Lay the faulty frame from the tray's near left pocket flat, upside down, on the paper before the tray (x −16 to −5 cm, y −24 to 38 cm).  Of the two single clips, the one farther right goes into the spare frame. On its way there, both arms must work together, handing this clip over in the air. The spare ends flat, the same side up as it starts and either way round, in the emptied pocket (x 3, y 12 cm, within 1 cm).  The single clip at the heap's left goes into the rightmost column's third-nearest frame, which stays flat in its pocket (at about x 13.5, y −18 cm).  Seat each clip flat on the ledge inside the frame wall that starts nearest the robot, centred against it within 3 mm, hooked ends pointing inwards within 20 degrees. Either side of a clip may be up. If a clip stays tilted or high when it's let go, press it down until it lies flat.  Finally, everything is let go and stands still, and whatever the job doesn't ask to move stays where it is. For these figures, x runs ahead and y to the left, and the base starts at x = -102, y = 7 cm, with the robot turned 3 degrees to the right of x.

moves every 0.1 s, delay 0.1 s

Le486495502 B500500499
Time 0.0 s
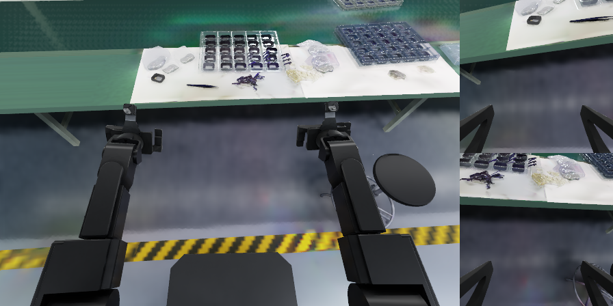C560 R567630352505552585599489501099e577607234 L429633346487556582598517504099e428606229

R498499501 Le472490505
R498499501 L500501499499503503500e463485508
L495499500499502504500e462483510
L498498501500502503500e465482514
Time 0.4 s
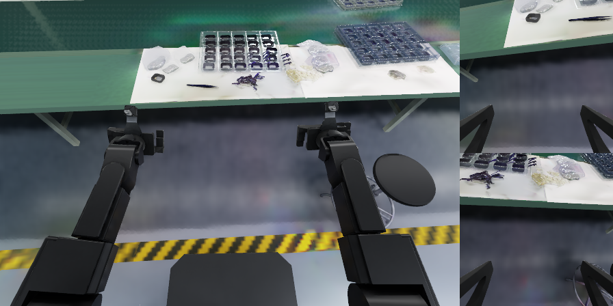C560 R567630352505552585599489501099e577607234 L430634345487557581599515506099e421603231

L501496503501503502500e468481516
L500499500499502502500e465477518
L497501498e464474520
Le465472523
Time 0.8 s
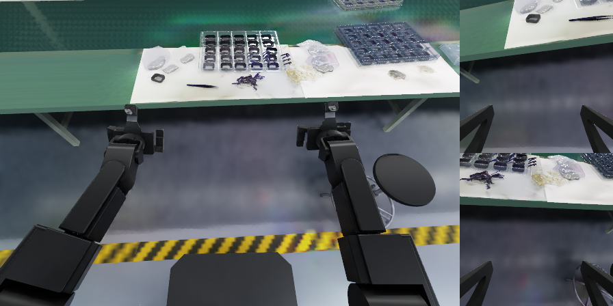C560 R567630352505552585599489501099e577607234 L430633346487557581599516505099e410597236

L499501497e468471524
L497503496e470470526
L495503496e472468528
L495503496e474467530
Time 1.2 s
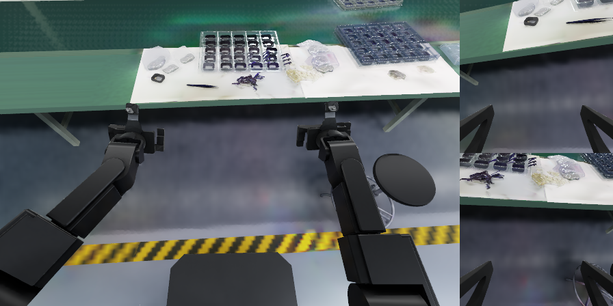C560 R567630352505552585599489501099e577607234 L431633347488556582599516503099e401589243

L494503496e477466531
L493504495
L492504495
L493506494
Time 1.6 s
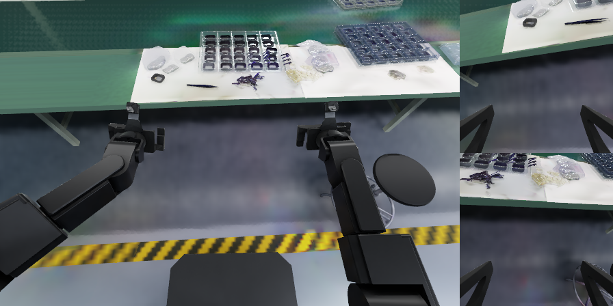C560 R567630352505552585599489501099e577607234 L431632347488556582599517503099e395582250

L496504497
L495500499
L496498501
hold
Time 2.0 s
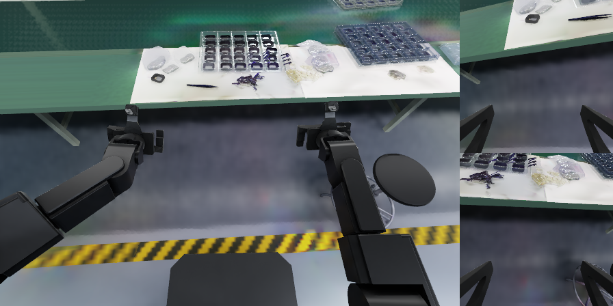C560 R567630352505552585599489501099e577607234 L430633346487557581598517504099e394580252

hold
hold
hold
hold
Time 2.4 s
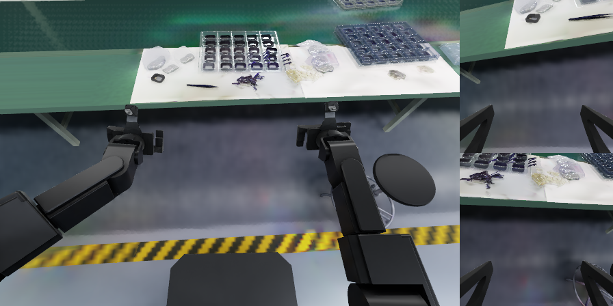C560 R567630352505552585599489501099e577607234 L430633346487557581598517504099e394580252

B505500501
B510500502
B515500502
B519501502
B520501502
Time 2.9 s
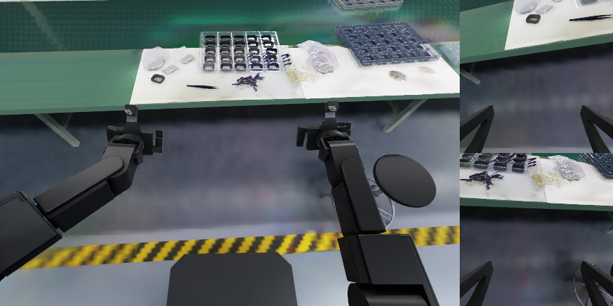C560 R567630352505552585599489501099e577607234 L430633346487557581598517504099e394580253

B520501502
B520501503
B520501503
B520502503
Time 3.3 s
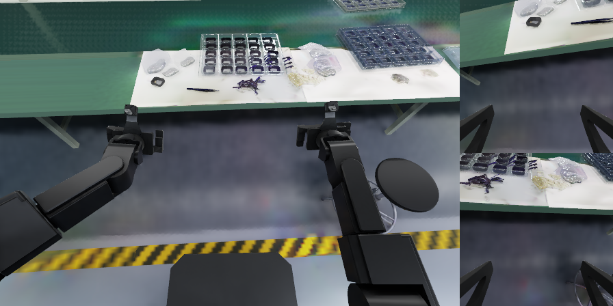C560 R570629348506552585599489500099e579606230 L433632343488557581599517503099e396578250

B521502503
B521502503
B521502503
B521502503
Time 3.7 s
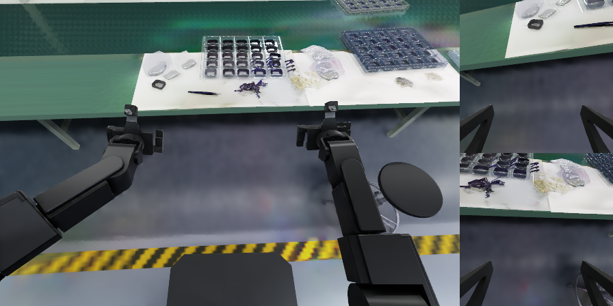C560 R569633348506552585599489500099e578610230 L432636343488557581599517503099e395582250

B520502503
B520501503
B520501503
B520501503
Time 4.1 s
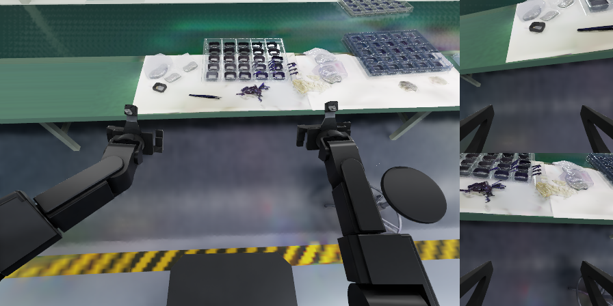C560 R572628346505552585599489501099e580605228 L434631341487557581599517503099e397578247

B520502503
B520502503
B520502503
B520502503
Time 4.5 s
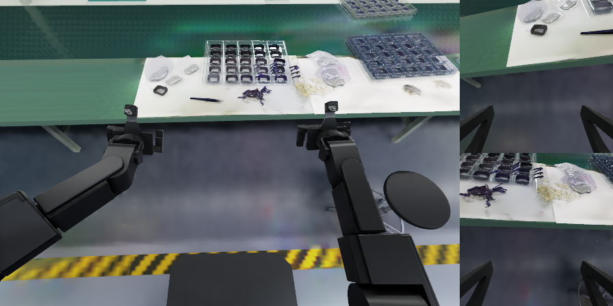C560 R564628352506552585599489500099e573605234 L427631348488557581599517503099e390577254

B521502503
B521501503
B521501503
B521501503
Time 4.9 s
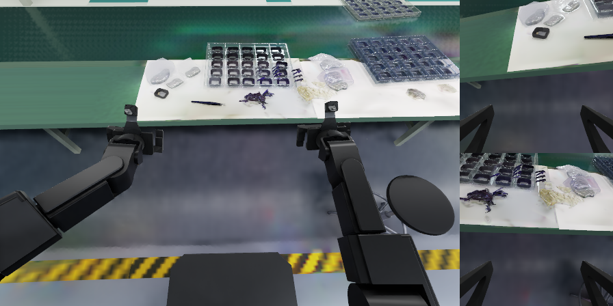C559 R568628354504552585599489502099e578605236 L430631347486557581598517505099e395577253

B520502503
B520502503
B520502503
B520502503
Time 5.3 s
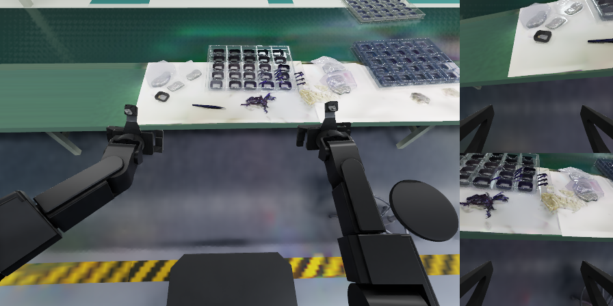C559 R568629357505552585599489501099e577606239 L431632352487557581598517504099e394579258

B520502503
B520501503
B520501503
B521501503
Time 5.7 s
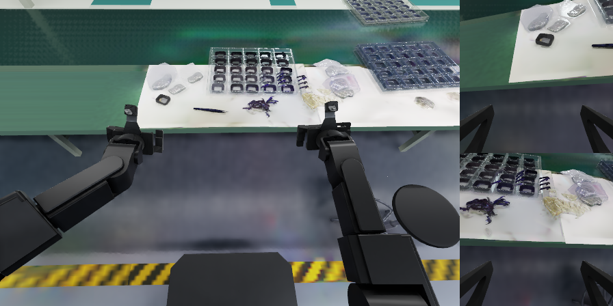C560 R571629351506552585599489500099e579606233 L433632347488557581599517503099e396578253

B521502503
B521502503
B521502503
B520502503
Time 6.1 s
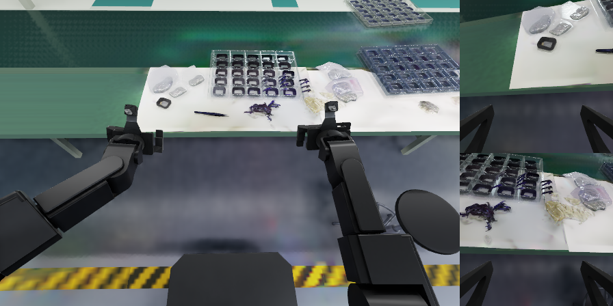C560 R569629355505552585599489501099e578606237 L431632350487557581598517504099e394578256

B520502503
B520502503
B520501503
B520501503
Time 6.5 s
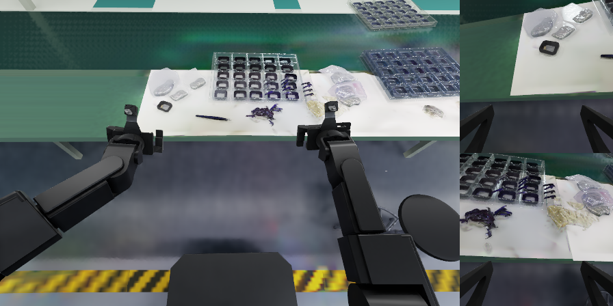C560 R572627349505552585599489501099e581604231 L435630344487557581599517503099e398576250

B520501503
B520502503
B521502503
B521502503
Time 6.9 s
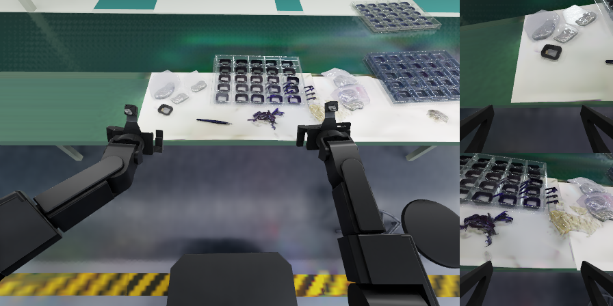C560 R568627354505552585599489501099e577604236 L430630348487557581598517504099e394576255

B521502503
B521501503
B520501503
B520501503
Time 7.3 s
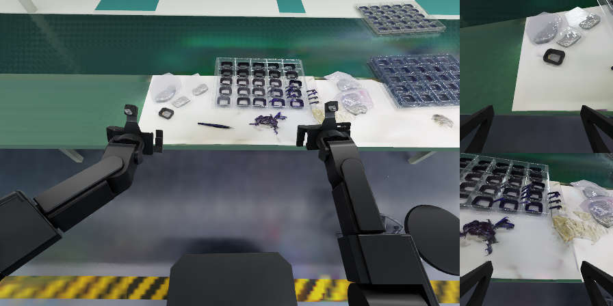C559 R571628354505552585599489501099e580605236 L433631349487557581598517504099e397578255

B520502503
B520502504
B520502503
B520502503
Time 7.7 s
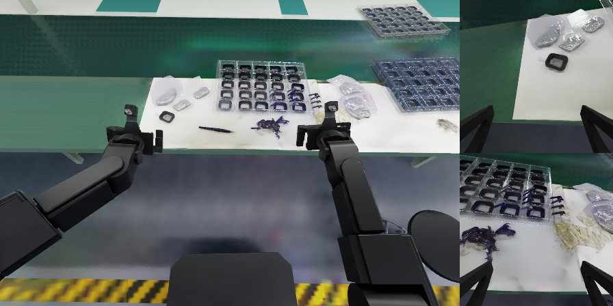C560 R569628353506552585599489500099e578605235 L432631348488557581599517503099e395578254

B520501503
B521501503
B521501503
B521502503
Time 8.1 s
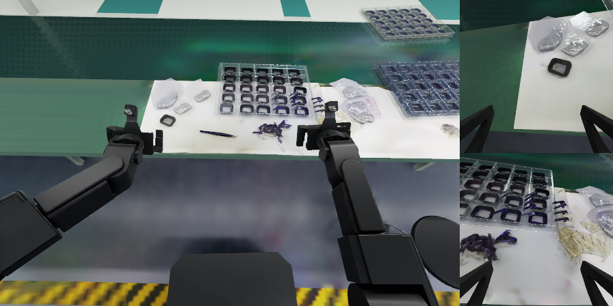C560 R567631354506552585599489500099e576608236 L430634349488557581599517503099e393580256

B521502503
B520502503
B520502503
B520501503
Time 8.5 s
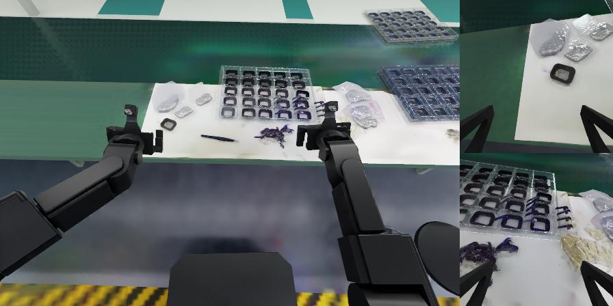C560 R569628351506552585599489500099e577605234 L431631347488557581599517503099e394577254

B520501504
B520501503
B520502503
B520502503
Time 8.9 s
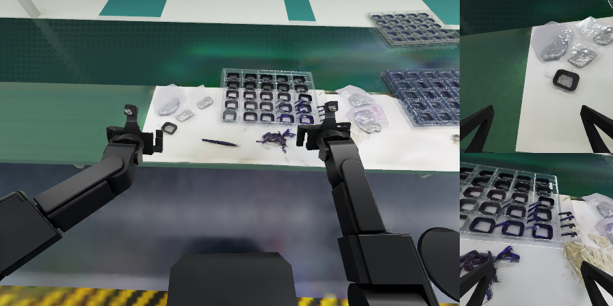C560 R570629352506552585599489500099e578606234 L433632347488557581599517503099e395579254

B521502503
B521502503
B521501503
B521501503
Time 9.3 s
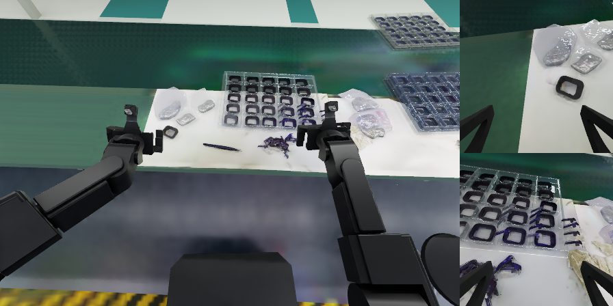C560 R568629351506552585599489500099e577606233 L431632347488557581599517503099e394578253

B520501503
B520502503
B520502503
B520502503
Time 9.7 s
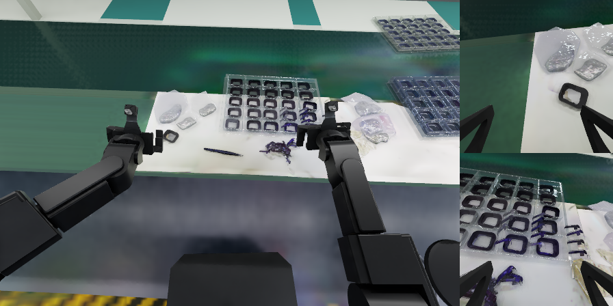C560 R571631351506552585599489500099e578607233 L433633347488557581599517503099e395580254

B520502504
B521501503
B521501503
B521501503
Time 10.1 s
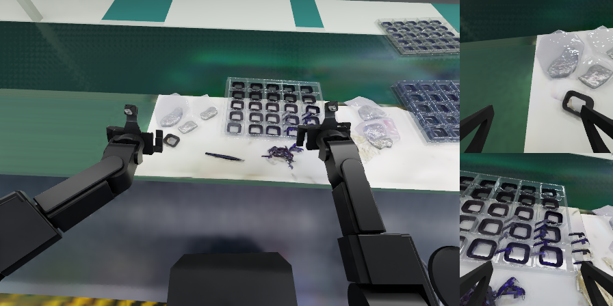C560 R570630351506552585599489500099e578607233 L432632347488557581599517503099e395579253

B520502503
B520502503
B520502503
B520502503
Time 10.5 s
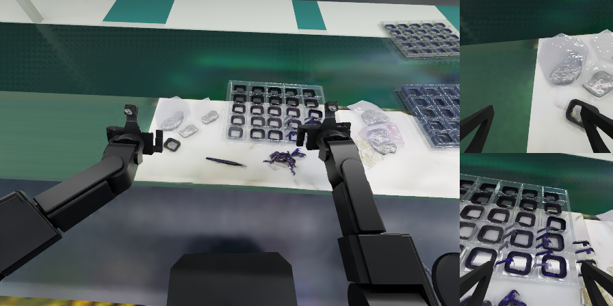C560 R570630354505552585599489501099e579607236 L432633348487557581598517504099e396579254

B520501503
B521501503
B521501503
B521501503
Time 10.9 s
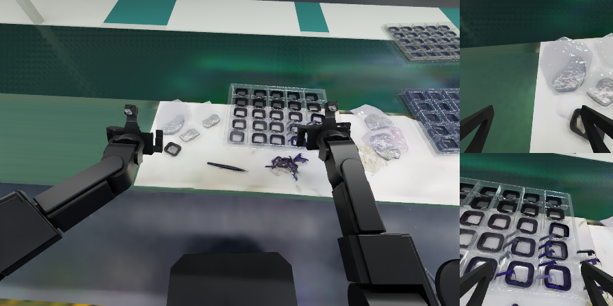C560 R571630352506552585599489500099e579607234 L433633348488557581599517503099e396579255

B521502503
B520502503
B520502503
B520502503
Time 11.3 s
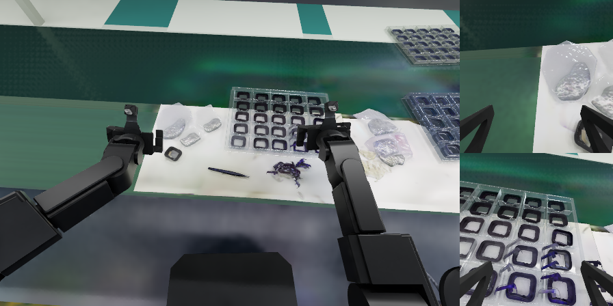C560 R570628352505552585599489501099e579605235 L432631348487557581599517503099e396578254

B520501503
B520501503
B520501503
B520502503
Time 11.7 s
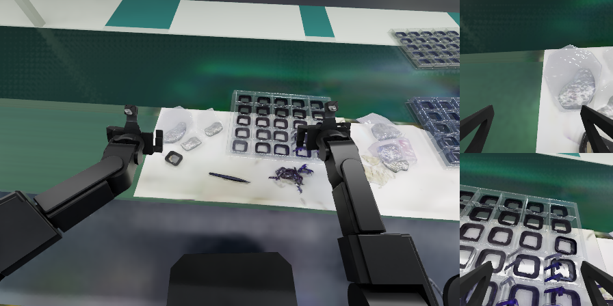C560 R570630352506552585599489500099e578607234 L433633348488557581599517503099e395579255

B521502503
B521502503
B521502503
B521501503
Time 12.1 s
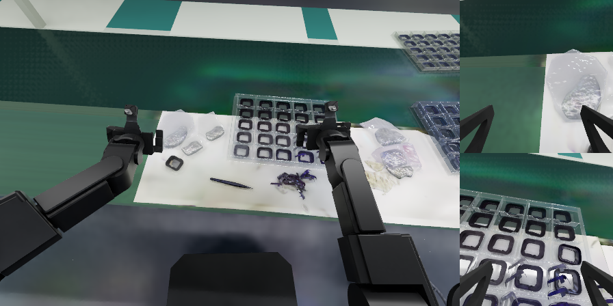C559 R576628351505552585599489501099e586605233 L439631345487557581598517504099e403577251

B520501503
B520501503
B520501503
B520502503
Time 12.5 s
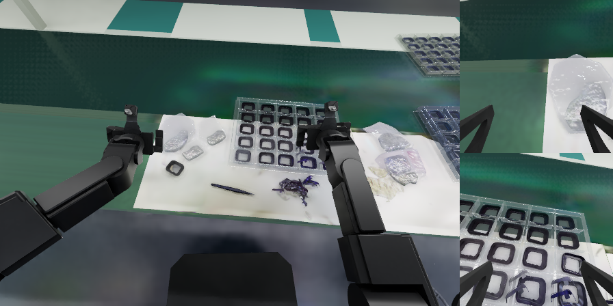C560 R570631350506552585599489500099e578608232 L432634346488557581599517503099e395580253

B520502503
B521502503
B516501503
B511501502
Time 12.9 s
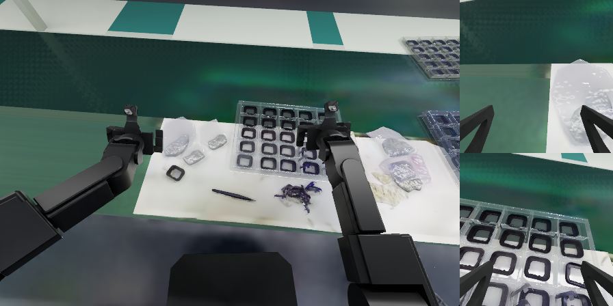C560 R567627349506552585599489500099e575604231 L429630345488557581599517503099e392577251

B506501501
hold
hold
hold
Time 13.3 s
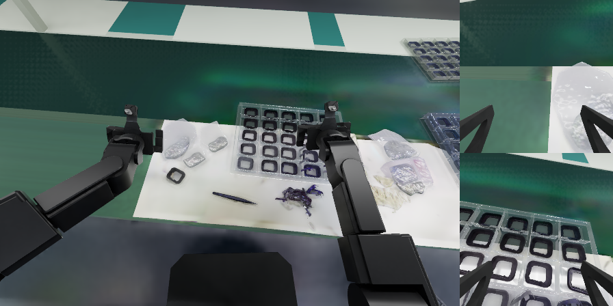C559 R570629350506552585599489499099e578606232 L433632346488557581599517502099e395578253

R499500497501496501500 L511500498497501500500
R496500494501493502500 L522501495494501500500
R500499491501490503500 L537499495492503499487
R501499488502488503500 L544497496491503498487
R505499490502492500500 L544496499494504497494
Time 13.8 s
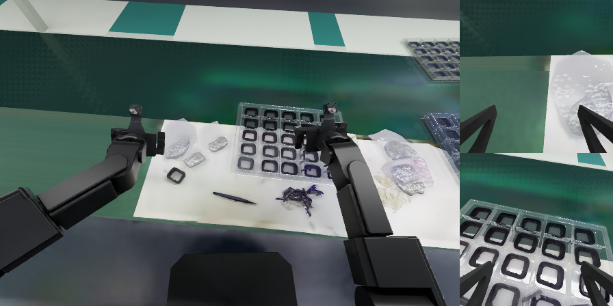C559 R566629348493551586599494512099e581605230 L436633343486566574598518502089e396578256

R502499490502492501500 L546497498494504497490
R497498489502489503500 L542499494492503499490
R501499488501489502500 L548498495492504498494
R502500489502489502494 L551497495491504497490
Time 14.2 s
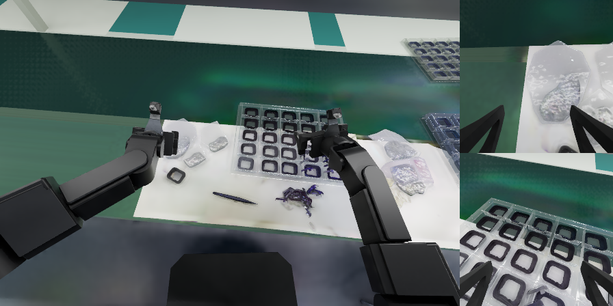C559 R564628345478547585597498526099e588603227 L449634341489575565599517498075e402579263

R500501489502489502494 L549497495491503498490
R501505487500489502500 L548497496492503498495
R500508486499489503500 L548498496492504498490
R500509487499489502500 L546499495491503499490
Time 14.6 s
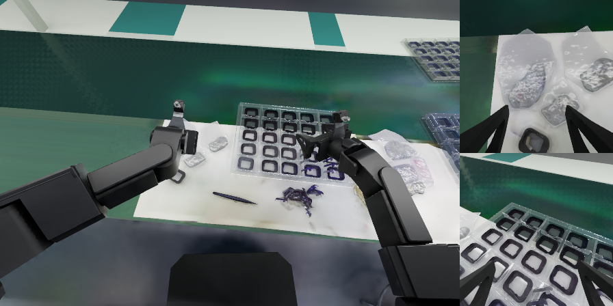C559 R562625342461541583591501542093e595600227 L465633338493584553599513493062e410580271

R500508487500489502500 L543499496491503499495
R500507488500488503500 L543500496491503499490
R500506489500488502500 L542502495490502499489
R501507490500490502500 L543502495491502500495
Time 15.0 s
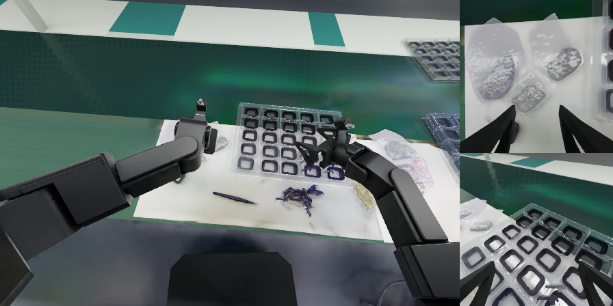C559 R560626337445536575581505558093e602596227 L480633335496591541599510489046e421580278

R500501493501489503494 L543502494490502499490
R500500494501489503494 L543502493489502499490
R502501495501489502500 L541501494490502500495
R501502494501489502500 L542501494490502499490e537488522
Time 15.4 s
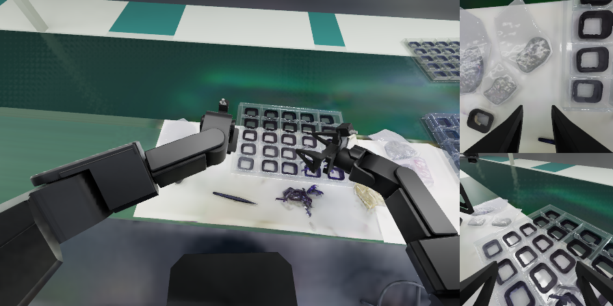C559 R557626332431531565570507571087e607593230 L495634333497596527599507486032e433579285

R501503494501489502500 L542501493489502499490e538485522
R501503493501489501500 L539498498492502501495
R502503493501489501495 L540505495490501500492
R501502492501488502495 L540513491490502500491
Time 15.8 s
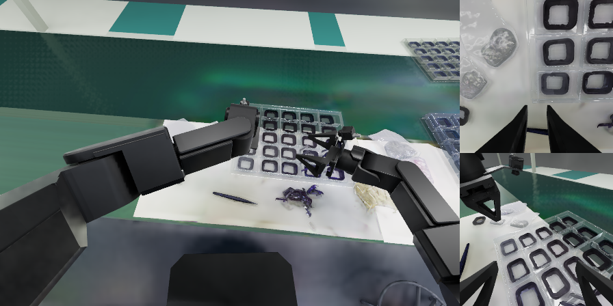C559 R554625328419524553556508583086e610590235 L509634330500599513599503483020e445576292

R502503494501490502500 L533514493491501500495e537491509
R501503493501488502500 L523521496493500500500e529493505
R498502490501485503500 L512525505499501503500
R502502497501491501500 L506521500
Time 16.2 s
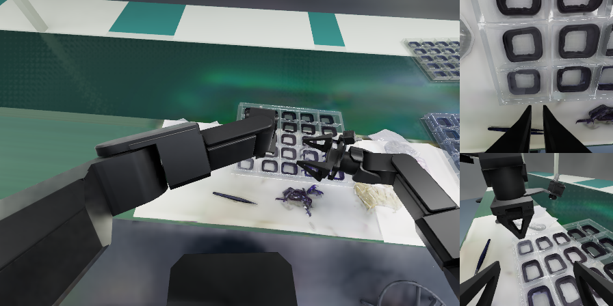C559 R552625324408516537538508592082e612586242 L520640328501600502598499481013e456574294

R503502495501490501500 L505517495
R500502488502485503500 L506519493
R499501489502484503493 L506516491
R498500490502483502493 L507508491
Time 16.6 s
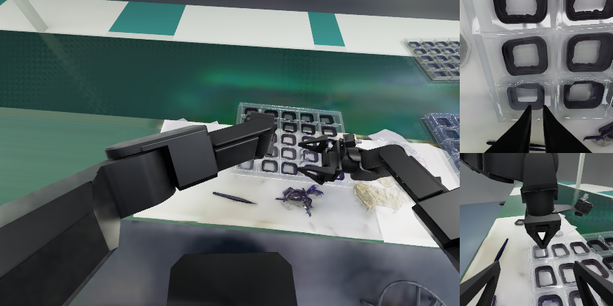C559 R549625319402508519519506598080e614582251 L520647330498600503598502481013e460575293

R501503493500490500500 L508502494e506496502
R502503495500492500500 L508501494e506495503
R502501492501490502500 L505500498
R501502494502489500500 L506497501
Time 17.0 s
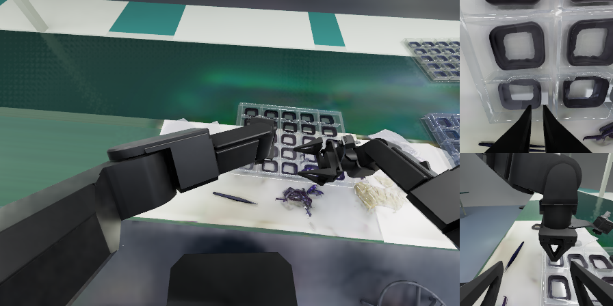C559 R547624315400503501501504600074e614578259 L521649327500600499598500482013e460575293

R503501498501494499500 L506497500
R503502497500495499500 L504498500
R503502495501494501500
R501501496501492501500
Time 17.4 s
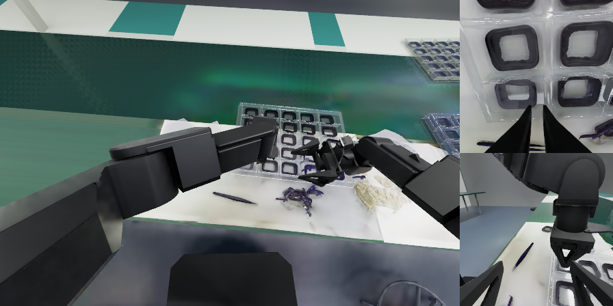C559 R546624312401500490490502599074e613575265 L522648327500600500598500481013e461575293

R500501496501492501500e497486520
R499501498501495500500e499487517
R502502499500497498500
R506502500
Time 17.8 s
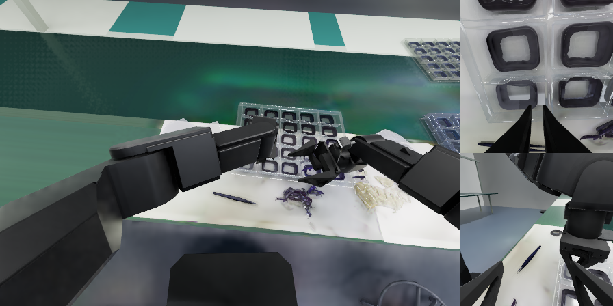C559 R544624310402498480480499598074e611572271 L522648327500600500598500481013e461575293

R506500502
R506500502
R506499502
R505500502
R503499502
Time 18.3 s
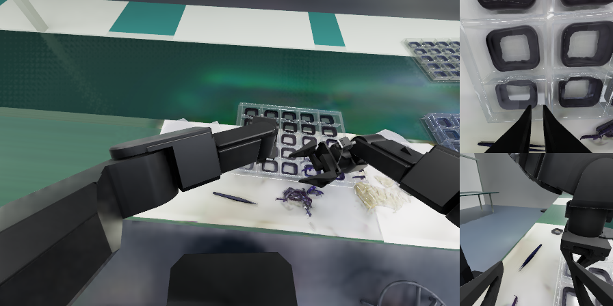C559 R545625310402499480480500598074e612571271 L522648327500600500598500481013e461575293

hold
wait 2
L499503501
L498506501500498500500
L498508500
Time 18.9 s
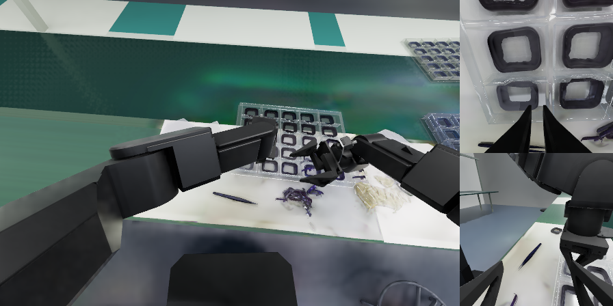C559 R546625311402499480480500598074e612571271 L521649328499600501598501482013e461575293

L501505497
L502505496
L502507497
L502508497
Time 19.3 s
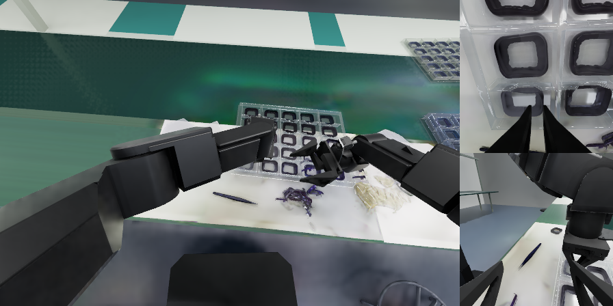C559 R546624311402499480480500598074e612571271 L520650329499600502598502483013e462575293

L502507495
L502505493
L503504493
L503504493
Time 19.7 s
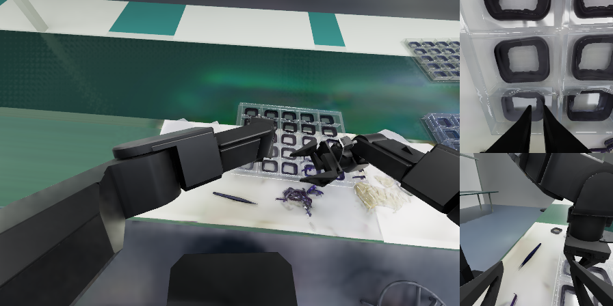C559 R546624311402499480480500598074e612571271 L520651330498600502598502483013e463575293

L503504493
L503504493
L502502495
L501500498
hold
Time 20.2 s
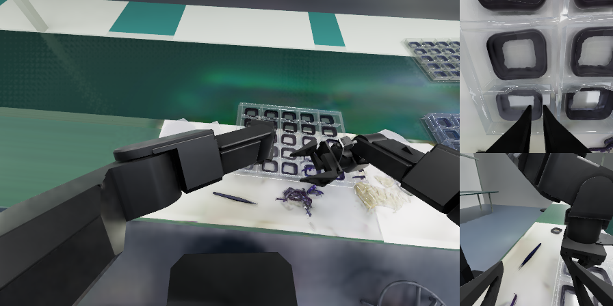C559 R546624311402499480480500598074e612571271 L521652329499600501599501483013e463576292

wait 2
L501501497
L501502496
L501504495
L500505497
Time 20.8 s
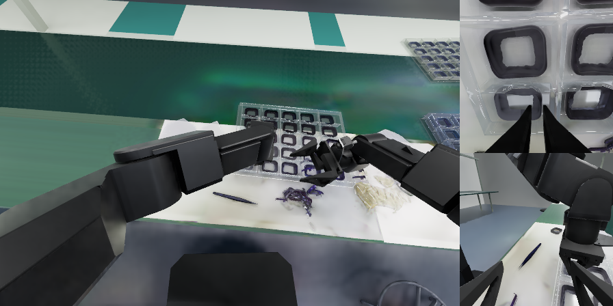C559 R546624311402499480480500598074e612571271 L521653328499600500599501483013e463576292

L500505499
L501505500
L500506501
L499507500
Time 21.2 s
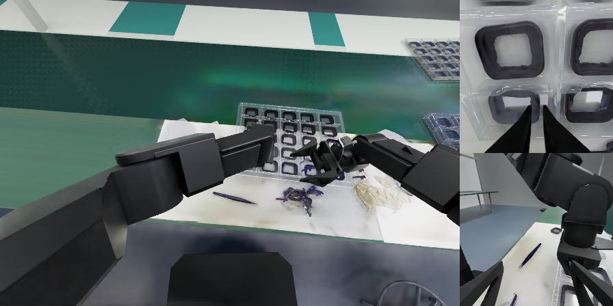C559 R546624311402499480480500598074e612571271 L521655327500600501598501483013e463577291

L498505499500499501487
L498503500500499501487
hold
hold
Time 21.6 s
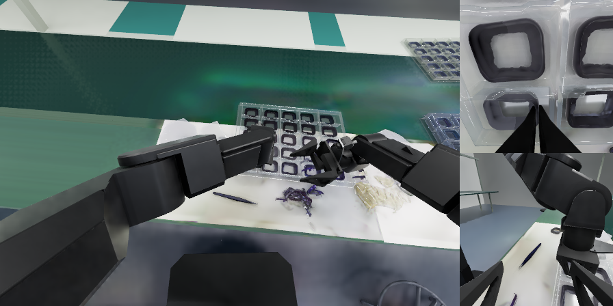C559 R546624311402499480480500598074e612571271 L521656327499600501599501483003e464577291

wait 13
L498500501
L498498502
L499495502
L499492504
L500489505
L499487505
Re501493506 L500484507
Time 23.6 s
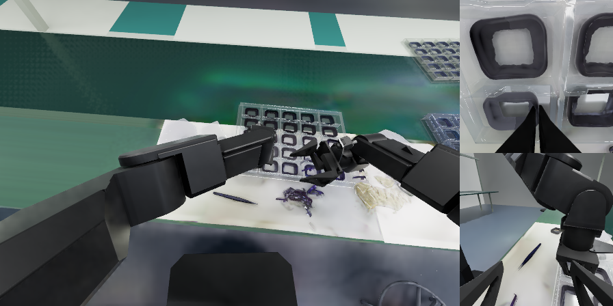C559 R546624311402499480480500598074e612571271 L521656326499600499599501484003e464577291

Re501492507 L499480510
R503503499 L499478509
R501502499 L498469508502501498498
L495462507502501498498
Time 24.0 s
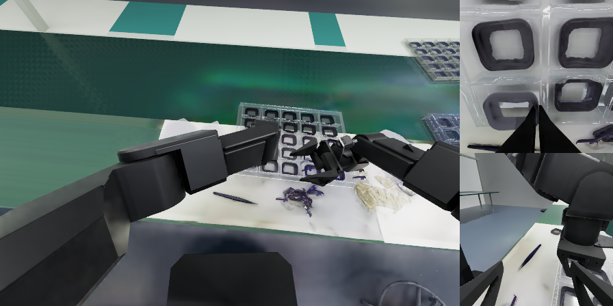C559 R546624311402499480480499598074e612569273 L524649326501600498599499484003e463576292

L491461506504500492498
L492464502504499486498
Re500494506 L491475496502498482498e454508492
Re500493506 L491486490500497480498e456515483
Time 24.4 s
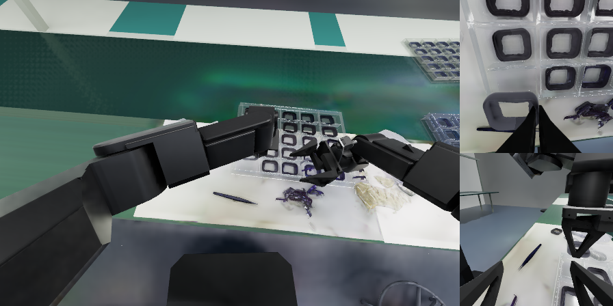C559 R546624311402498480480500598074e612569273 L524636327514599501598486486003e453575293

R503500501 L490492486500497482498
R501498503 L490492486500497481498
R500498502 L492489489500497481498
R499498501 L489489490500496481498
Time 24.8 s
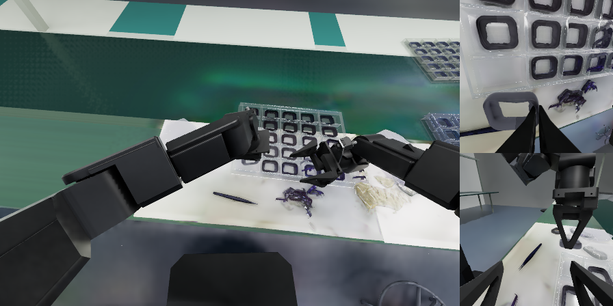C559 R546625310402499480480500598074e612568274 L523633322540591502591460490003e440583284

L489489492501496481498
L487491490501496482498
L487491490500496483498
Re500494505 L487490490500496482498
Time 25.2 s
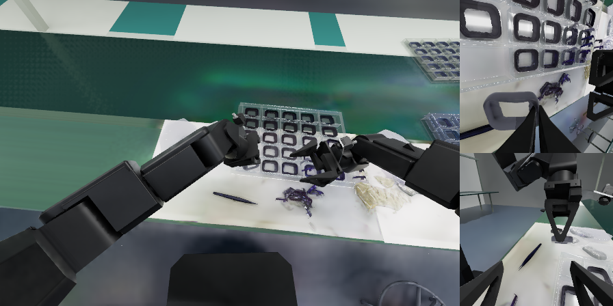C559 R546624311402499480480500598074e612567275 L523630317564576504576436494003e431591271

Re500494506 L488490492501495482498
R502501499 L486492491501495483498
L487493490500496484498
L486493491500496484498
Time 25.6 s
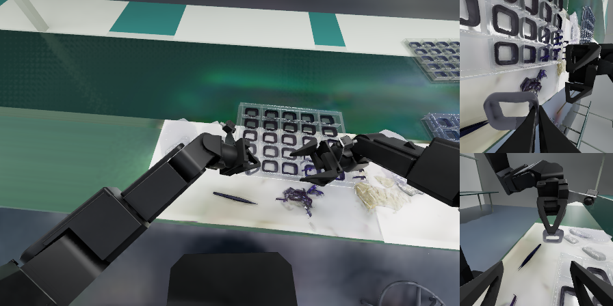C559 R546624311402499480480499598074e612566276 L522626313583555508555417498003e426596257

R490500498500501501495 L486492492501496483498
R482500496499500501495 L485496491500496484498
R472498493 L485499491499496485498
R463498491500499503500 L485501492499496485498
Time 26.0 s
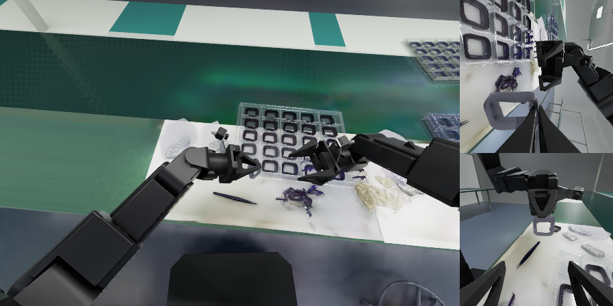C559 R544625311402502481481500598069e612567276 L521620309595529512529404498003e424600246

R459496489500498504500 L487501493499496487498
R460494490500498505500 L489502494499497490498
R467494492500498505500 L492500495499498492498
R478495494499498504500 L494501497499499497498
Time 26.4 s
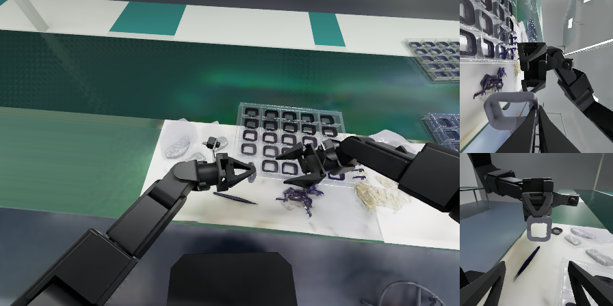C559 R535626309402503482482499598069e611570274 L518619306598510517510401499003e423602238

R479496494499499504500 L496501498500499498498
R479496495500499503500 L497498498501500497498
R477496493500498504500 L498499498500500497498
R477495494500499504500 L499499498500500497498
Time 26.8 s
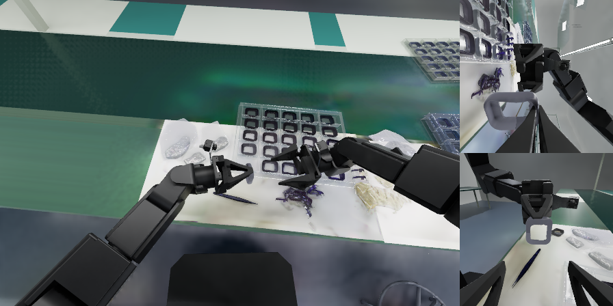C559 R532626308402503481481500598069e610571274 L516619306598506518506400499003e423602236

R478496494499499504500 L500498498500500497498
R480495494499498504500 L500498497499500497498
R480496495500498504500 L499498497
R482495495500499504500 L499498498500500498498
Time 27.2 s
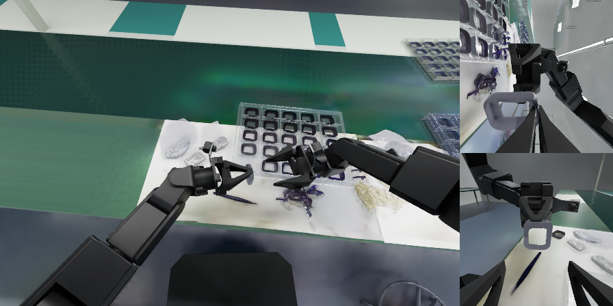C559 R528626308402502481481500598069e608572274 L516619305598502519502400500003e424602234

R485495495499499503500 L499498499
R487495495499499503500
R488495496500499504500
R488495496500499504500 L501498499
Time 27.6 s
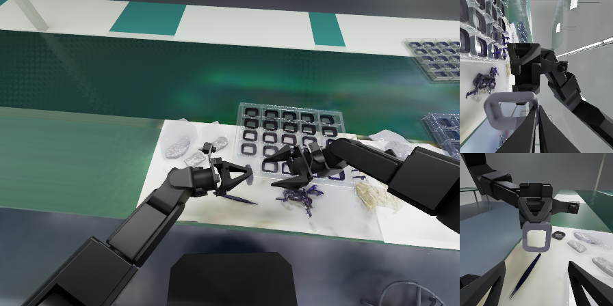C559 R527626308402503481481500598069e608573274 L516619305598501519501400500003e424603234

R489497495499499503500 L501498500
R490497497
R494497499
R498498500
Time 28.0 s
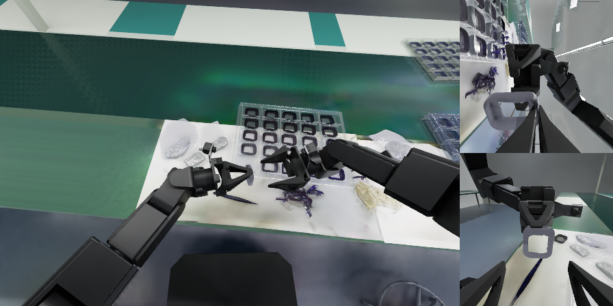C559 R524625307402500480480500598069e607574274 L516619305598500519500400500003e424603234

hold
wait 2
R493500499499500500495
R487501498497500500495
R482500497496500501495
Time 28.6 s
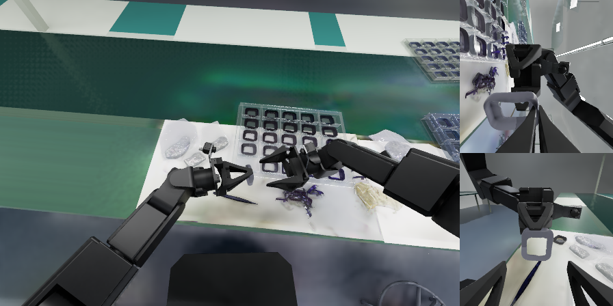C559 R523625307402500481481501598066e606574274 L516619305598500519500400500003e424603234

R482500498497500501500
R488501499
R492501500
R493501499499500499500
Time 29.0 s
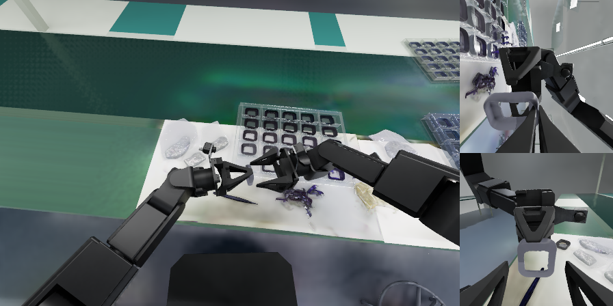C559 R517625306402498481481504598063e603577274 L516619305598500519500400500003e424603234

R492501499
R493500499
R493499499
R493500499
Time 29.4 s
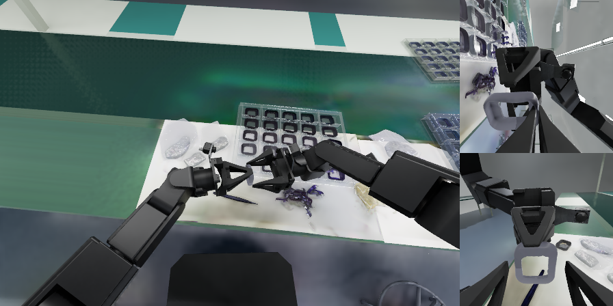C559 R514625305402499481481505598063e602578274 L516619305598500519500400500003e424603234

R495500498499500501474
R497499499499500501474
R499500500500500500487
R500500500500500500493
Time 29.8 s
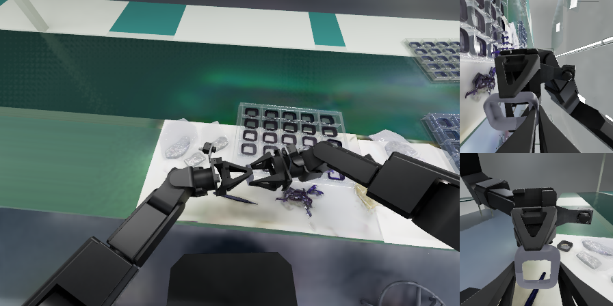C559 R513625305402498481480506598044e601578274 L516619305598500519500400500003e424603234

R500500500500500500493
R500500500500500500493
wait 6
L500500499500500500514
L500499500500500500512
R509500502 L491500498500500501509
R518501503 L483500496
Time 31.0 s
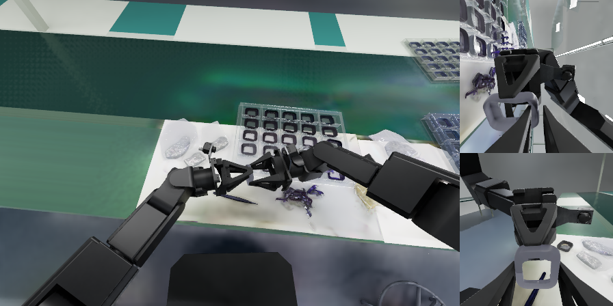C559 R513625305402497481480506598044e602578274 L516618305598500519500400500013e424603234

R527504503500502492490 L480502497505500501500
R534508502499505486490 L479504499510500502500
R542505500500506483490 L481507502514500504500
R540505495498506482490 L484509503517501506500
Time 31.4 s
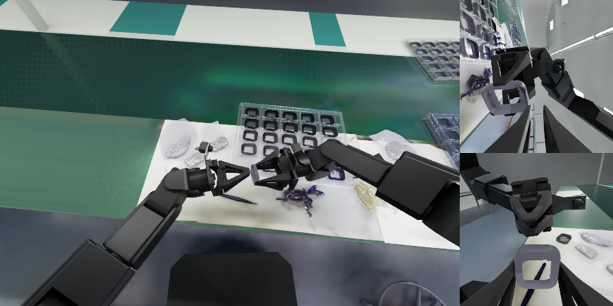C559 R519626305402508483484508598044e606576272 L513616303598494518496401489014e423602233

R533501491499505483490 L484512505517500506500
R530500492499505483490 L483511507517500506500
R533500491499505483490 L483509510518500505500
R534501492499505482490 L483507510519500505500
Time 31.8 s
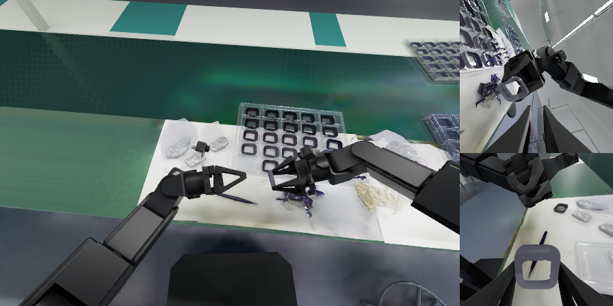C559 R530630302406533490495515599044e617571264 L511617302599493514499407464014e423602234

R533501491499505482490 L484509510517499506506
R532501491499505482490 L485508509517500505506
R531501489498505482490 L486507509518500504505
R532502488498504482490 L487507511518500504500
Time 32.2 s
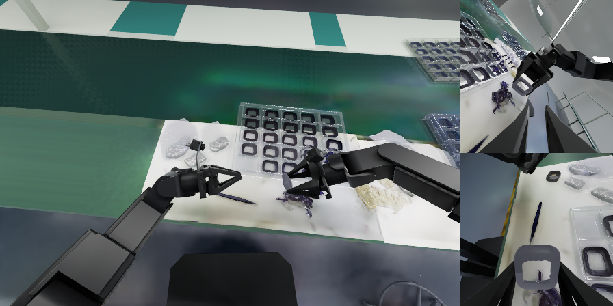C559 R542632301417556497508517598044e625565257 L508619302599494510501420440019e423602237

R531501487498504482490 L486506510517500504500
R531503486498504481490e515484484 L488505510518499504500
R530502485498503482490e514485484 L491501510518499502500
R528500488498505483490 L493500511517499501500
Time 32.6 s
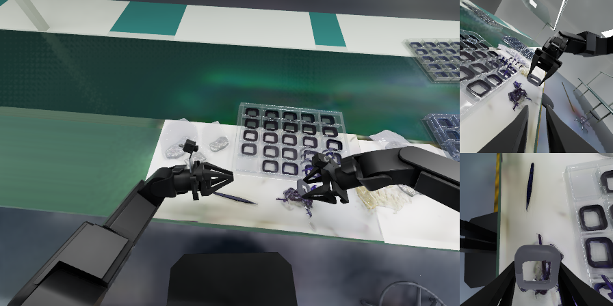C559 R553635297436577500519516597044e631559253 L503621303600497507504440420020e424602239

R530498493499505483490 L492501511518500502500
R531499490498505483490 L490498513518499501500e517504505
R531501488497505482490 L490497514518498500505e510501506
R530501487497504482490 L489496512518499500505
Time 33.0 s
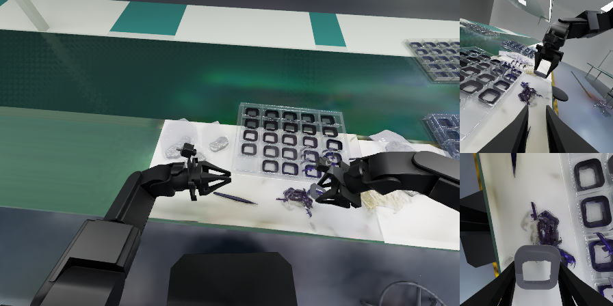C559 R564636295458591503532511594044e634556249 L502624303600499503503463407021e430603240

R529501487497504482490 L490491511520500500500
R529502486497504482490 L492488511522501501500
R529507486498504482490 L492494503523504505500e455478519
R530512487498504482490 L485503500521503507500e456478515
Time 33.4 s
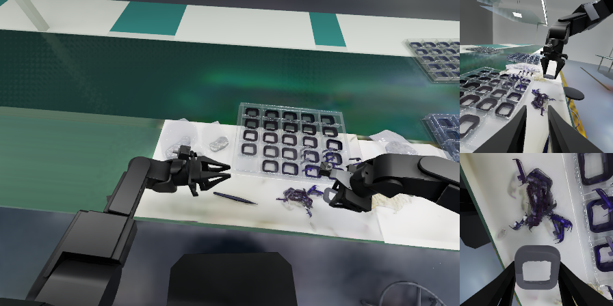C559 R574638293482598503541505591044e636554248 L501621307600493505504489401024e427602243

R520509488497502489490 L489505496512504507500
R510512493498500496490 L496500498508502503500
R508516497499501497490 L498498501510501502500
R510520496499502496490 L497500499510502503500
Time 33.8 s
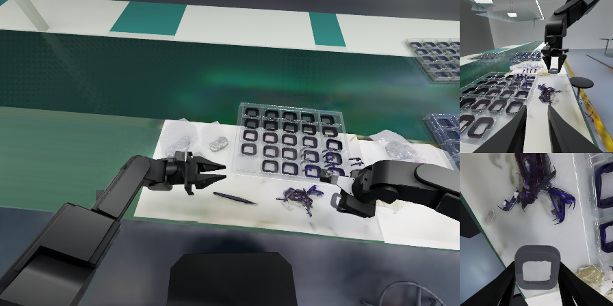C559 R580642290495600502544501590044e635554248 L499622306600497503503506400024e418597246

R506519495499501497490 L494501500509501503500
R505515496498500497490 L492501501507501504500
R506512497 L493501500507501503500
R505510499 L494501500509501503500
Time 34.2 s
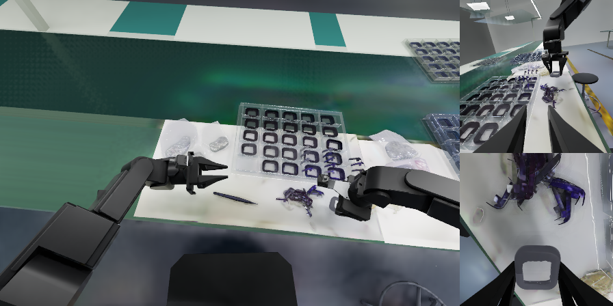C559 R581647290498600501545500589044e634557248 L500622306600497503503516401024e417597246

R505510499 L493502500509501503500
R504511498 L493502499509501503500
R504511498 L493503499508500504500
R504508497 L493502499505501503500
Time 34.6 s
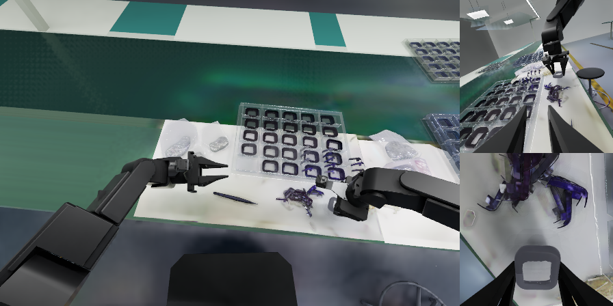C559 R581650290498600501546500589044e633559248 L500622307600497503503527404024e416596246

R505505497 L493502499503501503500e491494503
R504503497 L493504499502501503500
R504503497 L491504499501501503500
R503502498 L492502501
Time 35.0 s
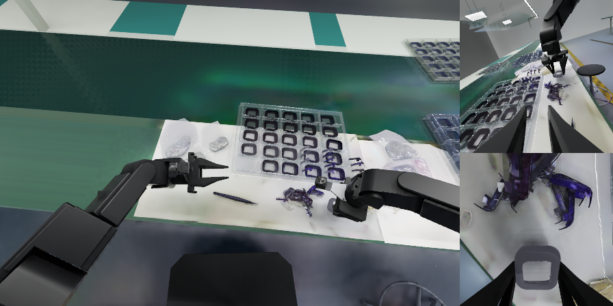C559 R582652290499600501546500589044e633559249 L501622306600498502502530405024e415596246

R502501499 L492502501
L494501502
L498499501
hold
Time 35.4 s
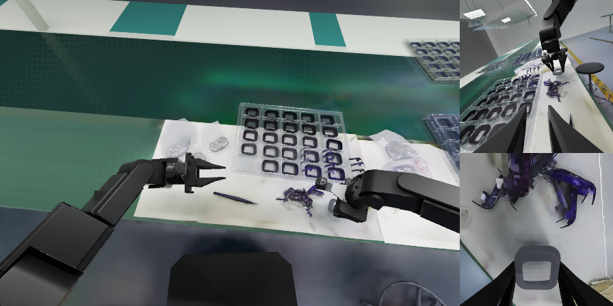C559 R582652290499600500546500589044e633559249 L499623306600499502502530405024e413595246

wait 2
R501503500 L500499500508500500500
R500506500 L500499500515500500500
R500506499 L500501497510500501500
R497506499 L501502495509500501500
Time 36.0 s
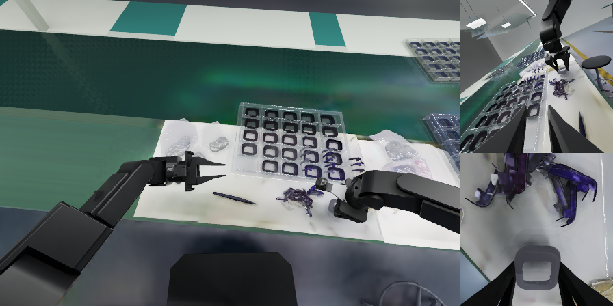C559 R583653290500600501546500589044e632560249 L499622308600499502503543410024e413594247

R498506500 L502502496513500501500
R498506500 L502503493509501500500
R498506499 L501505492510501500500
R499506499 L501507493515501501500
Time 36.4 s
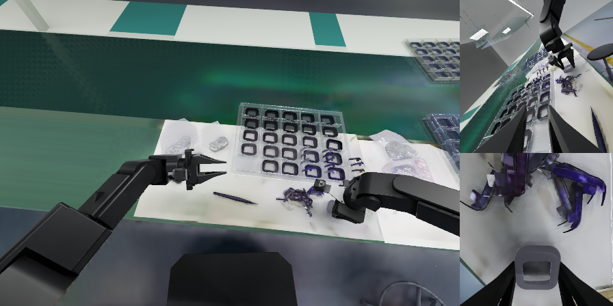C559 R583656290500600501546500589044e632561249 L499620309600499503503559419024e412594246

R499504499 L501506492508501501500
R499502500 L501505492
R499502500 L500504494
R499502500 L500504494
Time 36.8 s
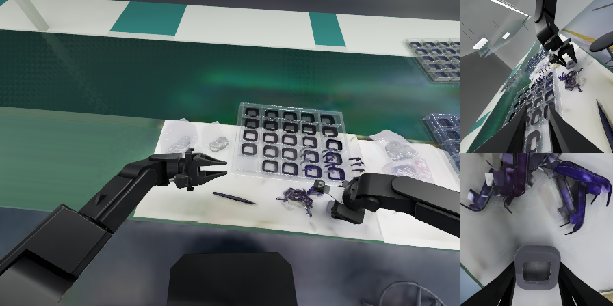C559 R583656289500600501545500589044e631561249 L500621308600499502502568427024e412594246

R499502500 L500505494
R499502500 L499505494
R499502500 L499504495
R499502500 L499502498
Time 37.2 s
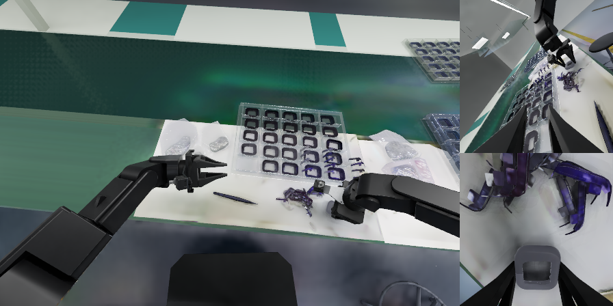C559 R583656289500600501545500589044e631561249 L500621307600499502502567426024e412595245

R499502500
R499502500
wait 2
R499502500
R499502500500501500517 L501500500508500500500
R499502500500501500517 L502500500516500500500
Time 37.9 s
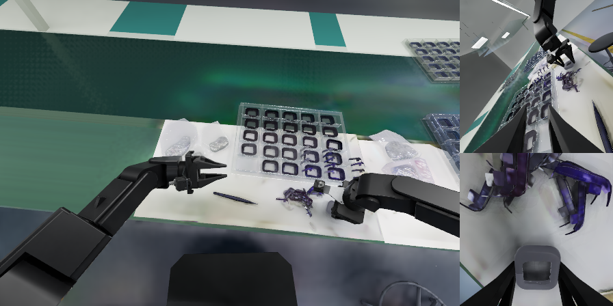C559 R583656290500600501546499589045e631561249 L499622307600500502502569428024e412595245

R498502499500500501513 L503500498517500499500
R496502496 L504500497517500499500
R496495496 L504501498517500500500
R496488496 L505501498517501500500
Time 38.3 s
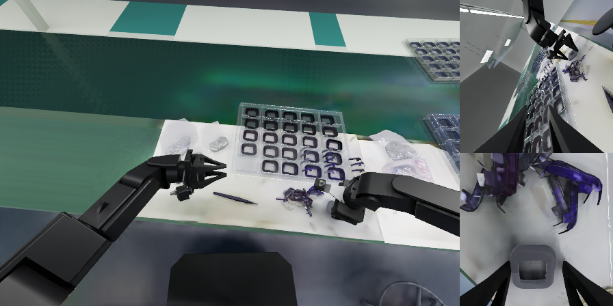C559 R584656291500600502546498589057e631561249 L499622307600500503501586449024e412595243

R498480497 L505501499517501499500
R498473500 L505501499516500499500
R501469503501504499500 L504505499515499500500
R498469504502509499500 L506504499516500499500e504501503
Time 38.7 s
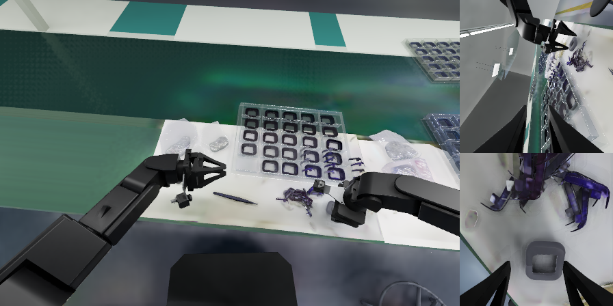C559 R581652287500600498546502589058e632560248 L499621307600501502499597476024e412595242

R488477507503513501494 L507503500516500498500e506501506
R486488502502516502494 L507504501516500500500
R483495500501517502491 L505502504509499500500
R477495500501517502495 L506500505
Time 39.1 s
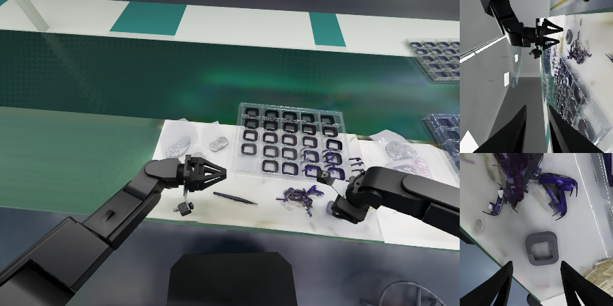C559 R580647288502600500564499577052e633560246 L499622305600501501499600499024e412596242

R472494502502517503493 L507498504
R473494502501517504495 L507498504
R476494502501517503492 L507498504
R477494502502518502495 L507498504
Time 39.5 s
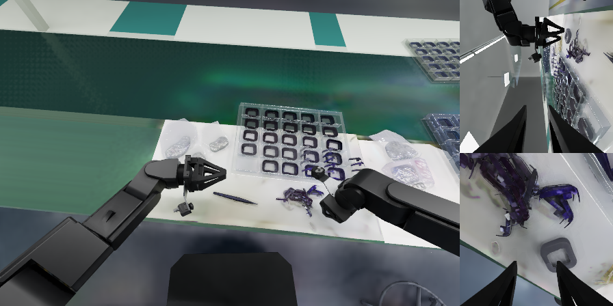C559 R573647288502600499582499557042e629568244 L499623305600501502499600500024e413596242

R476494502502518503493 L505498504
R476495502501517503495 L502498504
R479494503502516502493 L500498503
R480494504502515502500 L501498502
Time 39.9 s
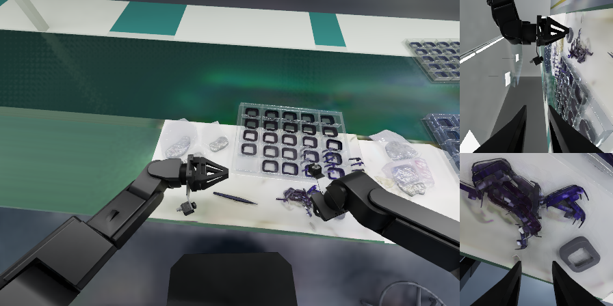C559 R566648287502600499594499533033e623575243 L501623306600500502500600500024e414596243

R484500502501510503500e491508505 L501499501
R490504504502505503500e495503507
R497505502500503500500
R500503507501504499500
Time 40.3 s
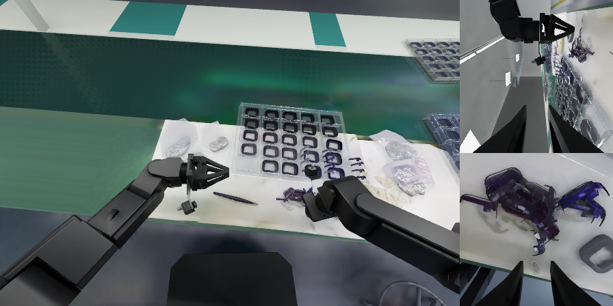C559 R562650286500600499598501521030e619580243 L501622306600500502500600500024e414596243

R497502507
R498502506
R500504506
R501505505e500497507
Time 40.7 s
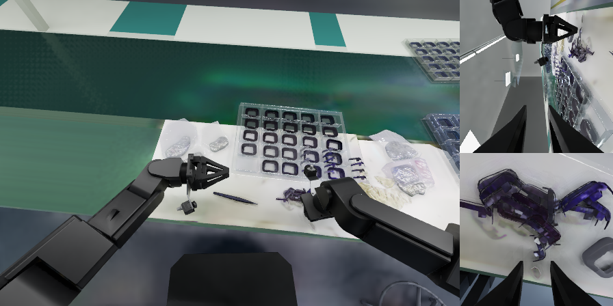C559 R561652287500600500598500518030e618581243 L501622306600500502500600500024e414596243

R500503504e501497508
R501498506
R503495509
R503495508
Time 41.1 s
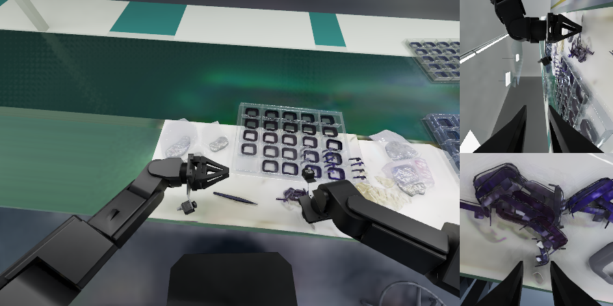C559 R560654286500600499598500519030e618581244 L501622306600500502500600500024e414596243

R503495508
R502496506
R502498503
R501499501
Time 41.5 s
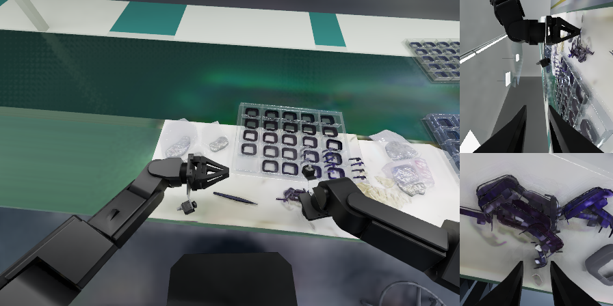C559 R561653287500600500598500519030e618581245 L501622306600500502500600500024e414596243

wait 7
R501499500500499500500
R501499500500498500500
R502500500500497500500
R503500499500497500500
R503501498500497500500
R502501497500496499500
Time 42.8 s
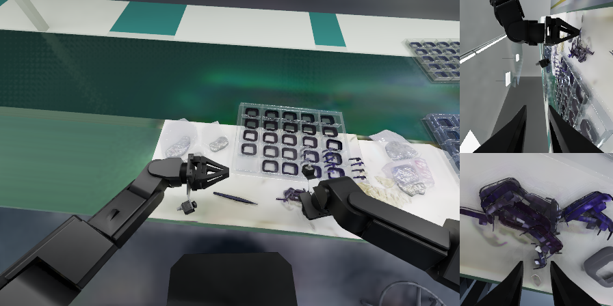C559 R561653288499600501598501521030e618580245 L501622306600500502500600500024e414596243

R502501497499496499500
R502501498499496500500
R504501499500497499500
R504502497500497499500
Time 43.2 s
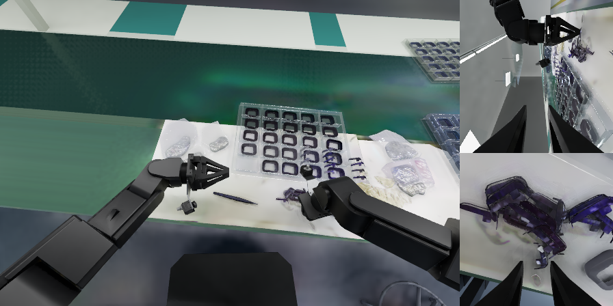C559 R560653288498600501597501525030e619579246 L501622306600500502500600500024e414596243

R503502497500496499500e504494505
R504501498499496499500e504494506
R504500498499496499500
R503501498500497499500
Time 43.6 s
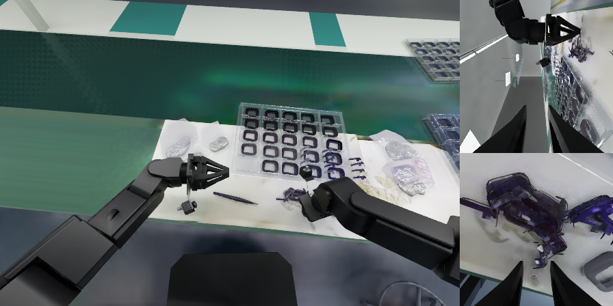C559 R561653288498600501596501529030e620578247 L501622306600500502500600500024e414596243

R503502497500497499500
R503502497499496499500
R504502497499496499500
R504502498500497499500
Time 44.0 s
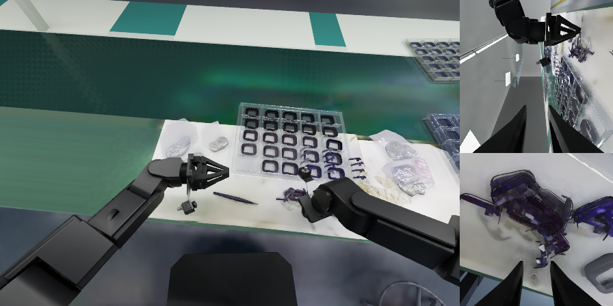C559 R560654287498600500594502533030e620578247 L501622306600500502500600500024e414596243

R504502498500497499500
R504502497500496499500
R504503498500497499500
R504505498500497498500
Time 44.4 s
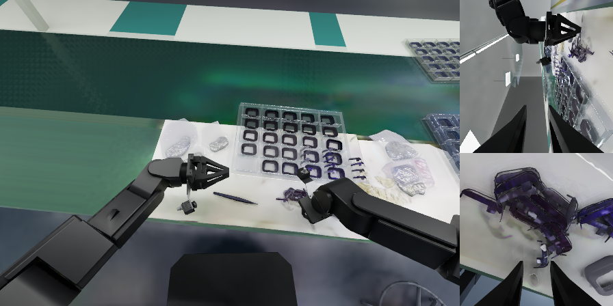C559 R560654287497600500593502537030e621577247 L501622306600500502500600500024e414596243

R504506499
R503507499
R501508499
R500508498
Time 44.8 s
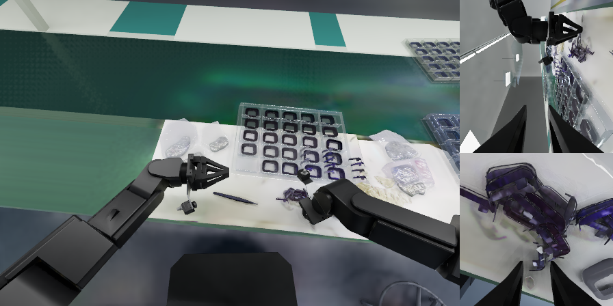C559 R562656287499600501593501538030e621577248 L501622306600500502500600500024e414596243

R498506498
R498504497
R498504497
R498504497
R498504497
R498504497
R498504497
R498504497
R498504497
R498504497
R498504497
R498504497
R498504497
R498500497
R498495497
R497492498
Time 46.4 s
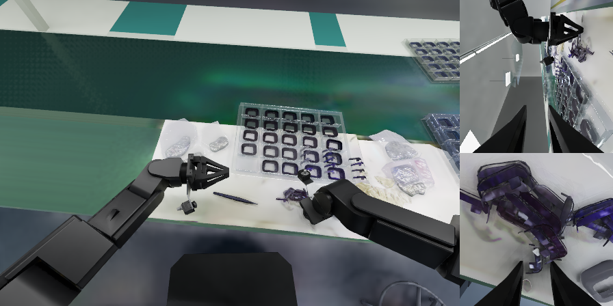C559 R562656287499600501593500538030e621577248 L501622306600500502500600500024e414596243

R494489500500497501500
R495494501500496501500
R497500501501496501500
R499505499
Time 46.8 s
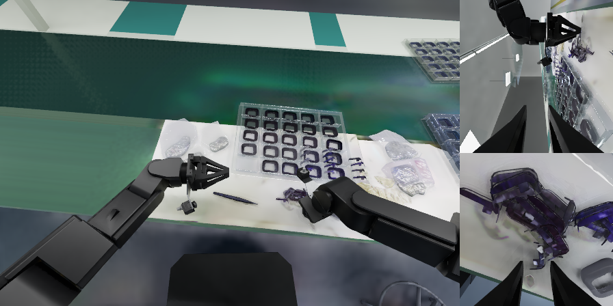C559 R561654287498600500592501540030e621577248 L501622306600500502500600500024e414596243

R500507497
R501508497
R499509496
R498507496
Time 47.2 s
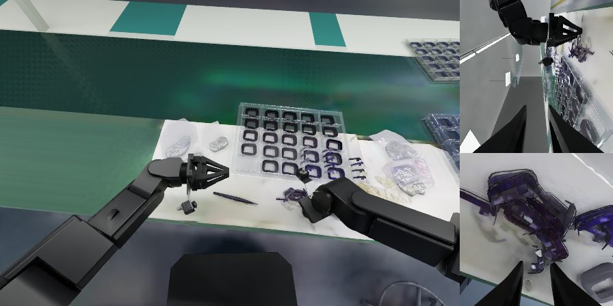C559 R561656288499600501591501540030e621577248 L501622306600500502500600500024e414596243

R498505495
R497504495
R496503495
R496502496
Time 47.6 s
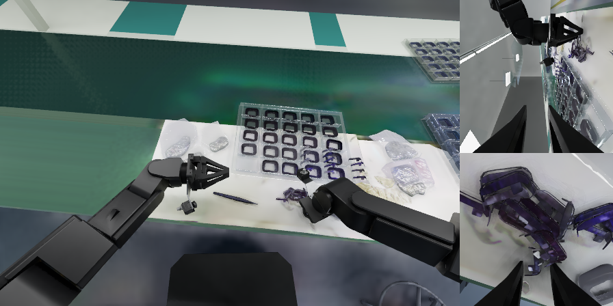C559 R562656288499600501591500540029e621577248 L501622306600500502500600500024e414596243

R496502497
R496502497
R496502497
R496502497
R496502497
R496502497
R496502497
R496502497
R496502497
R496502497
R497498497
R496494497
R495491497500500500500
R495490497500501500500
R495493500
R496499501
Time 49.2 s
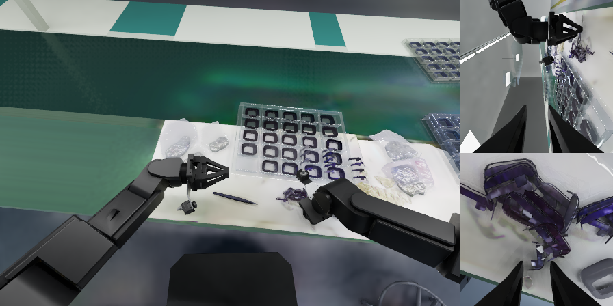C559 R562655287500600500592500540029e620577249 L501622306600500502500600500024e414596243

R497501501
R497503500
R500504499
R501505499
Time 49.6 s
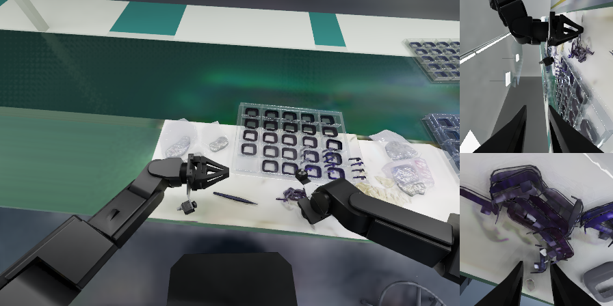C559 R561656287500600501592500540029e620577249 L501622306600500502500600500024e414596243

R501503498
R500503498
R500503498
R500503498
R500503498
R500503498
R500503498
R500503498
R500503498
R500503498
R500503498
R500503498
R500503498
R500502498499500500484
R500501499499500500484
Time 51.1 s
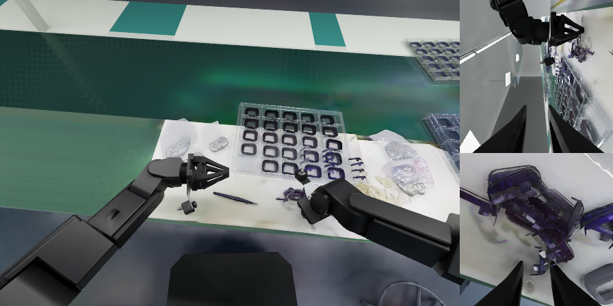C559 R561656287499600501591500540026e620577249 L501622306600500502500600500024e414596243

R502502499500501500487
R502501499
R503501499500501500490
R504501499499501499493
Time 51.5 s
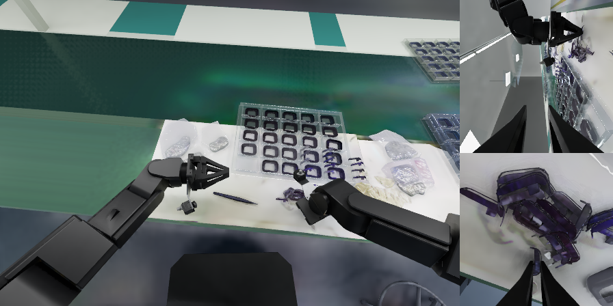C559 R560656287498600501591501542008e620578249 L501622306600500502500600500024e414596243

R505501499
R504501499
R505499498
R505497497500501499505
R507496494
R508496490
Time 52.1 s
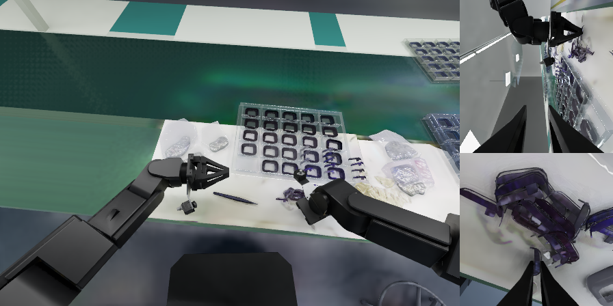C559 R560656287499600501591501541007e620578248 L501622306600500502500600500024e414596243

R508496486
R510496486
R510496488
R510495490
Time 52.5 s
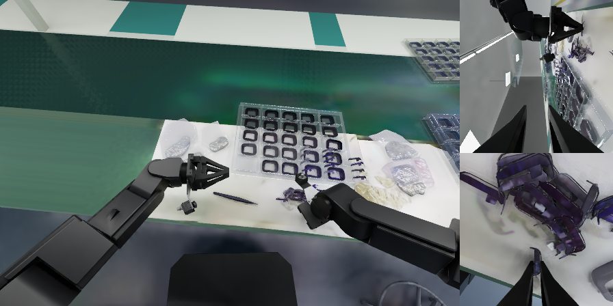C559 R560656284498600501591501541007e621577247 L501622306600500502500600500024e414596243

R511495489
R510495490
R509495493
R508495496
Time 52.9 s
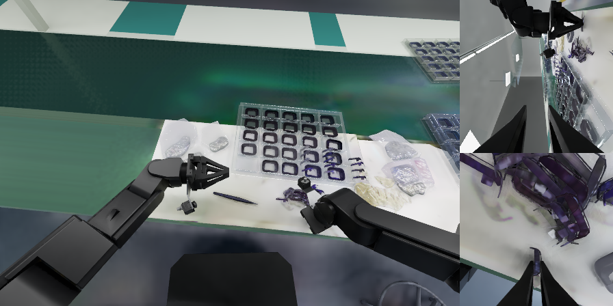C559 R562656281498600501591501541007e622576245 L501622306600500502500600500024e414596243

R507495497
R507495497
R507495498
R507495498
R505496500
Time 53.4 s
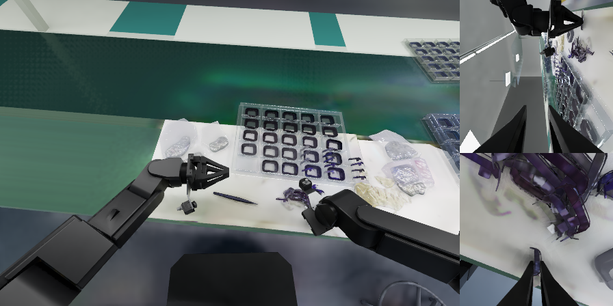C559 R563656280499600500591501541007e623576244 L501622306600500502500600500024e414596243

R501497501
R500498501
hold
hold
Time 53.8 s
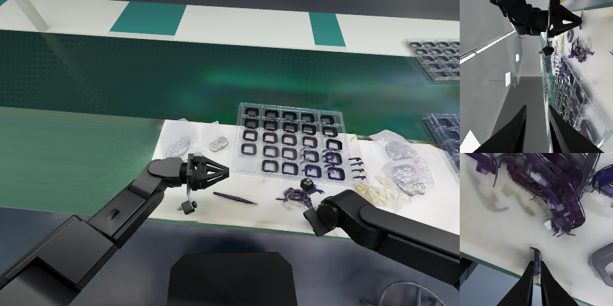C559 R563656280499600501591501541007e624575244 L501622306600500502500600500024e414596243

hold
R501488498
R502477497
R497467499499500505500
R492463502499501509500
R493473505501502507500
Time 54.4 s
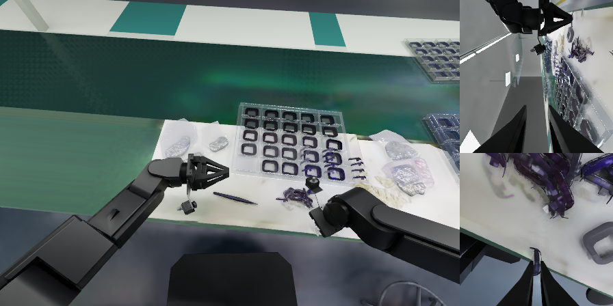C559 R564647278497600498592504540007e626571243 L501622306600500502500600500024e414596243

R488483509500502511500
R481490510496503517500
R485491517497505517500
R488493518497506517500
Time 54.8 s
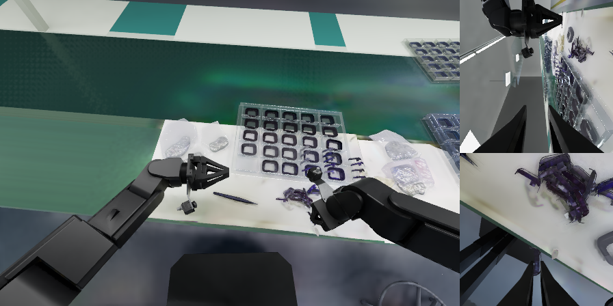C559 R556639280476597495589524538007e629569242 L501622306600500502500600500024e414596243

R489495517496507516500
R488496515496507516500
R485496516496506517500
R483497516495506518500
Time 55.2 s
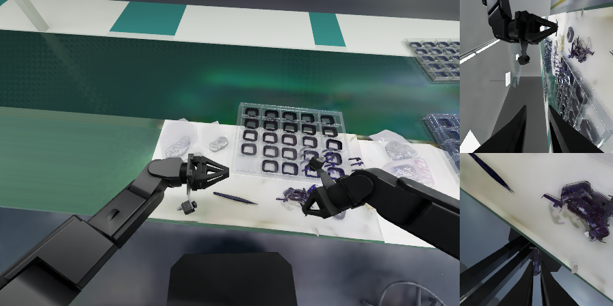C559 R550635284452587491582548531007e629569241 L501622306600500502500600500024e414596243

R479497517496506519500
R479497516495506519500
R480496515495506519500 L508500500
R480497517495507518500e483522496 L517500501
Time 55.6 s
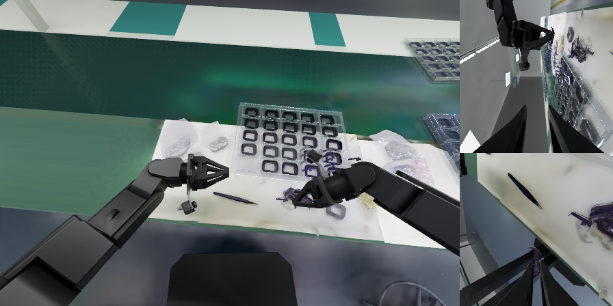C559 R543632289430571489567570524007e627572240 L501622306600500502500600500024e415596243

R479497516494507519500e480524497 L524499501
R477496516494506520500 L525500500
R480497516495506518500 L520501500
R481496517495506519500 L516503499
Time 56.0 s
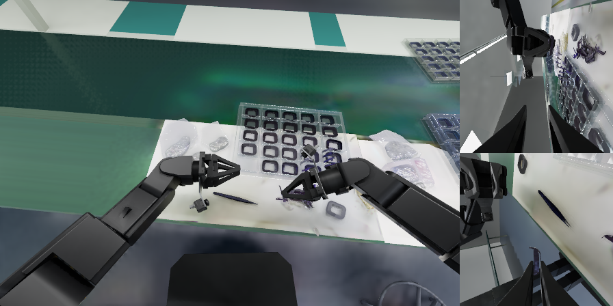C559 R535628293413549490547587515007e621579239 L509621307600499503501600501024e419598245

R479495516494506520500 L511503499
R479497516494506519500 L507502499
R479496516495506519500 L505503499
R481496515495505517500 L505502498
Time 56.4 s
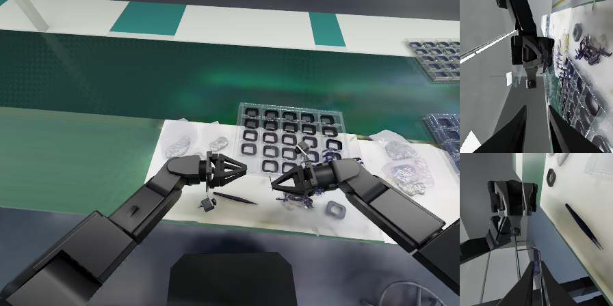C559 R528624298403523493522597507007e614586240 L513621308600499502501600501024e421599246

R486499511496504511500 L505502498
R488499511497504509500e479515499 L505502498
R489496511497503510500e479515498 L505502498
R486497510497504510500 L505502498
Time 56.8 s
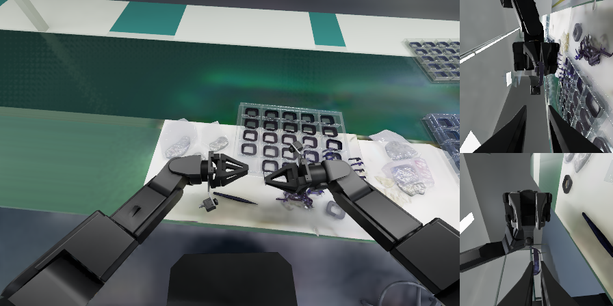C559 R523623301400508495508600503007e607591240 L514622308600499503501600501024e422599246

R487500506498503506500 L504502498
R490501504498502503500 L504502498
R489500503498501503500 L504502498
R487499503499501503500 L504502498
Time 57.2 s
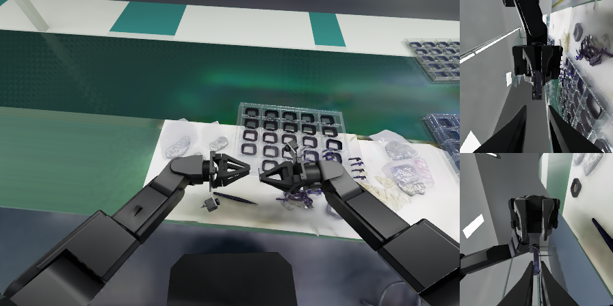C559 R520622302400502497502600501007e603594239 L515622308600499503501600501024e423599246

R487500503499501503500 L504502498
R491500503e488507498 L503502498
R493500503e489506498 L502502498
R494500503 L501502498
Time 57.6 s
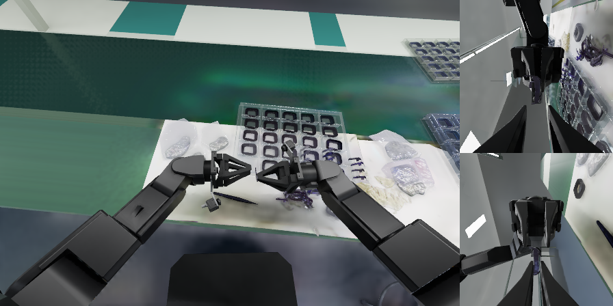C559 R518621302400501497501600501007e602595239 L515621308600499503501600501024e423599247

R495501502 L501502498
R495501502
R495501502
R496500502
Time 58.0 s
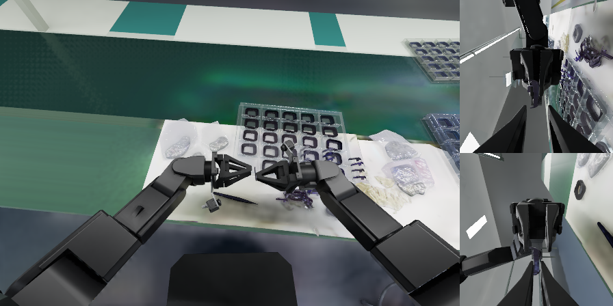C559 R518621303400500498500600501007e601595239 L516622307600500502500600501024e423599247

hold
hold
hold
hold
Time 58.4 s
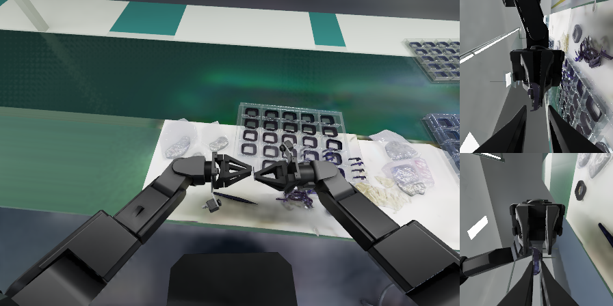C559 R517622303400499498499600500007e600596239 L516622307600500502500600501024e423599247

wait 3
L502501500
L504501500
L506500499
L507498499
L506498499
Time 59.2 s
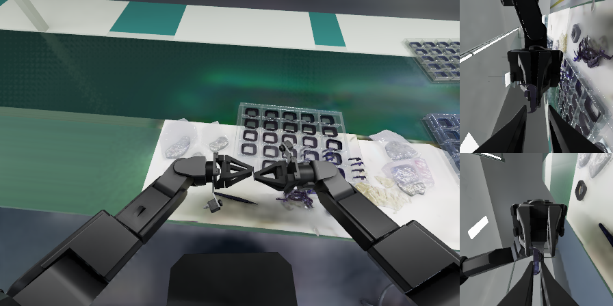C559 R517622303400499498499600500007e600596239 L517623307600500502500600501024e424600247

L506499500
L504499500
L503498500
L501499500
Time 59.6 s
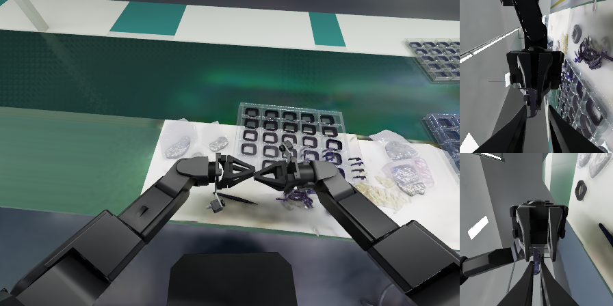C559 R517622303400499498499600500007e600596239 L518623307600500502500600501024e425600247

L501499500
L501498500
L502498500
L502498500
L501498500
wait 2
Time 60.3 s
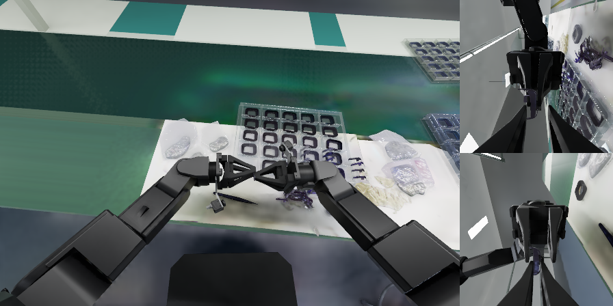C559 R517622303400499498499600500007e600596239 L518623307600500502500600500024e425600247

hold
L502498501
L505497503
L505496503
L504497501500500500489
L501500499500500500489
L500501498500501500489
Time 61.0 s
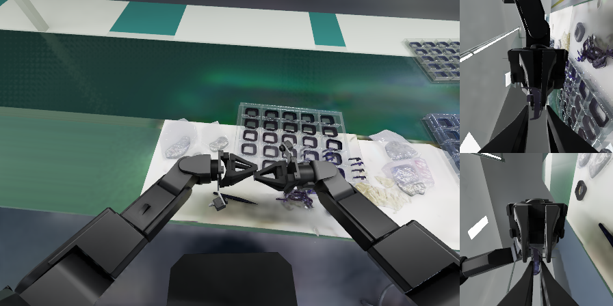C559 R517622303400499498499600500007e600596239 L520622308600500502500600500016e426600248

L500501498
L500501499500500500490
L500500499500500500490
hold
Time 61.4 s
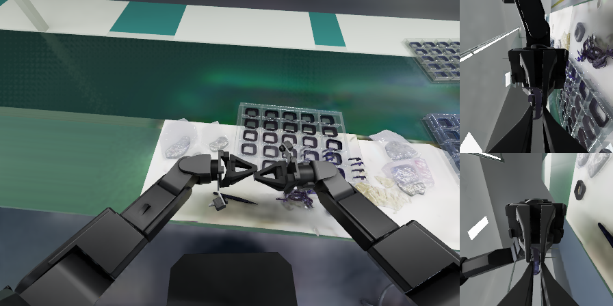C559 R517622303400499498499600500007e600596239 L520622308600500502500600500010e426600248

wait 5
L500500499500500500514
L500500499500500500508
L499501499500500500506
L498501500
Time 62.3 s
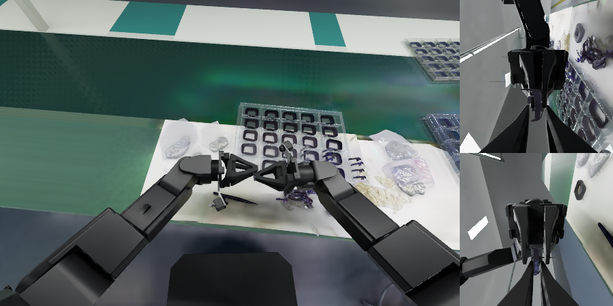C559 R517622303400499498499600500007e600596239 L520622308600500502500600500018e426600248

L497501500
L496501500
L495501500
L494501500
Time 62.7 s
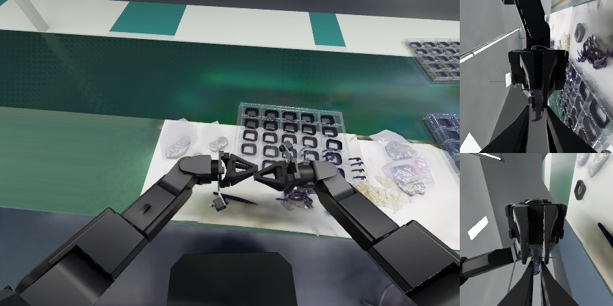C559 R517622303400499498499600500007e600596239 L520622308600500502500600501018e426600248

L495501500
L496501500
L496501500
L496501500
L497501500
L498501499
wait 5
L498501499
L497501499
L496502498
L495502498
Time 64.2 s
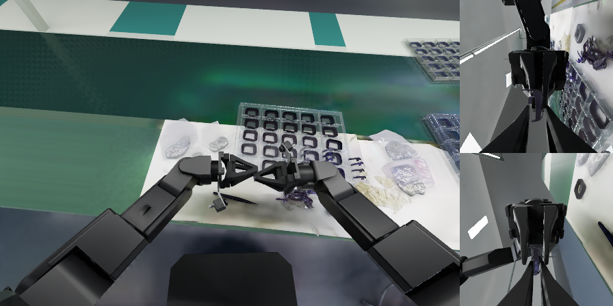C559 R517622303400499498499600499007e600596239 L520622307600499502501600501018e426600248

L495502499
L496500501
L497500502
L497500502
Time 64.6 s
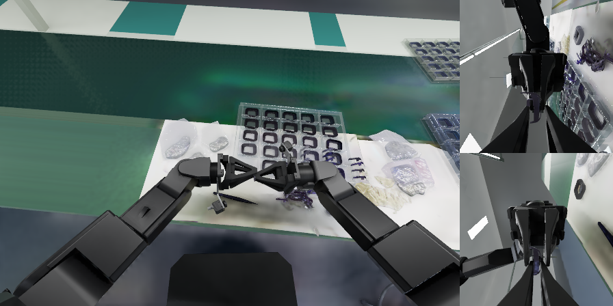C559 R517622303400499498499600499007e600596239 L519622306600499501501600501018e426600247

L496500502
L496500502
L497500502
L498500502
L499499502
L499499502
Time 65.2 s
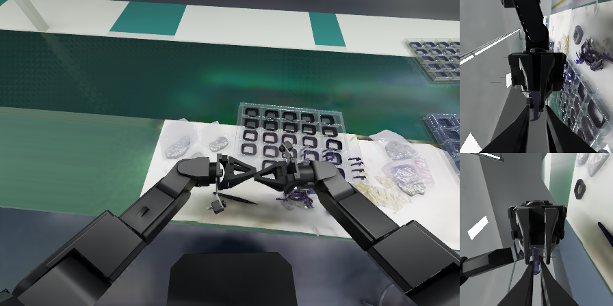C559 R517622303400499498499600499007e600596239 L518622306600499501501600501018e425600247

L499499502
hold
hold
hold
hold
L500499502
L500500502
L500500502
L501499502
hold
hold
hold
L501499502
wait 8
L500498501
L500499501500500500491
L500499500500500500491
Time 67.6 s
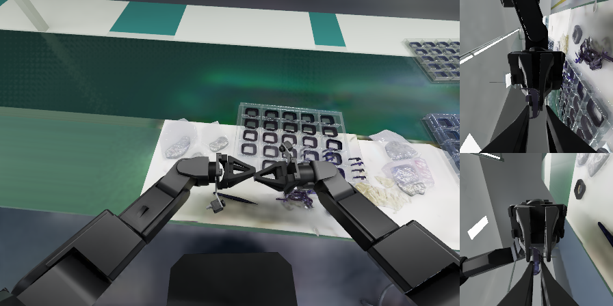C559 R517622303400500498500600499007e600596239 L518623307600500501500600501015e425600247

L500500500499500500488
L500500499499500500491
L501501499
hold
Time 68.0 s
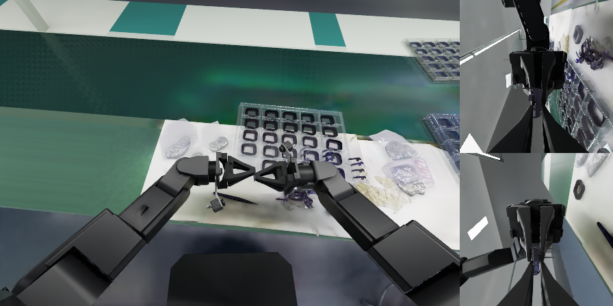C559 R517622303400500498500600499007e600596239 L518622307600499501501600501010e425600248

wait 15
R500500499500500500516
R500499500500500500516
R509500500500500500511 L490499500
R519501500 L482496499501500500491
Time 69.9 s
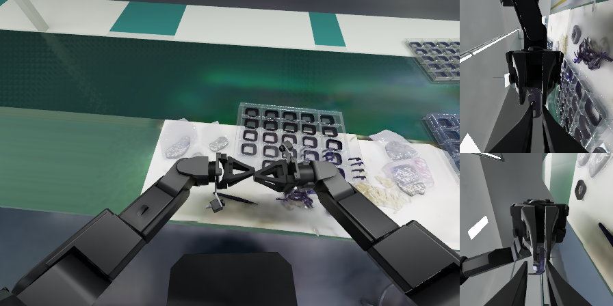C559 R517622303400499498499600500021e600596239 L518623307600500501500600500010e424600247

R520505501503497495500 L477498502498497505491
R520511500505495490500 L473500505496494510491
R517512501507493487500 L476496502496493511491
R515511502509491486500 L480494500495493512491
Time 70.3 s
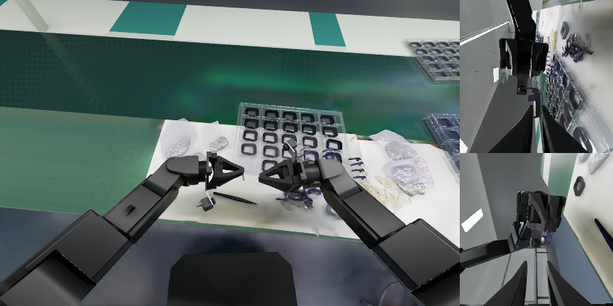C559 R521622302400504492503600507021e602594240 L510626309599511507490599491010e418597246

R514511500509490486500 L479494499495493513491
R514512500509491485500e518482520 L477494500496493513491
R515512500510491485500e519480521 L478493501496493513491e476486498
R517511499510489485500 L479494501495493513491e479486501
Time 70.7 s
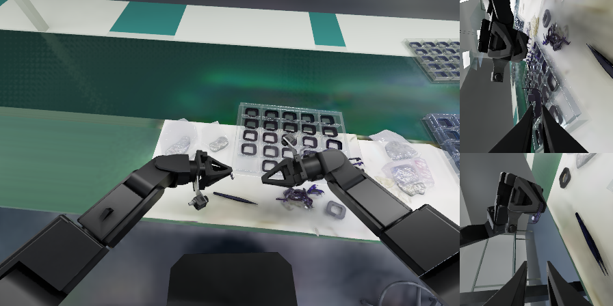C559 R523625301405523481519595523021e606590246 L501629310593533516471593476010e410594243

R513508499510490487500 L480493500495494513491
R511508499510490487500 L483492501495494513491
R512507499510490486500e513481517 L484489504495494512491
R514507500510490486500e515479518 L483488507496494512491
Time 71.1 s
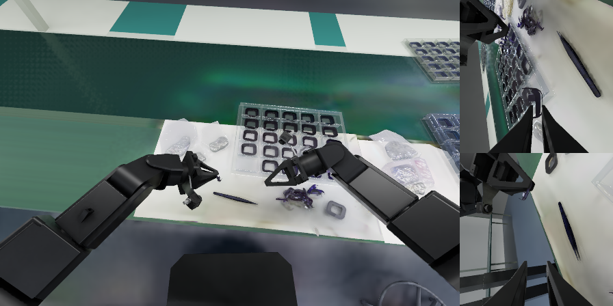C559 R526629300414543473530586541021e609586252 L492633310580556521455579459010e404590243

R516506499511489486500 L482489507496494512491
R514507499510490487500 L482490508496493512491
R512506498510490487500 L481490510496492512491
R513506500511490486500 L482490510495493512492
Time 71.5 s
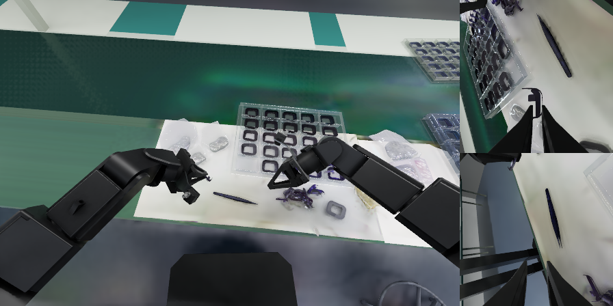C559 R529632300428562469536572559021e612581258 L483635310563575520445562445010e403588246

R514505500510490487500e510482514 L484490510496493512491e502494517
R514506499510490487500e510482514 L486490511496493512491
R516507500511490486500 L486492508495493512492
R513506498510490487500 L489493509495493511492
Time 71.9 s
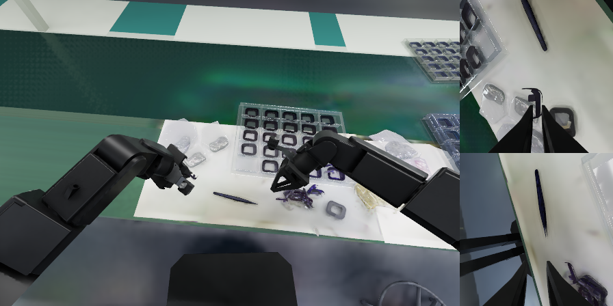C559 R532634299445578470537555575021e613577262 L471637311541589517440541431010e404586252

R512506498510490487500 L492494510495493510492
R512504500511490487500 L489494512495492512492
R513504499510490487500e505486511 L486497511494491512492
R513505498510490488500e505485512 L481498514495492514492
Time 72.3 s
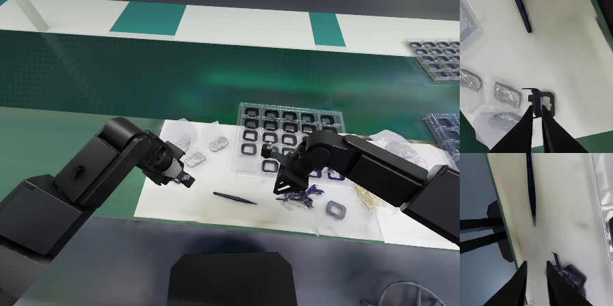C559 R534637298463590477532536587021e613576264 L466636311524597509443522421010e407586258

R516505500511490487500 L470506515495491517492
R515506499510491487500 L464514508492490517492
R513506498510490487500 L476525503493493511492e498486516
R511504499509491488500 L487531504496497506492e498485517
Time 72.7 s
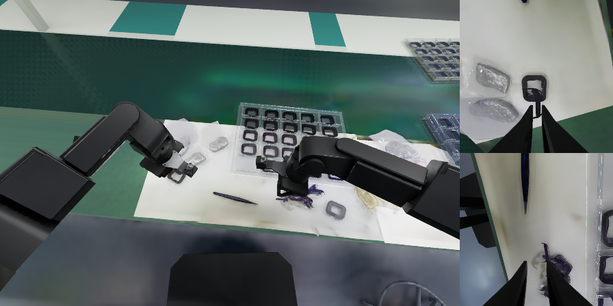C559 R538640298482598488523516596021e613573268 L460639315506600502450504414010e406580267

R507502499505494493500e501490510 L490517502499500504492
R505508499505495494500e499492511 L490511503501500504492
R510514502507494491500 L495510502
R509513498504496493500 L495507502e494483513
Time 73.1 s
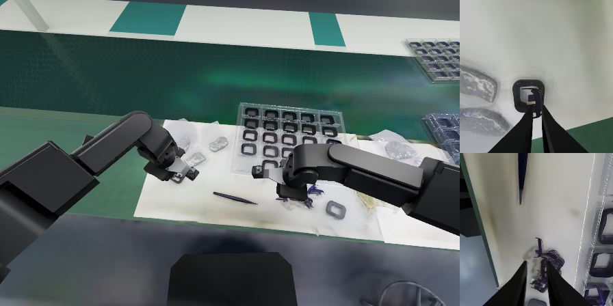C559 R540642298494600497515504599021e612572270 L458647315502600499451500413010e406576272

R506513498501499497500 L496501503e492480514
R504514500 L490496505501501503492
R505515500 L493498503
R505516499499501497500e496500505 L496499500
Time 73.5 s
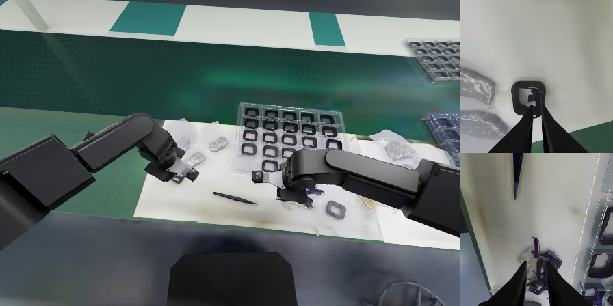C559 R541645299496600501512499599021e612572271 L457649315501600499451500413010e405572275

R504515497499500497500e496499505 L498498500e495488507
R504513498 L498498500e495486508
R504509505 L495497503
R504510505 L500498503
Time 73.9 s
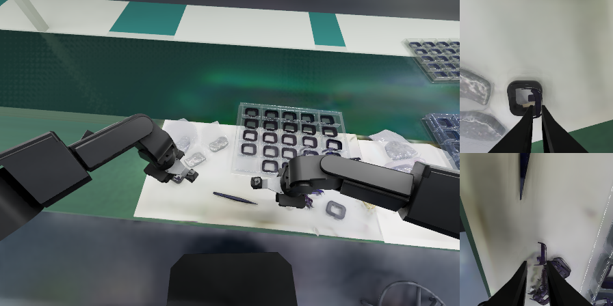C559 R541649296497600500511501599021e610572271 L457649315501600498451499413009e404570277

R504508504 L502499501
R504505503 L502500500
R504504502 L502499500
R504504502
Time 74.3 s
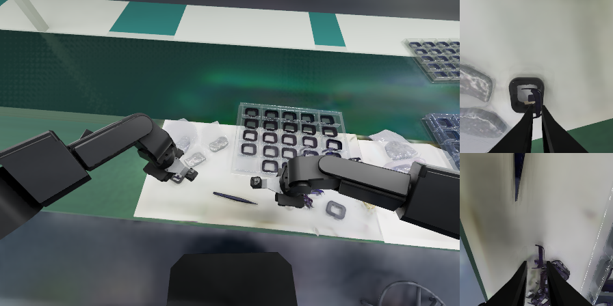C559 R541651297497600500512500599021e610573272 L456649315500600499452500412009e404570277

R504504502
R504504502
R503503502
R501501502
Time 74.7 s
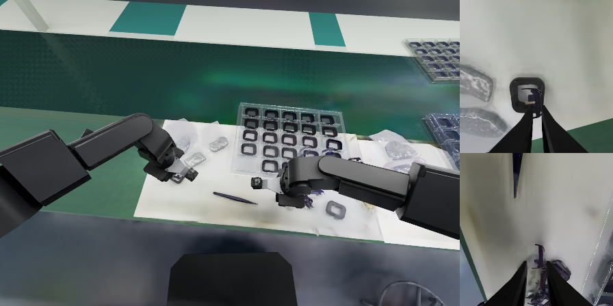C559 R541652297499600500512501599021e610573272 L456649316500600499451500413009e404569277

hold
hold
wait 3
R500503500 L497500503500503500492
R500507501 L493500505500505500492
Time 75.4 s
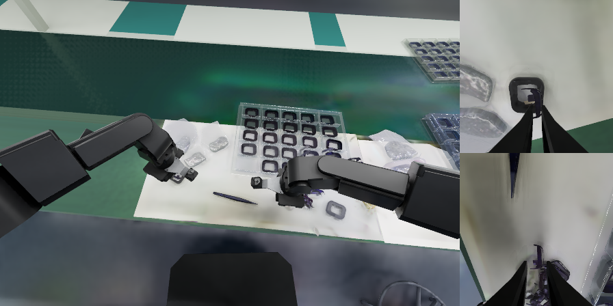C559 R541652298499600500512500599021e609573272 L457649315501600499451499413009e404569277

R500509500 L490501508502505502492
R501508499499499500500 L491503506501503502492
R501506498 L496504501e500490508
R501505499 L497505501e501492507
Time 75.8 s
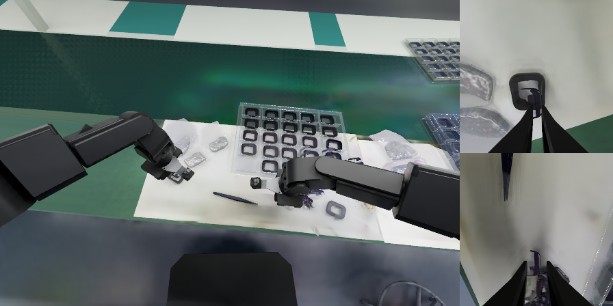C559 R541655298499600500512500599021e608573272 L455649317502600499446500416009e404566280

R499505499 L495505501
R499507498 L496507500
R500508497 L496507500
R501506497 L499505500
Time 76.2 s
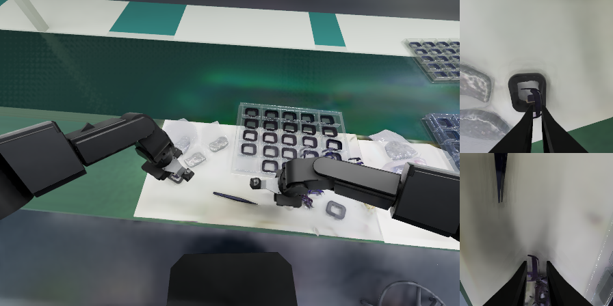C559 R541656299498600501511500599021e608574273 L455650317501600499446500416009e404564281

R501504496 L499504499
R501504497 L500503499
R501504496 L500503499
R501504496 L500503500
R501504496 L500503499
R501504497 L502503499
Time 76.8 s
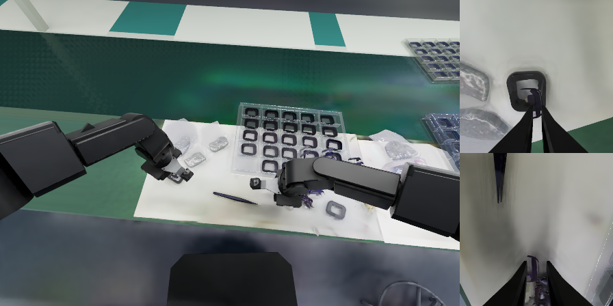C559 R541656299498600501511499599021e608574273 L454651318501600499446500416009e404564281

R501504497 L502502499
R501504496
R501504496
R501504496
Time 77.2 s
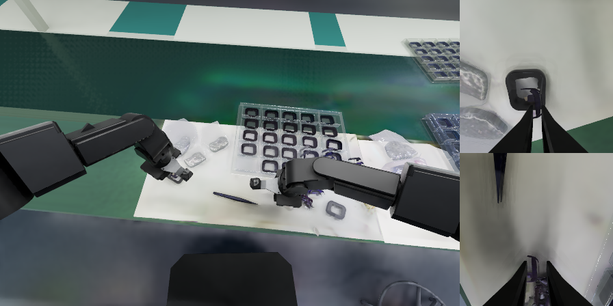C559 R541656299498600501511499599021e608574273 L453651318500600500446500416009e404564281

R501504496
R501504496
R501503498499501499492 L502501499
R501503499499501499492 L503503498
R500503498499501500490 L503505498
R501503499499501500494 L503507497
R502503499499501500489 L504505496
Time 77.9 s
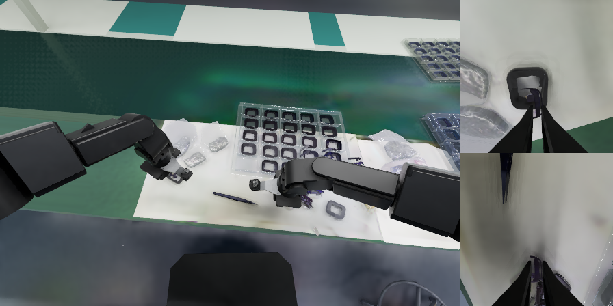C559 R541656298499600500510500600010e607574273 L453652319499600501447500415009e404564281

R503503500500502499493 L505503495499501499504
R503503501 L506503495
R503503500 L506502496500501499490
R503503499 L506502496
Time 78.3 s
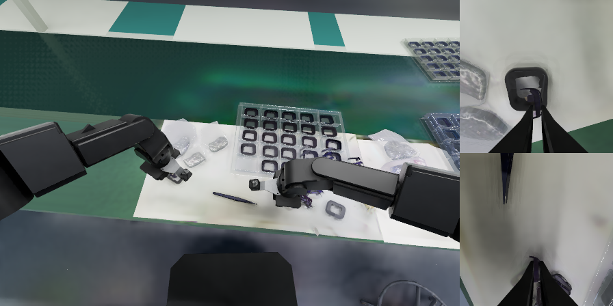C559 R541656298499600500510500600006e607574273 L452652318500600501447500415009e404564281

R503503500500501500506 L505502495499501499504
R503503499 L505501497
R503503499 L504500499500501500490
R503503499 L503500500
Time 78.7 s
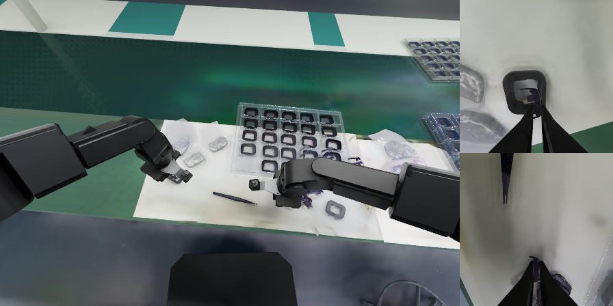C559 R541656298499600500510500600006e607574273 L453653318500600500447500415009e404565281

R503503500 L502500499500500500504
R503503499
R503503499 L501500499499500499490
R503503499
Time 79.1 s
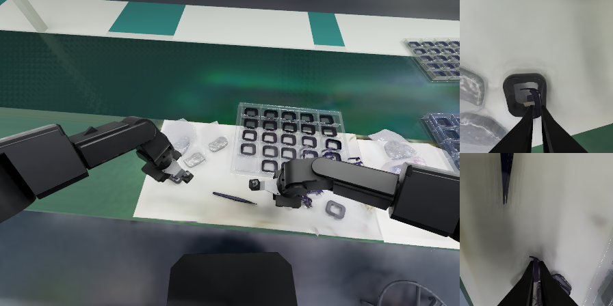C559 R541656298499600500510500600006e607574273 L453653317500600500447500415009e405565281

R503503499 L499498502501500501504
R503503499 L500498502
R503503499 L501498501500500499490
R503503499
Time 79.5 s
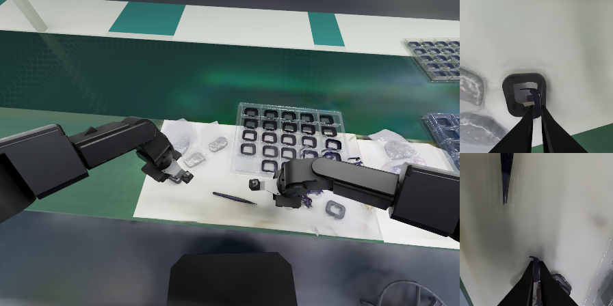C559 R541656298499600500510500600006e607574273 L453653317499600500447500415009e405565281

R503503499 L500499501500499500504
R503503499 L499499501
R503503500 L500499502
R503503499 L501499501500500500490
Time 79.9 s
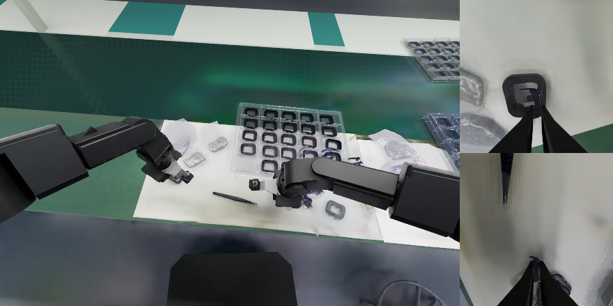C559 R541656298499600500510500600006e607574273 L453653317499600500447500415009e405565281

R504497500 L501499500500500500514
R504492501 L501499501500500500505
R503483501
R501477501
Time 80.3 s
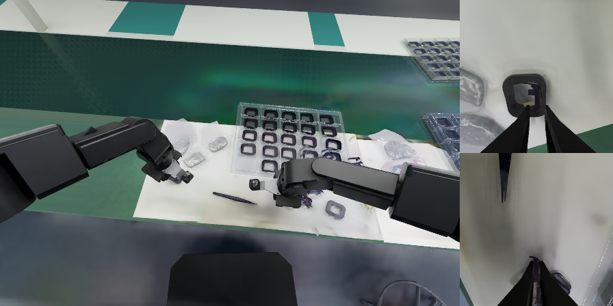C559 R541656298500600500510500599006e607574273 L453653317500600500446500416015e405565281

R502471500500505501500 L501497500
R505470501500510500500 L500495500
R505469501501514501500 L500493500
R503469499501518502500 L499492502
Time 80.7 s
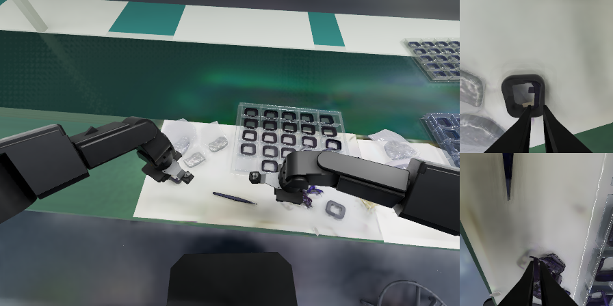C559 R540646299501600500520500598006e609572273 L453653317498600499446499416013e405565281

R508478500500519502500 L500493502501497499500
R512488498499519502500e513492492 L499494503501494499500
R518496502499520501500e512490495 L498496502500493499500e496497498
R522497505499518499500 L496499499499492499500e496498498
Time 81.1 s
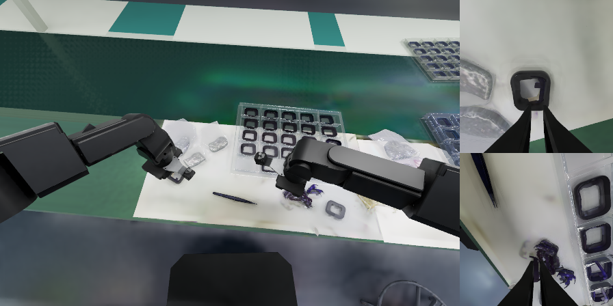C559 R542639302499600500547500588006e612571270 L455651318500600500450500413013e405565281

R520497508499519499500 L491500501500491501500
R519498509500520500500 L493500500500490501500
R521499508499520500500e509494495 L492501499499488501500
R524503504498520500500e509492496 L492502498499487500500
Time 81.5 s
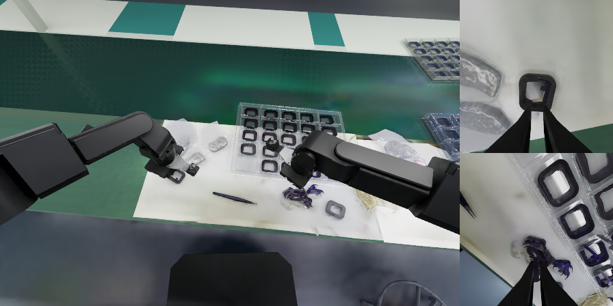C559 R546638307498600502569500572006e614570269 L456649319500600501460501409013e404566280

R527502509499520498500 L492501500499487500500
R526500511499521498500 L492501499499487500500
R522499512499521500500 L491501501500487501500
R521500510499521500500 L492501499499488500500
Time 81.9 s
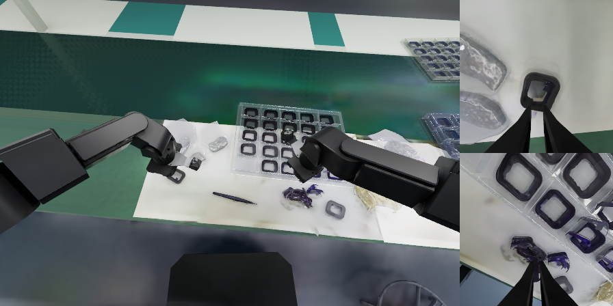C559 R553638311499600502586500550006e615569268 L456649319501600501475501403013e404568277

R521503507498521500500e504495499 L492502498499488500500
R519504505498520500500e504495501 L492501499499487501500
R521501510500519498500 L492501498499487501500
R521498513500520499500 L493501499499487500500
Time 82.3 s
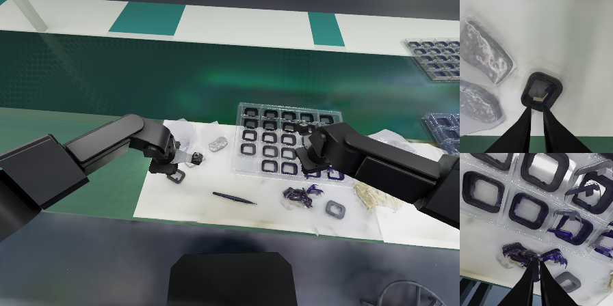C559 R559639315499600500597501523006e616569268 L456649320500600501491501400013e403571275

R520499512499521500500 L494500499499488499500
R517500511499521501500 L493500499499488500500
R513501510500520502500e499499503 L493499499499488500505
R512501509500520502500e498498504 L494500498500488500505
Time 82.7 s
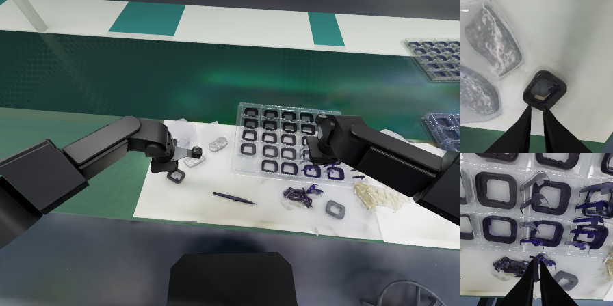C559 R567638321500600500600500493006e616570268 L456648320500600501509500400014e403573273

R516499512500519499500 L494500498500488500500
R515499514500520500500 L496499497499489499500
R512499514500520502500 L496498499499488500500
R513498514500521502500 L496498500500488500500e495498496
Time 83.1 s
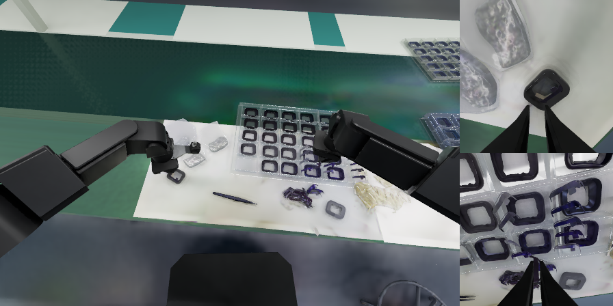C559 R573639324501600500594499466006e614570269 L454649321499600500526500403017e403574270

R515499513500521501500 L497498498500489499500e494497497
R514499514500520501500 L496497498500490500500
R513498514500521501500 L492498498500489501500
R514498514500521501500 L492500496499489501500
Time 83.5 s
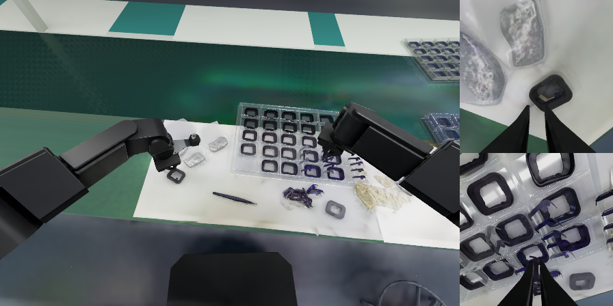C559 R578639329501600500581499441006e611572270 L456647322501600501542501409017e403575269

R514499514500521502500 L493500496499489500500
R514499513500521502500 L495498499500489499500e495497498
R514499513500521502500 L497497499500488499500e495495499
R514499513500521502500 L493497499500490502500
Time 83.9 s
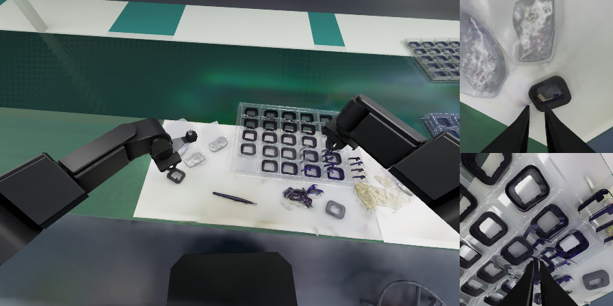C559 R584639334502600500560499420007e607574272 L456647322502600500557499418017e402576267

R514499513500521502500 L491498498499490501505
R514500512500521502500 L492497500500489500505
R513500512500521502500 L494499498500489500500
R514501511500521502500 L496499497500489500500e495496500
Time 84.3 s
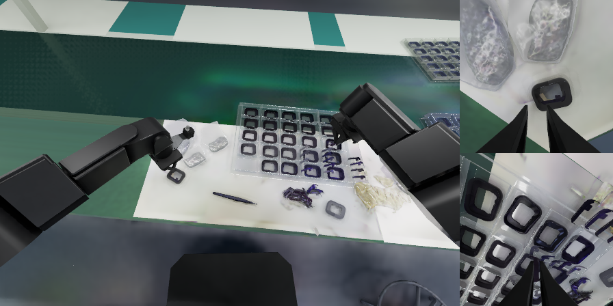C559 R590639340502600500535499406007e602576275 L454647323500600501569501427021e402577267

R513500511500522502500 L496498498500489500500e495493502
R514500511500522502500 L495498498500491502500
R511501511500521503500 L492495503500491501500
R511503509499521503500 L493496502500492500500
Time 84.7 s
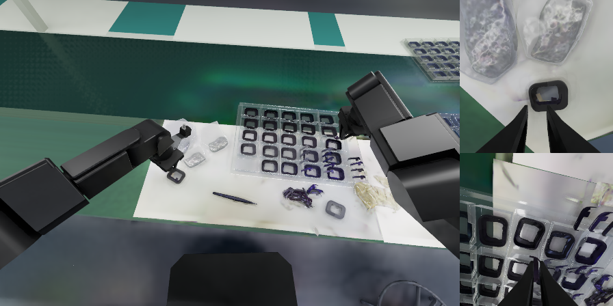C559 R596638345502600501507501400007e595578279 L455647322500600500580500440021e402577267

R503510502499518504500 L495497501500492500500e496493503
R497516497499514504500 L496495502501493500500e495491505
R494514494499508504500e480511499 L495496501
R493512494499506504500e483509498 L492497502501498501500
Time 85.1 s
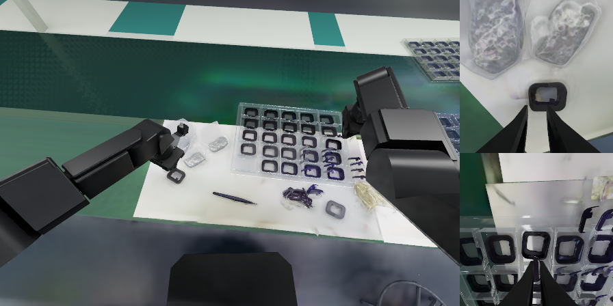C559 R599641346503600499486500401007e587580282 L455647322501600499585499448021e403577267

R492511497501505503500 L490500502
R494510496500505503500 L491502501500498501500e495490505
R496508496500504502500 L491502501e494489507
R497508495500504502500 L487500503500499503500
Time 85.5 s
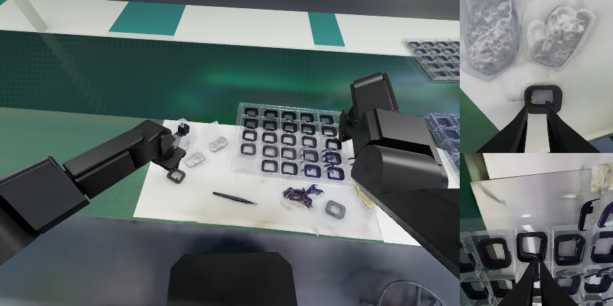C559 R597644345501600499480499402007e582582282 L457648322503600500586498450021e403576268

R496508496500503502500 L487500503
R496509495500503502500 L487503501
R496509495500503502500 L487503501
R497506496e492504498 L488502500e494491504
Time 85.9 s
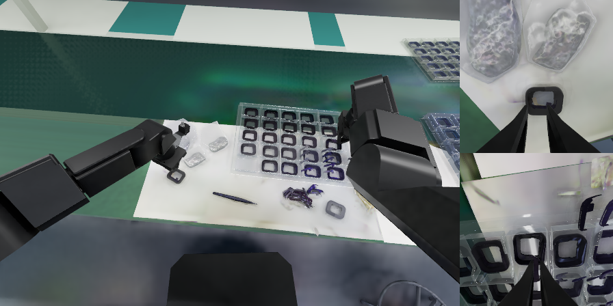C559 R596646345501600500477500403007e580583282 L457648322502600500587498450021e403575269

R498504496 L489501500e494491504
R496505496500502503500 L486499502501500503500
R497504497 L485499503
R498504497 L490499502
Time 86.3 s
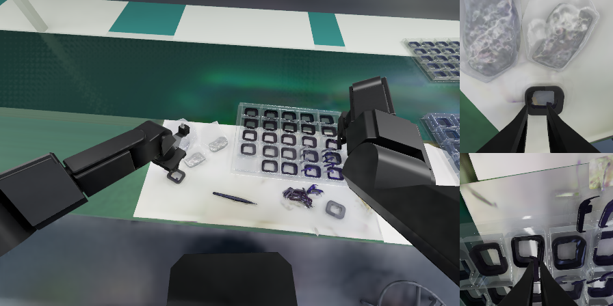C559 R596647345501600500476500403007e578584282 L456648322502600500587498450021e402574270

R501502497 L496499502
R501501498 L499499502
R501501498
L499501499
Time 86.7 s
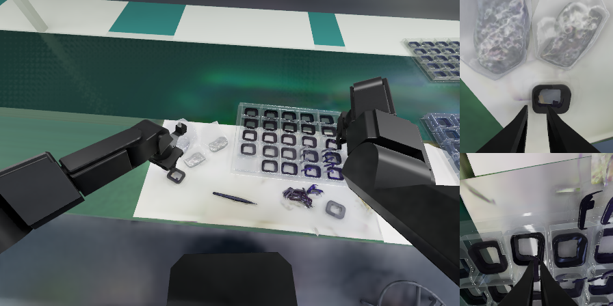C559 R596647345500600500475500403007e578584282 L454648322501600500587499450021e401573270

hold
hold
hold
hold
hold
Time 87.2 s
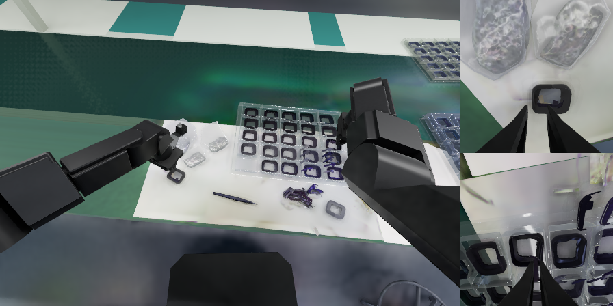C559 R596647344499600500475500403007e578584282 L454648322501600500587499450021e401573270

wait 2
R502501500 L497503499
R503503499 L495507498500499500500
R503502498 L495506497
R504503497 L497507495
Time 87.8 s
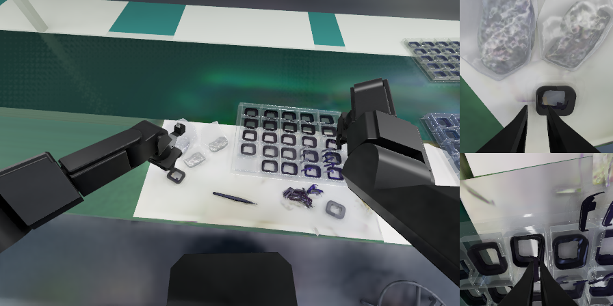C559 R596647345499600501475500403007e578584282 L453649323500600501587500451021e401573270

R505504497 L499508496
R506504497 L498509496e501498503
R504505497 L500509496e502498504
R503504498e495499502 L500508496
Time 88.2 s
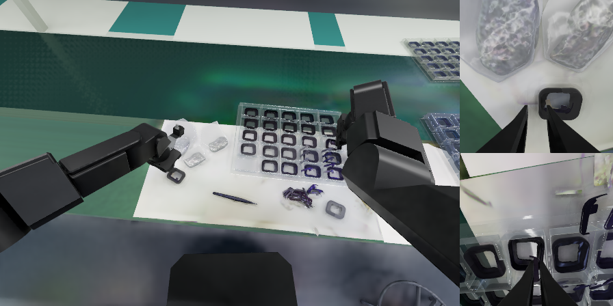C559 R596649344499600500476500403007e578584281 L452652322501600501587500451021e401573270

R503503499e495499503 L501502503
R496503502 L503500501
R493502503 L505499500
R494498505 L506500499
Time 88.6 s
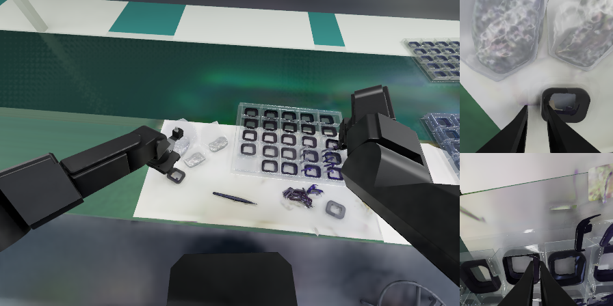C559 R599651342501600499475499403007e577585281 L451653322499600501588501452021e401573271

R496497505 L505499499
R496496505 L505499499
R496496505 L505500499
R496496506 L505499499
R496496506 L503499500
R497497504 L502499500
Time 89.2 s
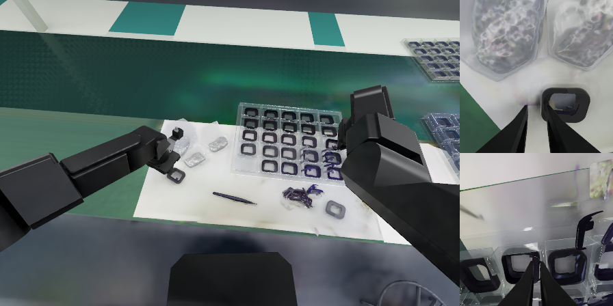C559 R598651343500600499475499403007e577585281 L451653322500600501588501452021e401573271

hold
hold
hold
R500500501 L502500500
L503501499
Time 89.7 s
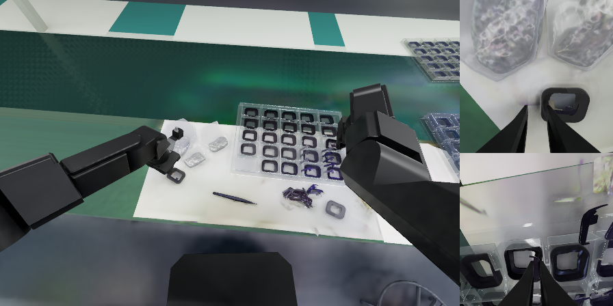C559 R597651343500600499475499403006e577584282 L451653322500600500588500452021e401573271

R499500501 L504502499
R500500502 L505503498
R499501502 L506504498500502500500
R498501502 L506505498
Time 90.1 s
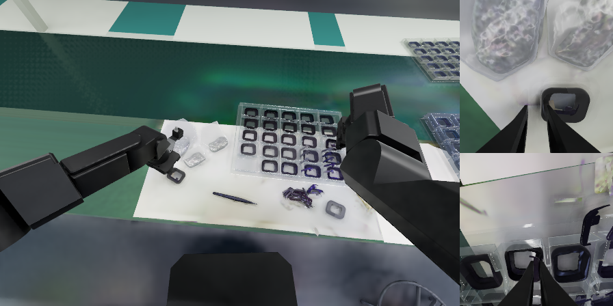C559 R597651344500600499475499403007e577584282 L451653322500600501588501452021e401573271

R498501501 L506505499
R498501501 L504505500
R498501501 L504505500
R499500501e495499503 L503504499
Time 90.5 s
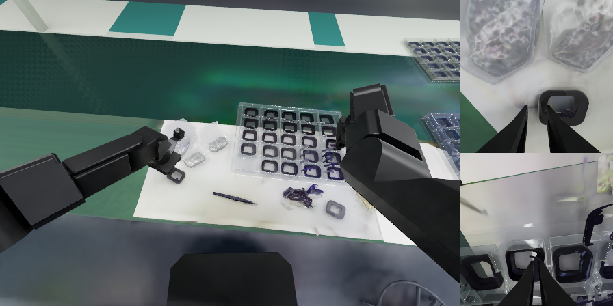C559 R597652344500600499475499403007e576584283 L451654322500600501588500452021e402573271

L504503499
R497500501 L504502499
L504502499
L504502499
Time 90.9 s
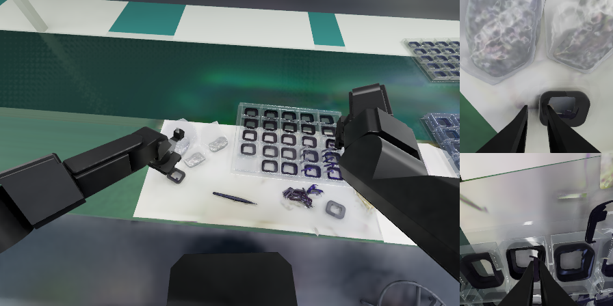C559 R597652344499600500475499403006e575584283 L451654322500600500588500452021e402573271

L503502499
L501501499
hold
hold
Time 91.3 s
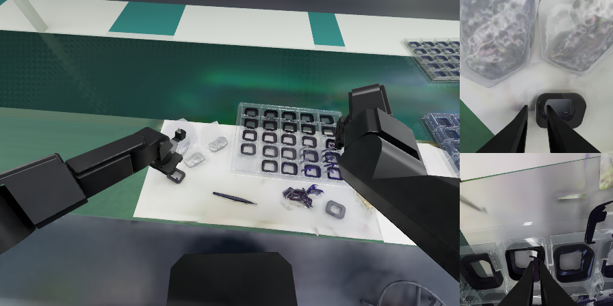C559 R597652344500600499475499403007e575584283 L453655322500600500587500451021e403573271

hold
hold
hold
R500499500500500500514 L500501500
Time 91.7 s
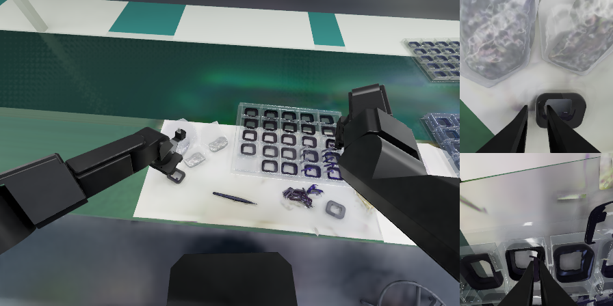C559 R597652344500600499475499403007e575584283 L453655322500600500587500451021e403573271

R500499500500500500507 L500502500
L501501500500500500488
L501500500500500500488
R501498500 L500500500500500500491
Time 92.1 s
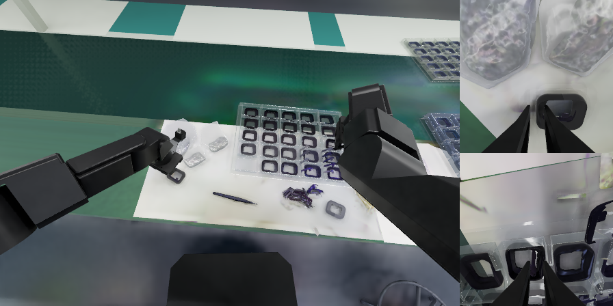C559 R597652344500600499475499403014e575584283 L453655322500600500587500451012e403573271

R501496500
R501496501 L500500500500500500495
R500497502
R499497502500499498495
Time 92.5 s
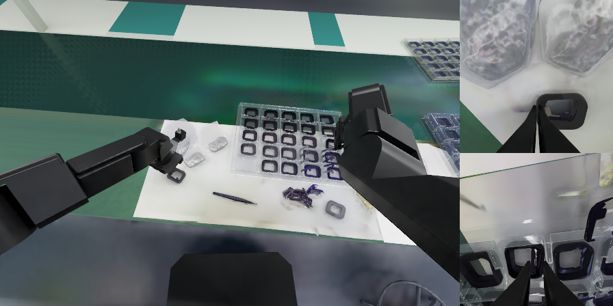C559 R596652344498600499475499403014e575584283 L452655322500600500587500451002e403574271

R498497503500499499495
R499496503e492500503
R500496503e491500503
R492499504502502503494
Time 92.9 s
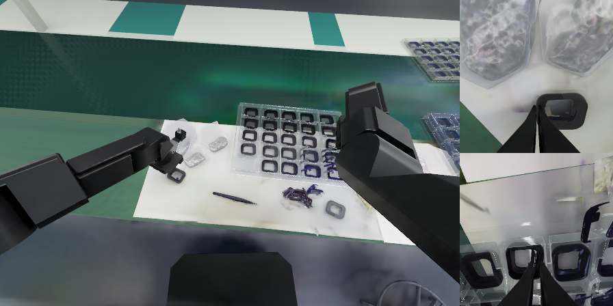C559 R597651344502600498476498403007e573584284 L453655322500600500587500451002e403574271

R494500502501501502494
R498499501
hold
hold
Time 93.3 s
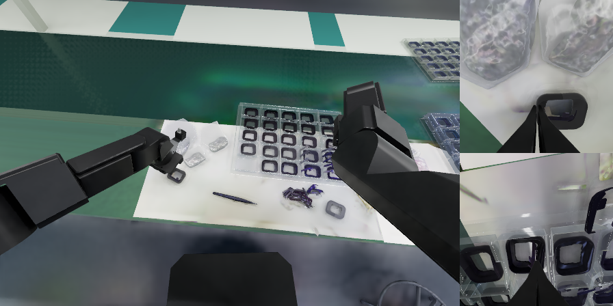C559 R595651345500600499476499403000e572584284 L453655322500600500587500451002e403573271

hold
L500493502
L501487503
L501479502
L500471503
L507461505502499499499
L507456505502497500499
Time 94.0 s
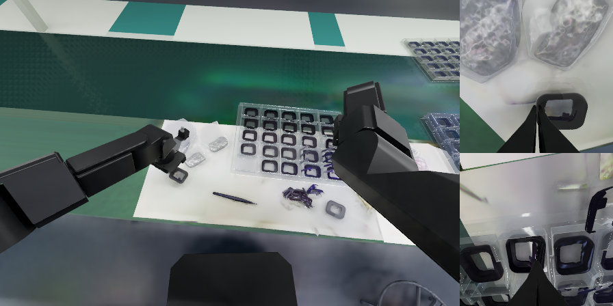C559 R595651345500600499476499403000e572584284 L456650320499600498587499450002e403573272

L520465508503495498499e501486515
L530477509503494498499e512491520
L535487505501495500499
L544494501500496498499
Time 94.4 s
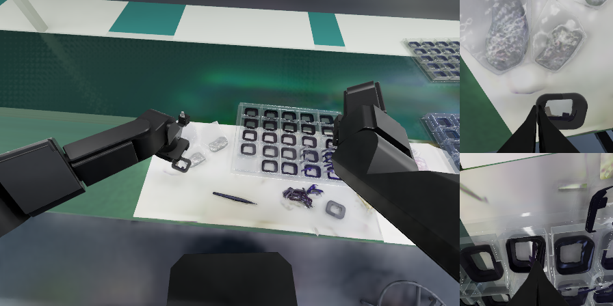C559 R595651345500600499476499403000e572584284 L460640324498600501592502461002e404569277

L547496501500496498499
L540497504500494499499e531499523
L523498504500497499499e518490520
L520496506500497501499
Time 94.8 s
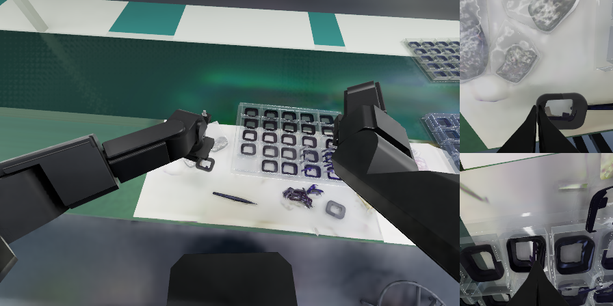C559 R595651345500600499476499403000e571584284 L478639324501600500594499466002e416573283

L524498506499492501499
L540500503499494500499
L530498502e525494516
L522498505500496500499e522490516
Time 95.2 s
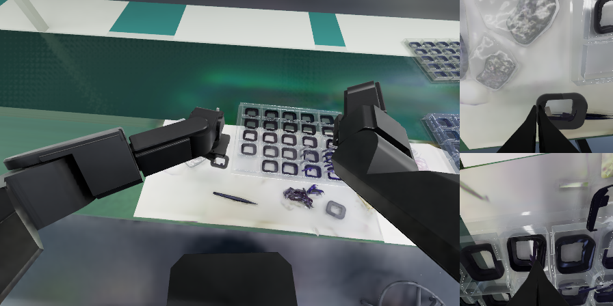C559 R595651345500600499476499403000e571584284 L490639325501600500597499474002e427573289

L522496508500493501499
L531499508500492501499
L530498501500497499499
L524501503500497499499
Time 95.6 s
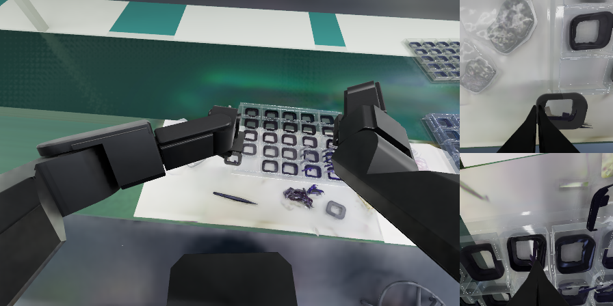C559 R595651345500600499476499403000e571584284 L501639327500600500598500482002e437572293

L517505505500494501499e523494508
L516508506499493501499e524494508
L517501503
L508504503500498500499
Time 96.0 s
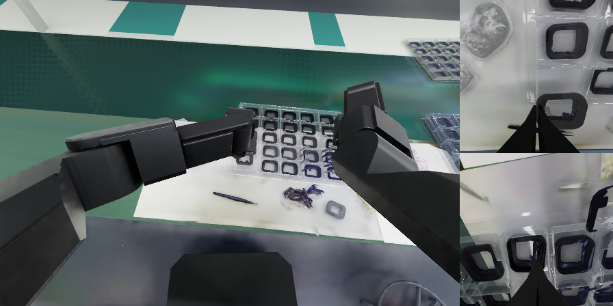C559 R595651345500600499476499403000e571584284 L509641328500600501599500487002e446572295

L498510503
L498513501498497501499
L502510499
L504508495
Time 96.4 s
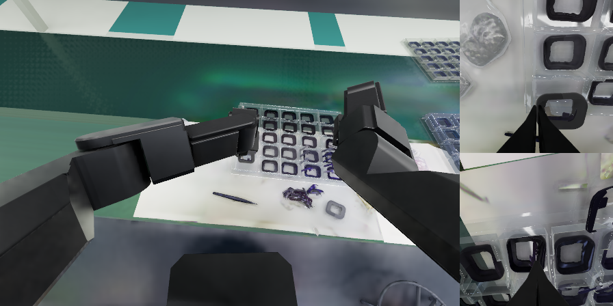C559 R595651345500600499476499403000e571584284 L509643331498600503599502489002e449572295

L501509493
L500510495
L500509495
L501508494498499498499
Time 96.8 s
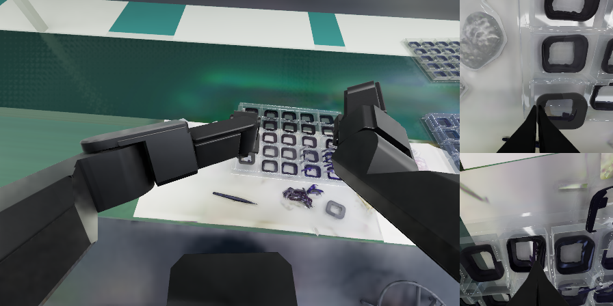C559 R595651345500600499476499403000e571584284 L509646331498600503599503489002e451573295

L501507495498499498499
L500506495497498499499
L500503496498498499499
L502501496
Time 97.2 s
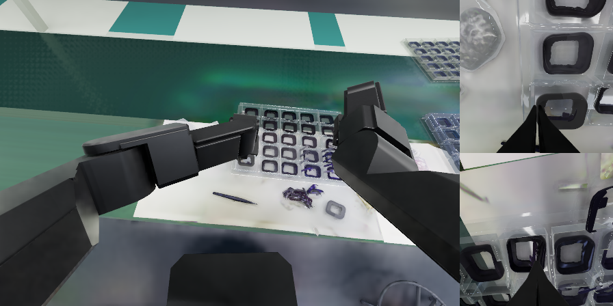C559 R595651345500600499476499403000e571584284 L509648330498600503599503489002e451574294

L503501495498499498499
L503501495498499498499
L503501495498499498499
L502500497
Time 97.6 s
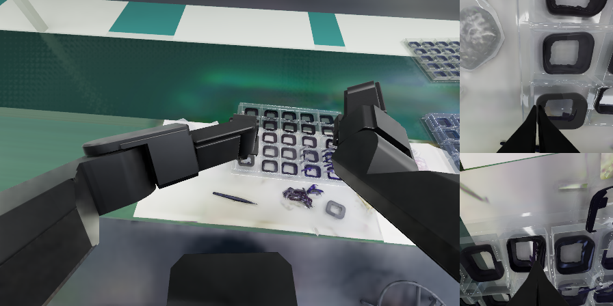C559 R595651345500600499476499403000e571584284 L509648330498600502599502489002e451574294

L501500498
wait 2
R500502499 L500500500
R501504499 L501500500499501500499
R500505498 L502501500500502500499
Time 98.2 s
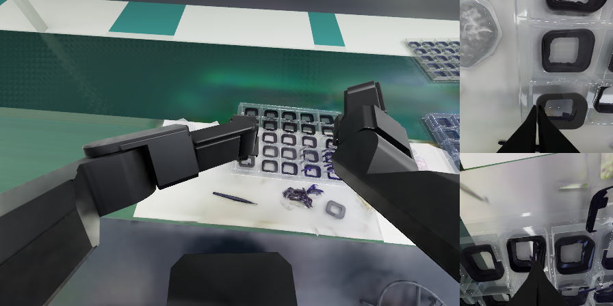C559 R595651345500600499476499403000e571584284 L510649329499600501599501489002e451574294

R499506497 L503501501500503500499
R498507497 L501503500
R497507496 L499504501
R497506496 L499505499
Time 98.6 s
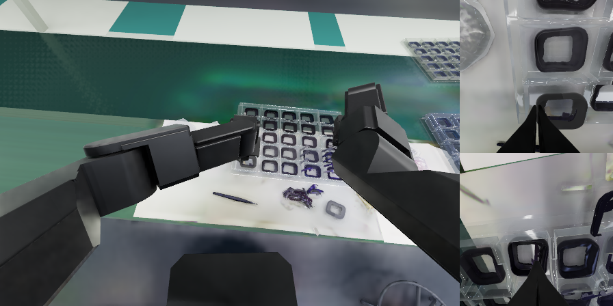C559 R595652345500600500475500403000e571584284 L511649329500600501599500487002e452574294

R497505497 L499506497
R498506496 L500507496
R498507496 L500507497
R497508496e495500501 L500506499
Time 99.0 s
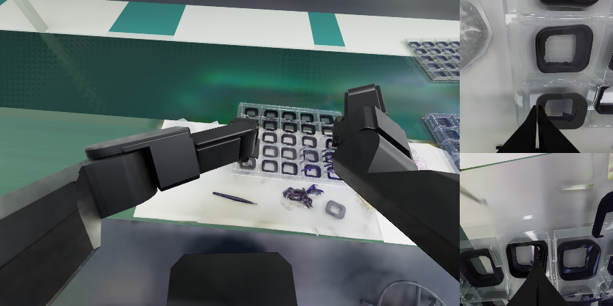C559 R595653345500600500475500403000e571584284 L510651329500600501599500487002e452575293

R497507496e495499502 L500506500
R494505498 L499507501
R492504499 L499507502
R492504498 L499506502
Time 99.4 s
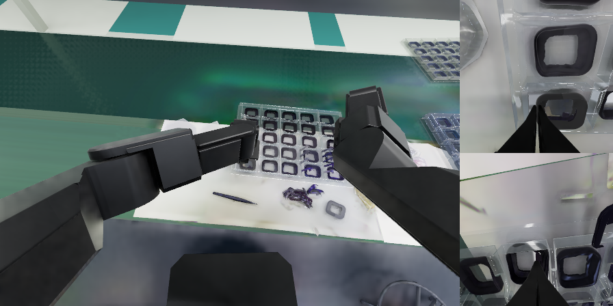C559 R597654345501600500475500403000e571584284 L511653329500600501599500486002e453576293

R493503498 L500505503
R493504498 L500503502
R494503498 L500502500
R494502499
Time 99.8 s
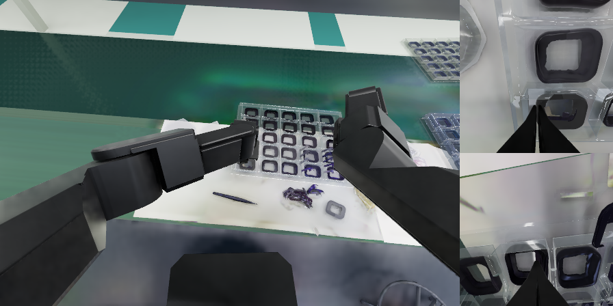C559 R596654345501600500475500403000e571584285 L510654330500600501599501486002e454576293

R495502499
R495502499
R496502499
R497502499
R498502498
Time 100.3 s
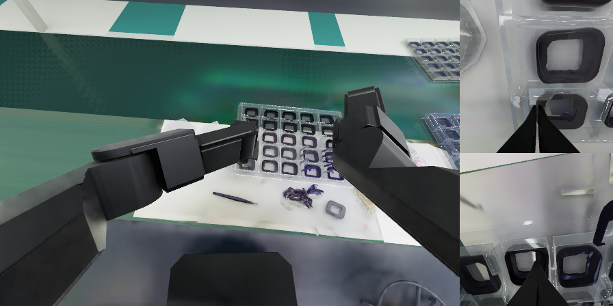C559 R596654345501600500475500403000e570583285 L510655330499600501599501487002e454576292

R498501498
R498500500
hold
hold
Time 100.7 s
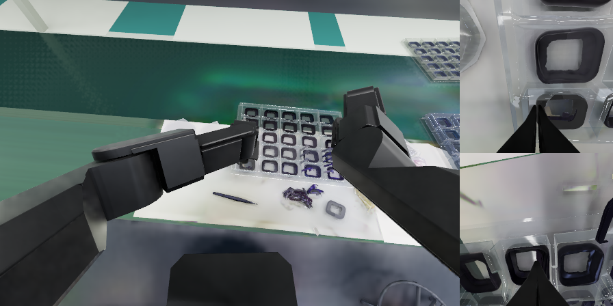C559 R595654345500600500476500403000e570583285 L510655330499600500599501487002e454576292

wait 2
R502499502 L500500500500500500514
R502499503 L500500501500500500508
R501499503 L500499500500500500505
R503497503
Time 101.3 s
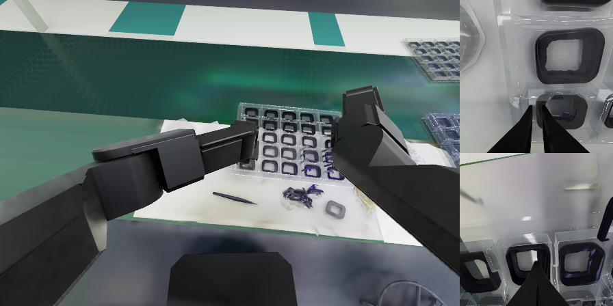C559 R594654345501600499476499403000e570583285 L510655330499600500599501486010e454576292

R506494502 L500496501
R510489503 L500494502
R512484503 L500491504
R513482503501502497500 L499489506
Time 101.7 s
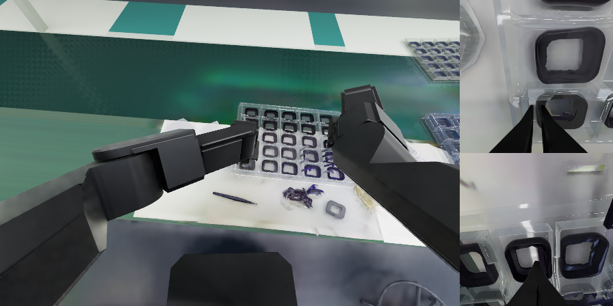C559 R591654346496600498477497403000e570582286 L510655329499600500599501487009e454576292

R513475503502501495515 L500484506
R508470503502501497515 L499480507
R508471502503500496538 L496472509503501500513
R509474500502500495527e495506495 L493467508503501500513
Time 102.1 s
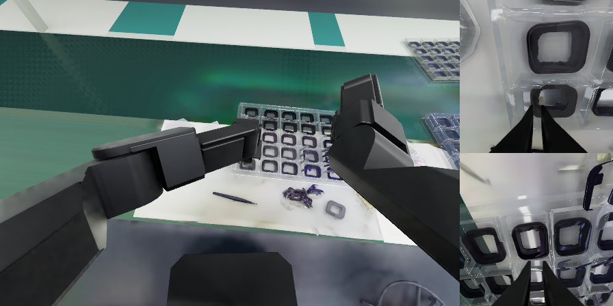C559 R591645346495600498476497403019e569583286 L513651328500600498599499487011e454575293

R511483500502500494515e492504497 L489472508503501501526
R502492503503501499500 L486479509503500502520
R504496501 L488485506502501502511
R510496500 L489487505503501501500
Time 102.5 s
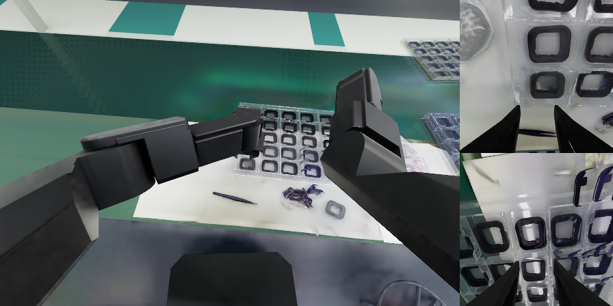C559 R591641346499600498477498403038e567584285 L513642328502600497599498488039e451572296

R511496500502502499500 L487488507503501502500
R510496500502502499500e495500501 L487489507503501502500e490485509
R510497499e493500501 L488488508503500502500e492483510
R498498502 L488487508503501503500
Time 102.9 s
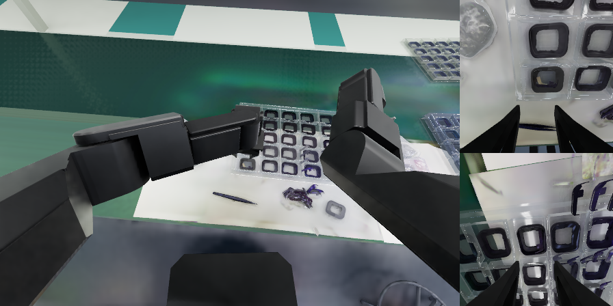C559 R594641345501600499476499403038e566584285 L512639328502600498599498487039e449570297

R497498502 L489492507502501502500
R500498502 L490496506
R502498501 L488497506
R501498501 L489497506
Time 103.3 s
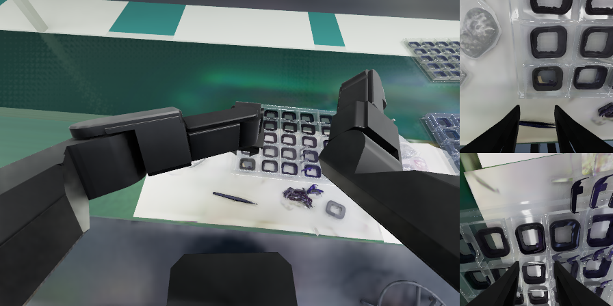C559 R593641345499600499475499403038e565584285 L512637328502600499599498487039e448567298

L489497506
R500498502 L489497506
R501498501 L491498505
L496499503
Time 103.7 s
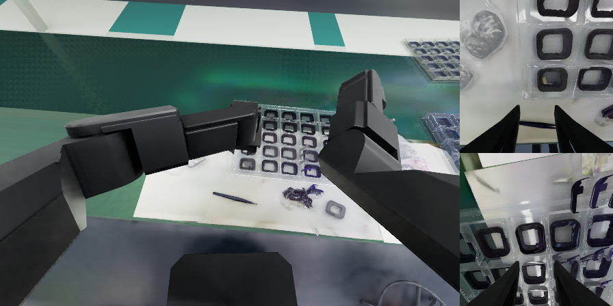C559 R593641345500600499475499403038e565584285 L510636329501600500599499487039e447567299

hold
hold
hold
R500504499500498500489
R500509499500495500489
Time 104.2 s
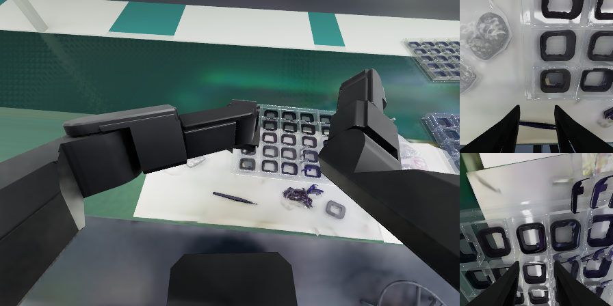C559 R593641346500600500476500403037e565584285 L509636330500600500599500487039e447566299

R499515496499493500478
R499517494498492500485
R500517489496495500492
R502517488496496500489
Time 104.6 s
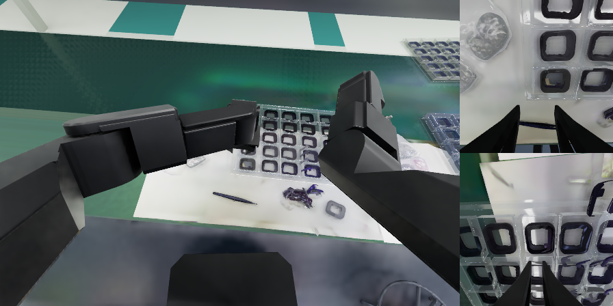C559 R593642348500600503484502401011e565584285 L509636330500600500599500487039e447566299

R502515490497495499489
R503515490497495499500e500504495
R503515489497497500500
R500514490497500501500
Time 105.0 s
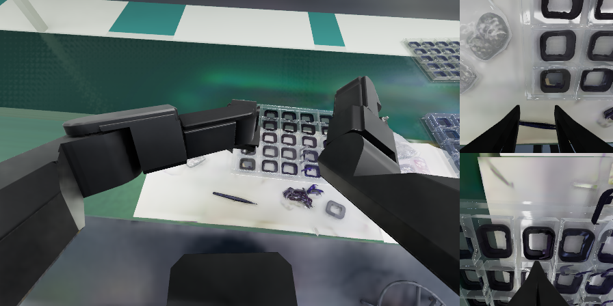C559 R593645347501600502491502400000e565585284 L509636330500600500599500487039e447566299

R499513492
R498512492
R499510493
R500510493
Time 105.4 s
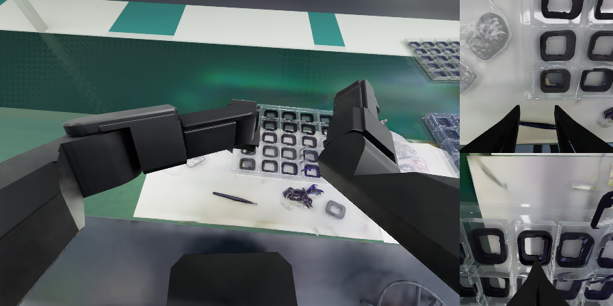C559 R593647346501600501491501400000e565585284 L509636330500600500599500487039e447566299

R500509493
R500507493
R501506494
R501506494
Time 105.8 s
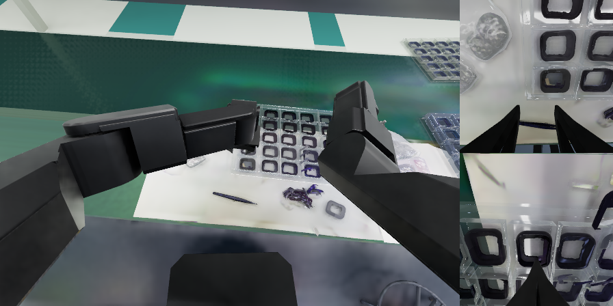C559 R593648346501600501491501400000e565586284 L509636330500600500599500487039e447566299

R501505494
R501504495
R502503497
R501501498
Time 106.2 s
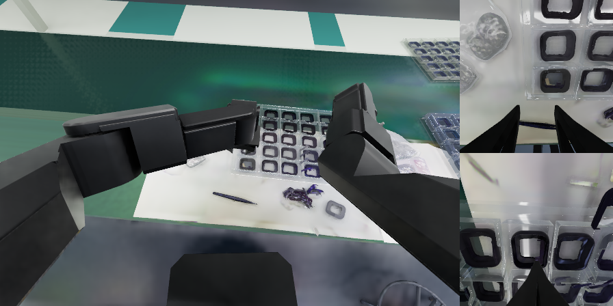C559 R592650345500600500491500400000e565586283 L509636330500600500599500487039e447566299

hold
R503499500
R503499500
R502499500
R503499500
R503498500
R502499500
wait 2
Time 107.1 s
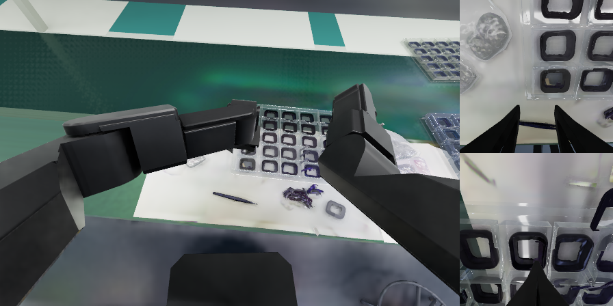C559 R592650345500600499491499400000e565586283 L509636330500600500599500487039e447566299

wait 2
R501501500
R501502499
R500502499
R499503498
R499503498
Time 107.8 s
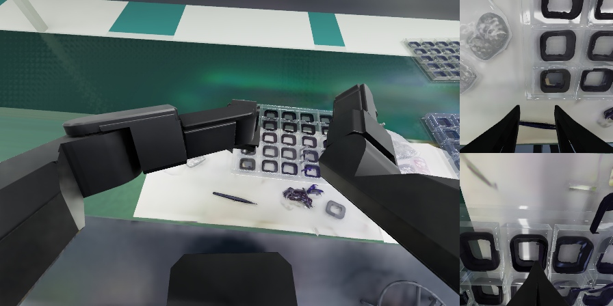C559 R593650345501600499491500400000e565586283 L509636330500600500599500487039e447566299

R499504497
R499504498
R499504498
R499504497
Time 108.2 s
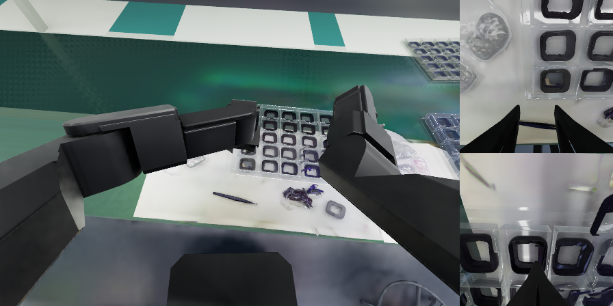C559 R593651345501600500491500400000e565586283 L509636330500600500599500487039e447566299

R498504498
R498504498
R498503498
R498502499
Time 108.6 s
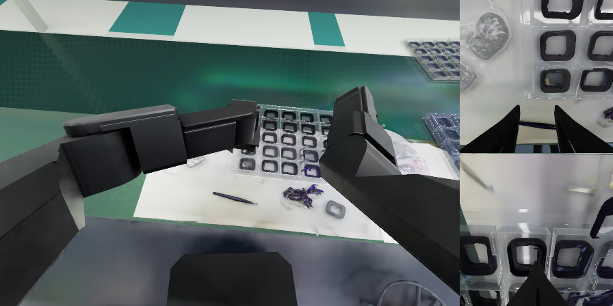C559 R594651344501600500491500400000e565586283 L509636330500600500599500487039e447566299

R498502499
R497502499
R498501499
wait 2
R498501499
R498502499
R498502499
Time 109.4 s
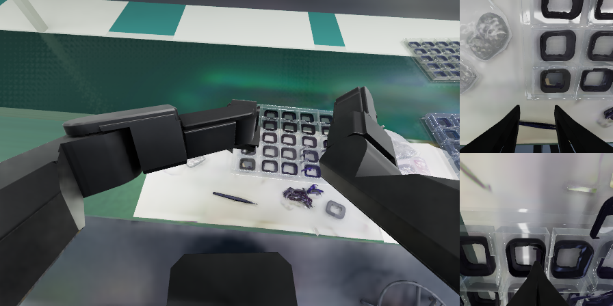C559 R593652344501600499491499400000e565586282 L509636330500600500599500487039e447566299

R497502499
R497503499
R497503500
R496503500
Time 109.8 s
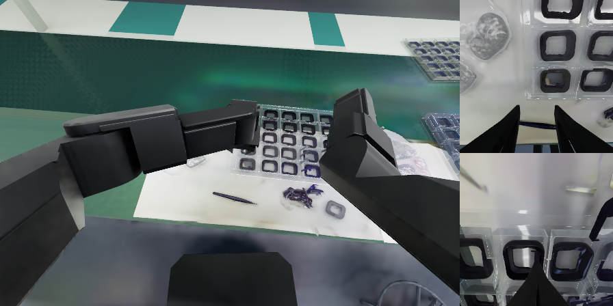C559 R593653343501600499491499400000e565587282 L509636330500600500599500487039e447566299

R496502500
R497502501
R497502501
R497501500
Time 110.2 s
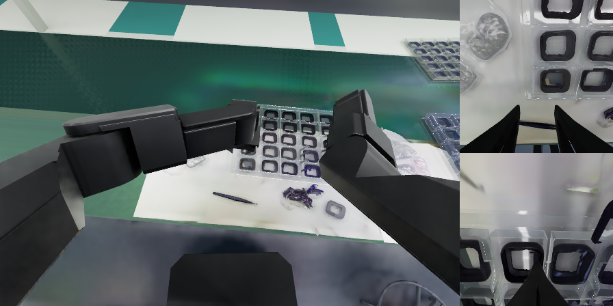C559 R593654343501600499491499400000e565587282 L509636330500600500599500487039e447566299

R498500501
R498500501
R497500501
R497500501
R498499501
R498499501
R498499501
R498499501
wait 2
R500499501
R500500502
R499501502
R498502501
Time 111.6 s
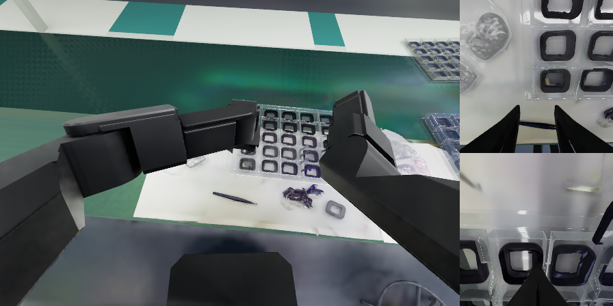C559 R593654343501600499492499400000e565587282 L509636330500600500599500487039e447566299

R497501501
R497502501
R497502501
R497501501
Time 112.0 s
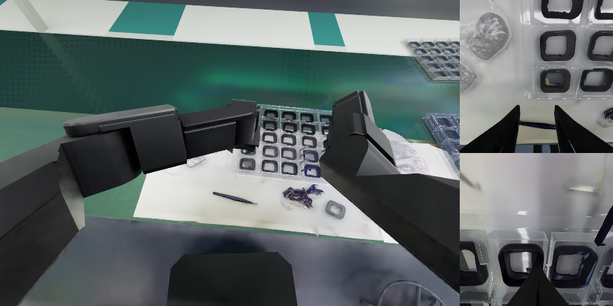C559 R593655343502600499491499400000e565586282 L509636330500600500599500487039e447566299

R498501500
R498501500
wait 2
R498501500
hold
R498501500
R498501500
R498501500
R498501500
R498501500
R499502500
R500502500
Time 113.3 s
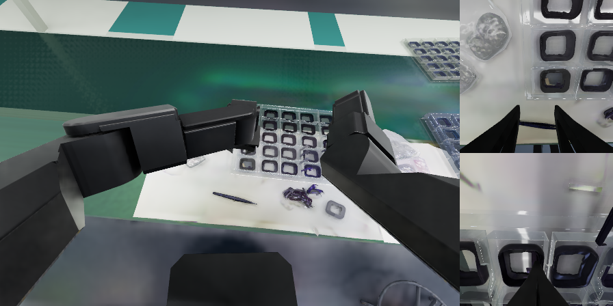C559 R593655343501600499491499400000e565586283 L509636330500600500599500487039e447566299

R500501499
R500499500
R501497500
R501496500
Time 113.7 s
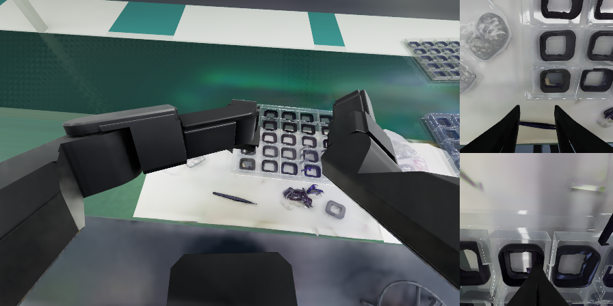C559 R593655344500600499491499400000e566586283 L509636330500600500599500487039e447566299

R501494501
R503492502
R504490503
R506488504
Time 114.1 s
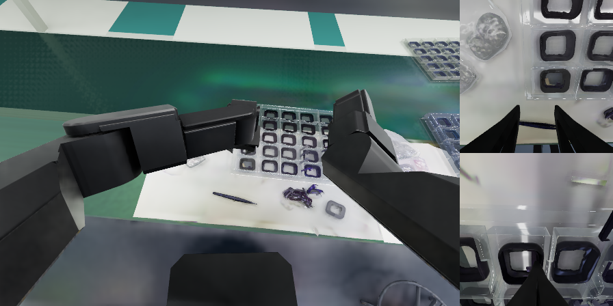C559 R592654344498600499491498400000e566586283 L509636330500600500599500487039e447566299

R506484506502500497500
R506481507502500497500
R504475507502500497520
R500471507501500498520
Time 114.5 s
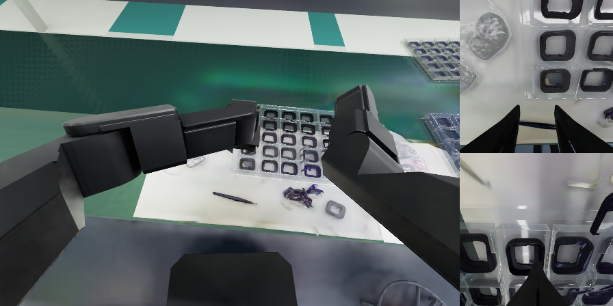C559 R593650344497600498491498400002e566585283 L509636330500600500599500487039e447566299

R499472508502499497536
R497476508502499497523
R497485505502499497512
R497493503502499498500
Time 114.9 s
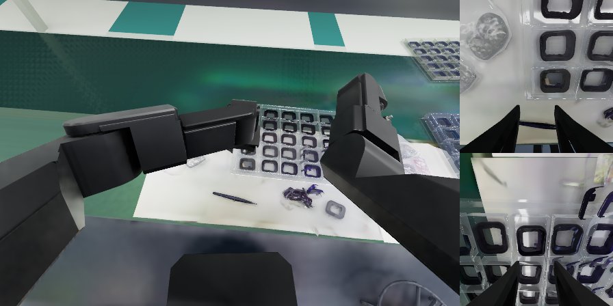C559 R593641346498600499490498401038e567585284 L509636330500600500599500487039e447566299

R498496501
R498497501
R498497502
R498497502
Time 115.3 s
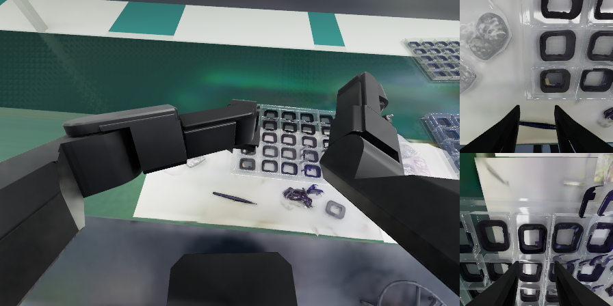C559 R593641346498600499490499400039e566585284 L509636330500600500599500487039e447566299

R497498501
hold
hold
hold
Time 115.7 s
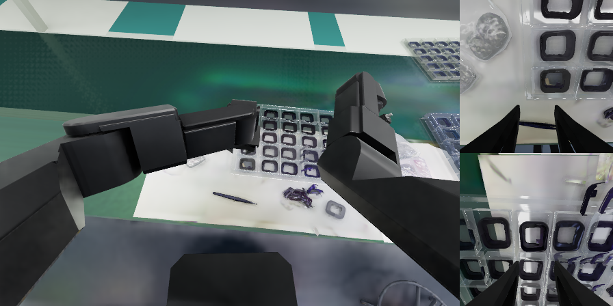C559 R592640347499600500491500400039e565586283 L509636330500600500599500487039e447566299

hold
hold
hold
hold
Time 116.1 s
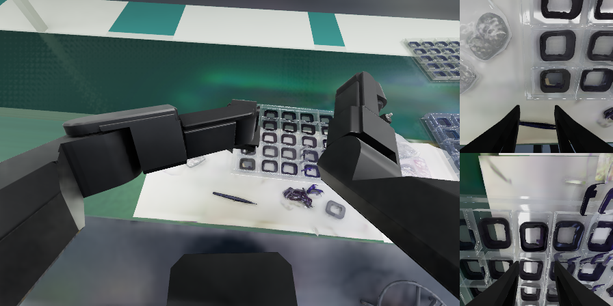C559 R592640347499600500491500400039e565586283 L509636330500600500599500487039e447566299

hold
hold
hold
hold
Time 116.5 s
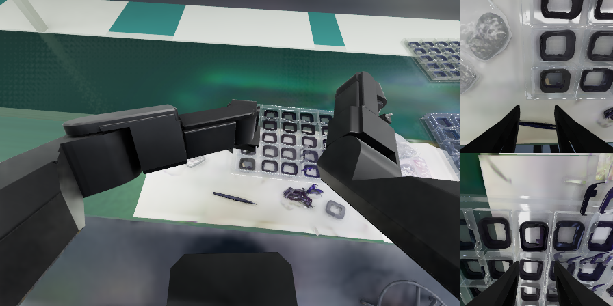C559 R592640347499600500491500400039e565586283 L509636330500600500599500487039e447566299

hold
hold
hold
hold
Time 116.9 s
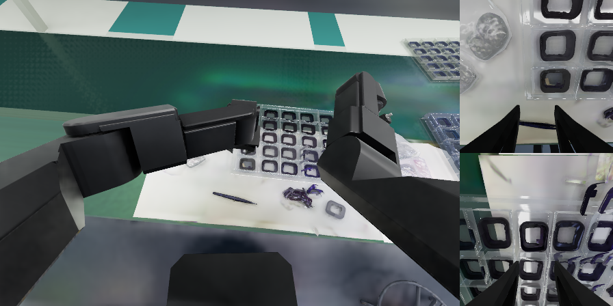C559 R592640347499600500491500400039e565586283 L509636330500600500599500487039e447566299

done
